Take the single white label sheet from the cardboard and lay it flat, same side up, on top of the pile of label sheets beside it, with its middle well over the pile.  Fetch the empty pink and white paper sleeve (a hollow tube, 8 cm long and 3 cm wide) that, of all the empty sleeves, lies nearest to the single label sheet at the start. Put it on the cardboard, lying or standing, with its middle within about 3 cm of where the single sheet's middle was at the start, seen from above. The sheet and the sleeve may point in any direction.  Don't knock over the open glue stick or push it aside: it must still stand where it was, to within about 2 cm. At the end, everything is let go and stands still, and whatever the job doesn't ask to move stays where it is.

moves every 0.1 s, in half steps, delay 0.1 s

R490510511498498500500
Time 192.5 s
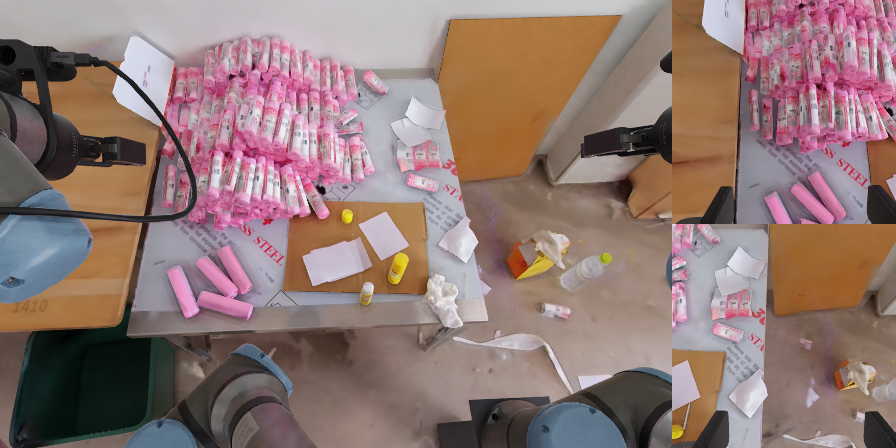C563 R599619344498588548600499505088 L420616334498587550600500503087

R463538536492492499500
R423580570484486497500
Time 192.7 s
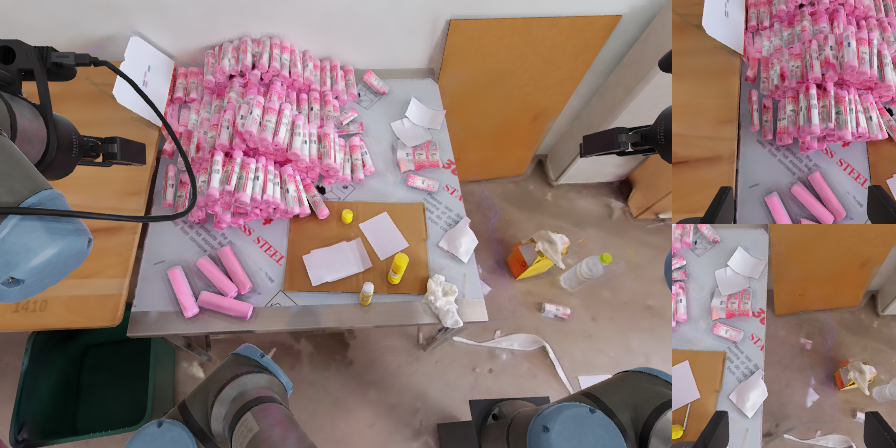C563 R598620345498588548600499506088 L420616334498587550600500503087

R385626594478478496500
R356668599472474495500
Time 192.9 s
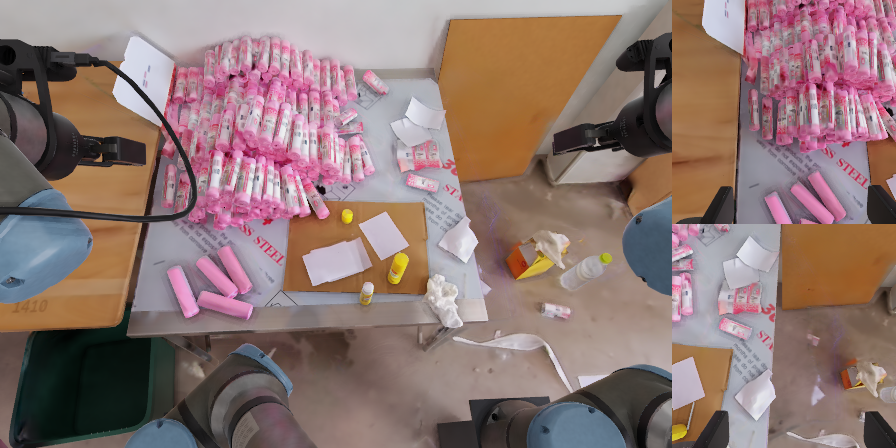C563 R591628353497590543599499511088 L420616334498587550600500503087

R335706590469470493500
R326734568465468490500
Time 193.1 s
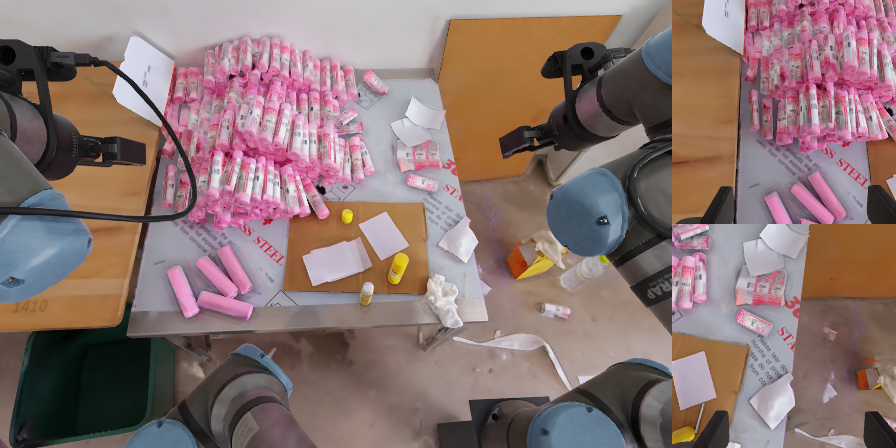C563 R577645362495594534598498520088 L420616334498587550600500503087

R331750539465468490500
R349750507467468490500
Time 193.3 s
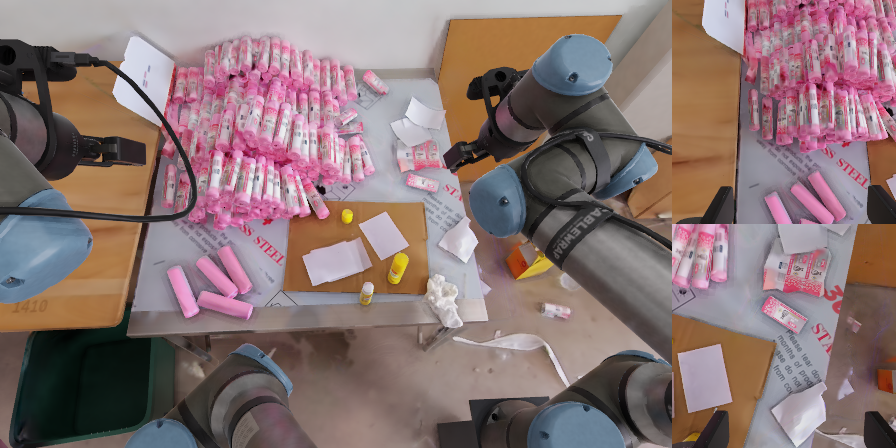C563 R557672369495598520594498533088 L420616334498587550600500503087

R371736480469472491500
R400704465475476490500
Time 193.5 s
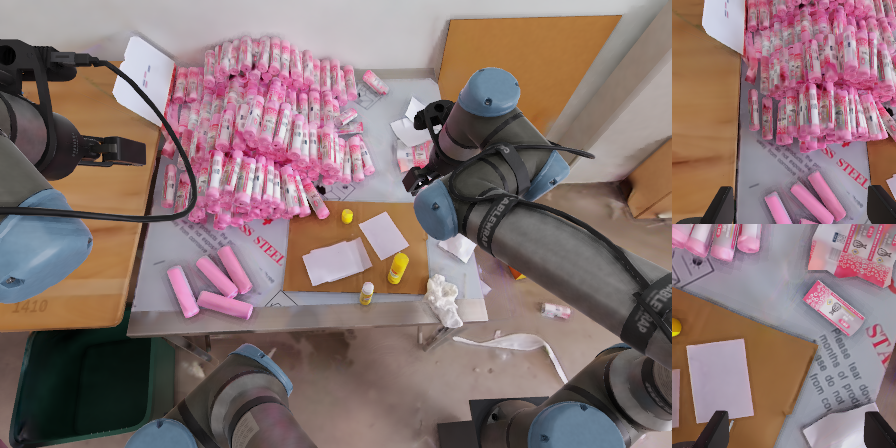C563 R547690368496599512592499540088 L420616334498587550600500503087

R431660462481482493500
R460600471489488494500
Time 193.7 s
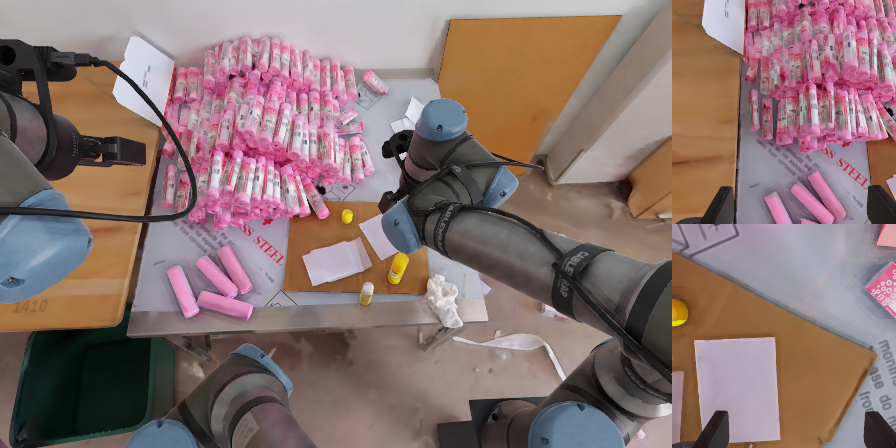C563 R538708365499600504589499546088 L420616334498587550600500503087

R484544485494496497500
R496510497
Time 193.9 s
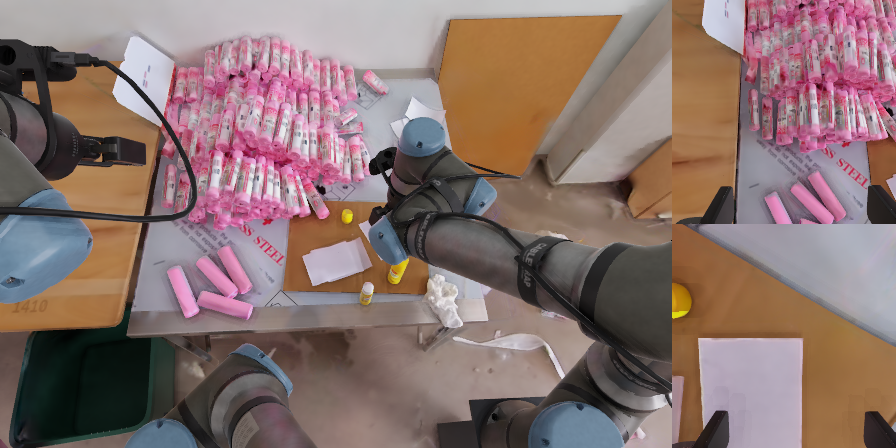C563 R535716362500600500587500549088 L420616334498587550600500503087

R500502500
hold
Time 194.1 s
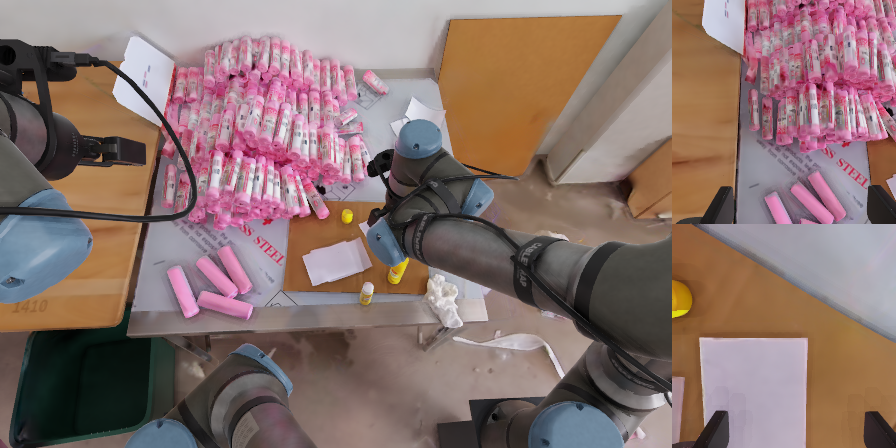C563 R535717362500600500587500549088 L420616334498587550600500503087

hold
R500502500500500500460
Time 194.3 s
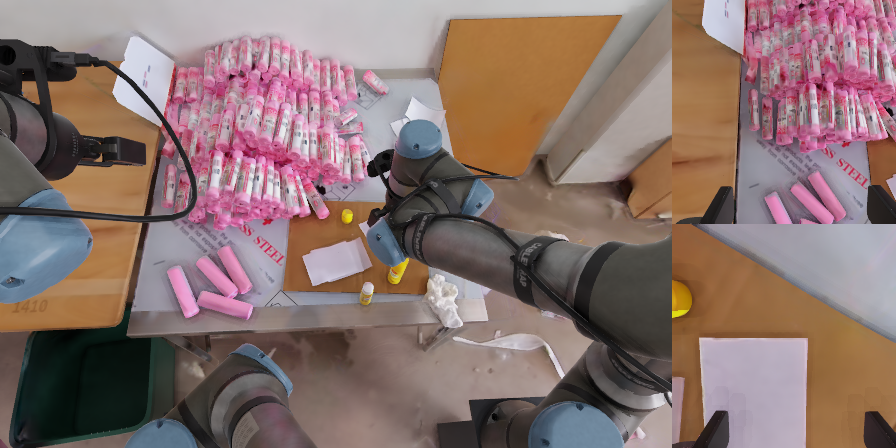C563 R535717362500600500587500549088 L420616334498587550600500503087

R502504500500500500460
R502506498500500502460
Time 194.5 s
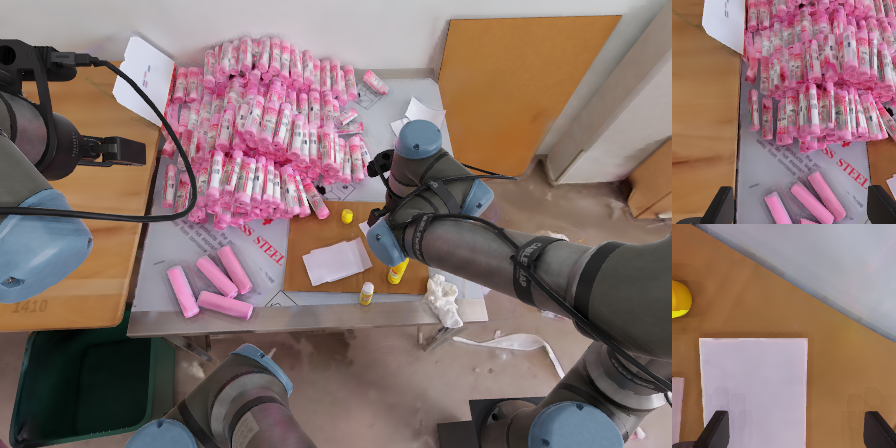C563 R535717362500600500587500549071 L420616334498587550600500503087

R502506498500500502460
R502504498500500500474
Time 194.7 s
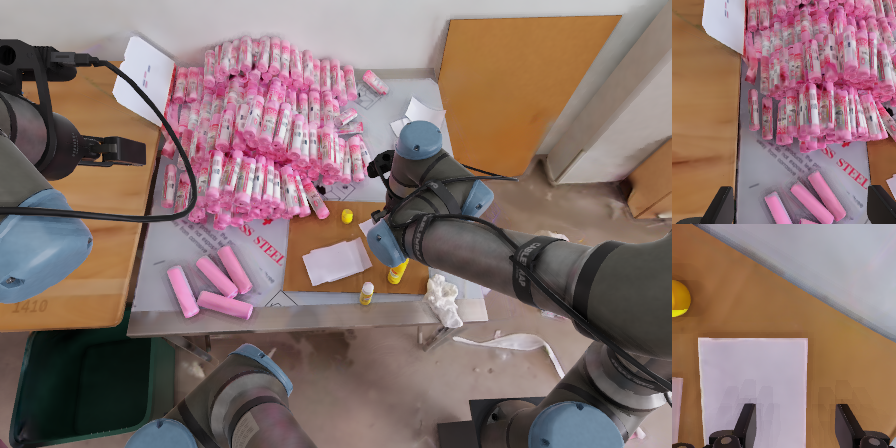C563 R535717362500600500587500549051 L420616334498587550600500503087

R502504498500500500483
R502506498
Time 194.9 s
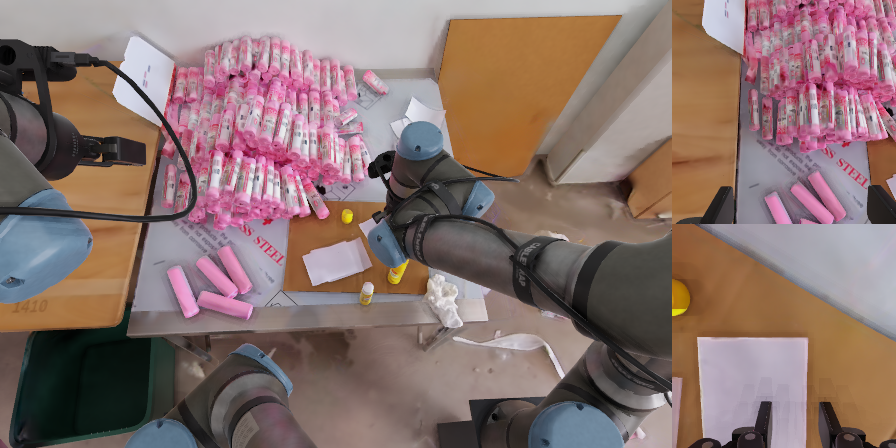C563 R535718362500600500587500549032 L420616334498587550600500503087

R502506498
R502506498
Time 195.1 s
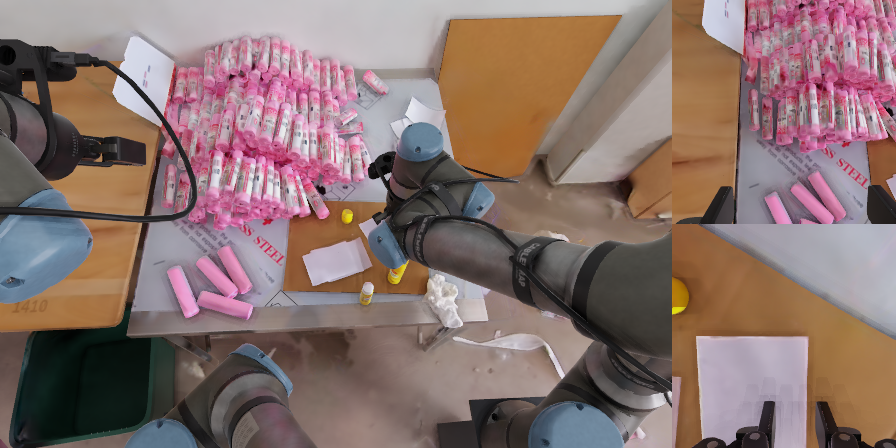C563 R535718361500600500587500549030 L420616334498587550600500503087

R504504499
R502506498498502500500
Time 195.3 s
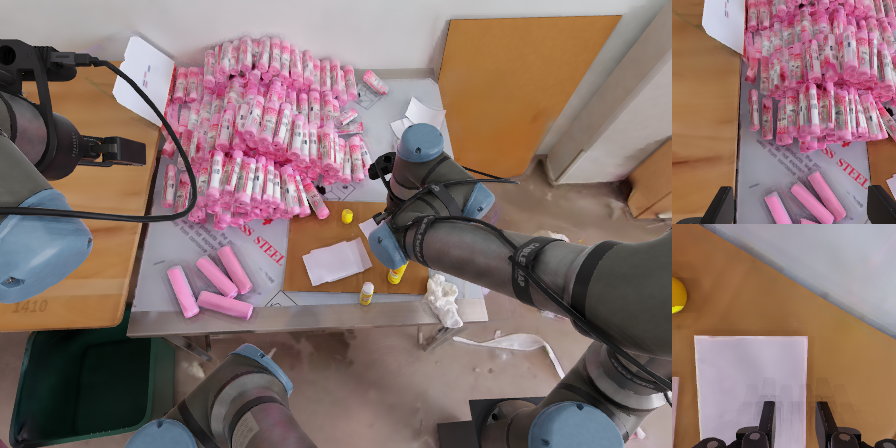C563 R535719361500600500587500549030 L420616334498587550600500503087

R502504500
R502506500
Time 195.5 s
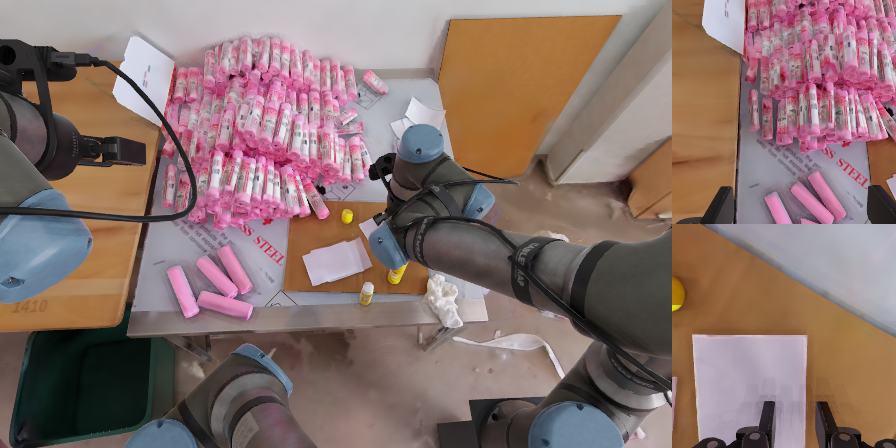C563 R536719361500600500587500549030 L420616334498587550600500503087

R502504500
R500504500
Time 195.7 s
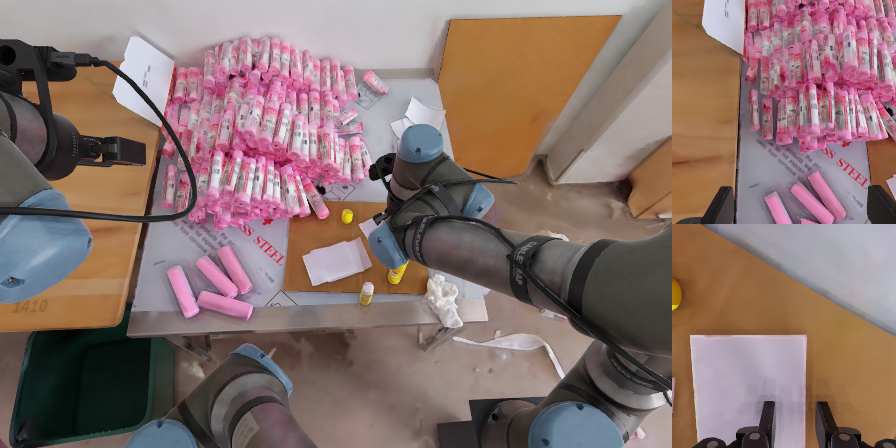C563 R536720361500600499587500549030 L420616334498587550600500503087

R502504498
R500506500
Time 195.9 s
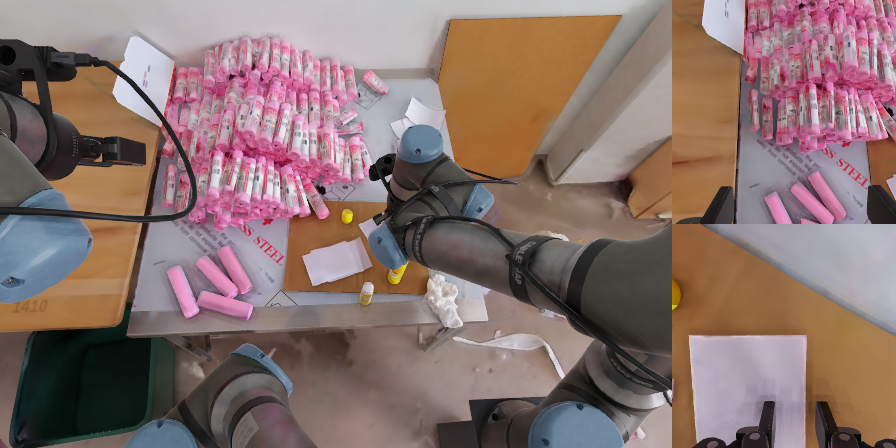C563 R536720361500600499587500549030 L420616334498587550600500503087

R500506500
R500504500
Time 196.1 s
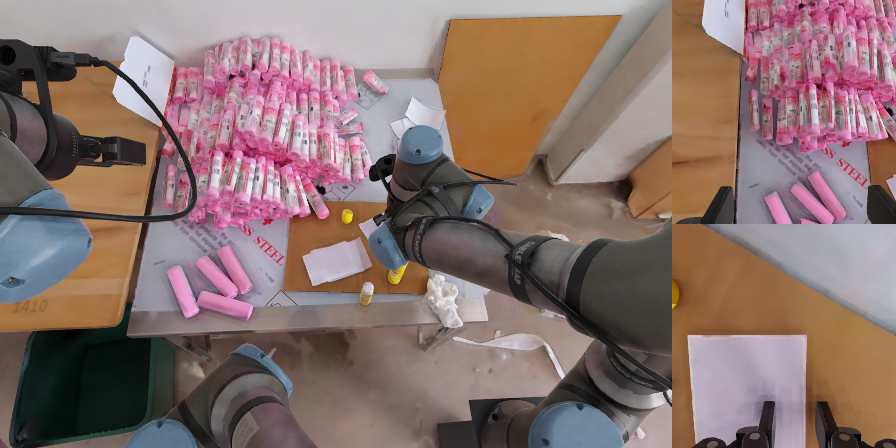C563 R536720361500600499587500549030 L420616334498587550600500503087

R500504500
R500504500
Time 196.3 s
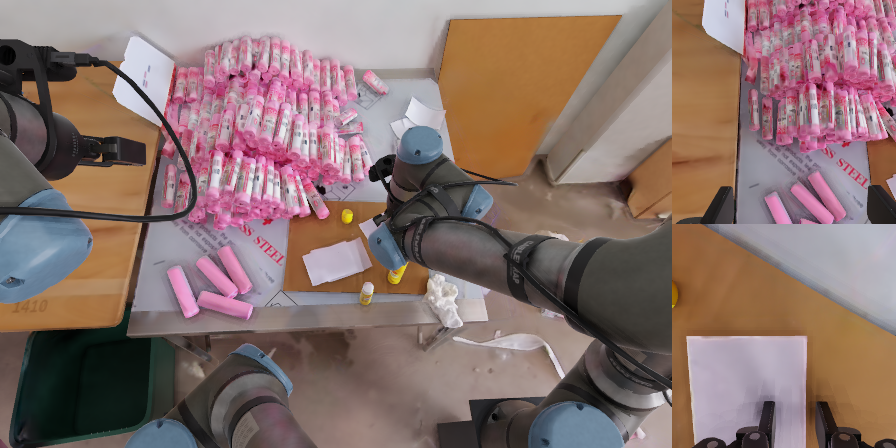C563 R536721361500600499587500549030 L420616334498587550600500503087

R500506500
R500504500
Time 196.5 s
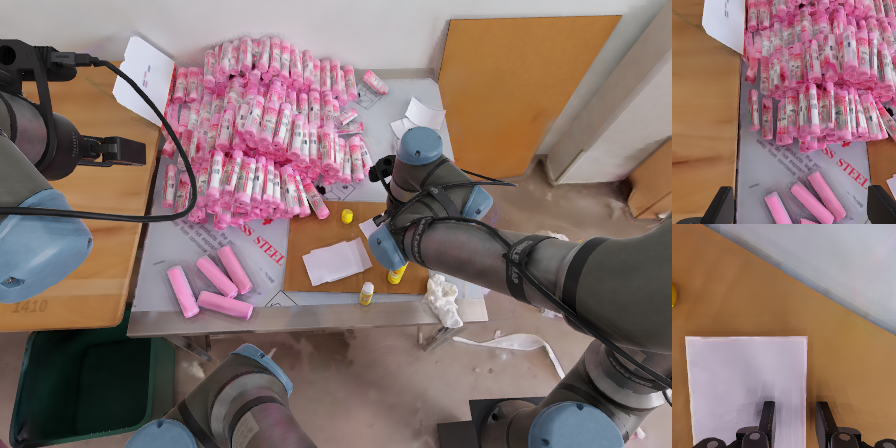C563 R536721361500600499587500549030 L420616334498587550600500503087

R500504500
R500500500
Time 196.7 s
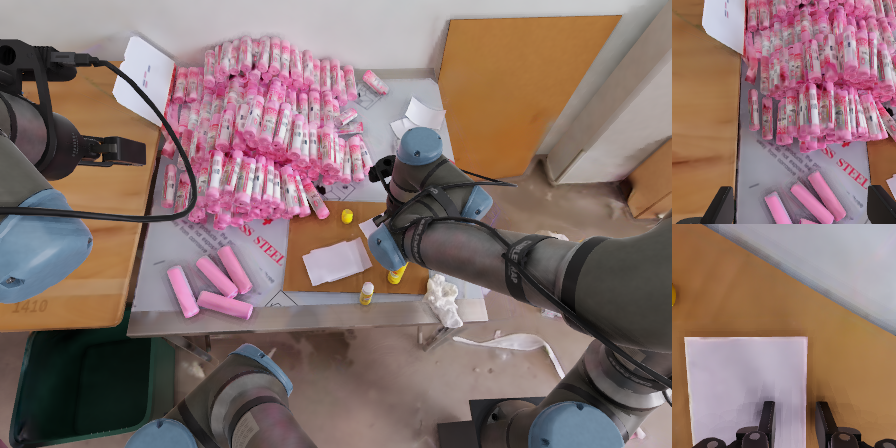C563 R536721361500600500587500549030 L420616334498587550600500503087

hold
R500498500
R500496500
R500494500
R500494500
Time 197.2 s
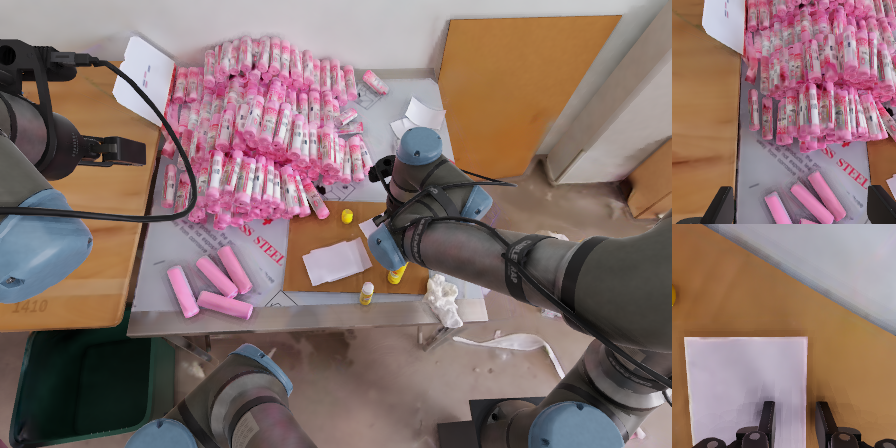C563 R536721361500600499587500549030 L420616334498587550600500503087

R500496500
R500496500500500500487
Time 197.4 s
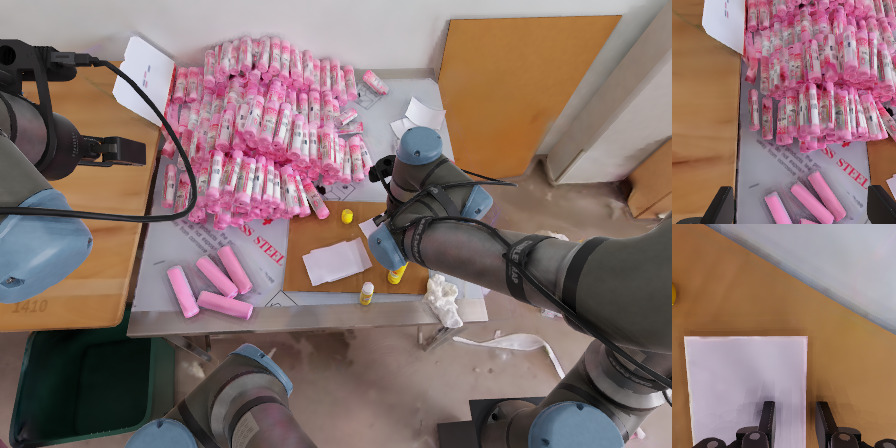C563 R536721361500600499587500549030 L420616334498587550600500503087

R500496500500500500488
R500496500500500500470
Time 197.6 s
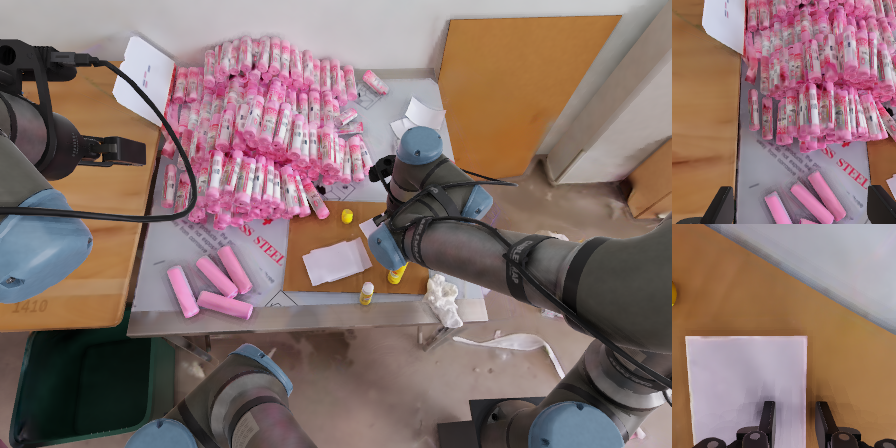C563 R536721361500600499587500549024 L420616334498587550600500503087

R500498502500500500482
R500498500500500500483
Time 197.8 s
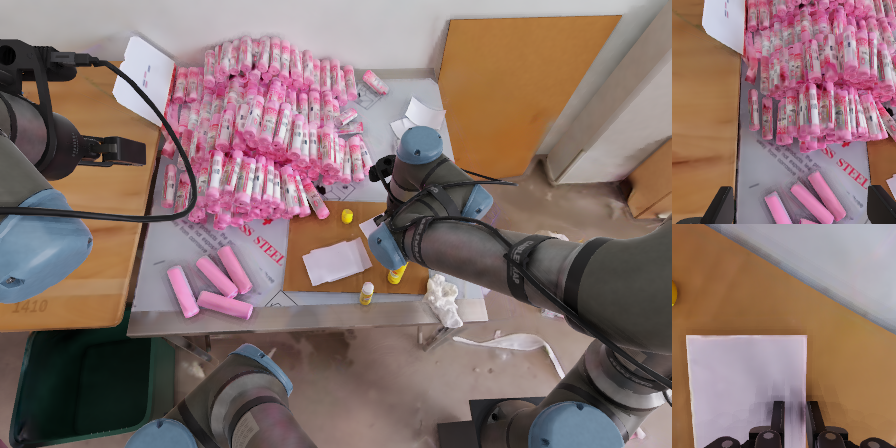C563 R536721361500600499587500549013 L420616334498587550600500503087

R500500500500500500492
R500500500500500500492
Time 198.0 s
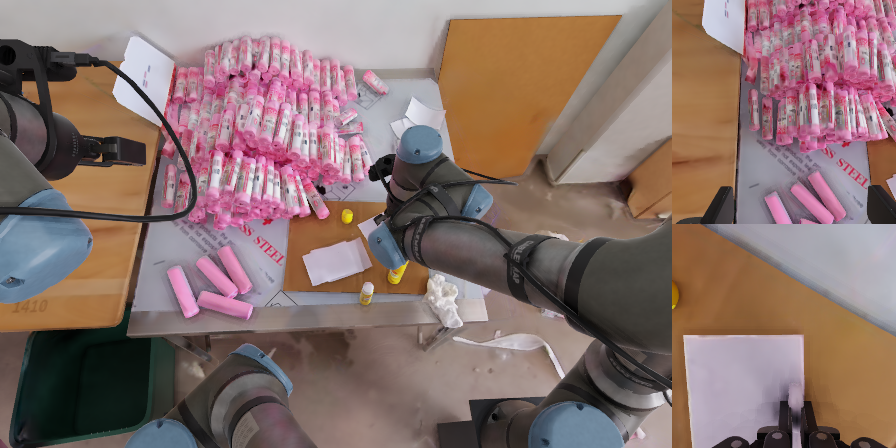C563 R536720361500600499587500549009 L420616334498587550600500503087

R500500500500500500492
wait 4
R500464500
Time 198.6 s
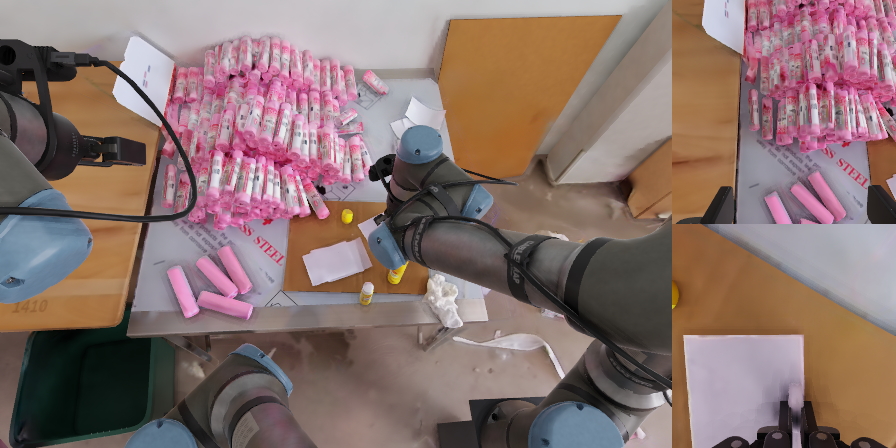C563 R536720361500600499587500549009 L420616334498587550600500503087

R500426500
R498396500
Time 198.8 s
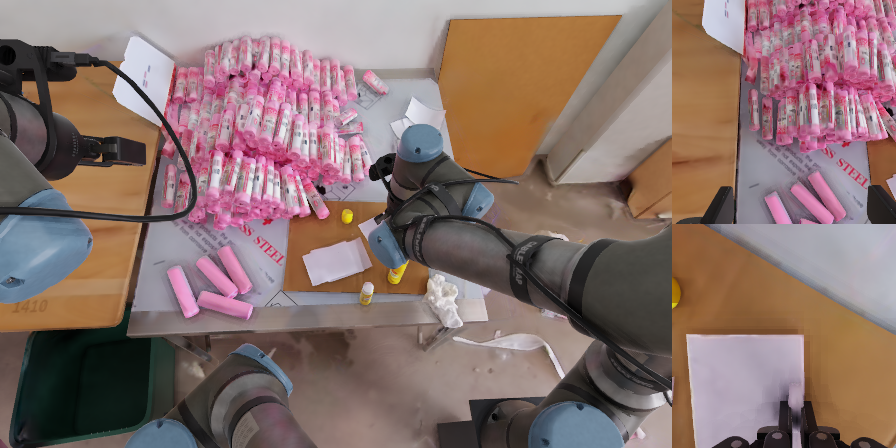C563 R536717361500600499587500549009 L420616334498587550600500503087

R496396499
R481398491
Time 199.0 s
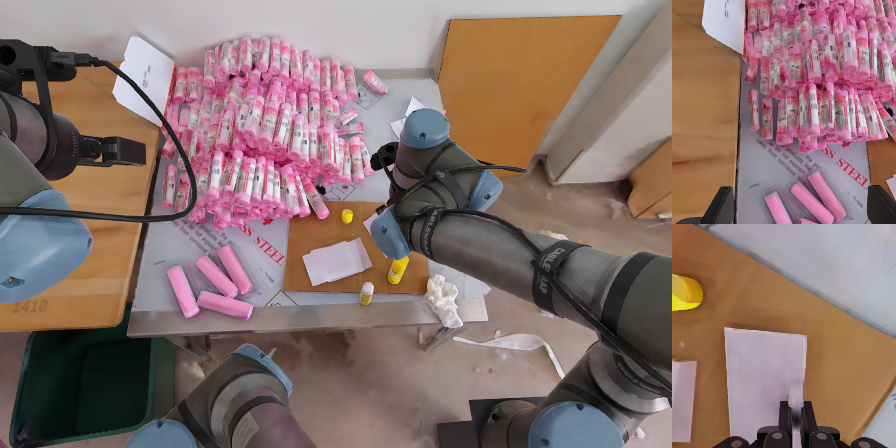C563 R536708361500600499587500548009 L420616334498587550600500503087

R466398482
R472436483
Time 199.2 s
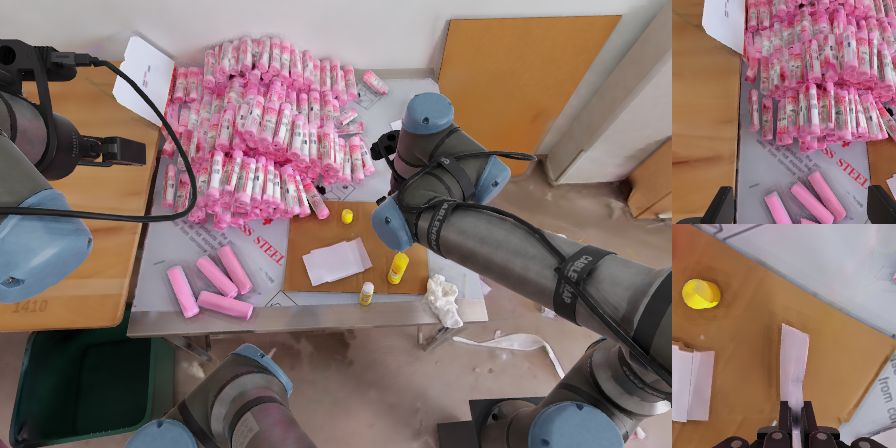C563 R533696359500600499587500548009 L420616334498587550600500503087

R489472494
hold
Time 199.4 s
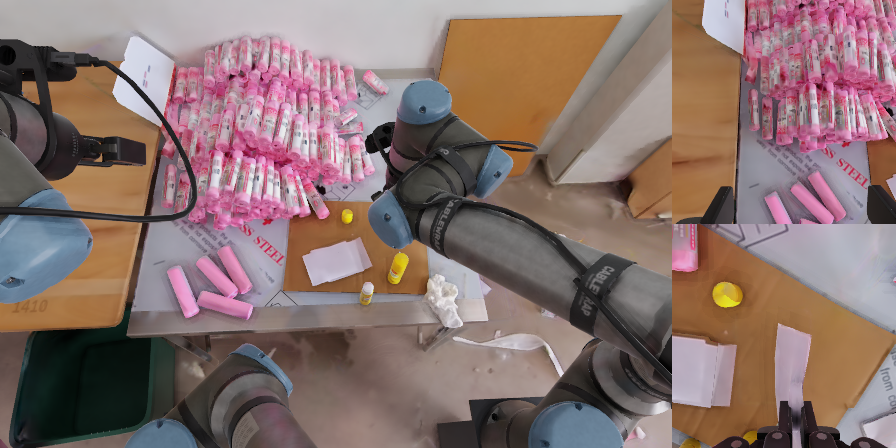C563 R532692359500600499587500548009 L420616334498587550600500503087

hold
hold
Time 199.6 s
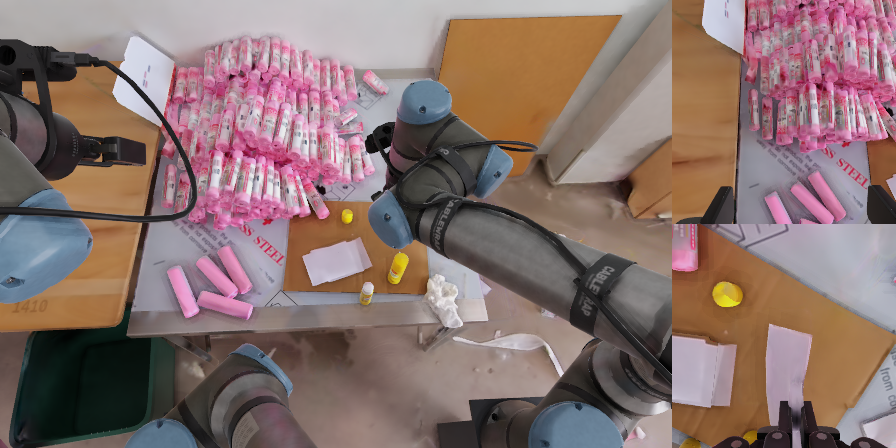C563 R532692359500600499587500549009 L420616334498587550600500503087

hold
hold
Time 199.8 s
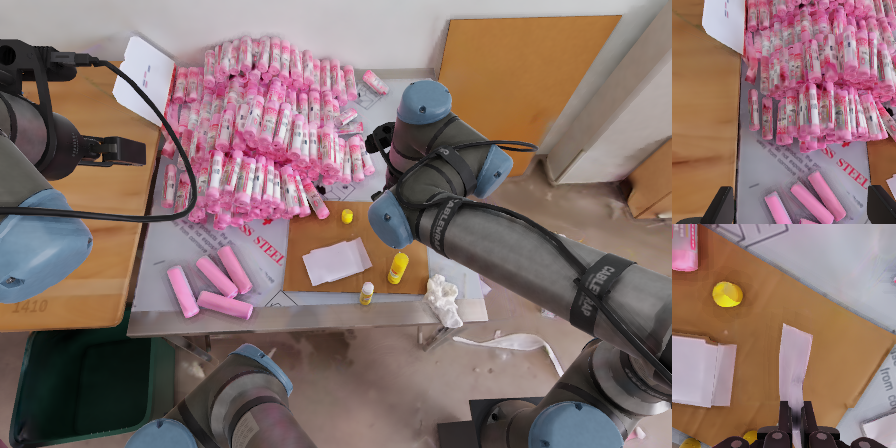C563 R532692359500600499587500549009 L420616334498587550600500503087

hold
hold
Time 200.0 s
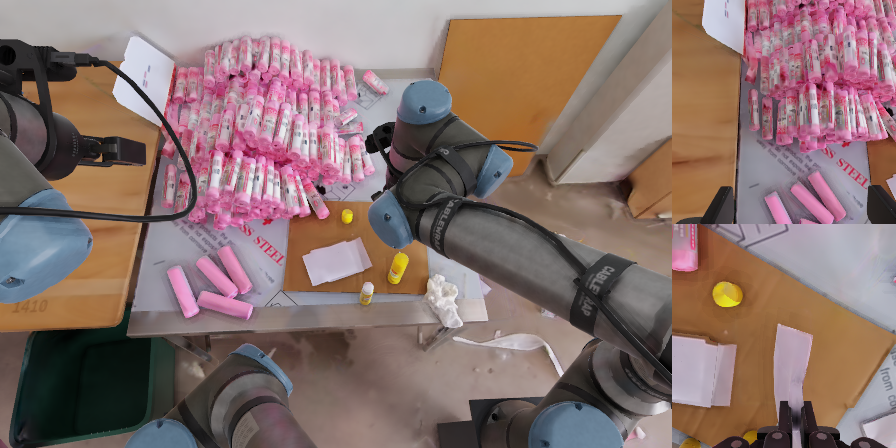C563 R532692359500600499587500549009 L420616334498587550600500503087

hold
R475504490
R415514465
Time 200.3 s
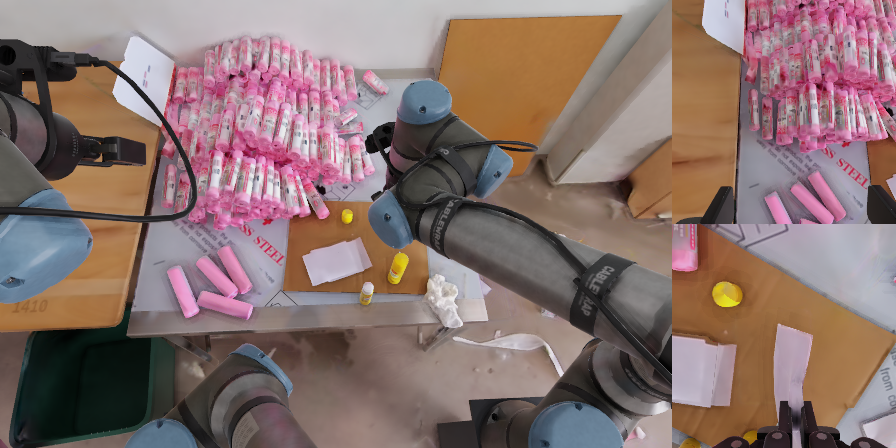C563 R532692359500600499587500548009 L420616334498587550600500503087

R344526427
R307534395
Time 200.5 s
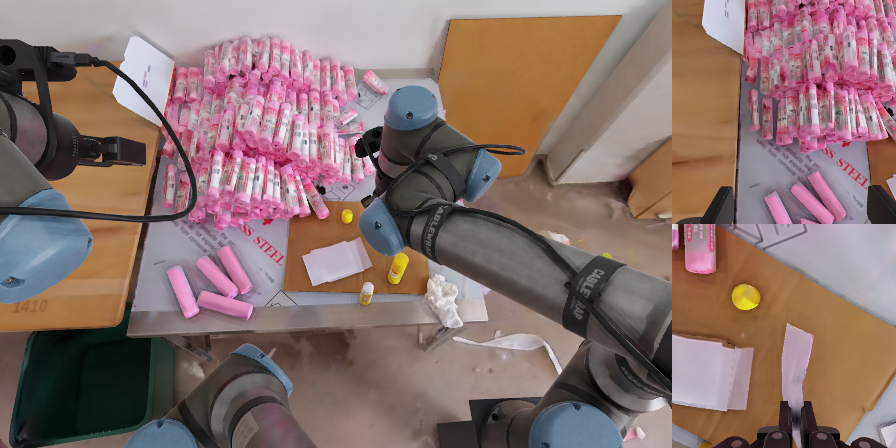C563 R523694355500600499588500548009 L420616334498587550600500503087

R321532383
R376524408
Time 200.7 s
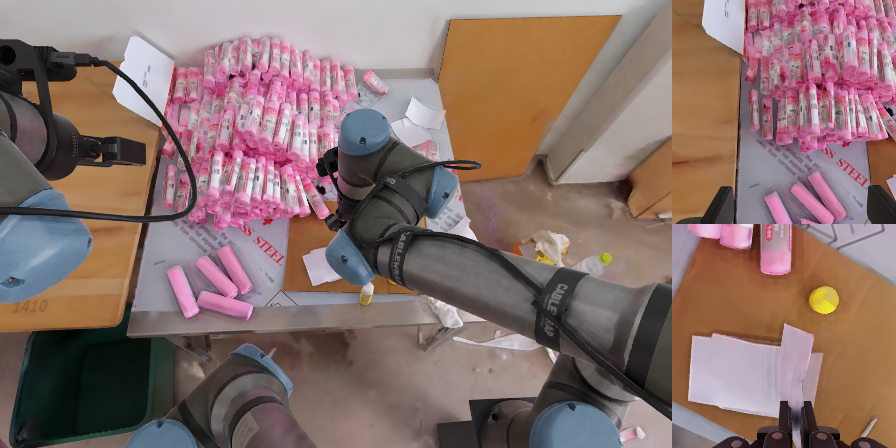C563 R505697345500600499587500548009 L420616334498587550600500503087

R443512454
R486504487
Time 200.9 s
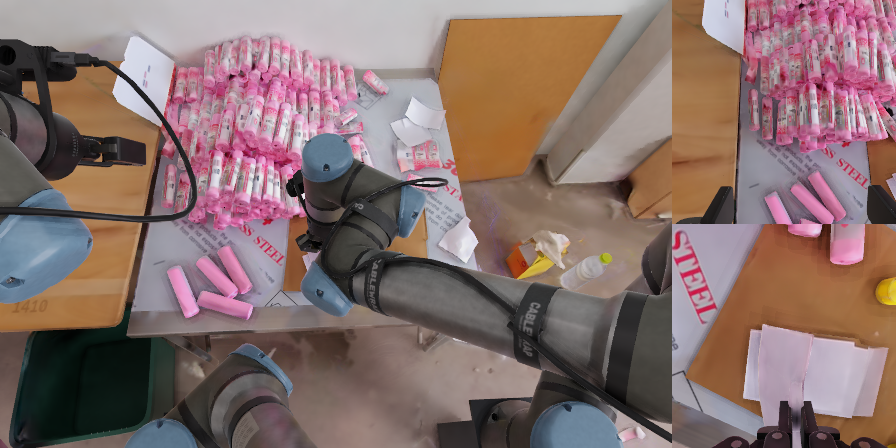C563 R495699337500600499587500548009 L420616334498587550600500503087

hold
hold
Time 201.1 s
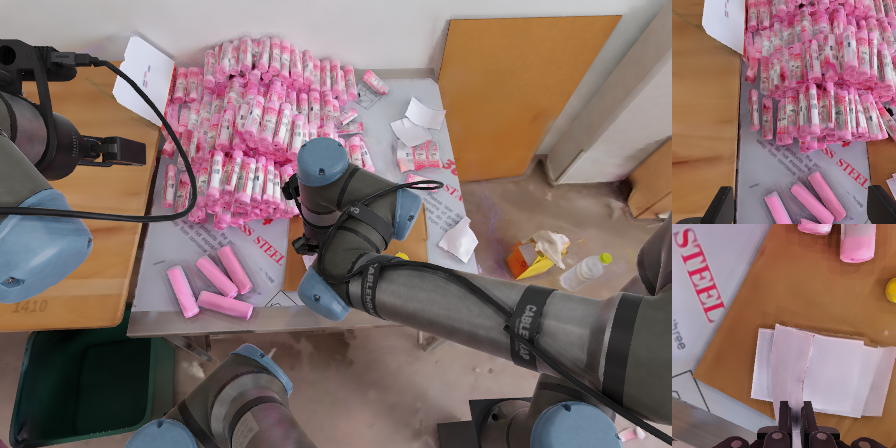C563 R494699336500600499587500548009 L420616334498587550600500503087

hold
hold
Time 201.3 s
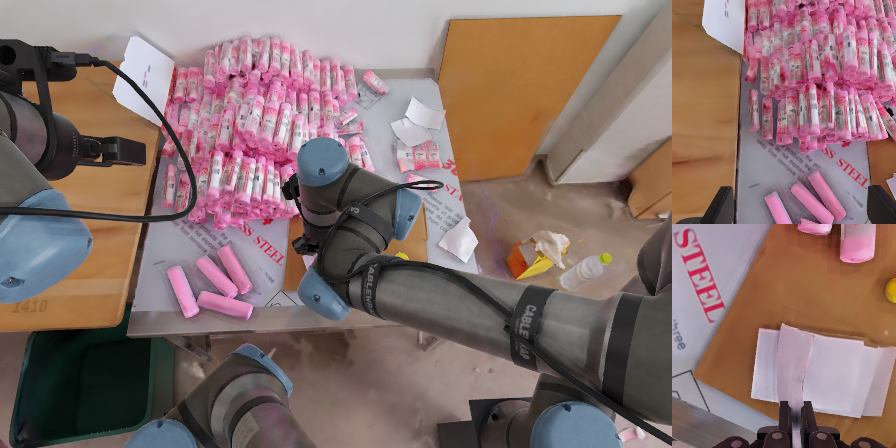C563 R494699336500600499587500548009 L420616334498587550600500503087

R508508503
R515514509
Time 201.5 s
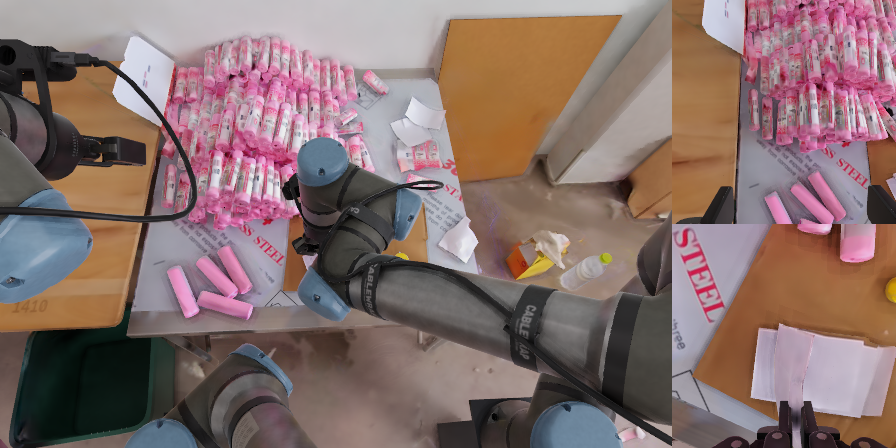C563 R494700336500600499587500549009 L420616334498587550600500503087

R522520512
R522522512
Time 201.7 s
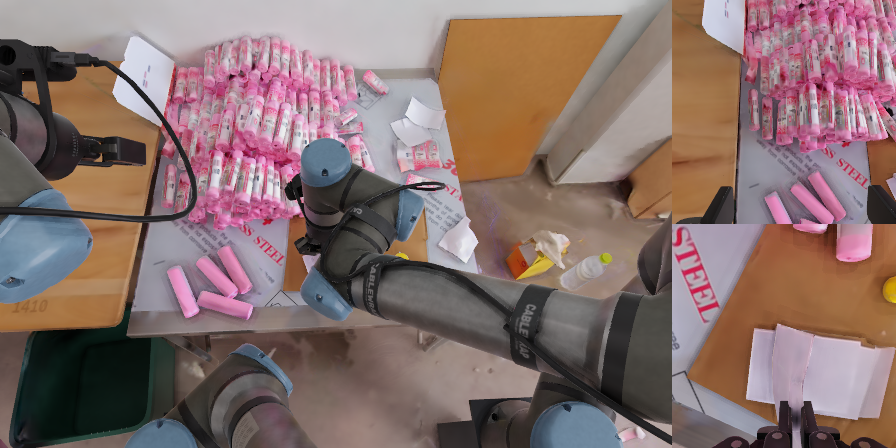C563 R495701337500600499587500549009 L420616334498587550600500503087

R517518509
R515518509
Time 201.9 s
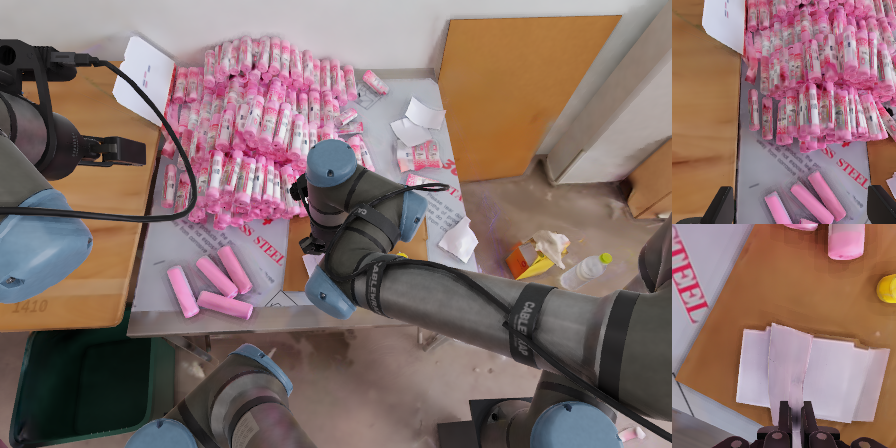C563 R497703338500600499587500549009 L420616334498587550600500503087

R517520509
R520522512
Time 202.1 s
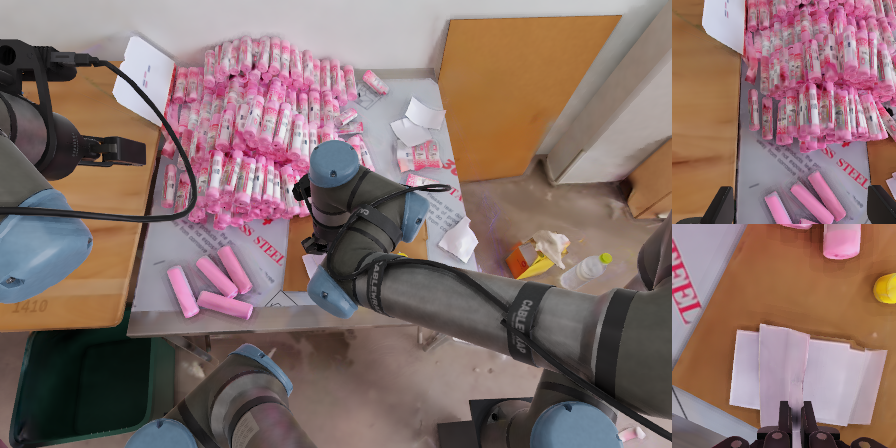C563 R498704339500600499587500549009 L420616334498587550600500503087

R520522512
R517516509
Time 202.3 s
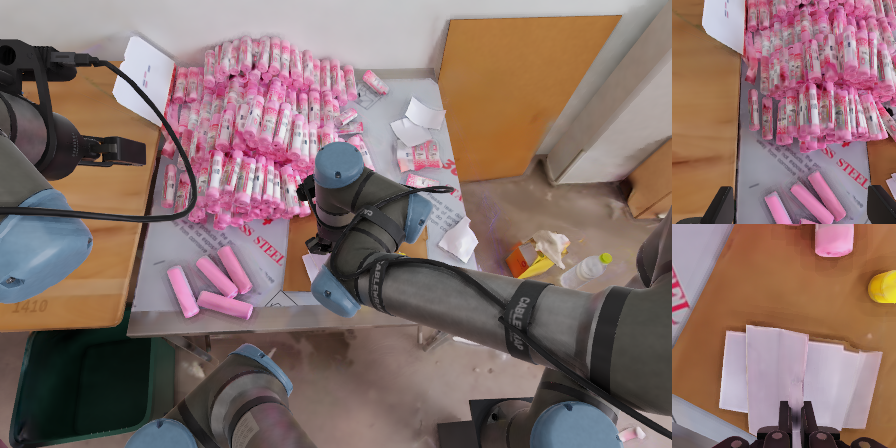C563 R500706340500600499587500549009 L420616334498587550600500503087

R513518506
R511518506
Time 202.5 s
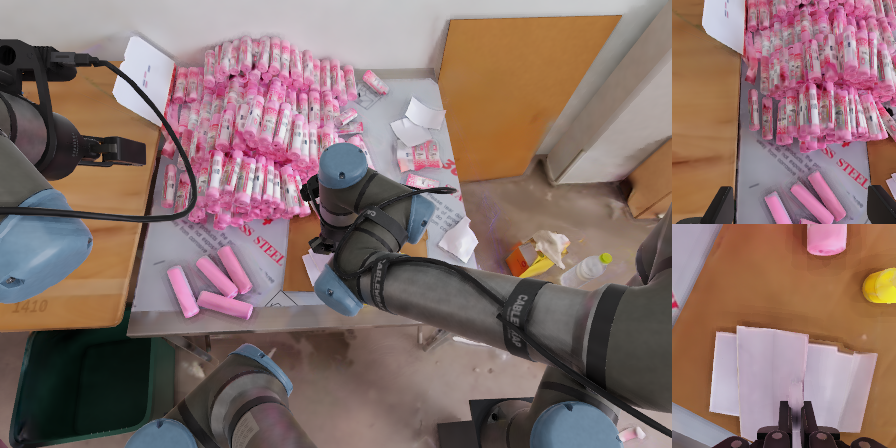C563 R501707340500600499587501549009 L420616334498587550600500503087

R511520506
R509516506
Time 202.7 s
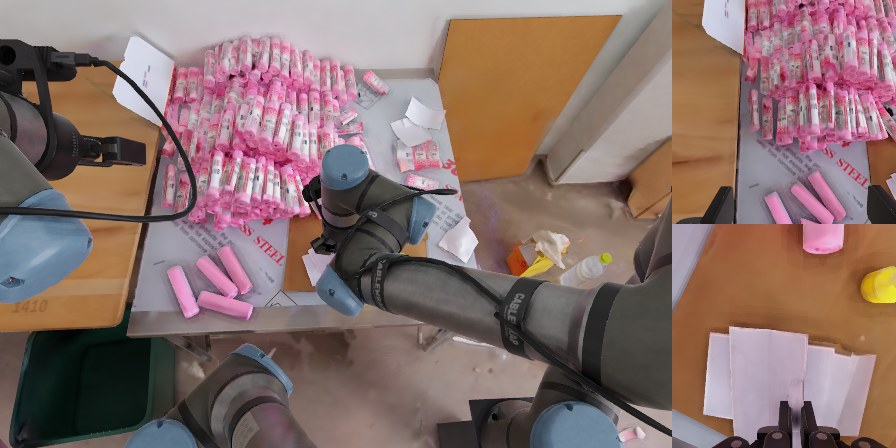C563 R502709341500600499587501549009 L420616334498587550600500503087

R509514506
R507514505
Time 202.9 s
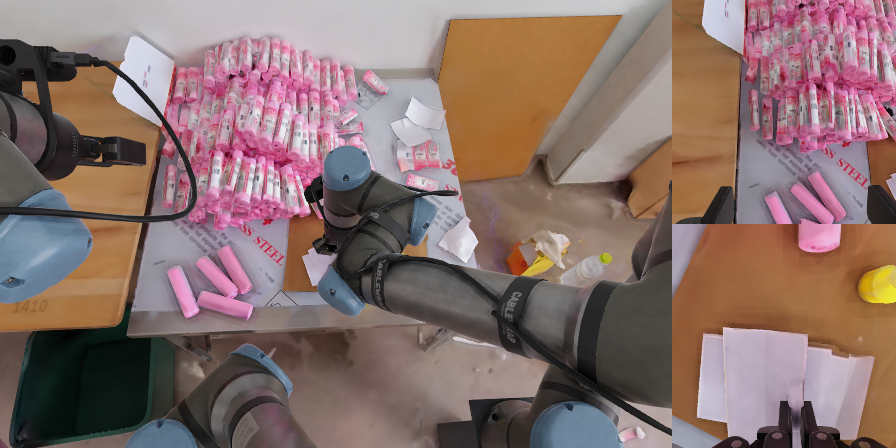C563 R503710341500600499587501549009 L420616334498587550600500503087

R507514505
R508512503
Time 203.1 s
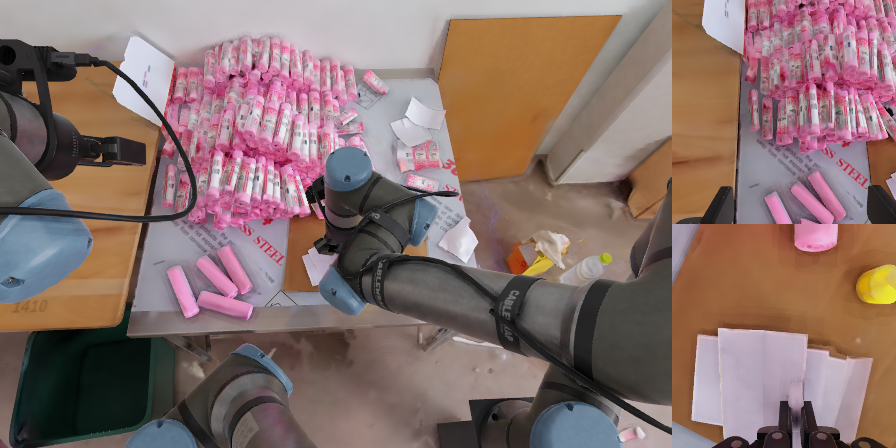C563 R503711342500600499587501549009 L420616334498587550600500503087

R508510503
R506510503
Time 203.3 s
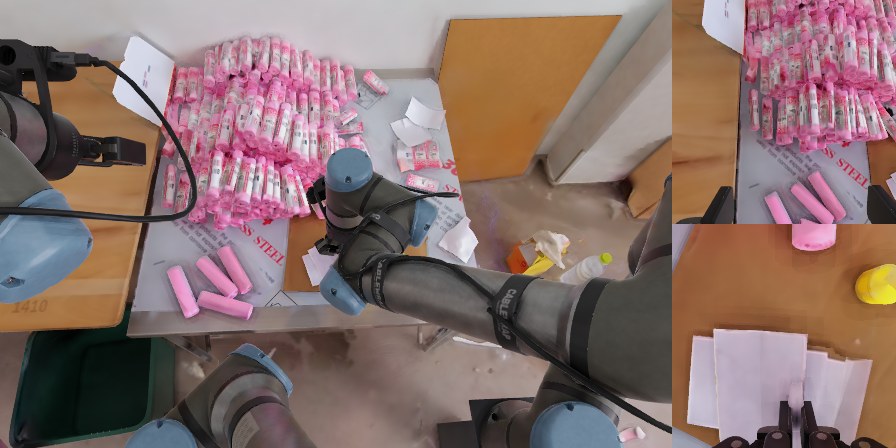C563 R504712342500600499587501549009 L420616334498587550600500503087

R504510503
R504508503
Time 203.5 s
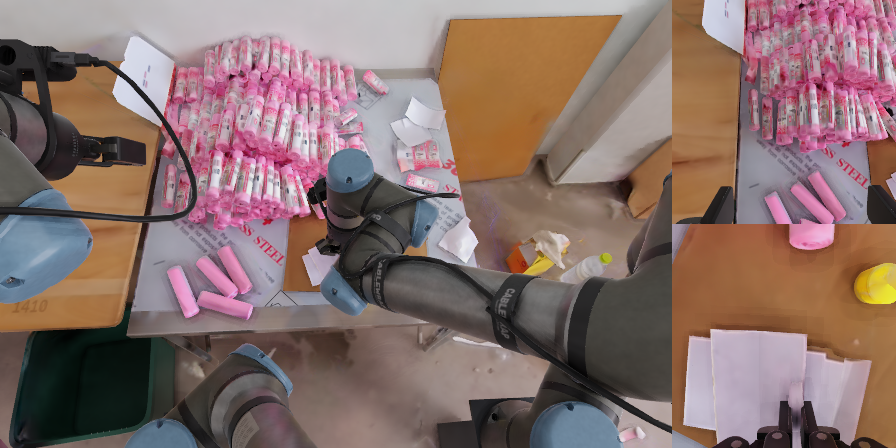C563 R504713342500600499587501549009 L420616334498587550600500503087

R504508503
R504508503
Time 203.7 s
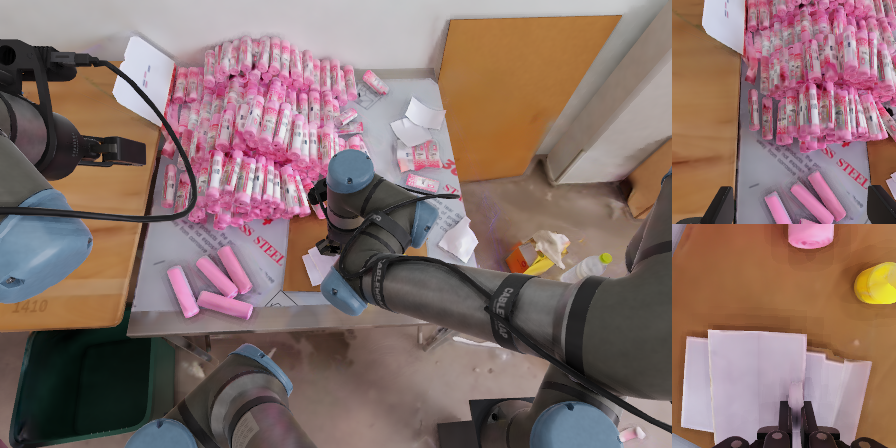C563 R504714342500600499587501549009 L420616334498587550600500503087

R504508501
R504506501
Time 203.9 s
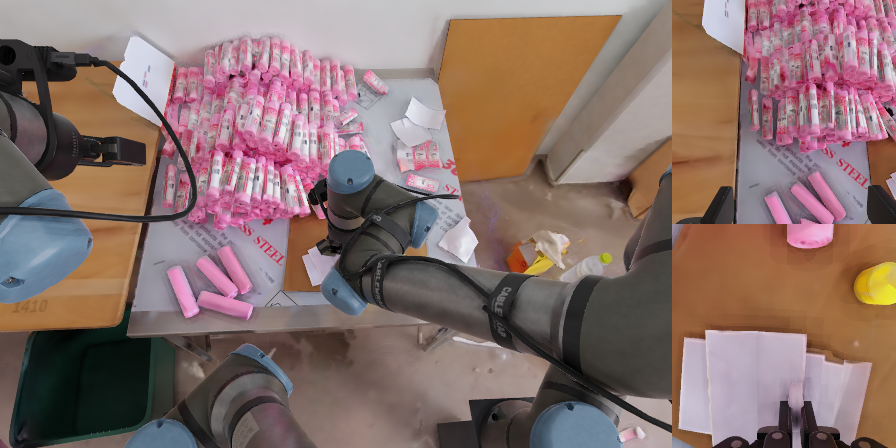C563 R505714342500600499587501549009 L420616334498587550600500503087

R504506501
R504508503
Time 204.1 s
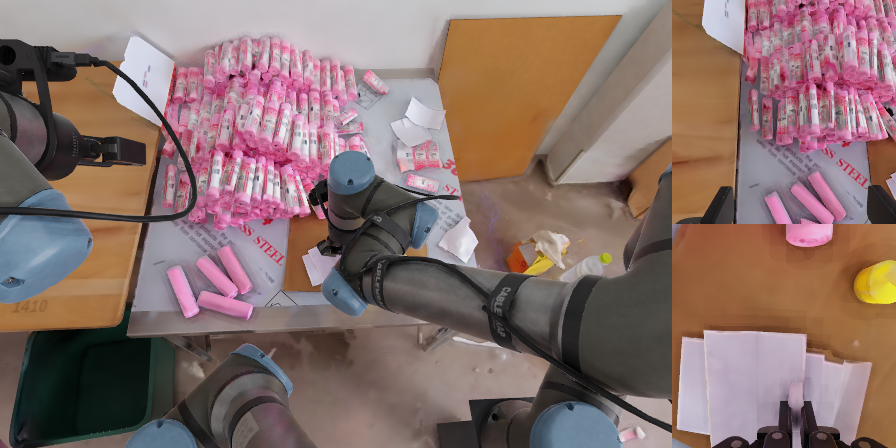C563 R505715342500600499587501549009 L420616334498587550600500503087

R504508503
R504508503
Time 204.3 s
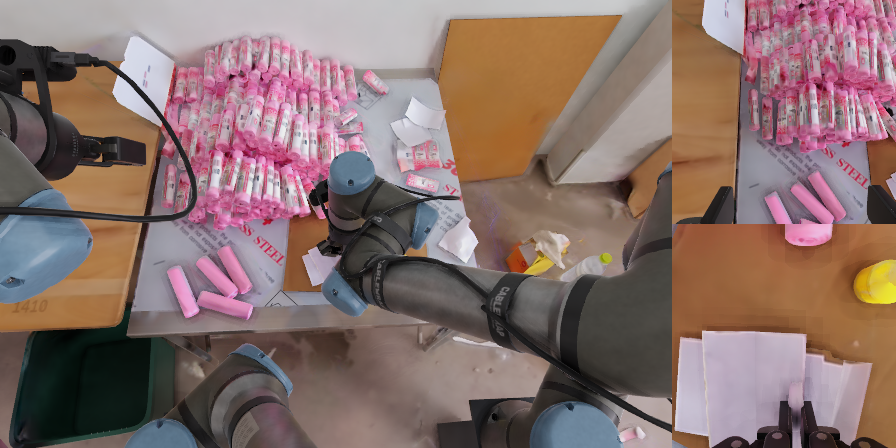C563 R505715342500600499587501549009 L420616334498587550600500503087

R504506501
R504506501
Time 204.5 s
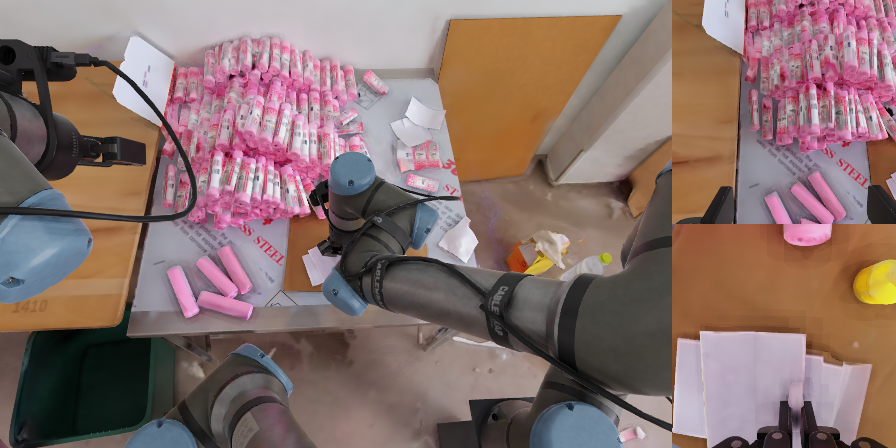C563 R505716342500600499587501549009 L420616334498587550600500503087

R504506503
R504506503
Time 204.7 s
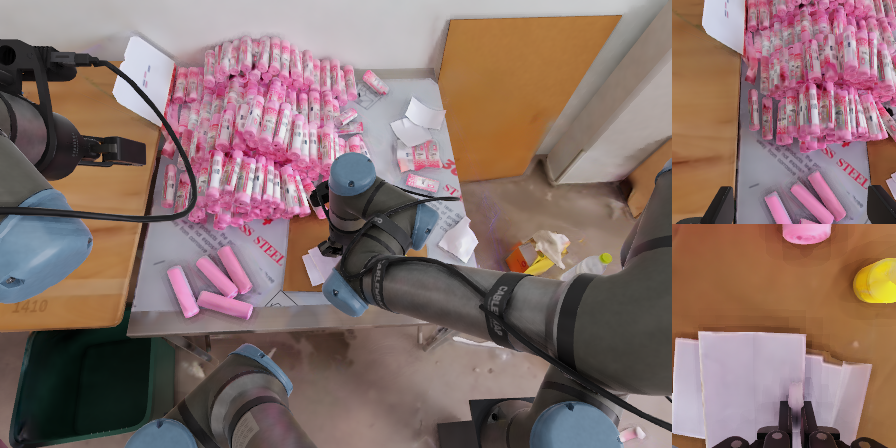C563 R505716342500600499587501549009 L420616334498587550600500503087

R502506502
hold
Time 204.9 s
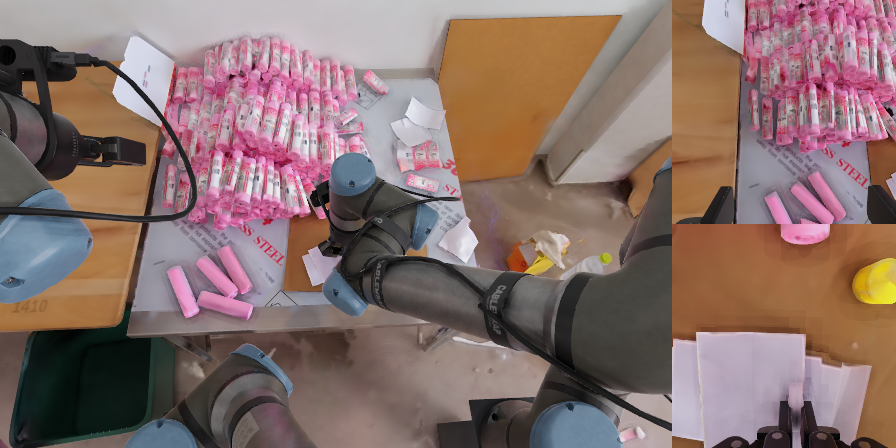C563 R505717343500600499587501549009 L420616334498587550600500503087

hold
hold
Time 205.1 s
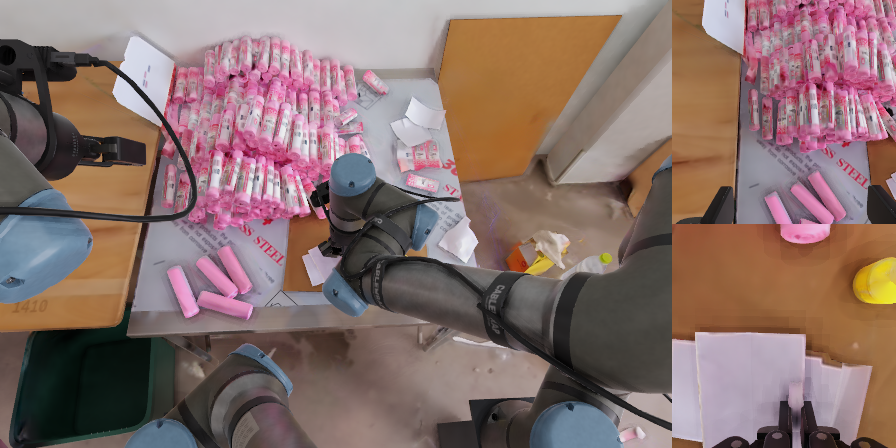C563 R506717343500600499587500549009 L420616334498587550600500503087

hold
R502500500500500500540
R500500500500500500540
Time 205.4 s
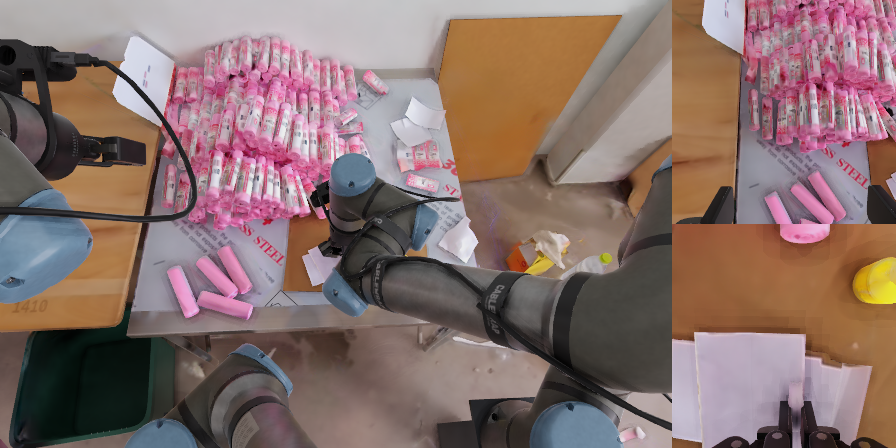C563 R506717343500600499587500549009 L420616334498587550600500503087

R500500500500500500540
R500500500500500500530
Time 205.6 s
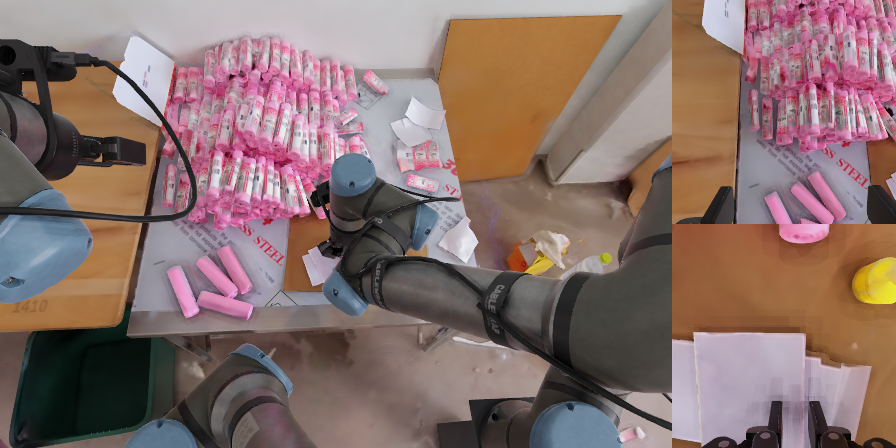C563 R506717343500600499587500549026 L420616334498587550600500503087

R500500500500500500517
hold
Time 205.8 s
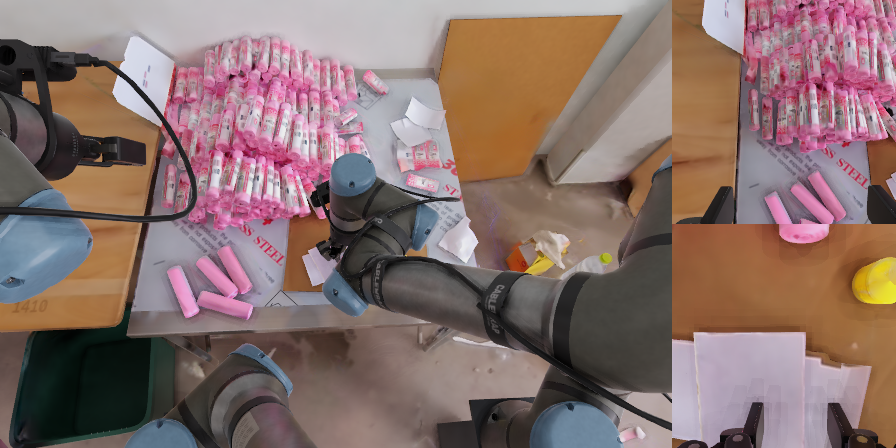C563 R506717343500600499587500549050 L420616334498587550600500503087

hold
hold
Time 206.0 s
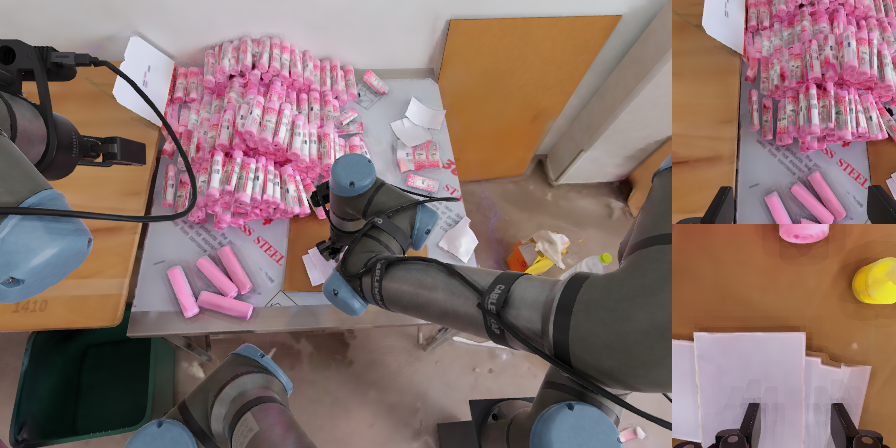C563 R506717343500600499587500549050 L420616334498587550600500503087

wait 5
R509470510
R517442519
R538428541
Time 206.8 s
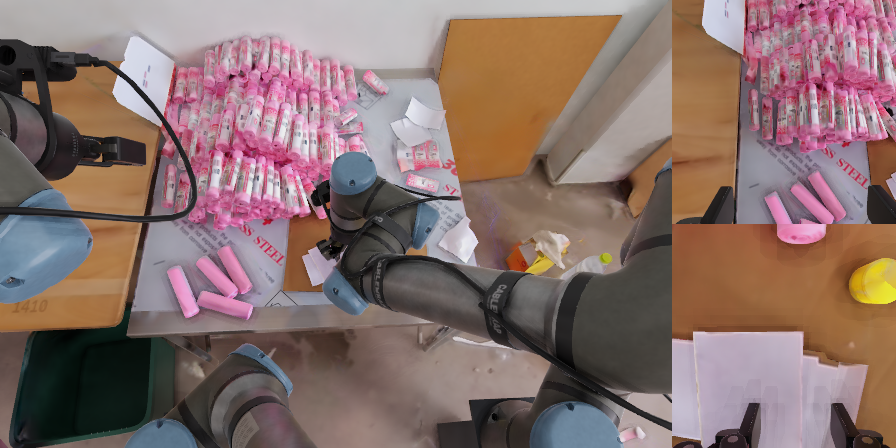C563 R507714343500600499587500549050 L420616334498587550600500503087

R552438553
R560442563
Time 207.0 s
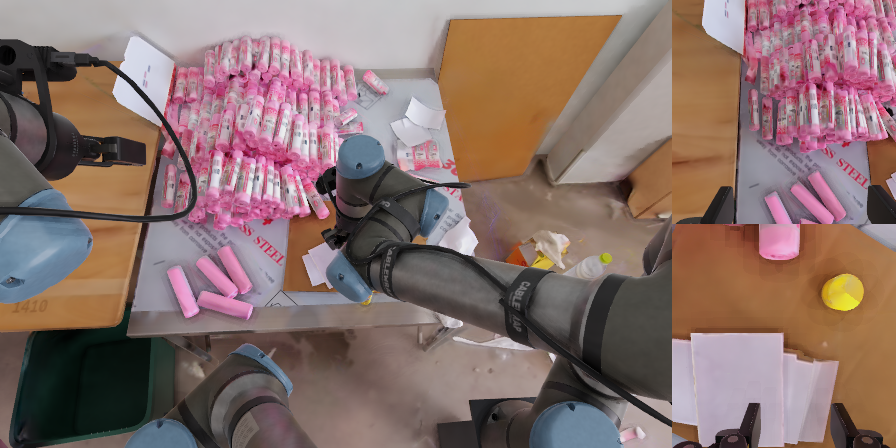C563 R510708347500600499587500549050 L420616334498587550600500503087

R561440561
R538462539
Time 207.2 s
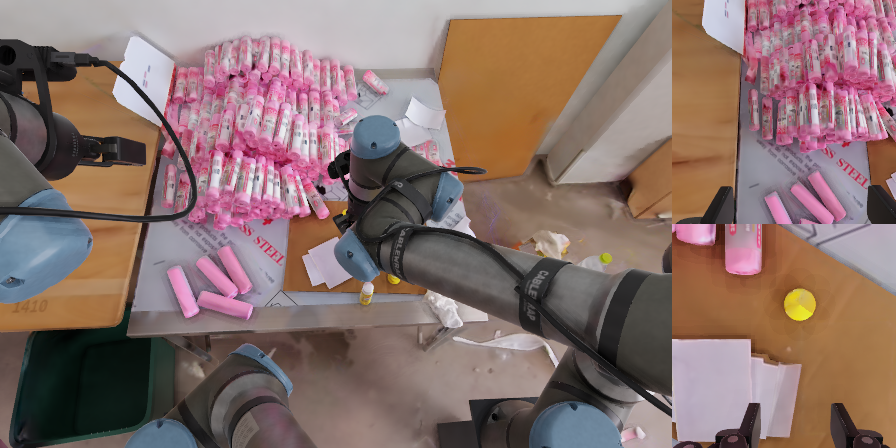C563 R516703353500600499587500549050 L420616334498587550600500503087

R515484517
hold
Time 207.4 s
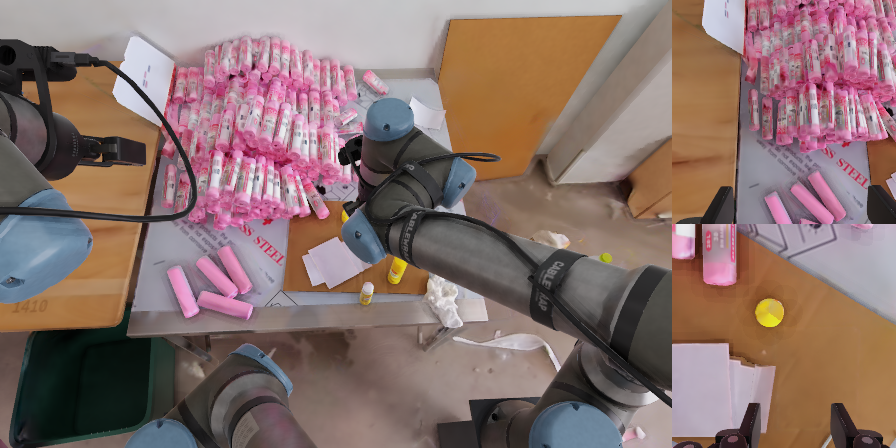C563 R519700357500600499587500548050 L420616334498587550600500503087

hold
R502500502
R506500511500494500500
R514502523500488500500
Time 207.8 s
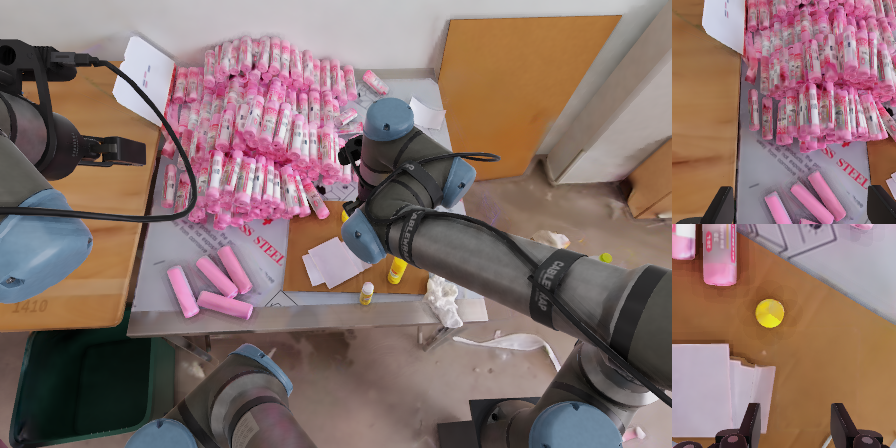C563 R519700357500600499587500549050 L420616334498587550600500503087

R524504537500480500500
R533506546500476500500
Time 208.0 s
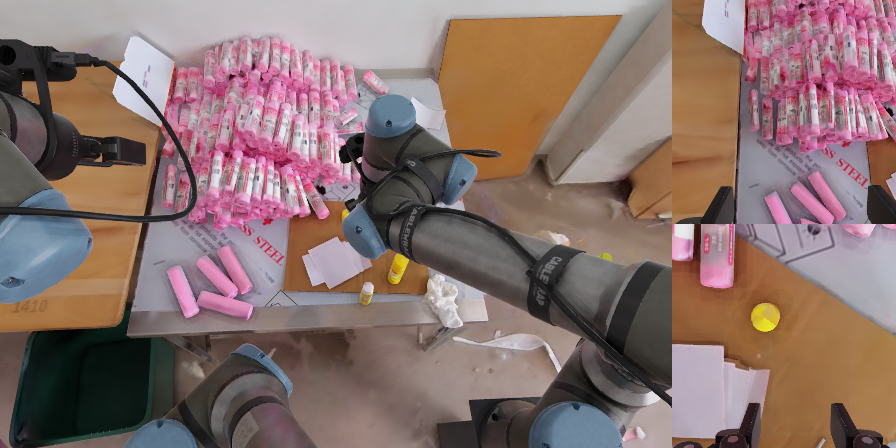C563 R521700360500600499584500554050 L420616334498587550600500503087

R541508556500470500500
R548510563502466500500
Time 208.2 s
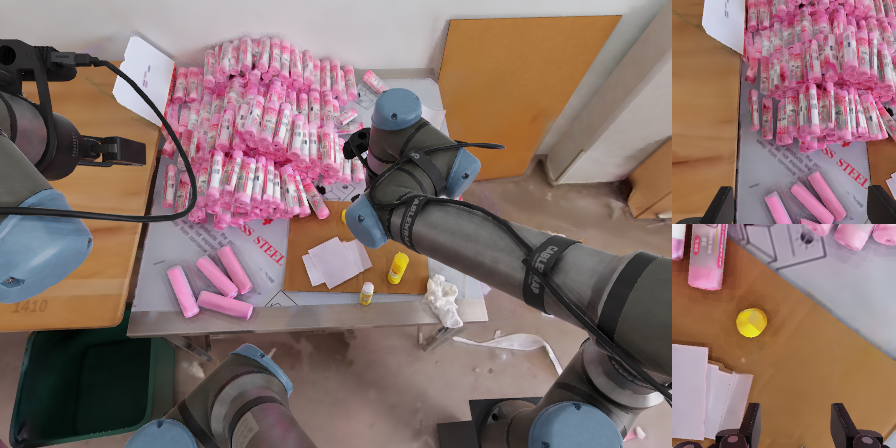C563 R524700364500600499580501560050 L420616334498587550600500503087

R554512566502464500500
R559512569500462500500
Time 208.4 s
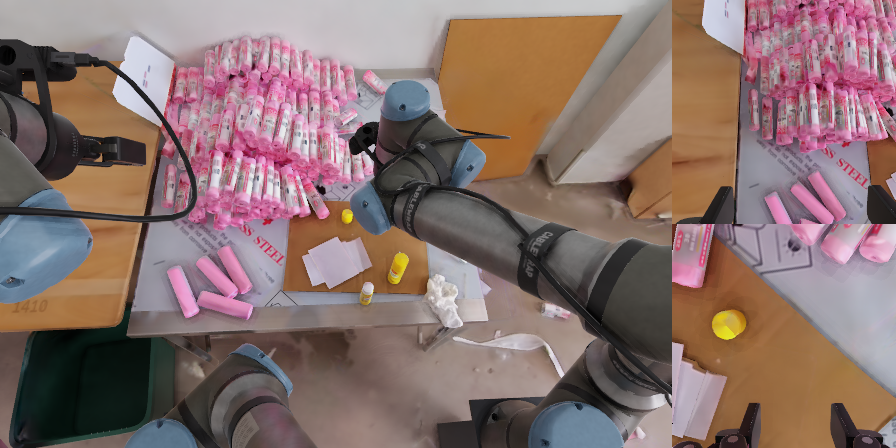C563 R528701370500600500573500568050 L420616334498587550600500503087

R564512567500462500500
R568512566500462500500
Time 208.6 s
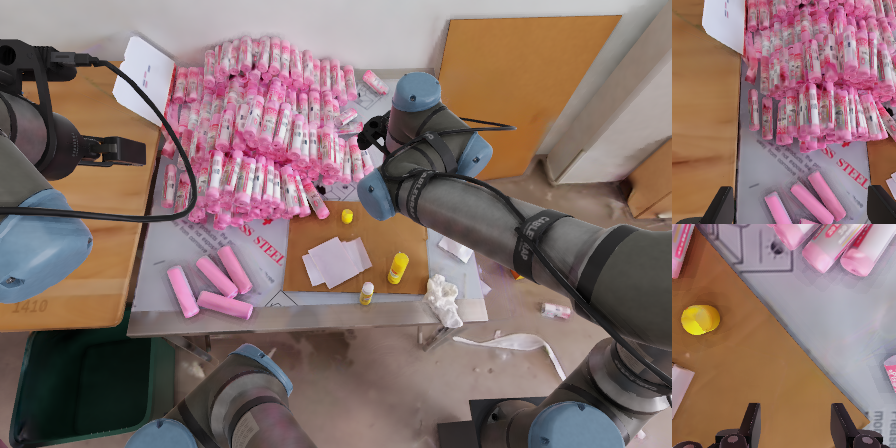C563 R535703377500600500562500579050 L420616334498587550600500503087

R567514562500464500500
R565514560500464500500
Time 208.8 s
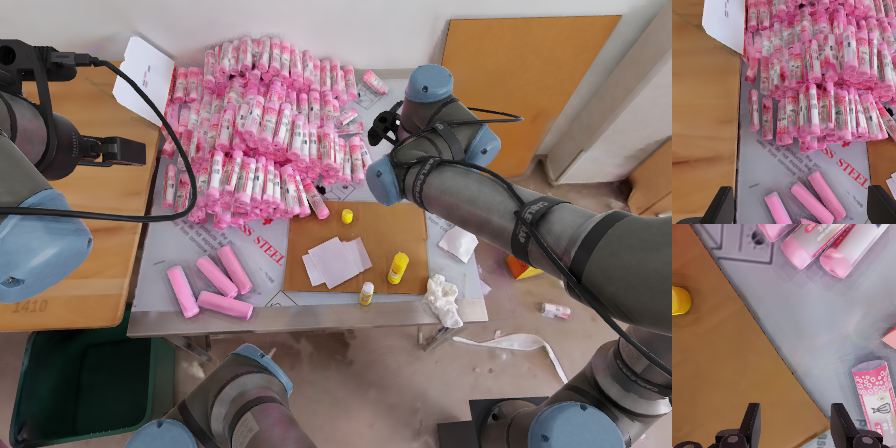C563 R540703382499600500554500584050 L420616334498587550600500503087

R564514551500468498500
R557512544500472498500
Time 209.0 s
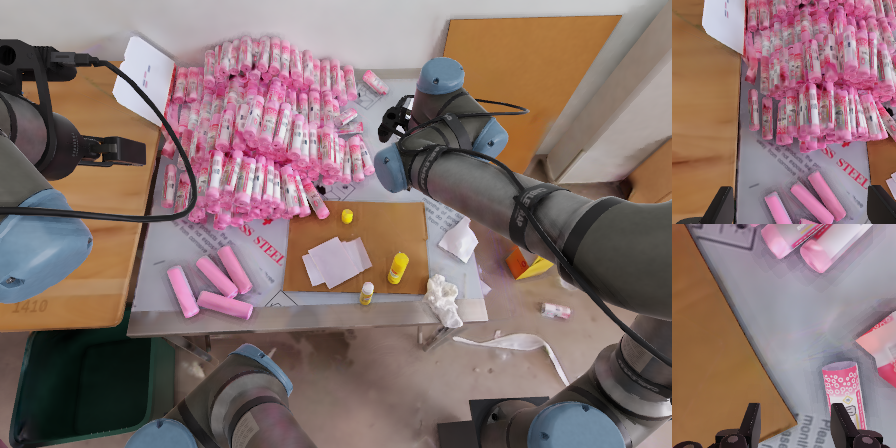C563 R547705388500600500542500591050 L420616334498587550600500503087

R549508537500476500500
R536508526500482500500
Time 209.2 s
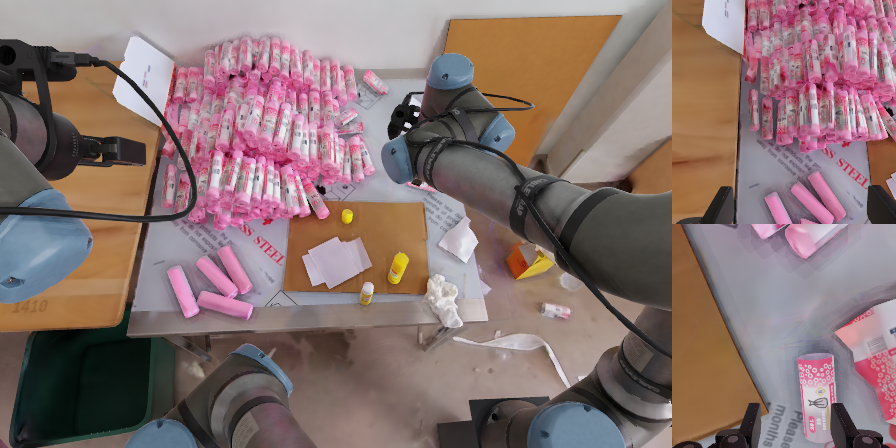C563 R551706391500600500536500593050 L420616334498587550600500503087

R524504514500490500500
R509502506
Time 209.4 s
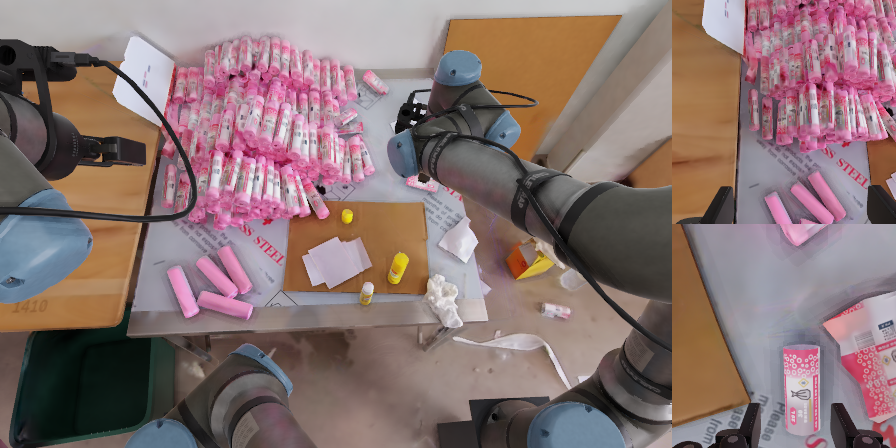C563 R554706393500600500531500595050 L420616334498587550600500503087

R504500503
hold
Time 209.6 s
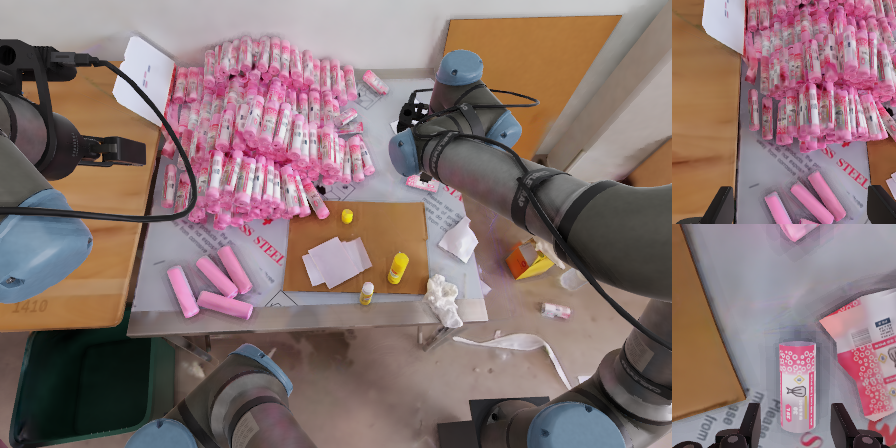C563 R555706394500600500530500595050 L420616334498587550600500503087

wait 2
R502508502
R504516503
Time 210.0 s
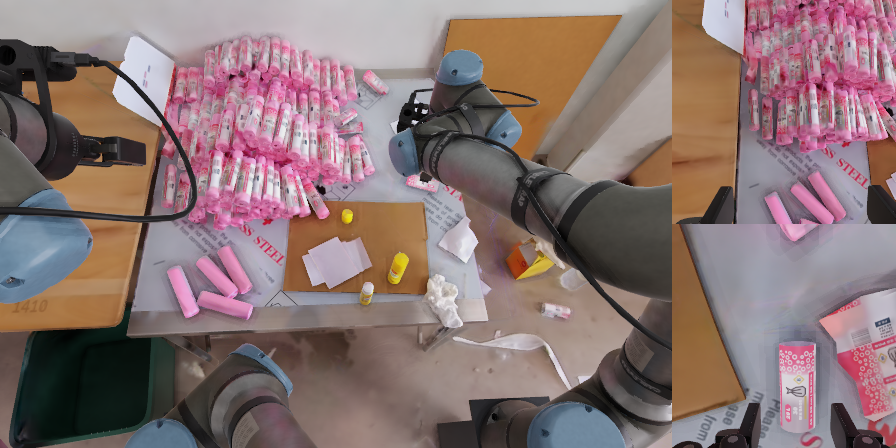C563 R555707394500600500530500595050 L420616334498587550600500503087

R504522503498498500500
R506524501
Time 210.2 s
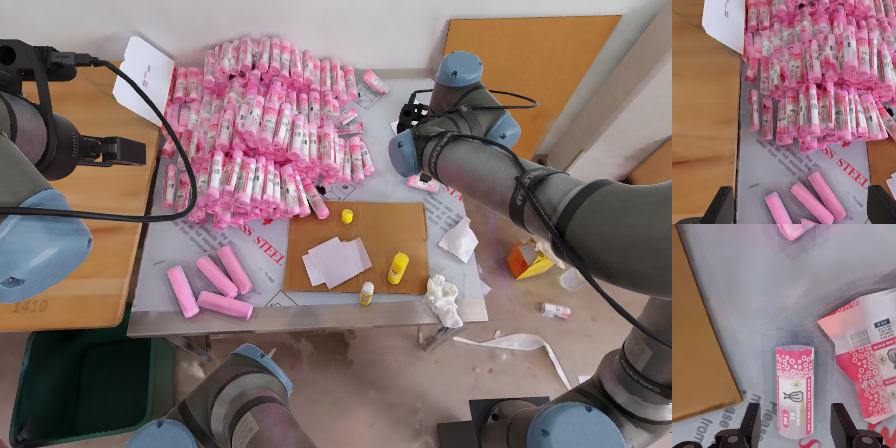C563 R555708394500600500530500595050 L420616334498587550600500503087

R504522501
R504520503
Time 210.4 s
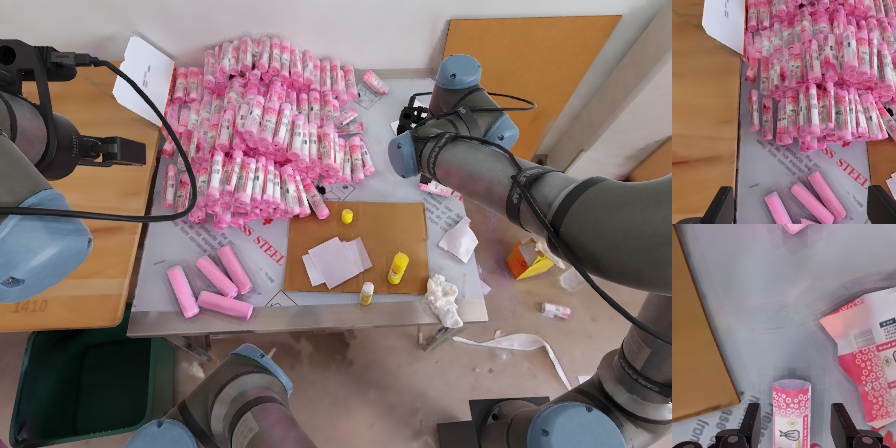C563 R555710395500600500529500596050 L420616334498587550600500503087

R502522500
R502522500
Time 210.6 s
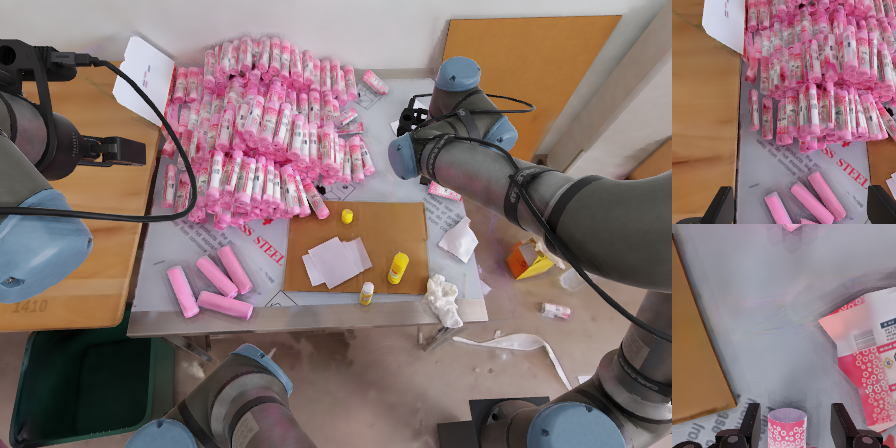C563 R556712395500600500529500596050 L420616334498587550600500503087

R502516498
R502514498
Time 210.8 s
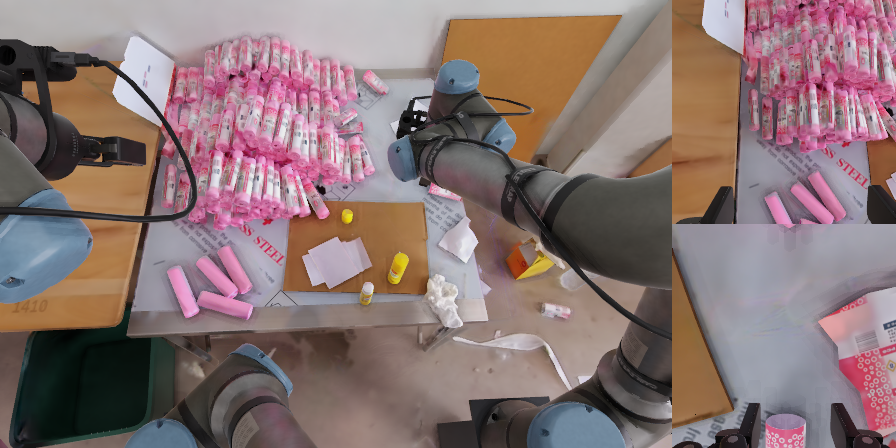C563 R556714395500600500529500596050 L420616334498587550600500503087

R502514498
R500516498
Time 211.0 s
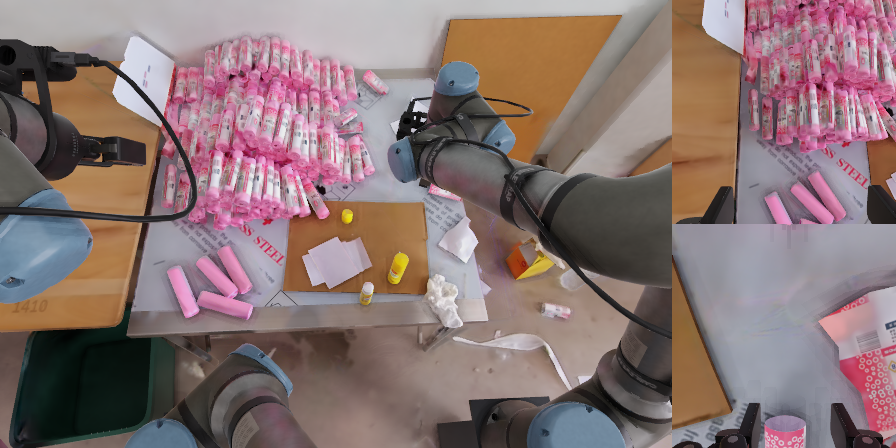C563 R556715395500600500529500596050 L420616334498587550600500503087

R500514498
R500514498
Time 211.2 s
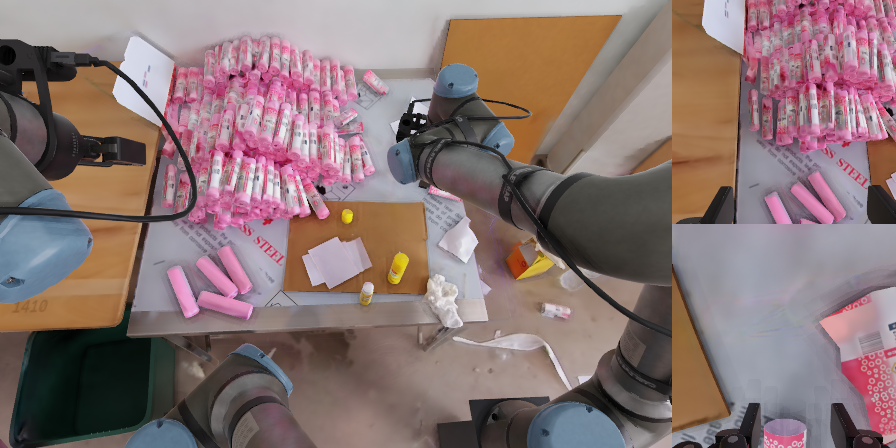C563 R556716395500600500529500596050 L420616334498587550600500503087

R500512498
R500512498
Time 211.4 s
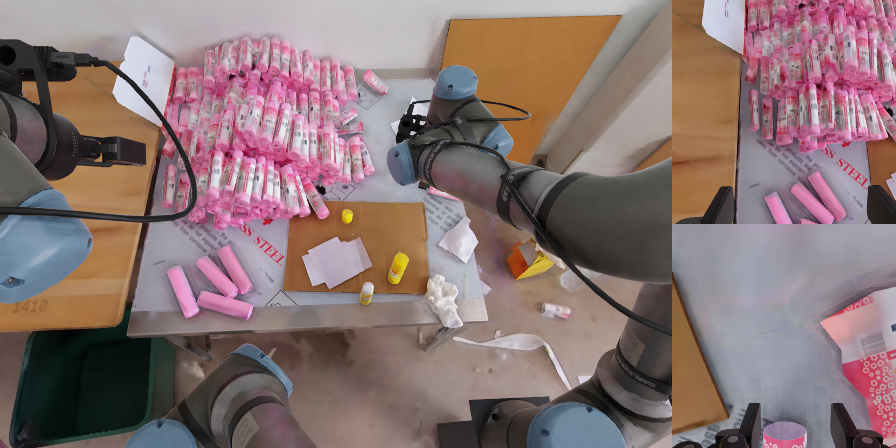C563 R556717395500600500529500596050 L420616334498587550600500503087

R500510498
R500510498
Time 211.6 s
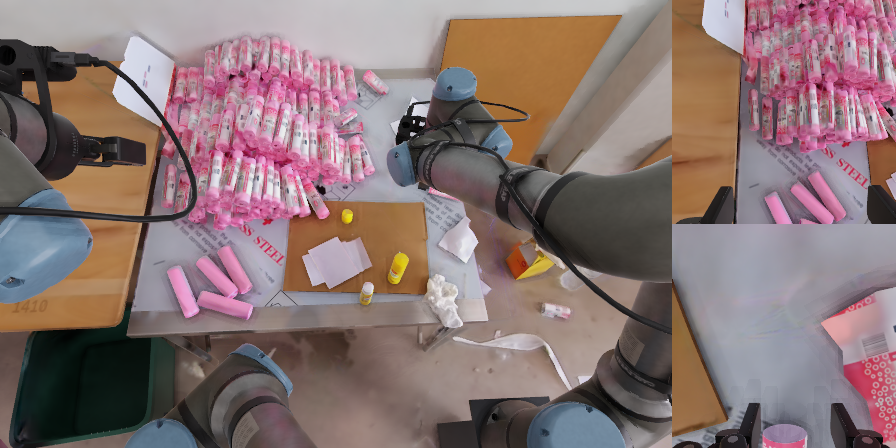C563 R556718395500600500529500596050 L420616334498587550600500503087

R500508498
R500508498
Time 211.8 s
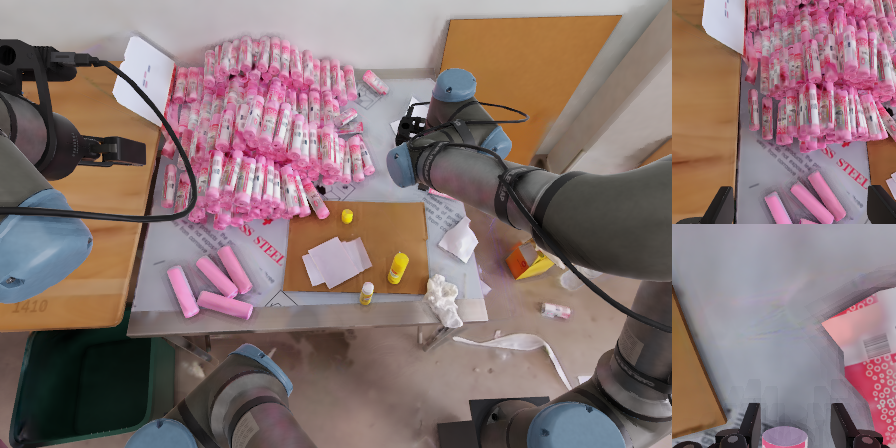C563 R556718395500600500529500596050 L420616334498587550600500503087

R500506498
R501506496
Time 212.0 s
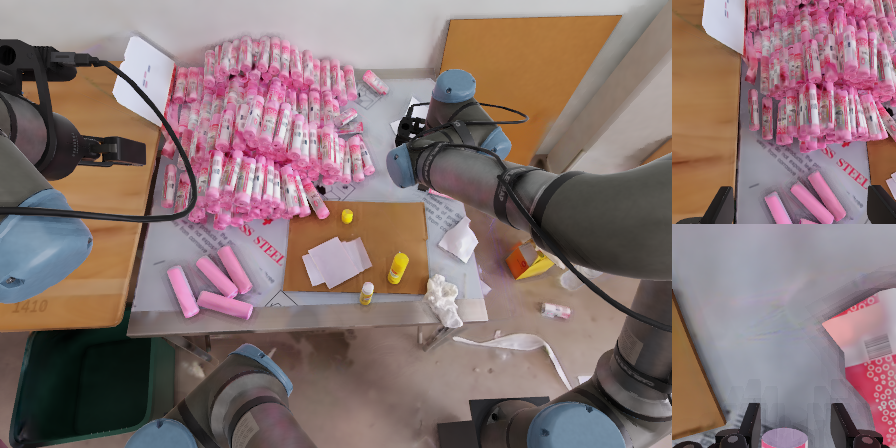C563 R556719395500600500529500596050 L420616334498587550600500503087

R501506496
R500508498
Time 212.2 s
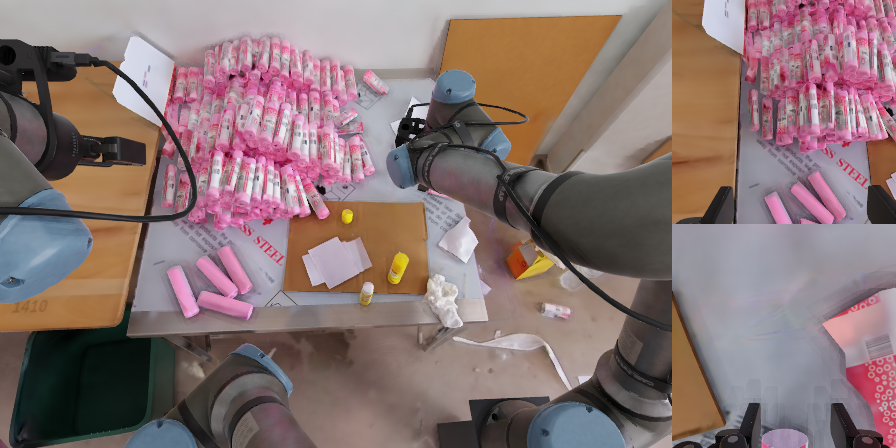C563 R556719395500600500529500596050 L420616334498587550600500503087

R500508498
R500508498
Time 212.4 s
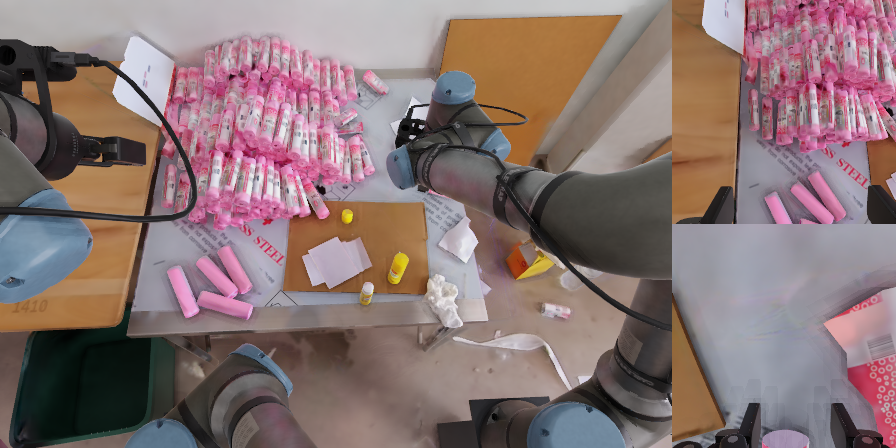C563 R556720395500600500529500596050 L420616334498587550600500503087

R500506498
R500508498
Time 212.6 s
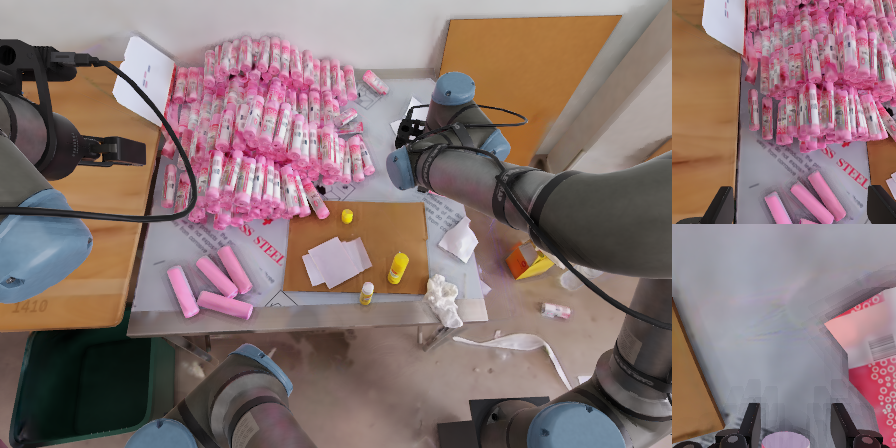C563 R556720395500600500529500596050 L420616334498587550600500503087

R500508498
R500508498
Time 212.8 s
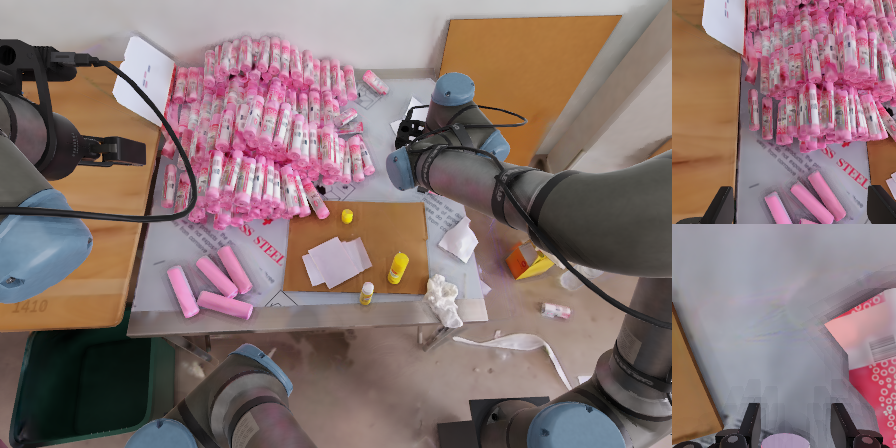C563 R556721395500600500529500596050 L420616334498587550600500503087

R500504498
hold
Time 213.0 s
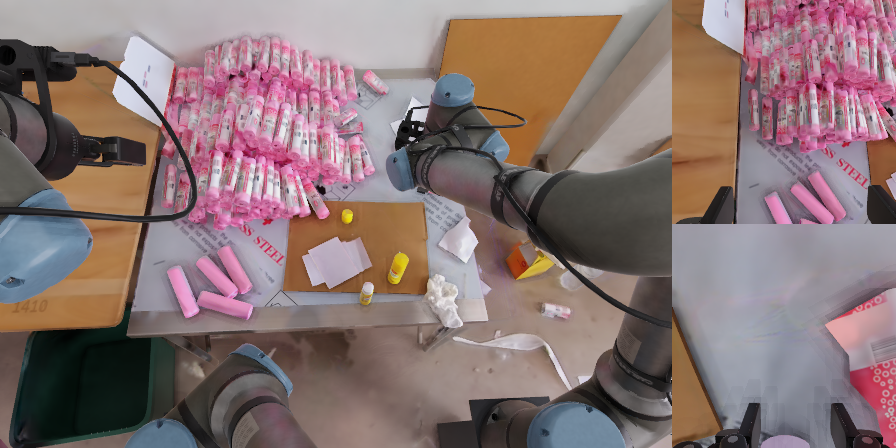C563 R556721395500600500529500596050 L420616334498587550600500503087

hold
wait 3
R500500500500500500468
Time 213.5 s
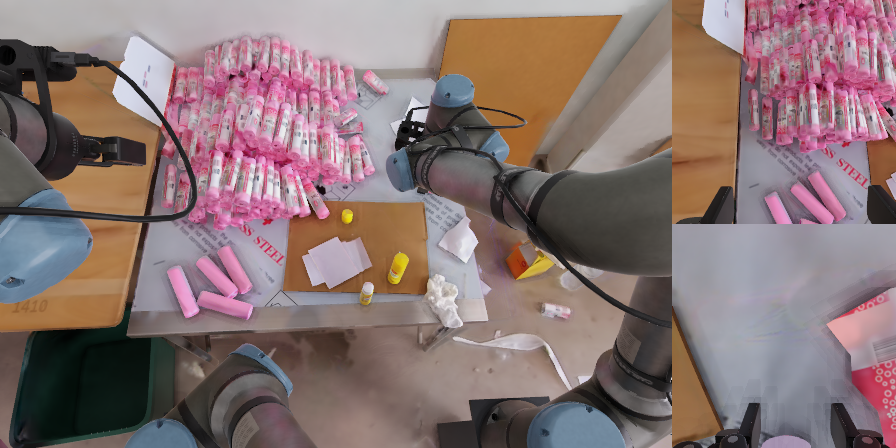C563 R556722395500600500529500596050 L420616334498587550600500503087

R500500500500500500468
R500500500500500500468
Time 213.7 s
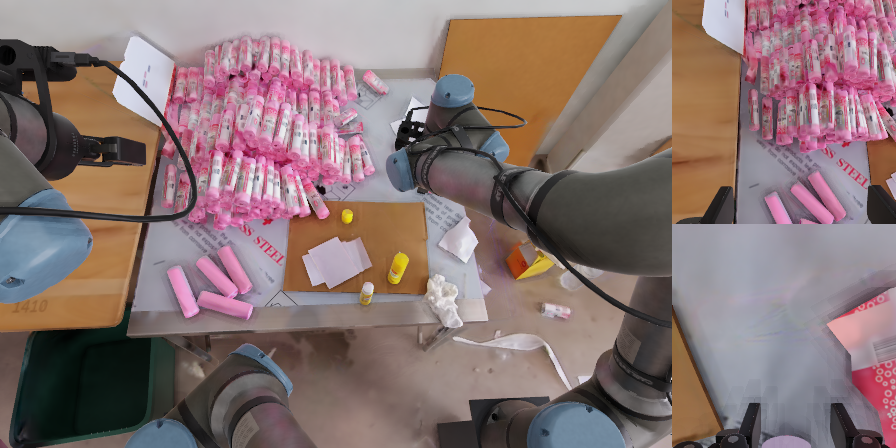C563 R556722395500600500529500596034 L420616334498587550600500503087

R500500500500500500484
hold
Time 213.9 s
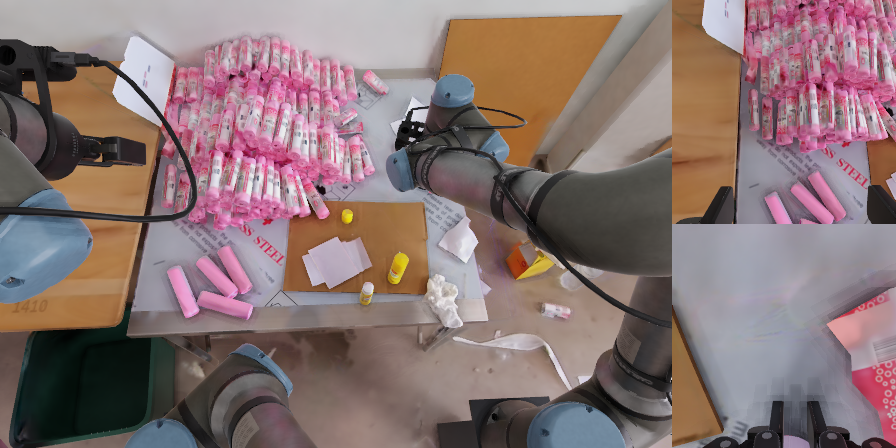C563 R556722395500600500529500596018 L420616334498587550600500503087

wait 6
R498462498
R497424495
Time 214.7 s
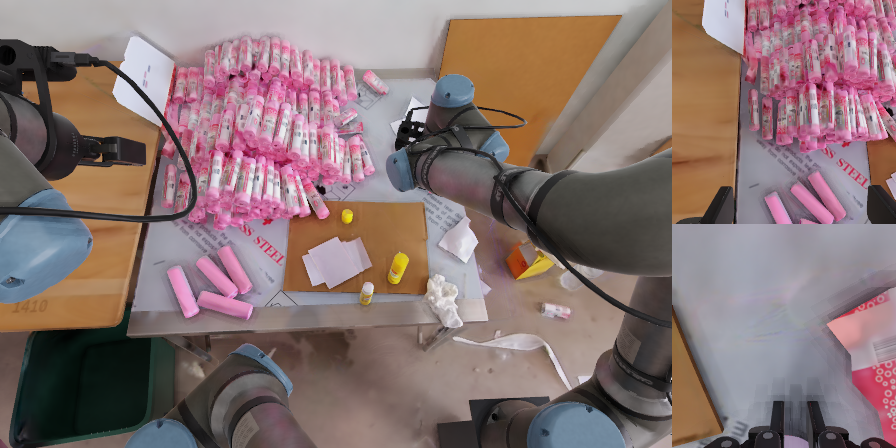C563 R556721395500600499529501596018 L420616334498587550600500503087

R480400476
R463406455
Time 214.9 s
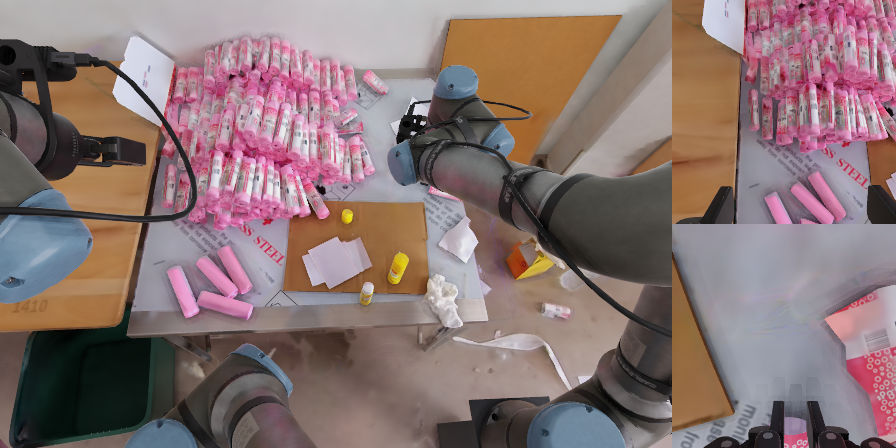C563 R556714394500600499530501596018 L420616334498587550600500503087

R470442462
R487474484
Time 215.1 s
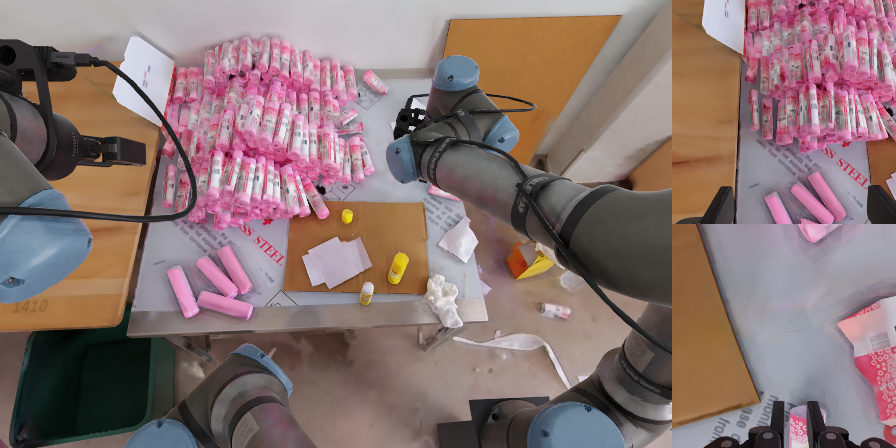C563 R551704389500600500529500596018 L420616334498587550600500503087

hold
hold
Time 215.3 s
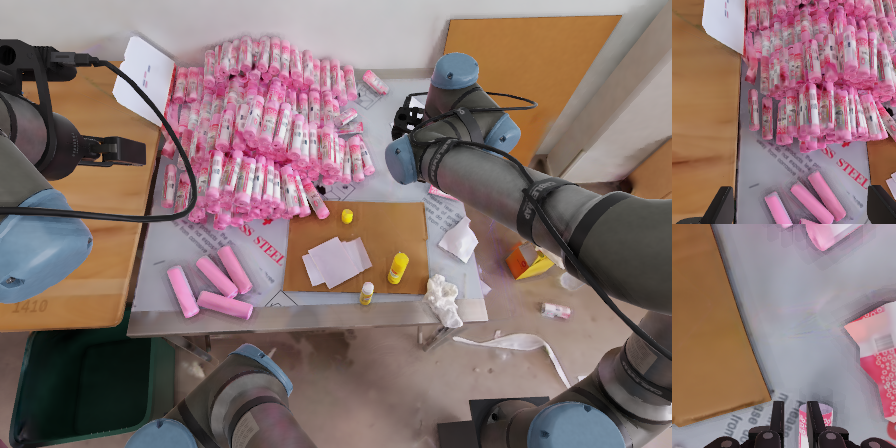C563 R551704389500600500529500596018 L420616334498587550600500503087

R508502501500500500534
R514506500500500500534
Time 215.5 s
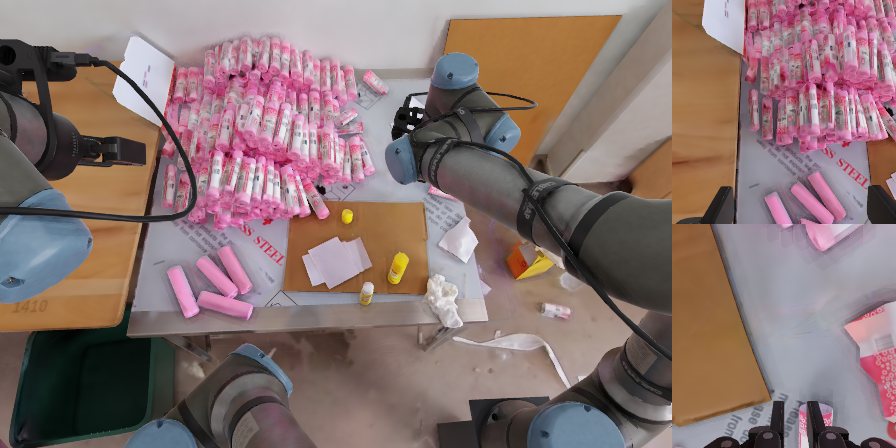C563 R552704389500600500529500596018 L420616334498587550600500503087

R520508501500500500534
R520510501500502500522
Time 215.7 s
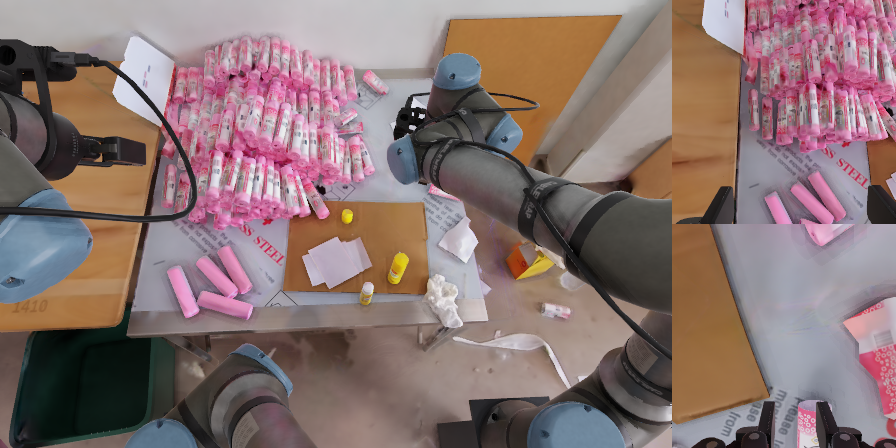C563 R553705389500600499529500596037 L420616334498587550600500503087

R520508501500502500508
R520510499
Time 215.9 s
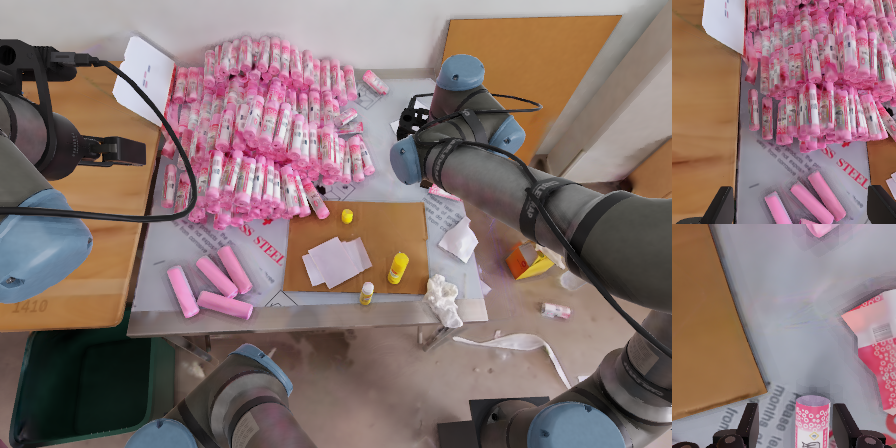C563 R555705389500600499530500595052 L420616334498587550600500503087

R520508499
R520510501
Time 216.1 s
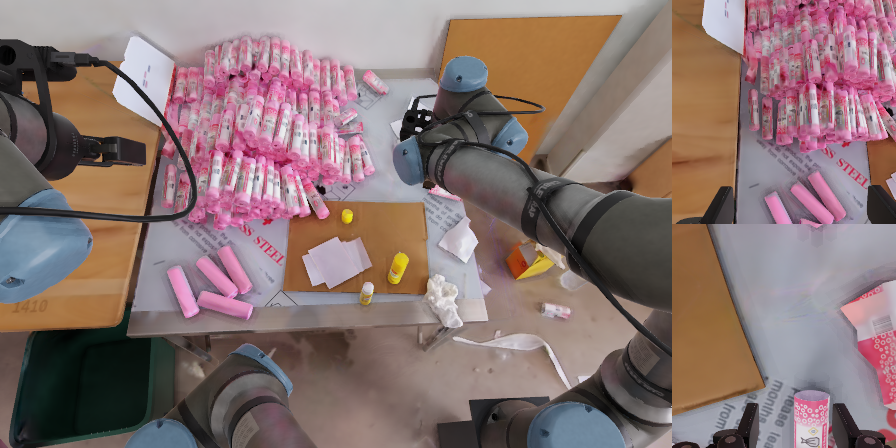C563 R556706389500600499530501595052 L420616334498587550600500503087

R520508501
R518508501
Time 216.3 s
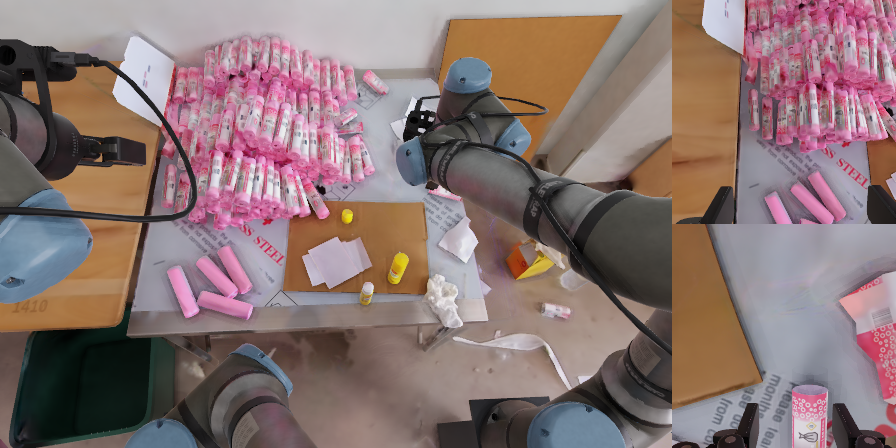C563 R558707389500600499530500595052 L420616334498587550600500503087

R520508501
R520510501
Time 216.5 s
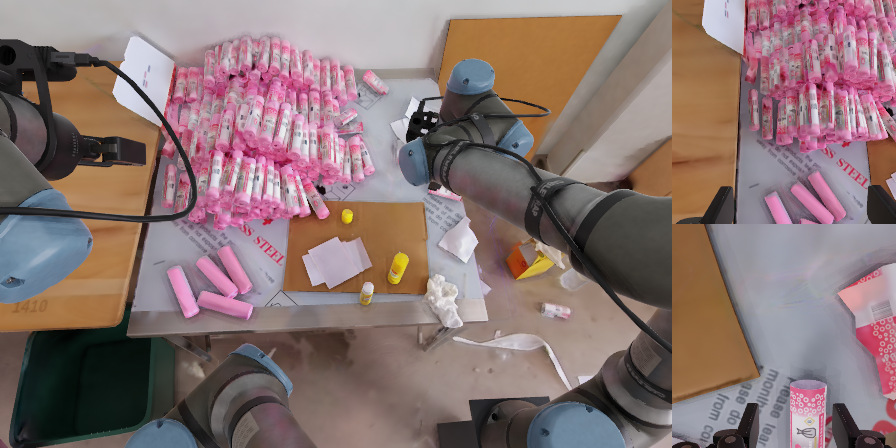C563 R560707389500600499530501595052 L420616334498587550600500503087

R522510502
R520510499
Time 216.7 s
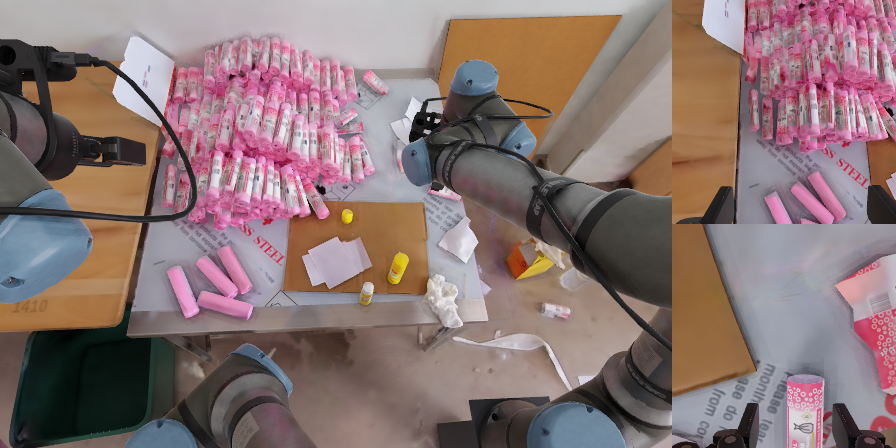C563 R562708389500600499530501595052 L420616334498587550600500503087

R520508501
R518510501
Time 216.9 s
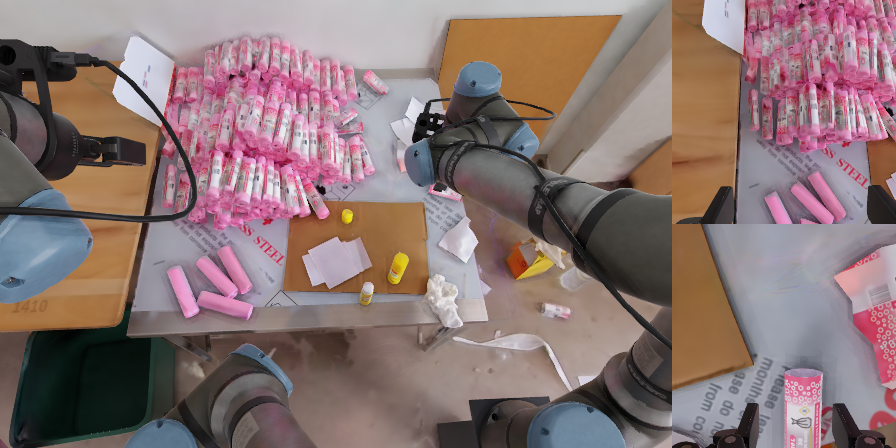C563 R563709389500600499530501595052 L420616334498587550600500503087

R520512501500502500500
R520512499
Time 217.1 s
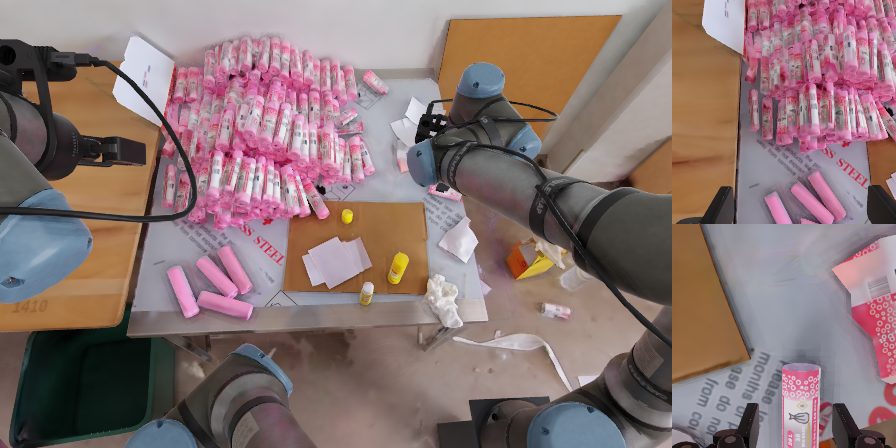C563 R565710389500600499530500595052 L420616334498587550600500503087

R520512499
R516510501
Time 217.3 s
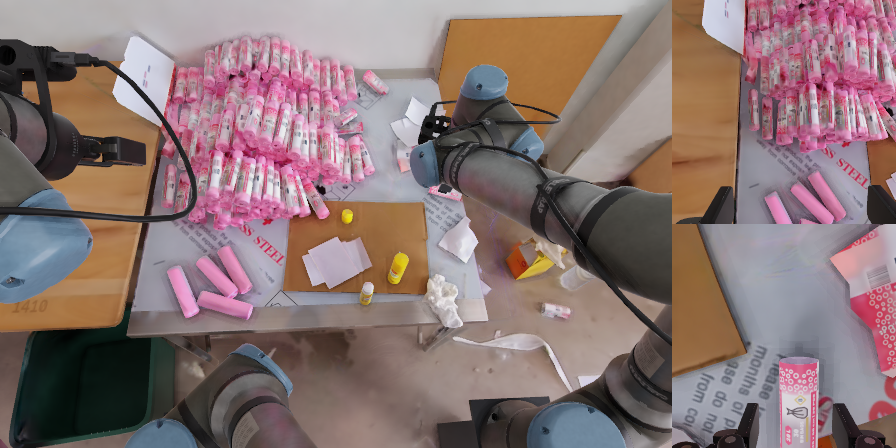C563 R567711389500600499531501595052 L420616334498587550600500503087

R514514500
R512516502
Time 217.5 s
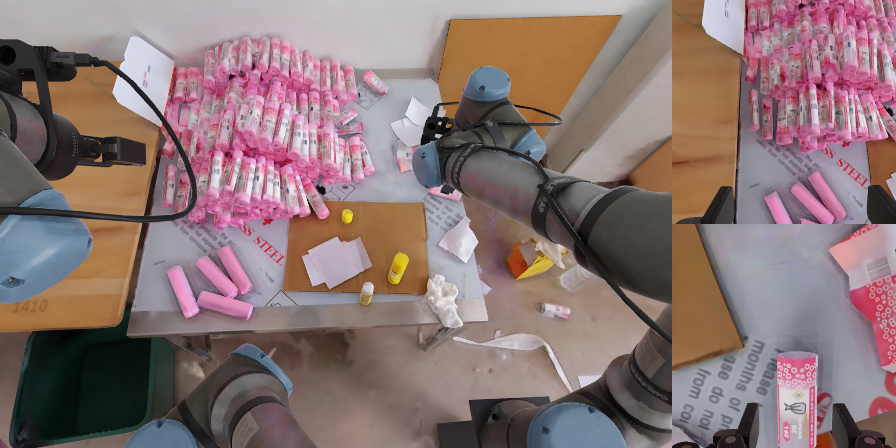C563 R568712389500600499531501595052 L420616334498587550600500503087

R510520500
R508514501
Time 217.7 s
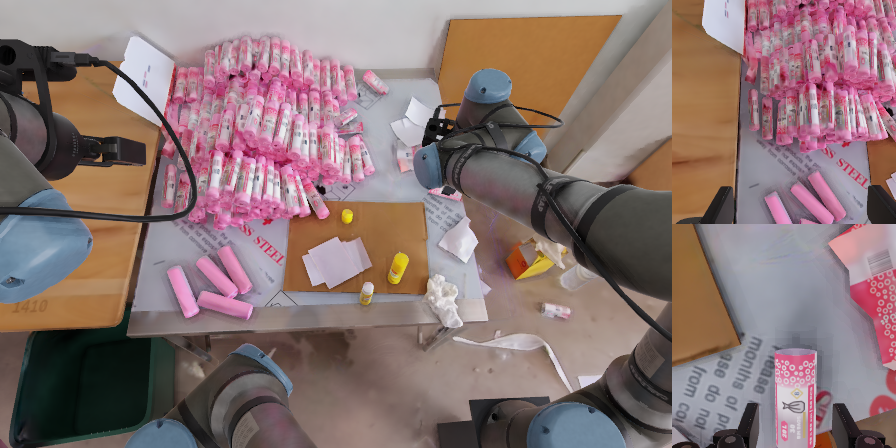C563 R569713389500600499531501595052 L420616334498587550600500503087

R504512499
R504512501
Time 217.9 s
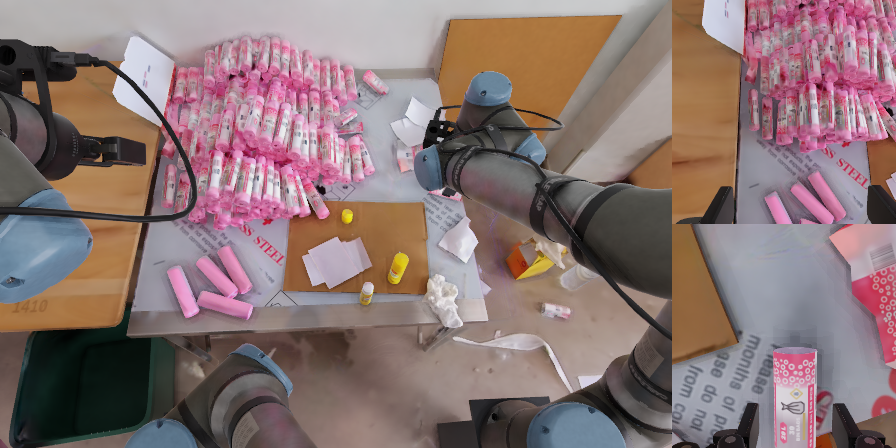C563 R570714389500600499531501595052 L420616334498587550600500503087

R502514500
R502514500
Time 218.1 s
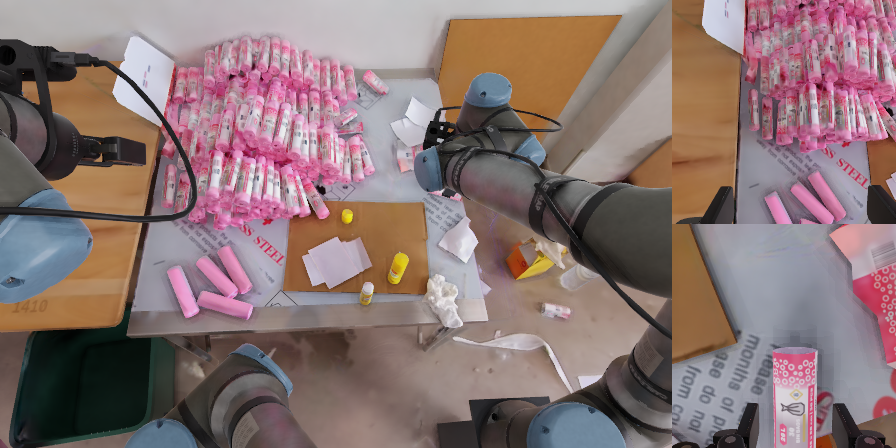C563 R570715389500600499531501595052 L420616334498587550600500503087

R502512500
R502510500
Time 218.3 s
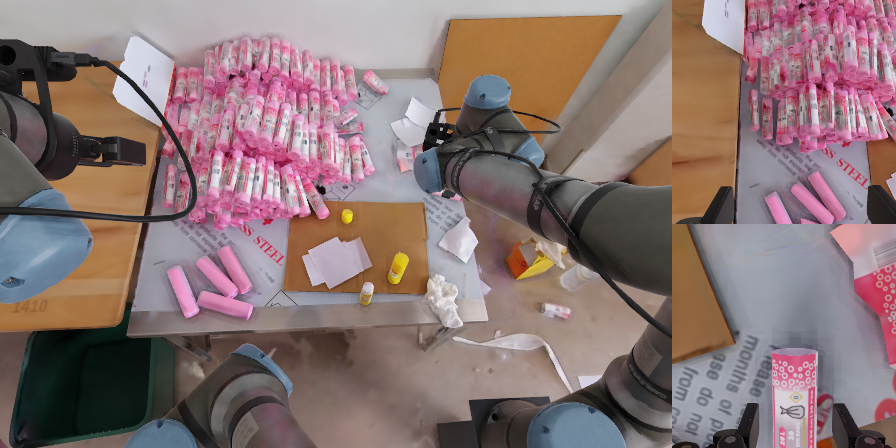C563 R570716389500600499531501595052 L420616334498587550600500503087

R502510500
R502510500
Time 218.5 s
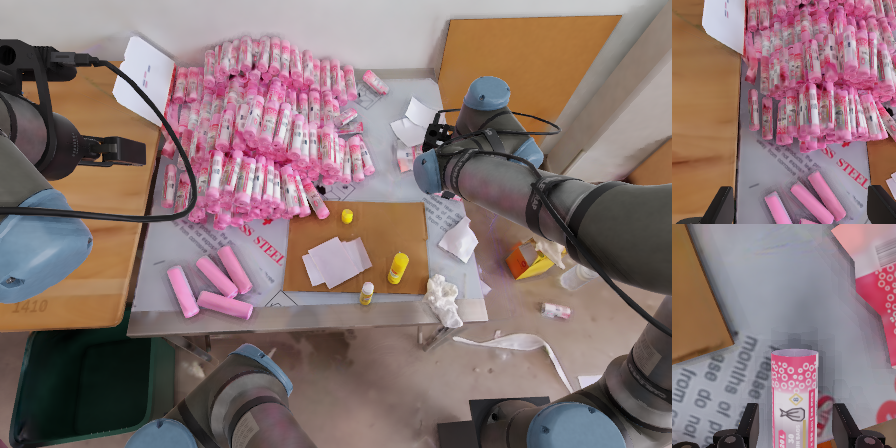C563 R570717389500600499531501595052 L420616334498587550600500503087

R502510500
R502508500
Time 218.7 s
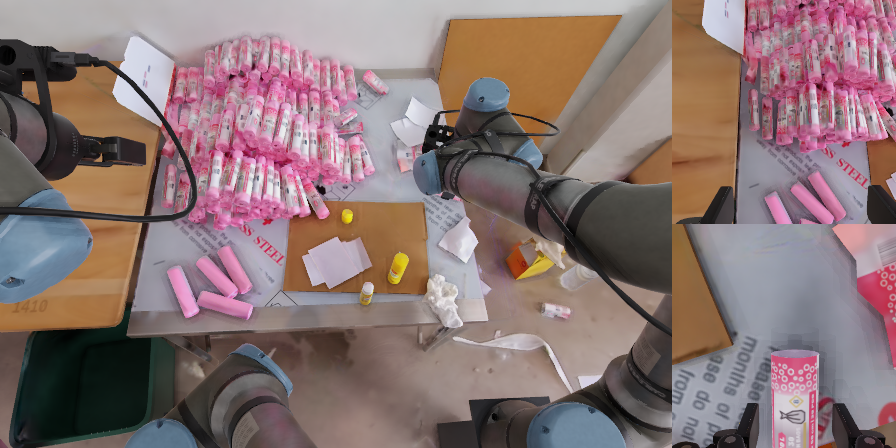C563 R570718389500600499531501595052 L420616334498587550600500503087

R502506500
R502506500
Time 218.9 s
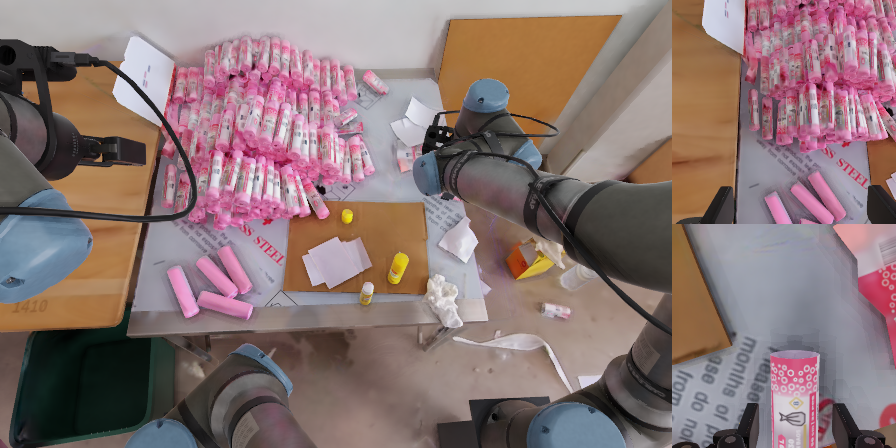C563 R570719389500600499531501595052 L420616334498587550600500503087

R500506500
R500508500
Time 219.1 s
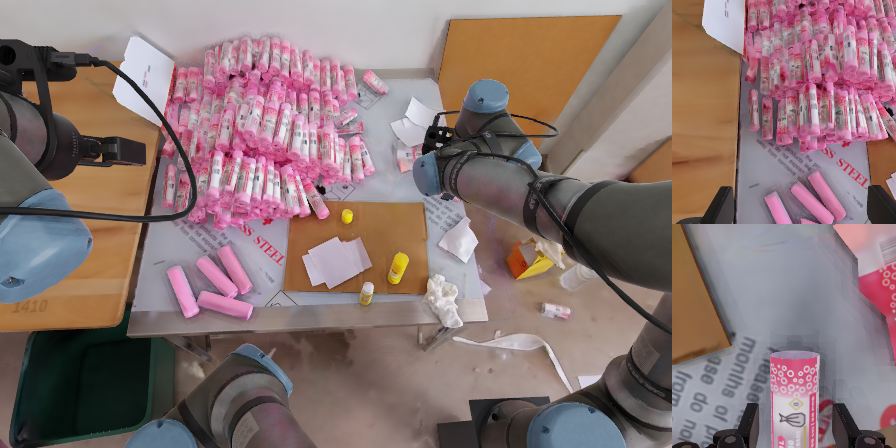C563 R570719389500600499531501595052 L420616334498587550600500503087

R500506500
R500506500
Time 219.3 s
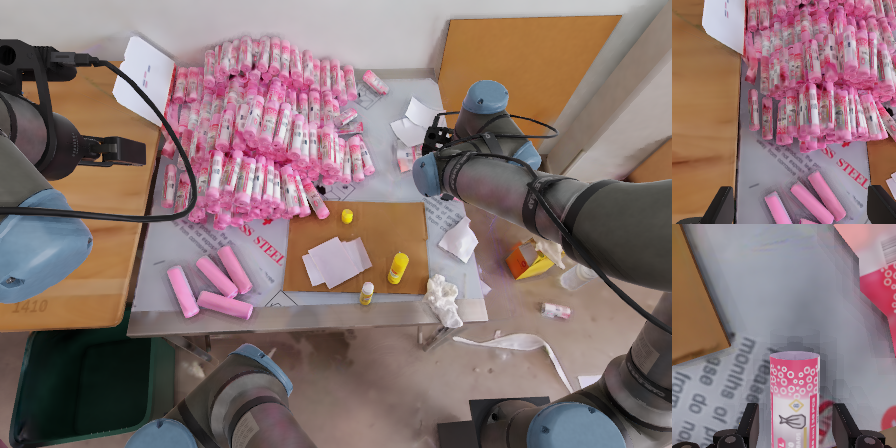C563 R570720389500600499531501595052 L420616334498587550600500503087

R500506500
R500508500
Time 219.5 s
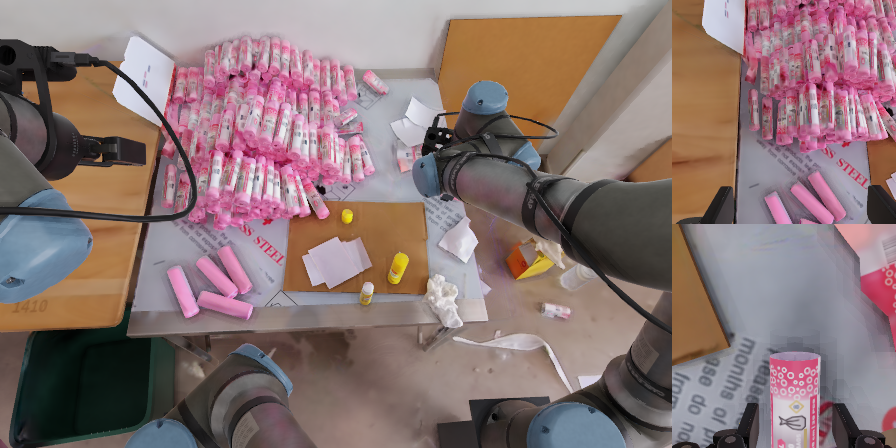C563 R570720389500600499531501595052 L420616334498587550600500503087

R500508500
R500508500
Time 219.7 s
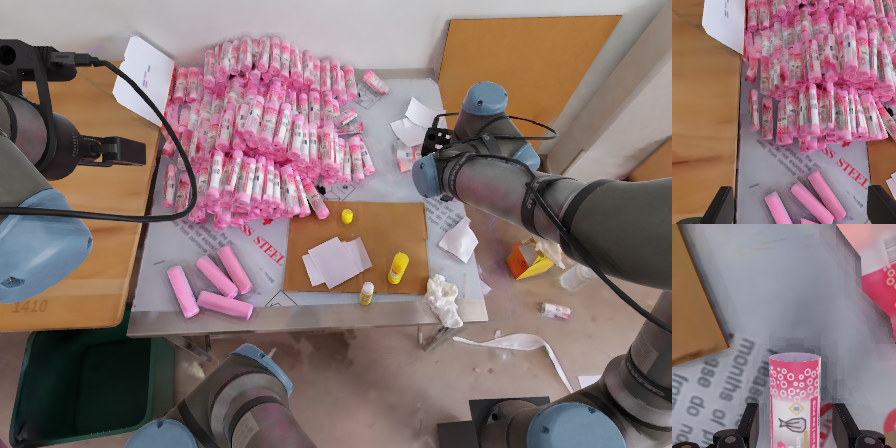C563 R570721389500600499531501595052 L420616334498587550600500503087

R500506500
hold
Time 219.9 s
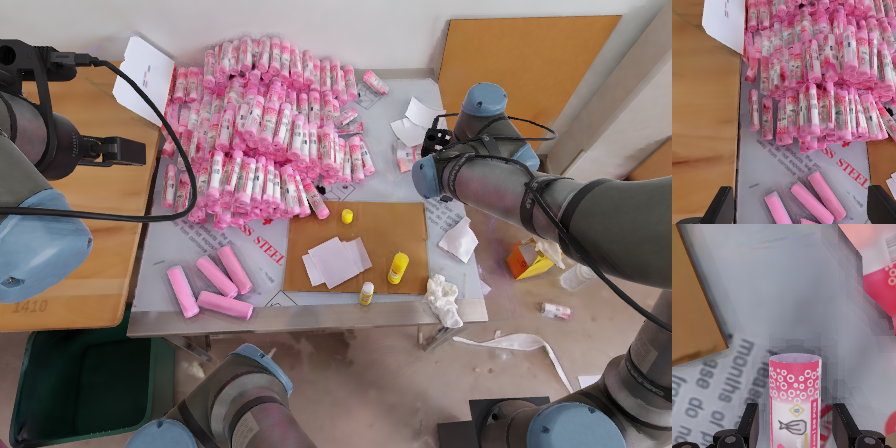C563 R570721389500600499531501595052 L420616334498587550600500503087

hold
hold
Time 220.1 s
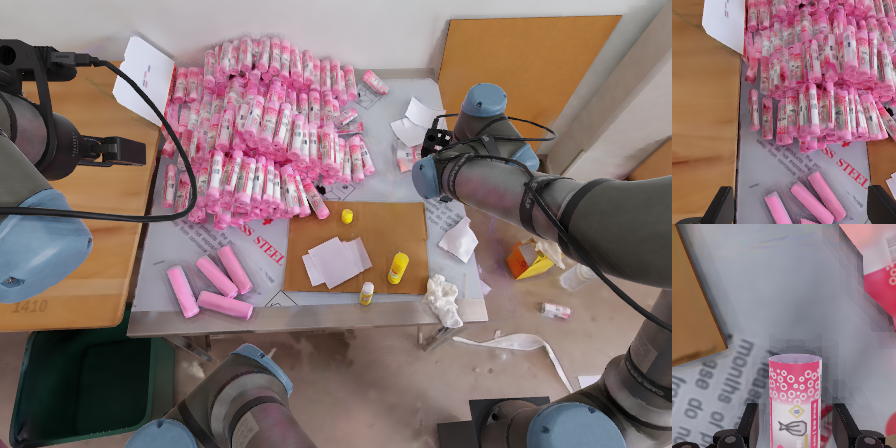C563 R570721389500600499531501595052 L420616334498587550600500503087

hold
R500500500502500500466
R500500500502500500466
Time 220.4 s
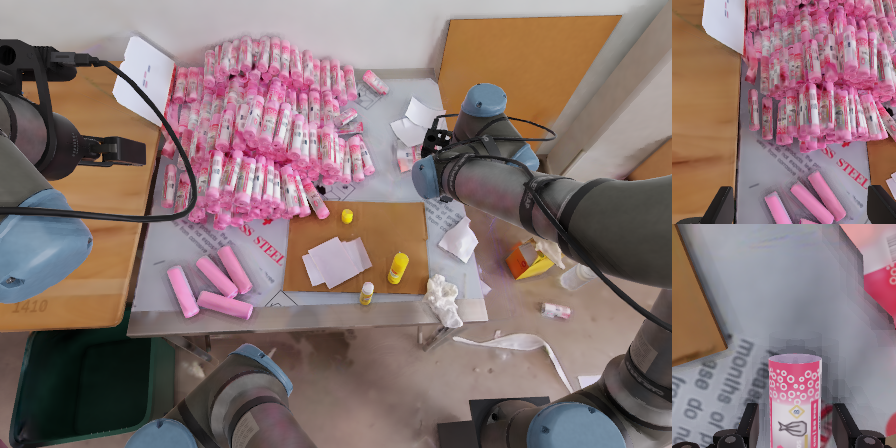C563 R570721389500600500531500595052 L420616334498587550600500503087

R500500500500500500466
R500498502500500500482
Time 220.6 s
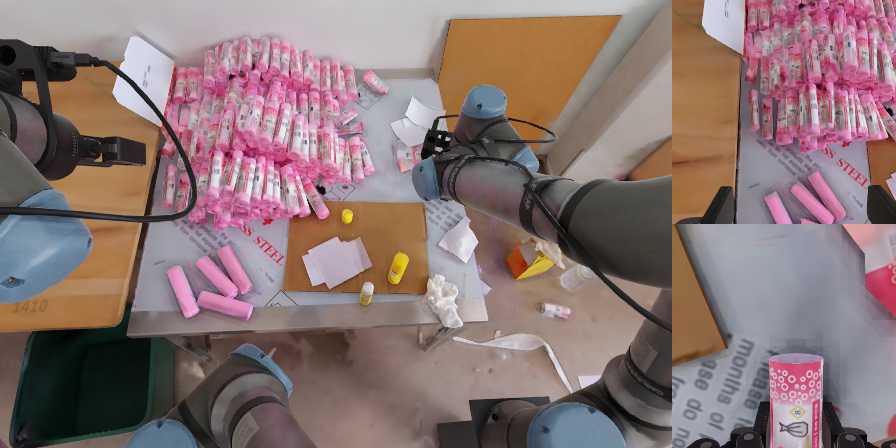C563 R570722389500600500531500595033 L420616334498587550600500503087

R500498502500500502487
R500500500500500502487
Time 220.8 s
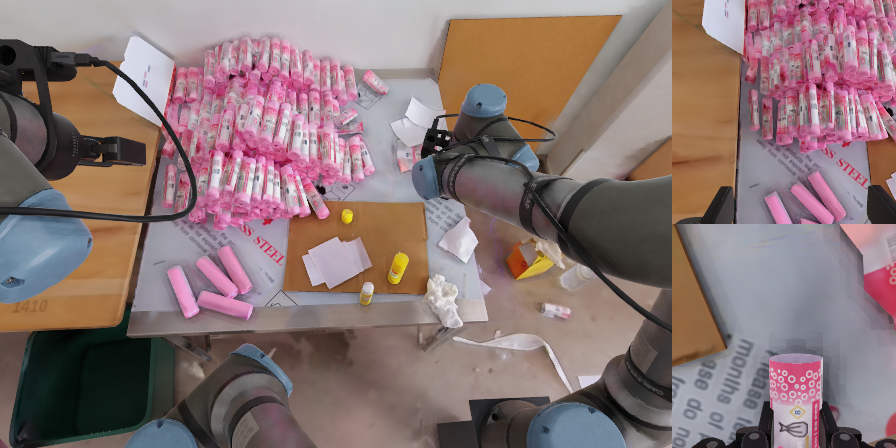C563 R570721389500600500531500595030 L420616334498587550600500503087

R502500500500500500487
hold
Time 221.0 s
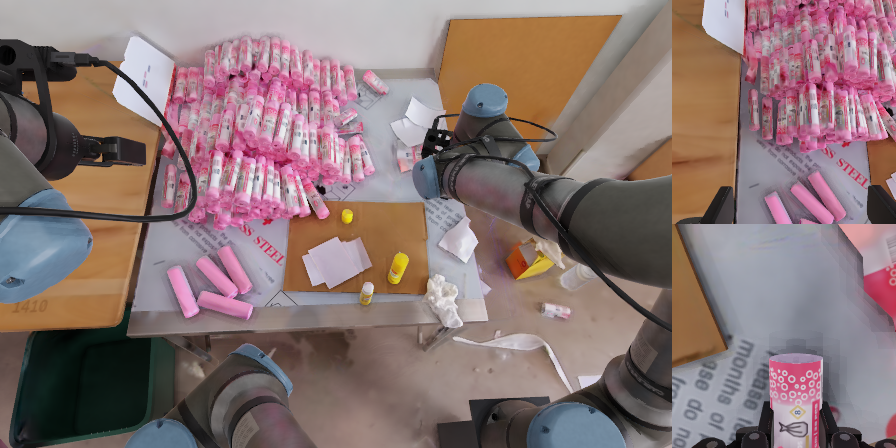C563 R570721389499600500531501595030 L420616334498587550600500503087

hold
hold
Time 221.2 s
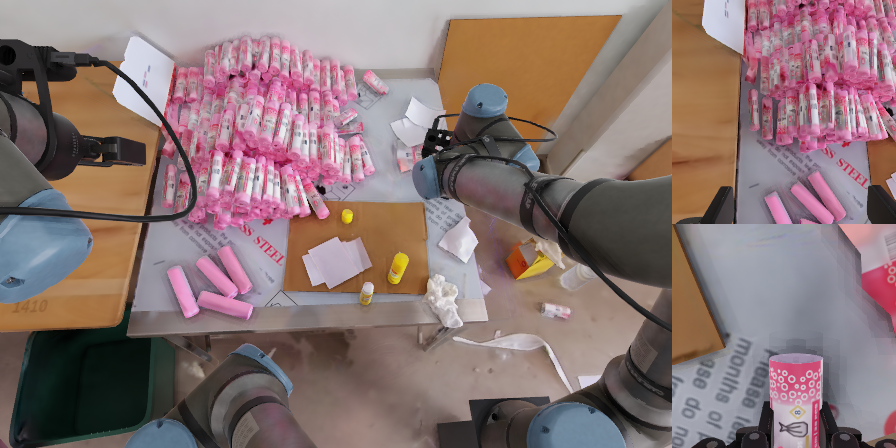C563 R570721389500600500531500595030 L420616334498587550600500503087

hold
R498462498
R497424495
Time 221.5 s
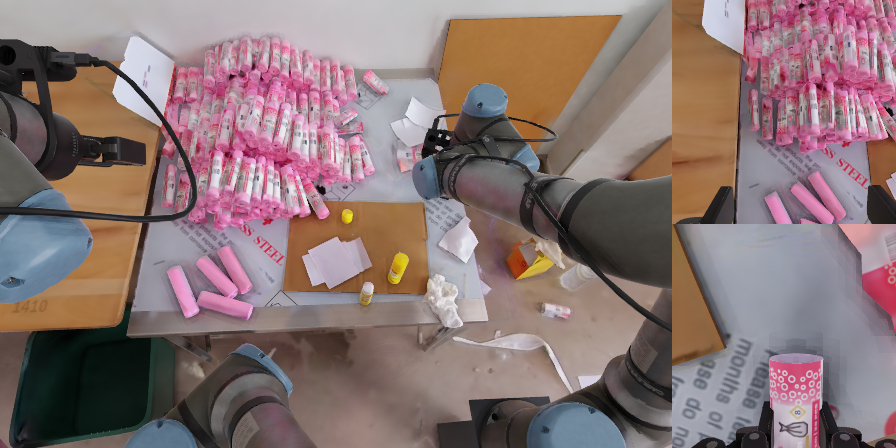C563 R570721389500600500531500595030 L420616334498587550600500503087

R473400481
R451406467
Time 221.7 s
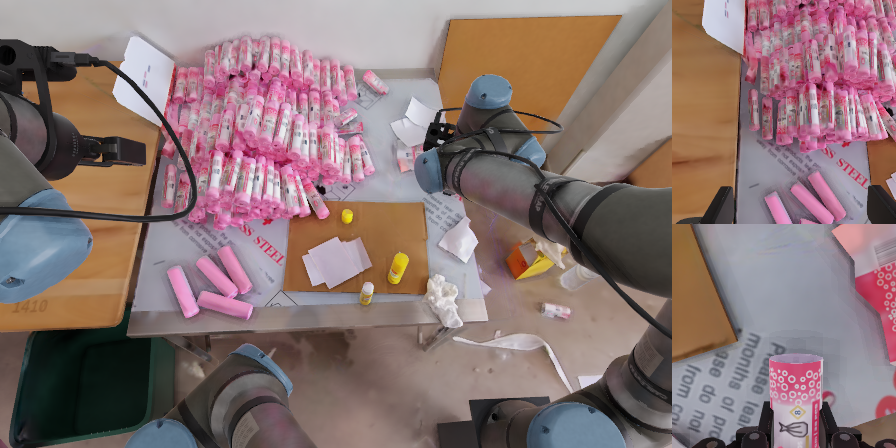C563 R569711388500600500531500595030 L420616334498587550600500503087

R460444473
R484476487
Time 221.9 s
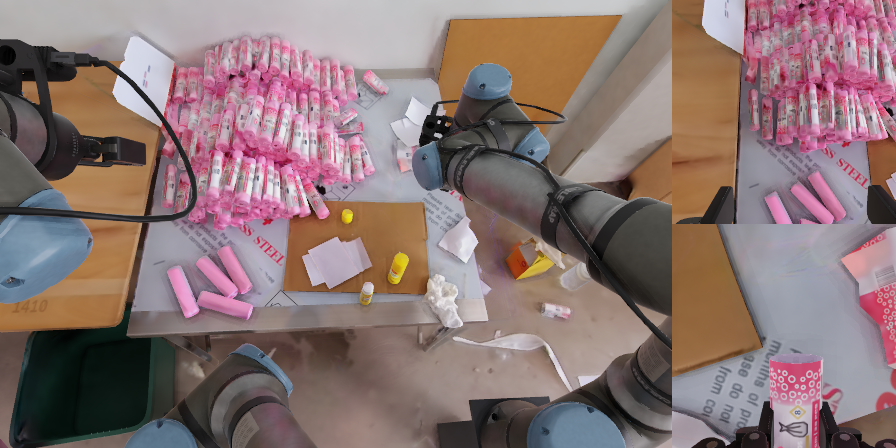C563 R565705385500600500531500595030 L420616334498587550600500503087

hold
hold
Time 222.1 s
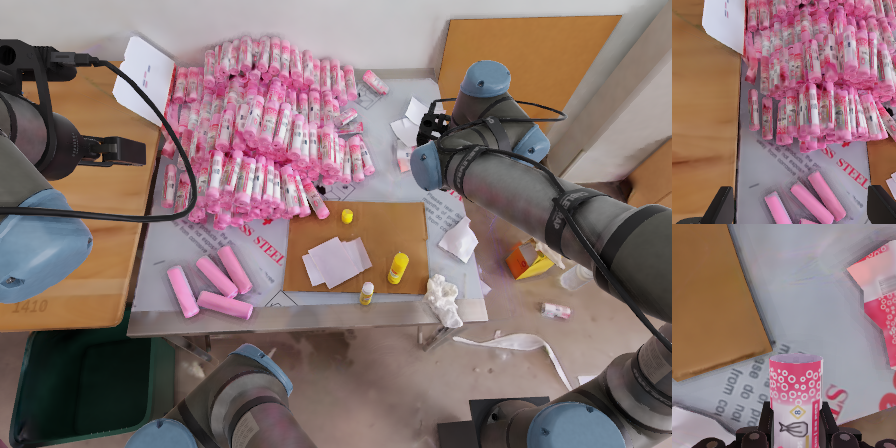C563 R564704384500600500531500595030 L420616334498587550600500503087

R477506490
R418524456
R354544413
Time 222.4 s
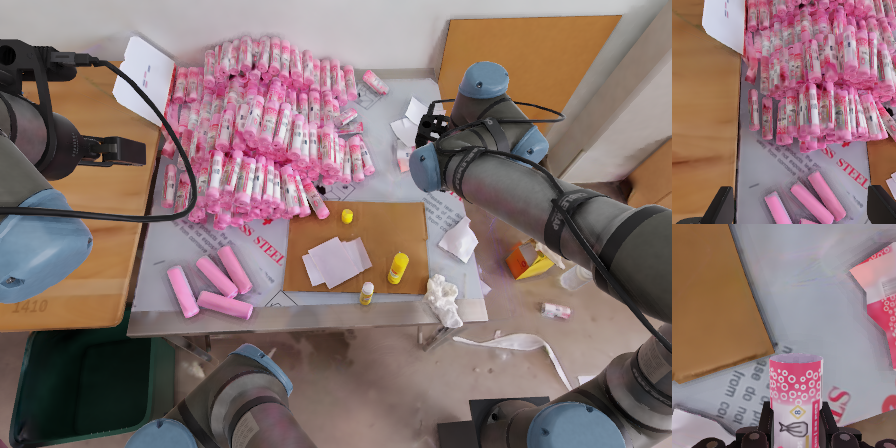C563 R561705383500600500531500595030 L420616334498587550600500503087

R324554377
R343550372
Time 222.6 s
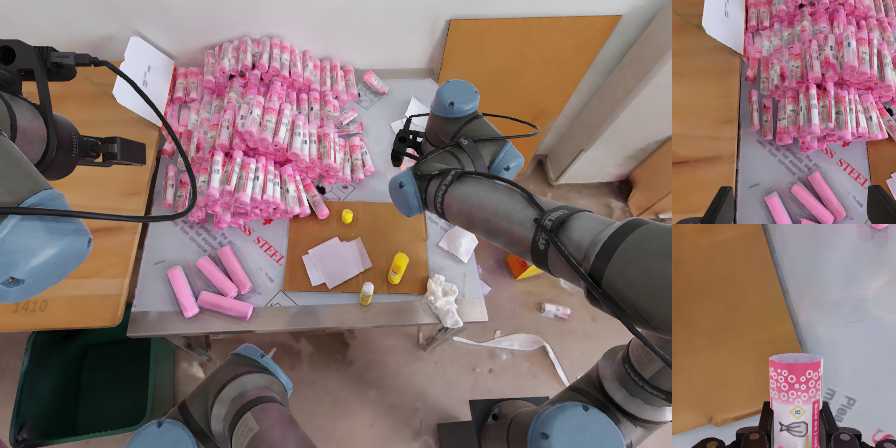C563 R543711371500600500531500595030 L420616334498587550600500503087

R395534403
R453516454
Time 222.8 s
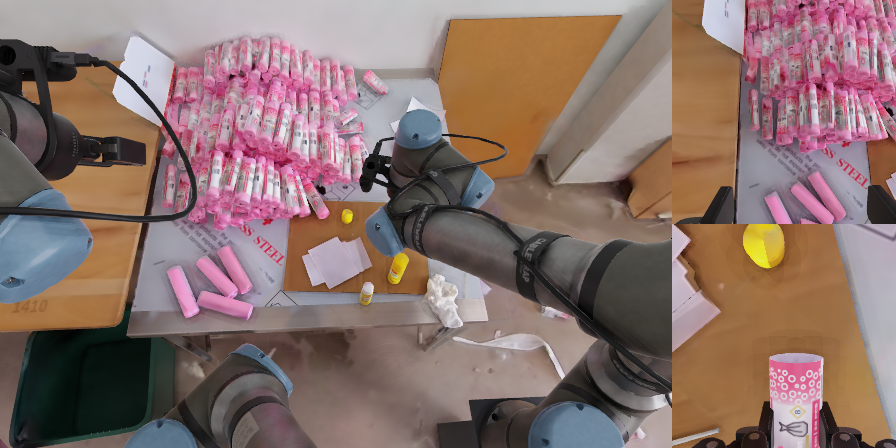C563 R533714362500600500531500595030 L420616334498587550600500503087

R489502490
hold
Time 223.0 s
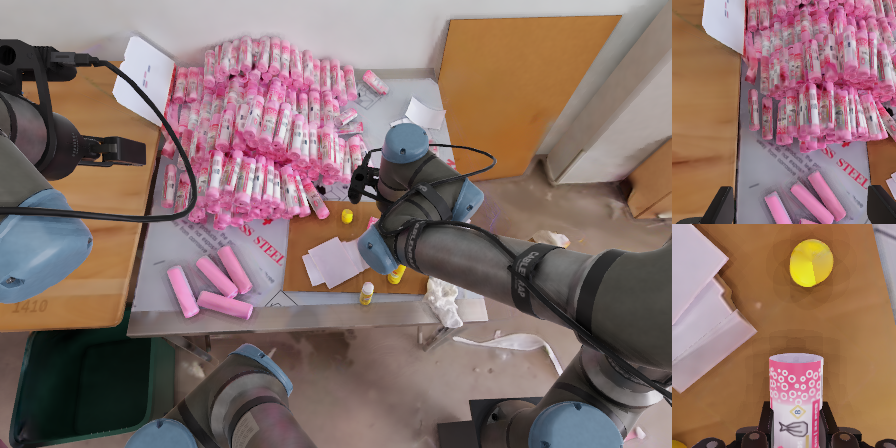C563 R529715358500600500531500595030 L420616334498587550600500503087

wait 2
R500502502
R500506502
R500510502
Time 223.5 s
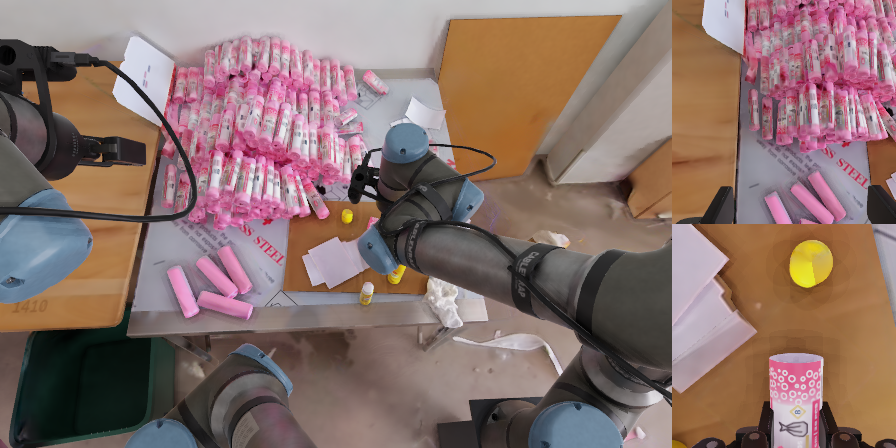C563 R529715359500600500531500595030 L420616334498587550600500503087

R500512500
R502510498
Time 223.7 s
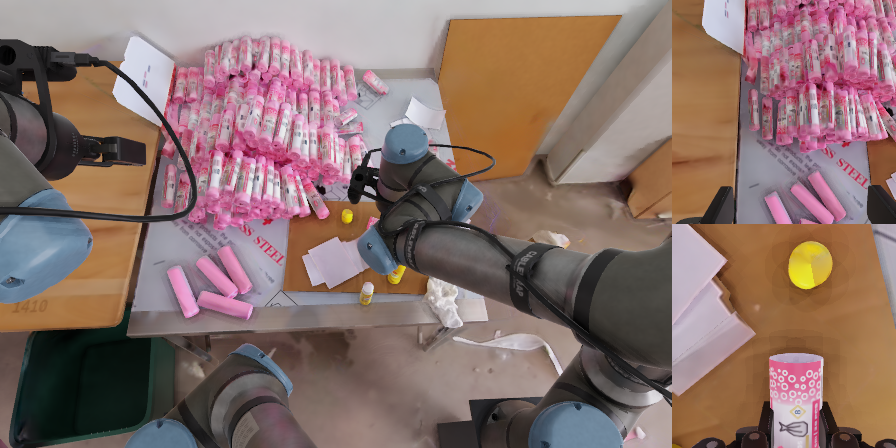C563 R529716359500600500531500595030 L420616334498587550600500503087

R500510500
R500508500
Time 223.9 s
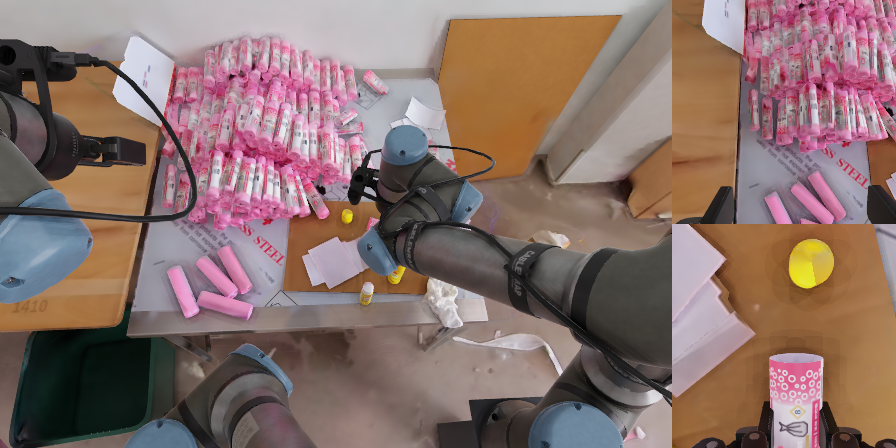C563 R529717359500600500531500595030 L420616334498587550600500503087

R500508500
R500506500
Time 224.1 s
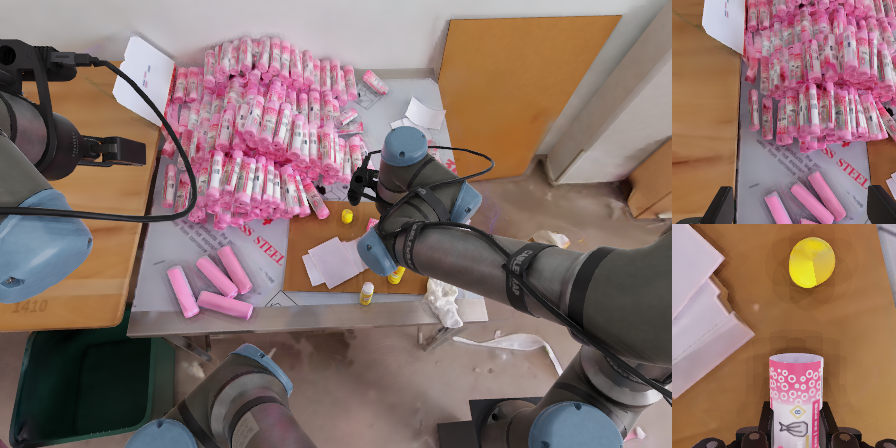C563 R529717359500600500531500595030 L420616334498587550600500503087

R500508500
R500508500
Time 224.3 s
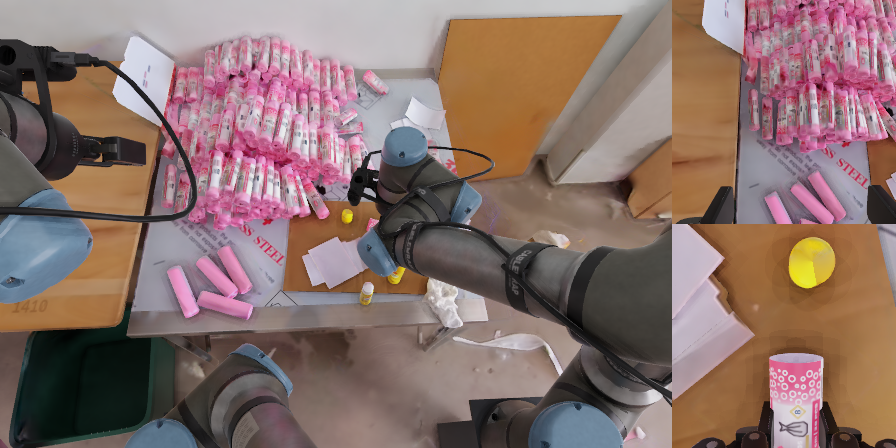C563 R529718359500600500531500595030 L420616334498587550600500503087

R502508500
R502508500
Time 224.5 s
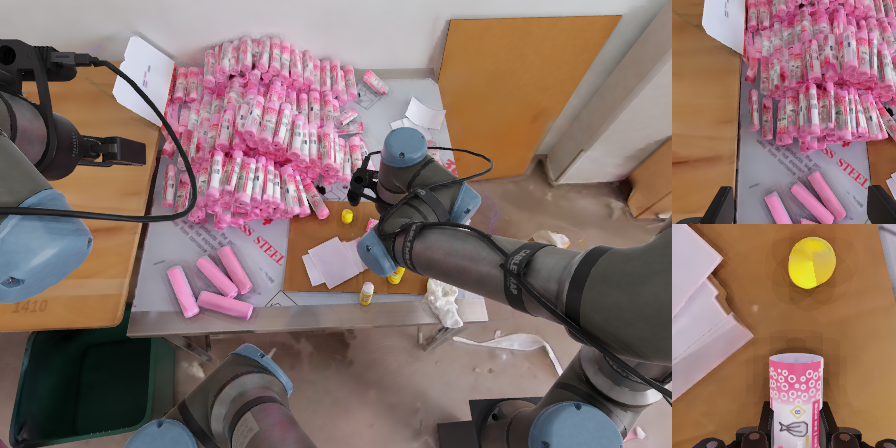C563 R529718359500600500531500595030 L420616334498587550600500503087

R502508500
R500508500
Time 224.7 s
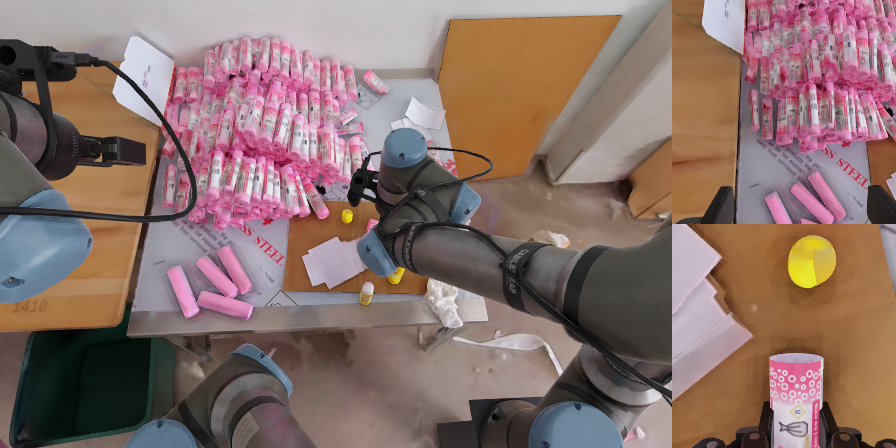C563 R529719359500600500531500595030 L420616334498587550600500503087

R500508498
R500508498
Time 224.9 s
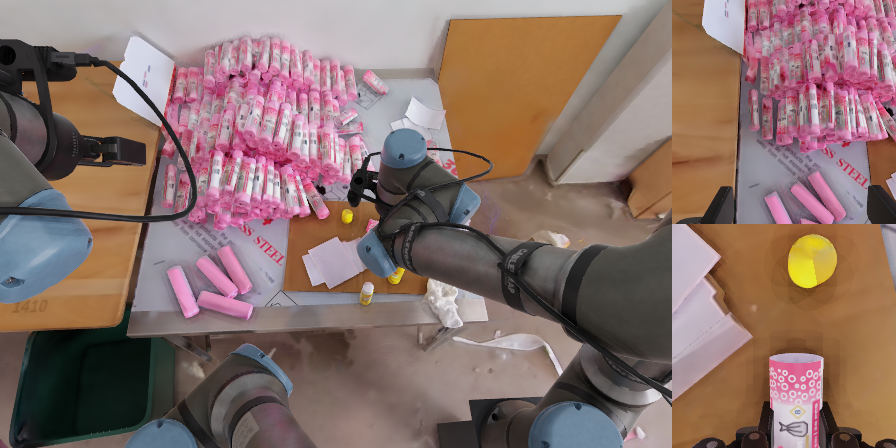C563 R529719359500600500531500595030 L420616334498587550600500503087

R500506500
hold
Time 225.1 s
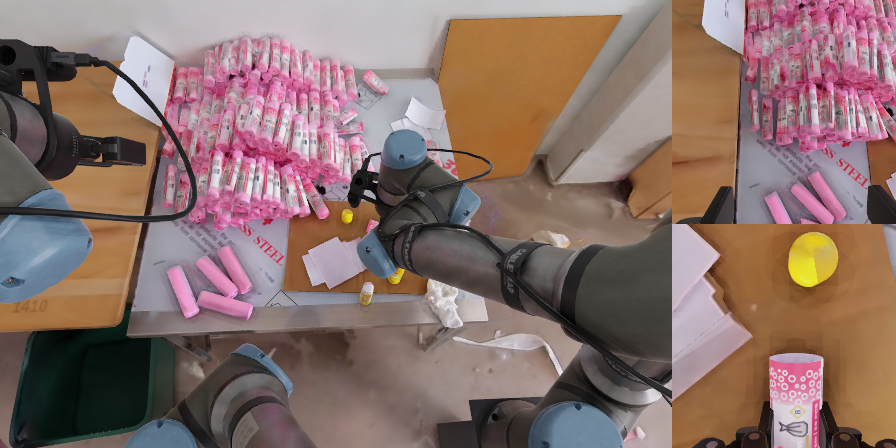C563 R529720359500600500531500595031 L420616334498587550600500503087

hold
hold
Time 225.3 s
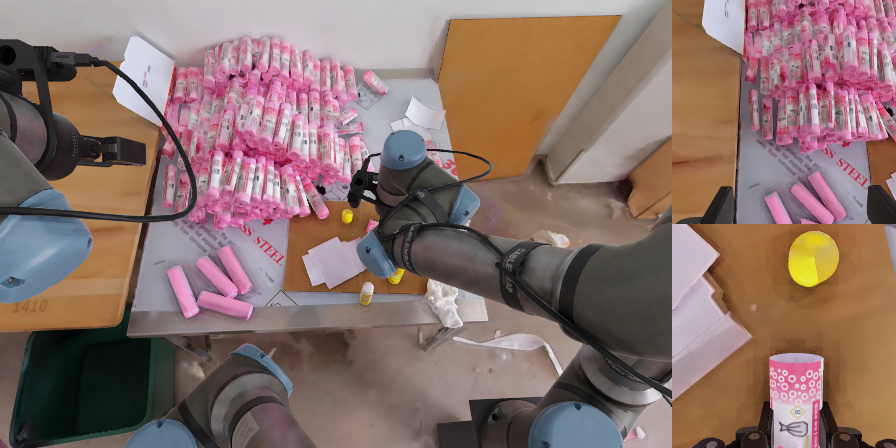C563 R529720359500600500531500595031 L420616334498587550600500503087

hold
R500500500500500500518
R500500500500500500518
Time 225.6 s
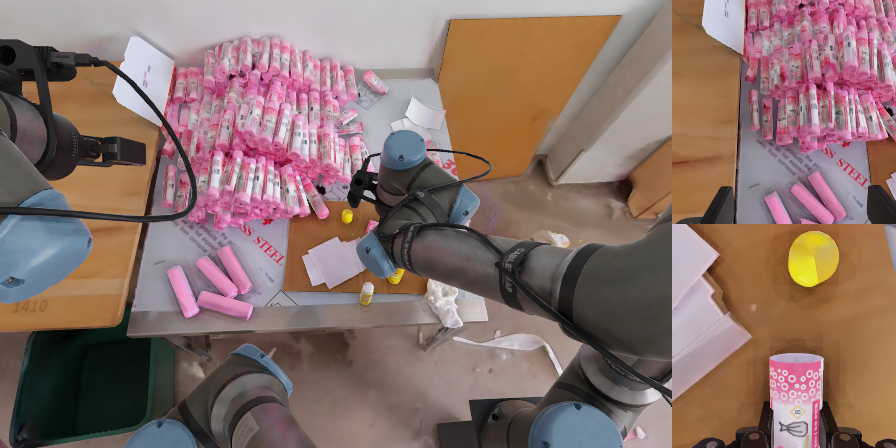C563 R529720359500600500531500595031 L420616334498587550600500503087

R500500500500500500518
R500500500500500500509
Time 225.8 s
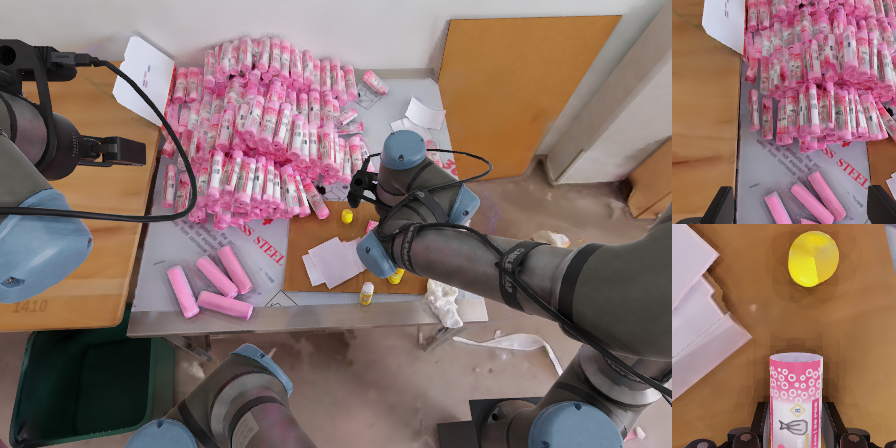C563 R529720359500600500531500595049 L420616334498587550600500503087

hold
hold
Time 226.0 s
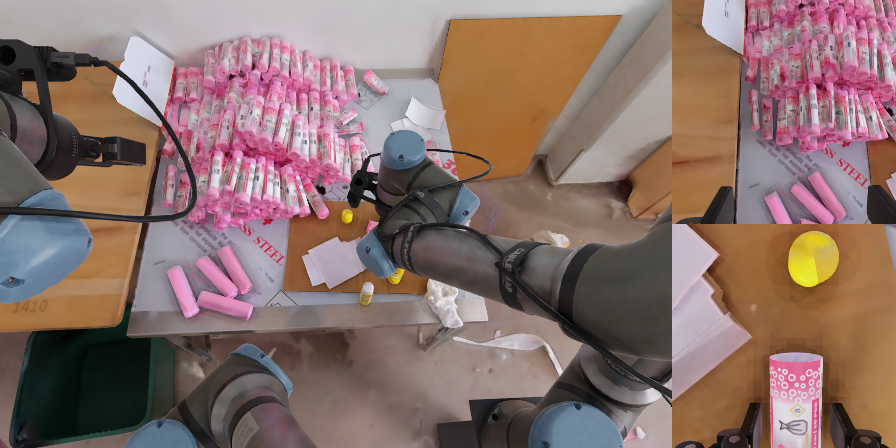C563 R529720359500600500531500595048 L420616334498587550600500503087

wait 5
R500484500
R500470500
R500442500
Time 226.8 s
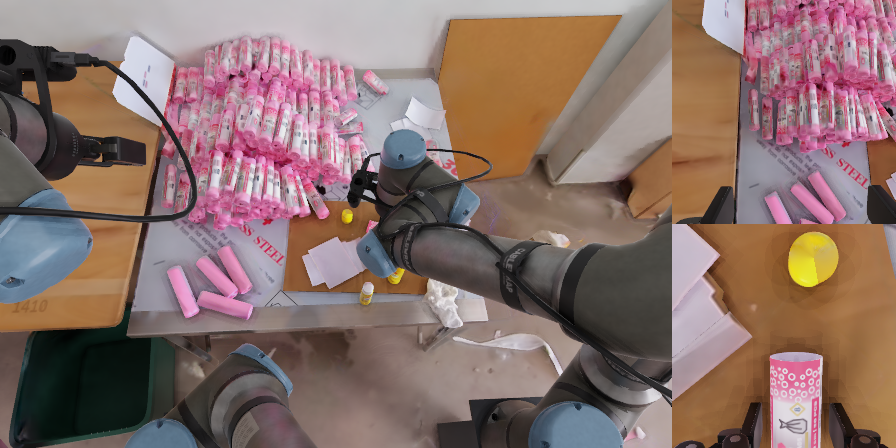C563 R529719359500600500531500595048 L420616334498587550600500503087

R500428500
R500408500
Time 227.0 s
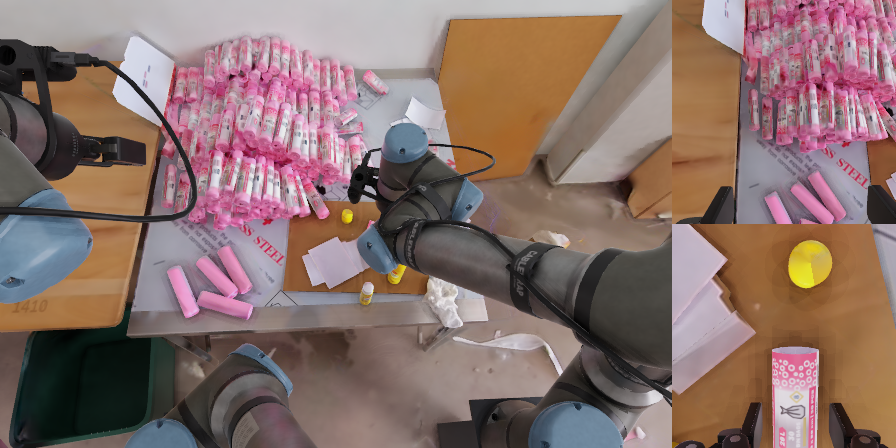C563 R529714359500600500531500595048 L420616334498587550600500503087

R500402500
R500396500
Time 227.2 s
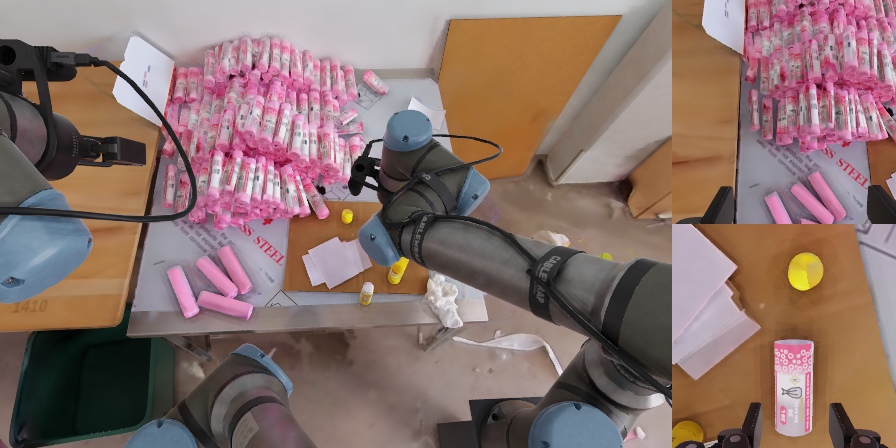C563 R529705359500600500531500595048 L420616334498587550600500503087

R500398500
R500436500
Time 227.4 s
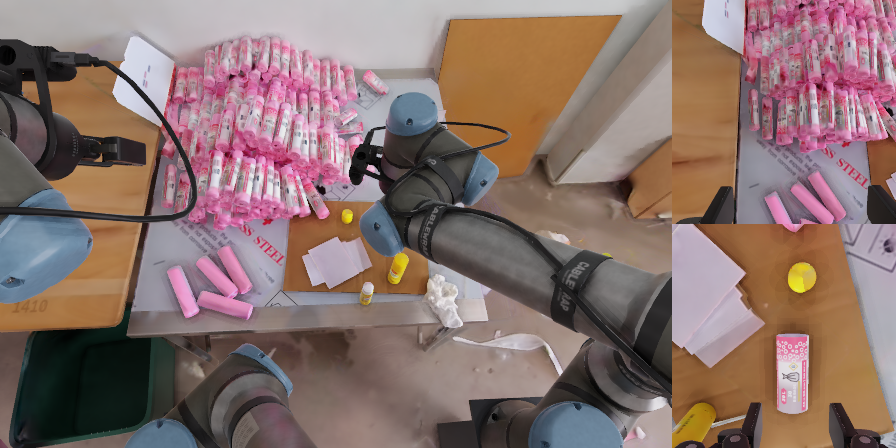C563 R529693359500600500531500595048 L420616334498587550600500503087

R500472500
hold
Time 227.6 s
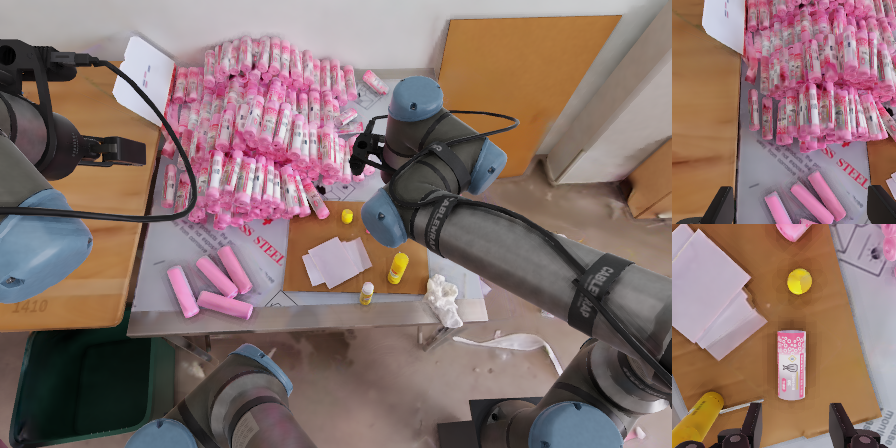C563 R529690359500600500531500595048 L420616334498587550600500503087

hold
hold
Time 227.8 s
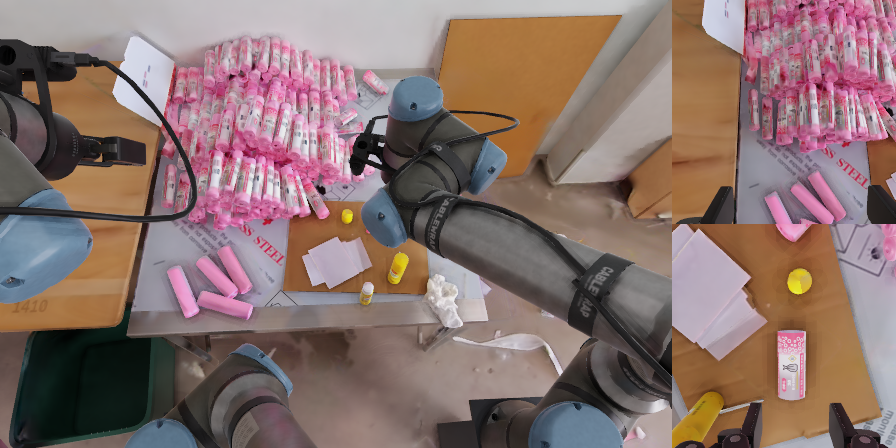C563 R529690359500600500531500595048 L420616334498587550600500503087

hold
hold
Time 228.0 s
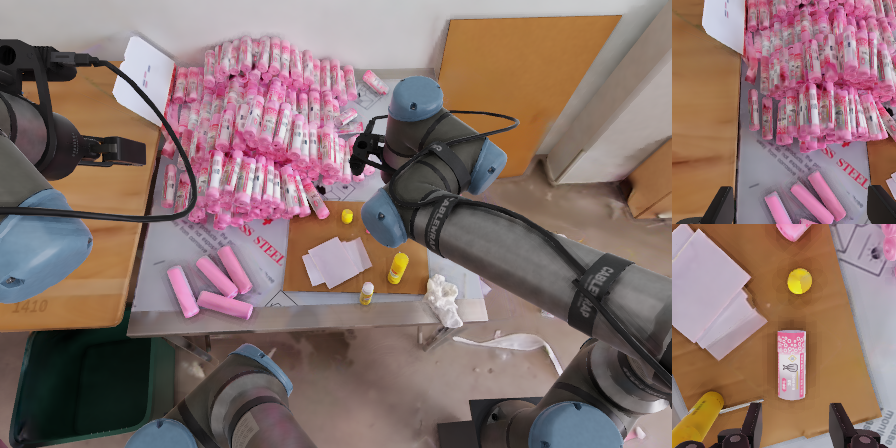C563 R529690359500600500531500595048 L420616334498587550600500503087

hold
hold
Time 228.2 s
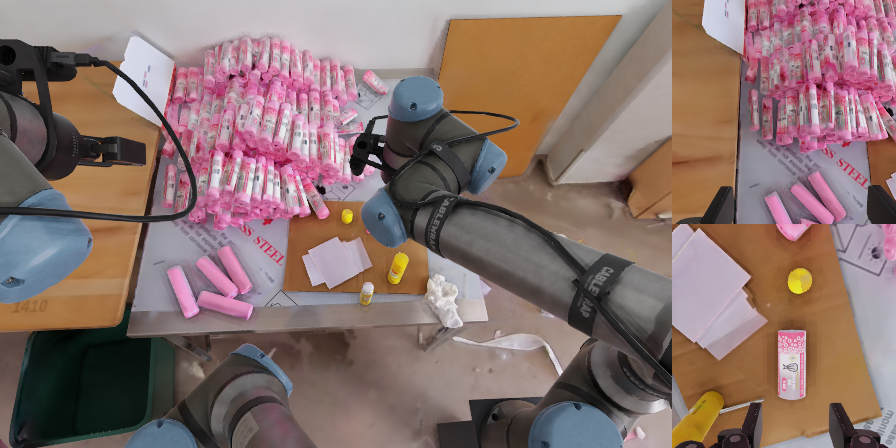C563 R529690359500600500531500595048 L420616334498587550600500503087

hold
hold
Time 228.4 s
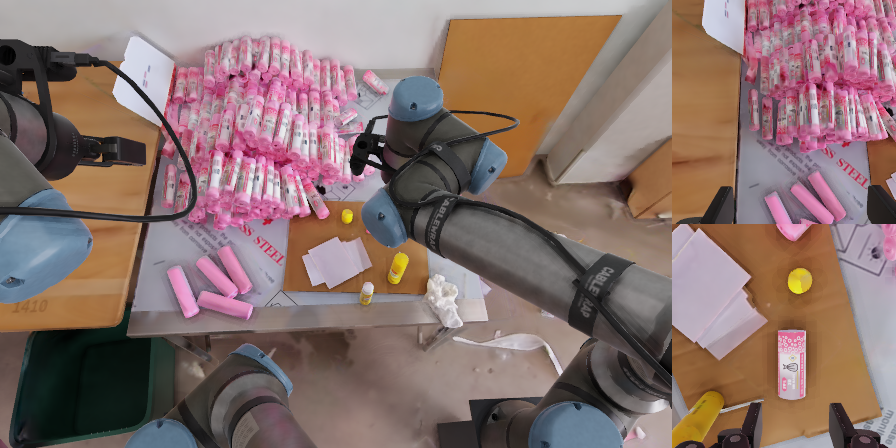C563 R529690359500600500531500595048 L420616334498587550600500503087

hold
hold
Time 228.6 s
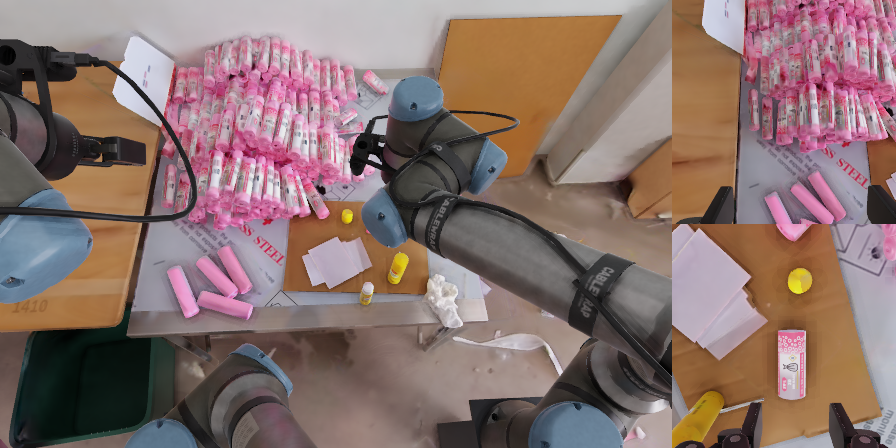C563 R529690359500600500531500595048 L420616334498587550600500503087

hold
hold
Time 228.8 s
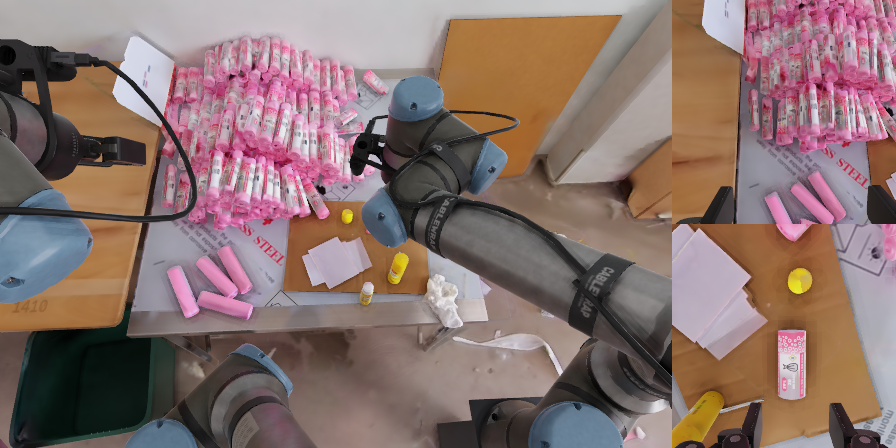C563 R529690359500600500531500595048 L420616334498587550600500503087

done
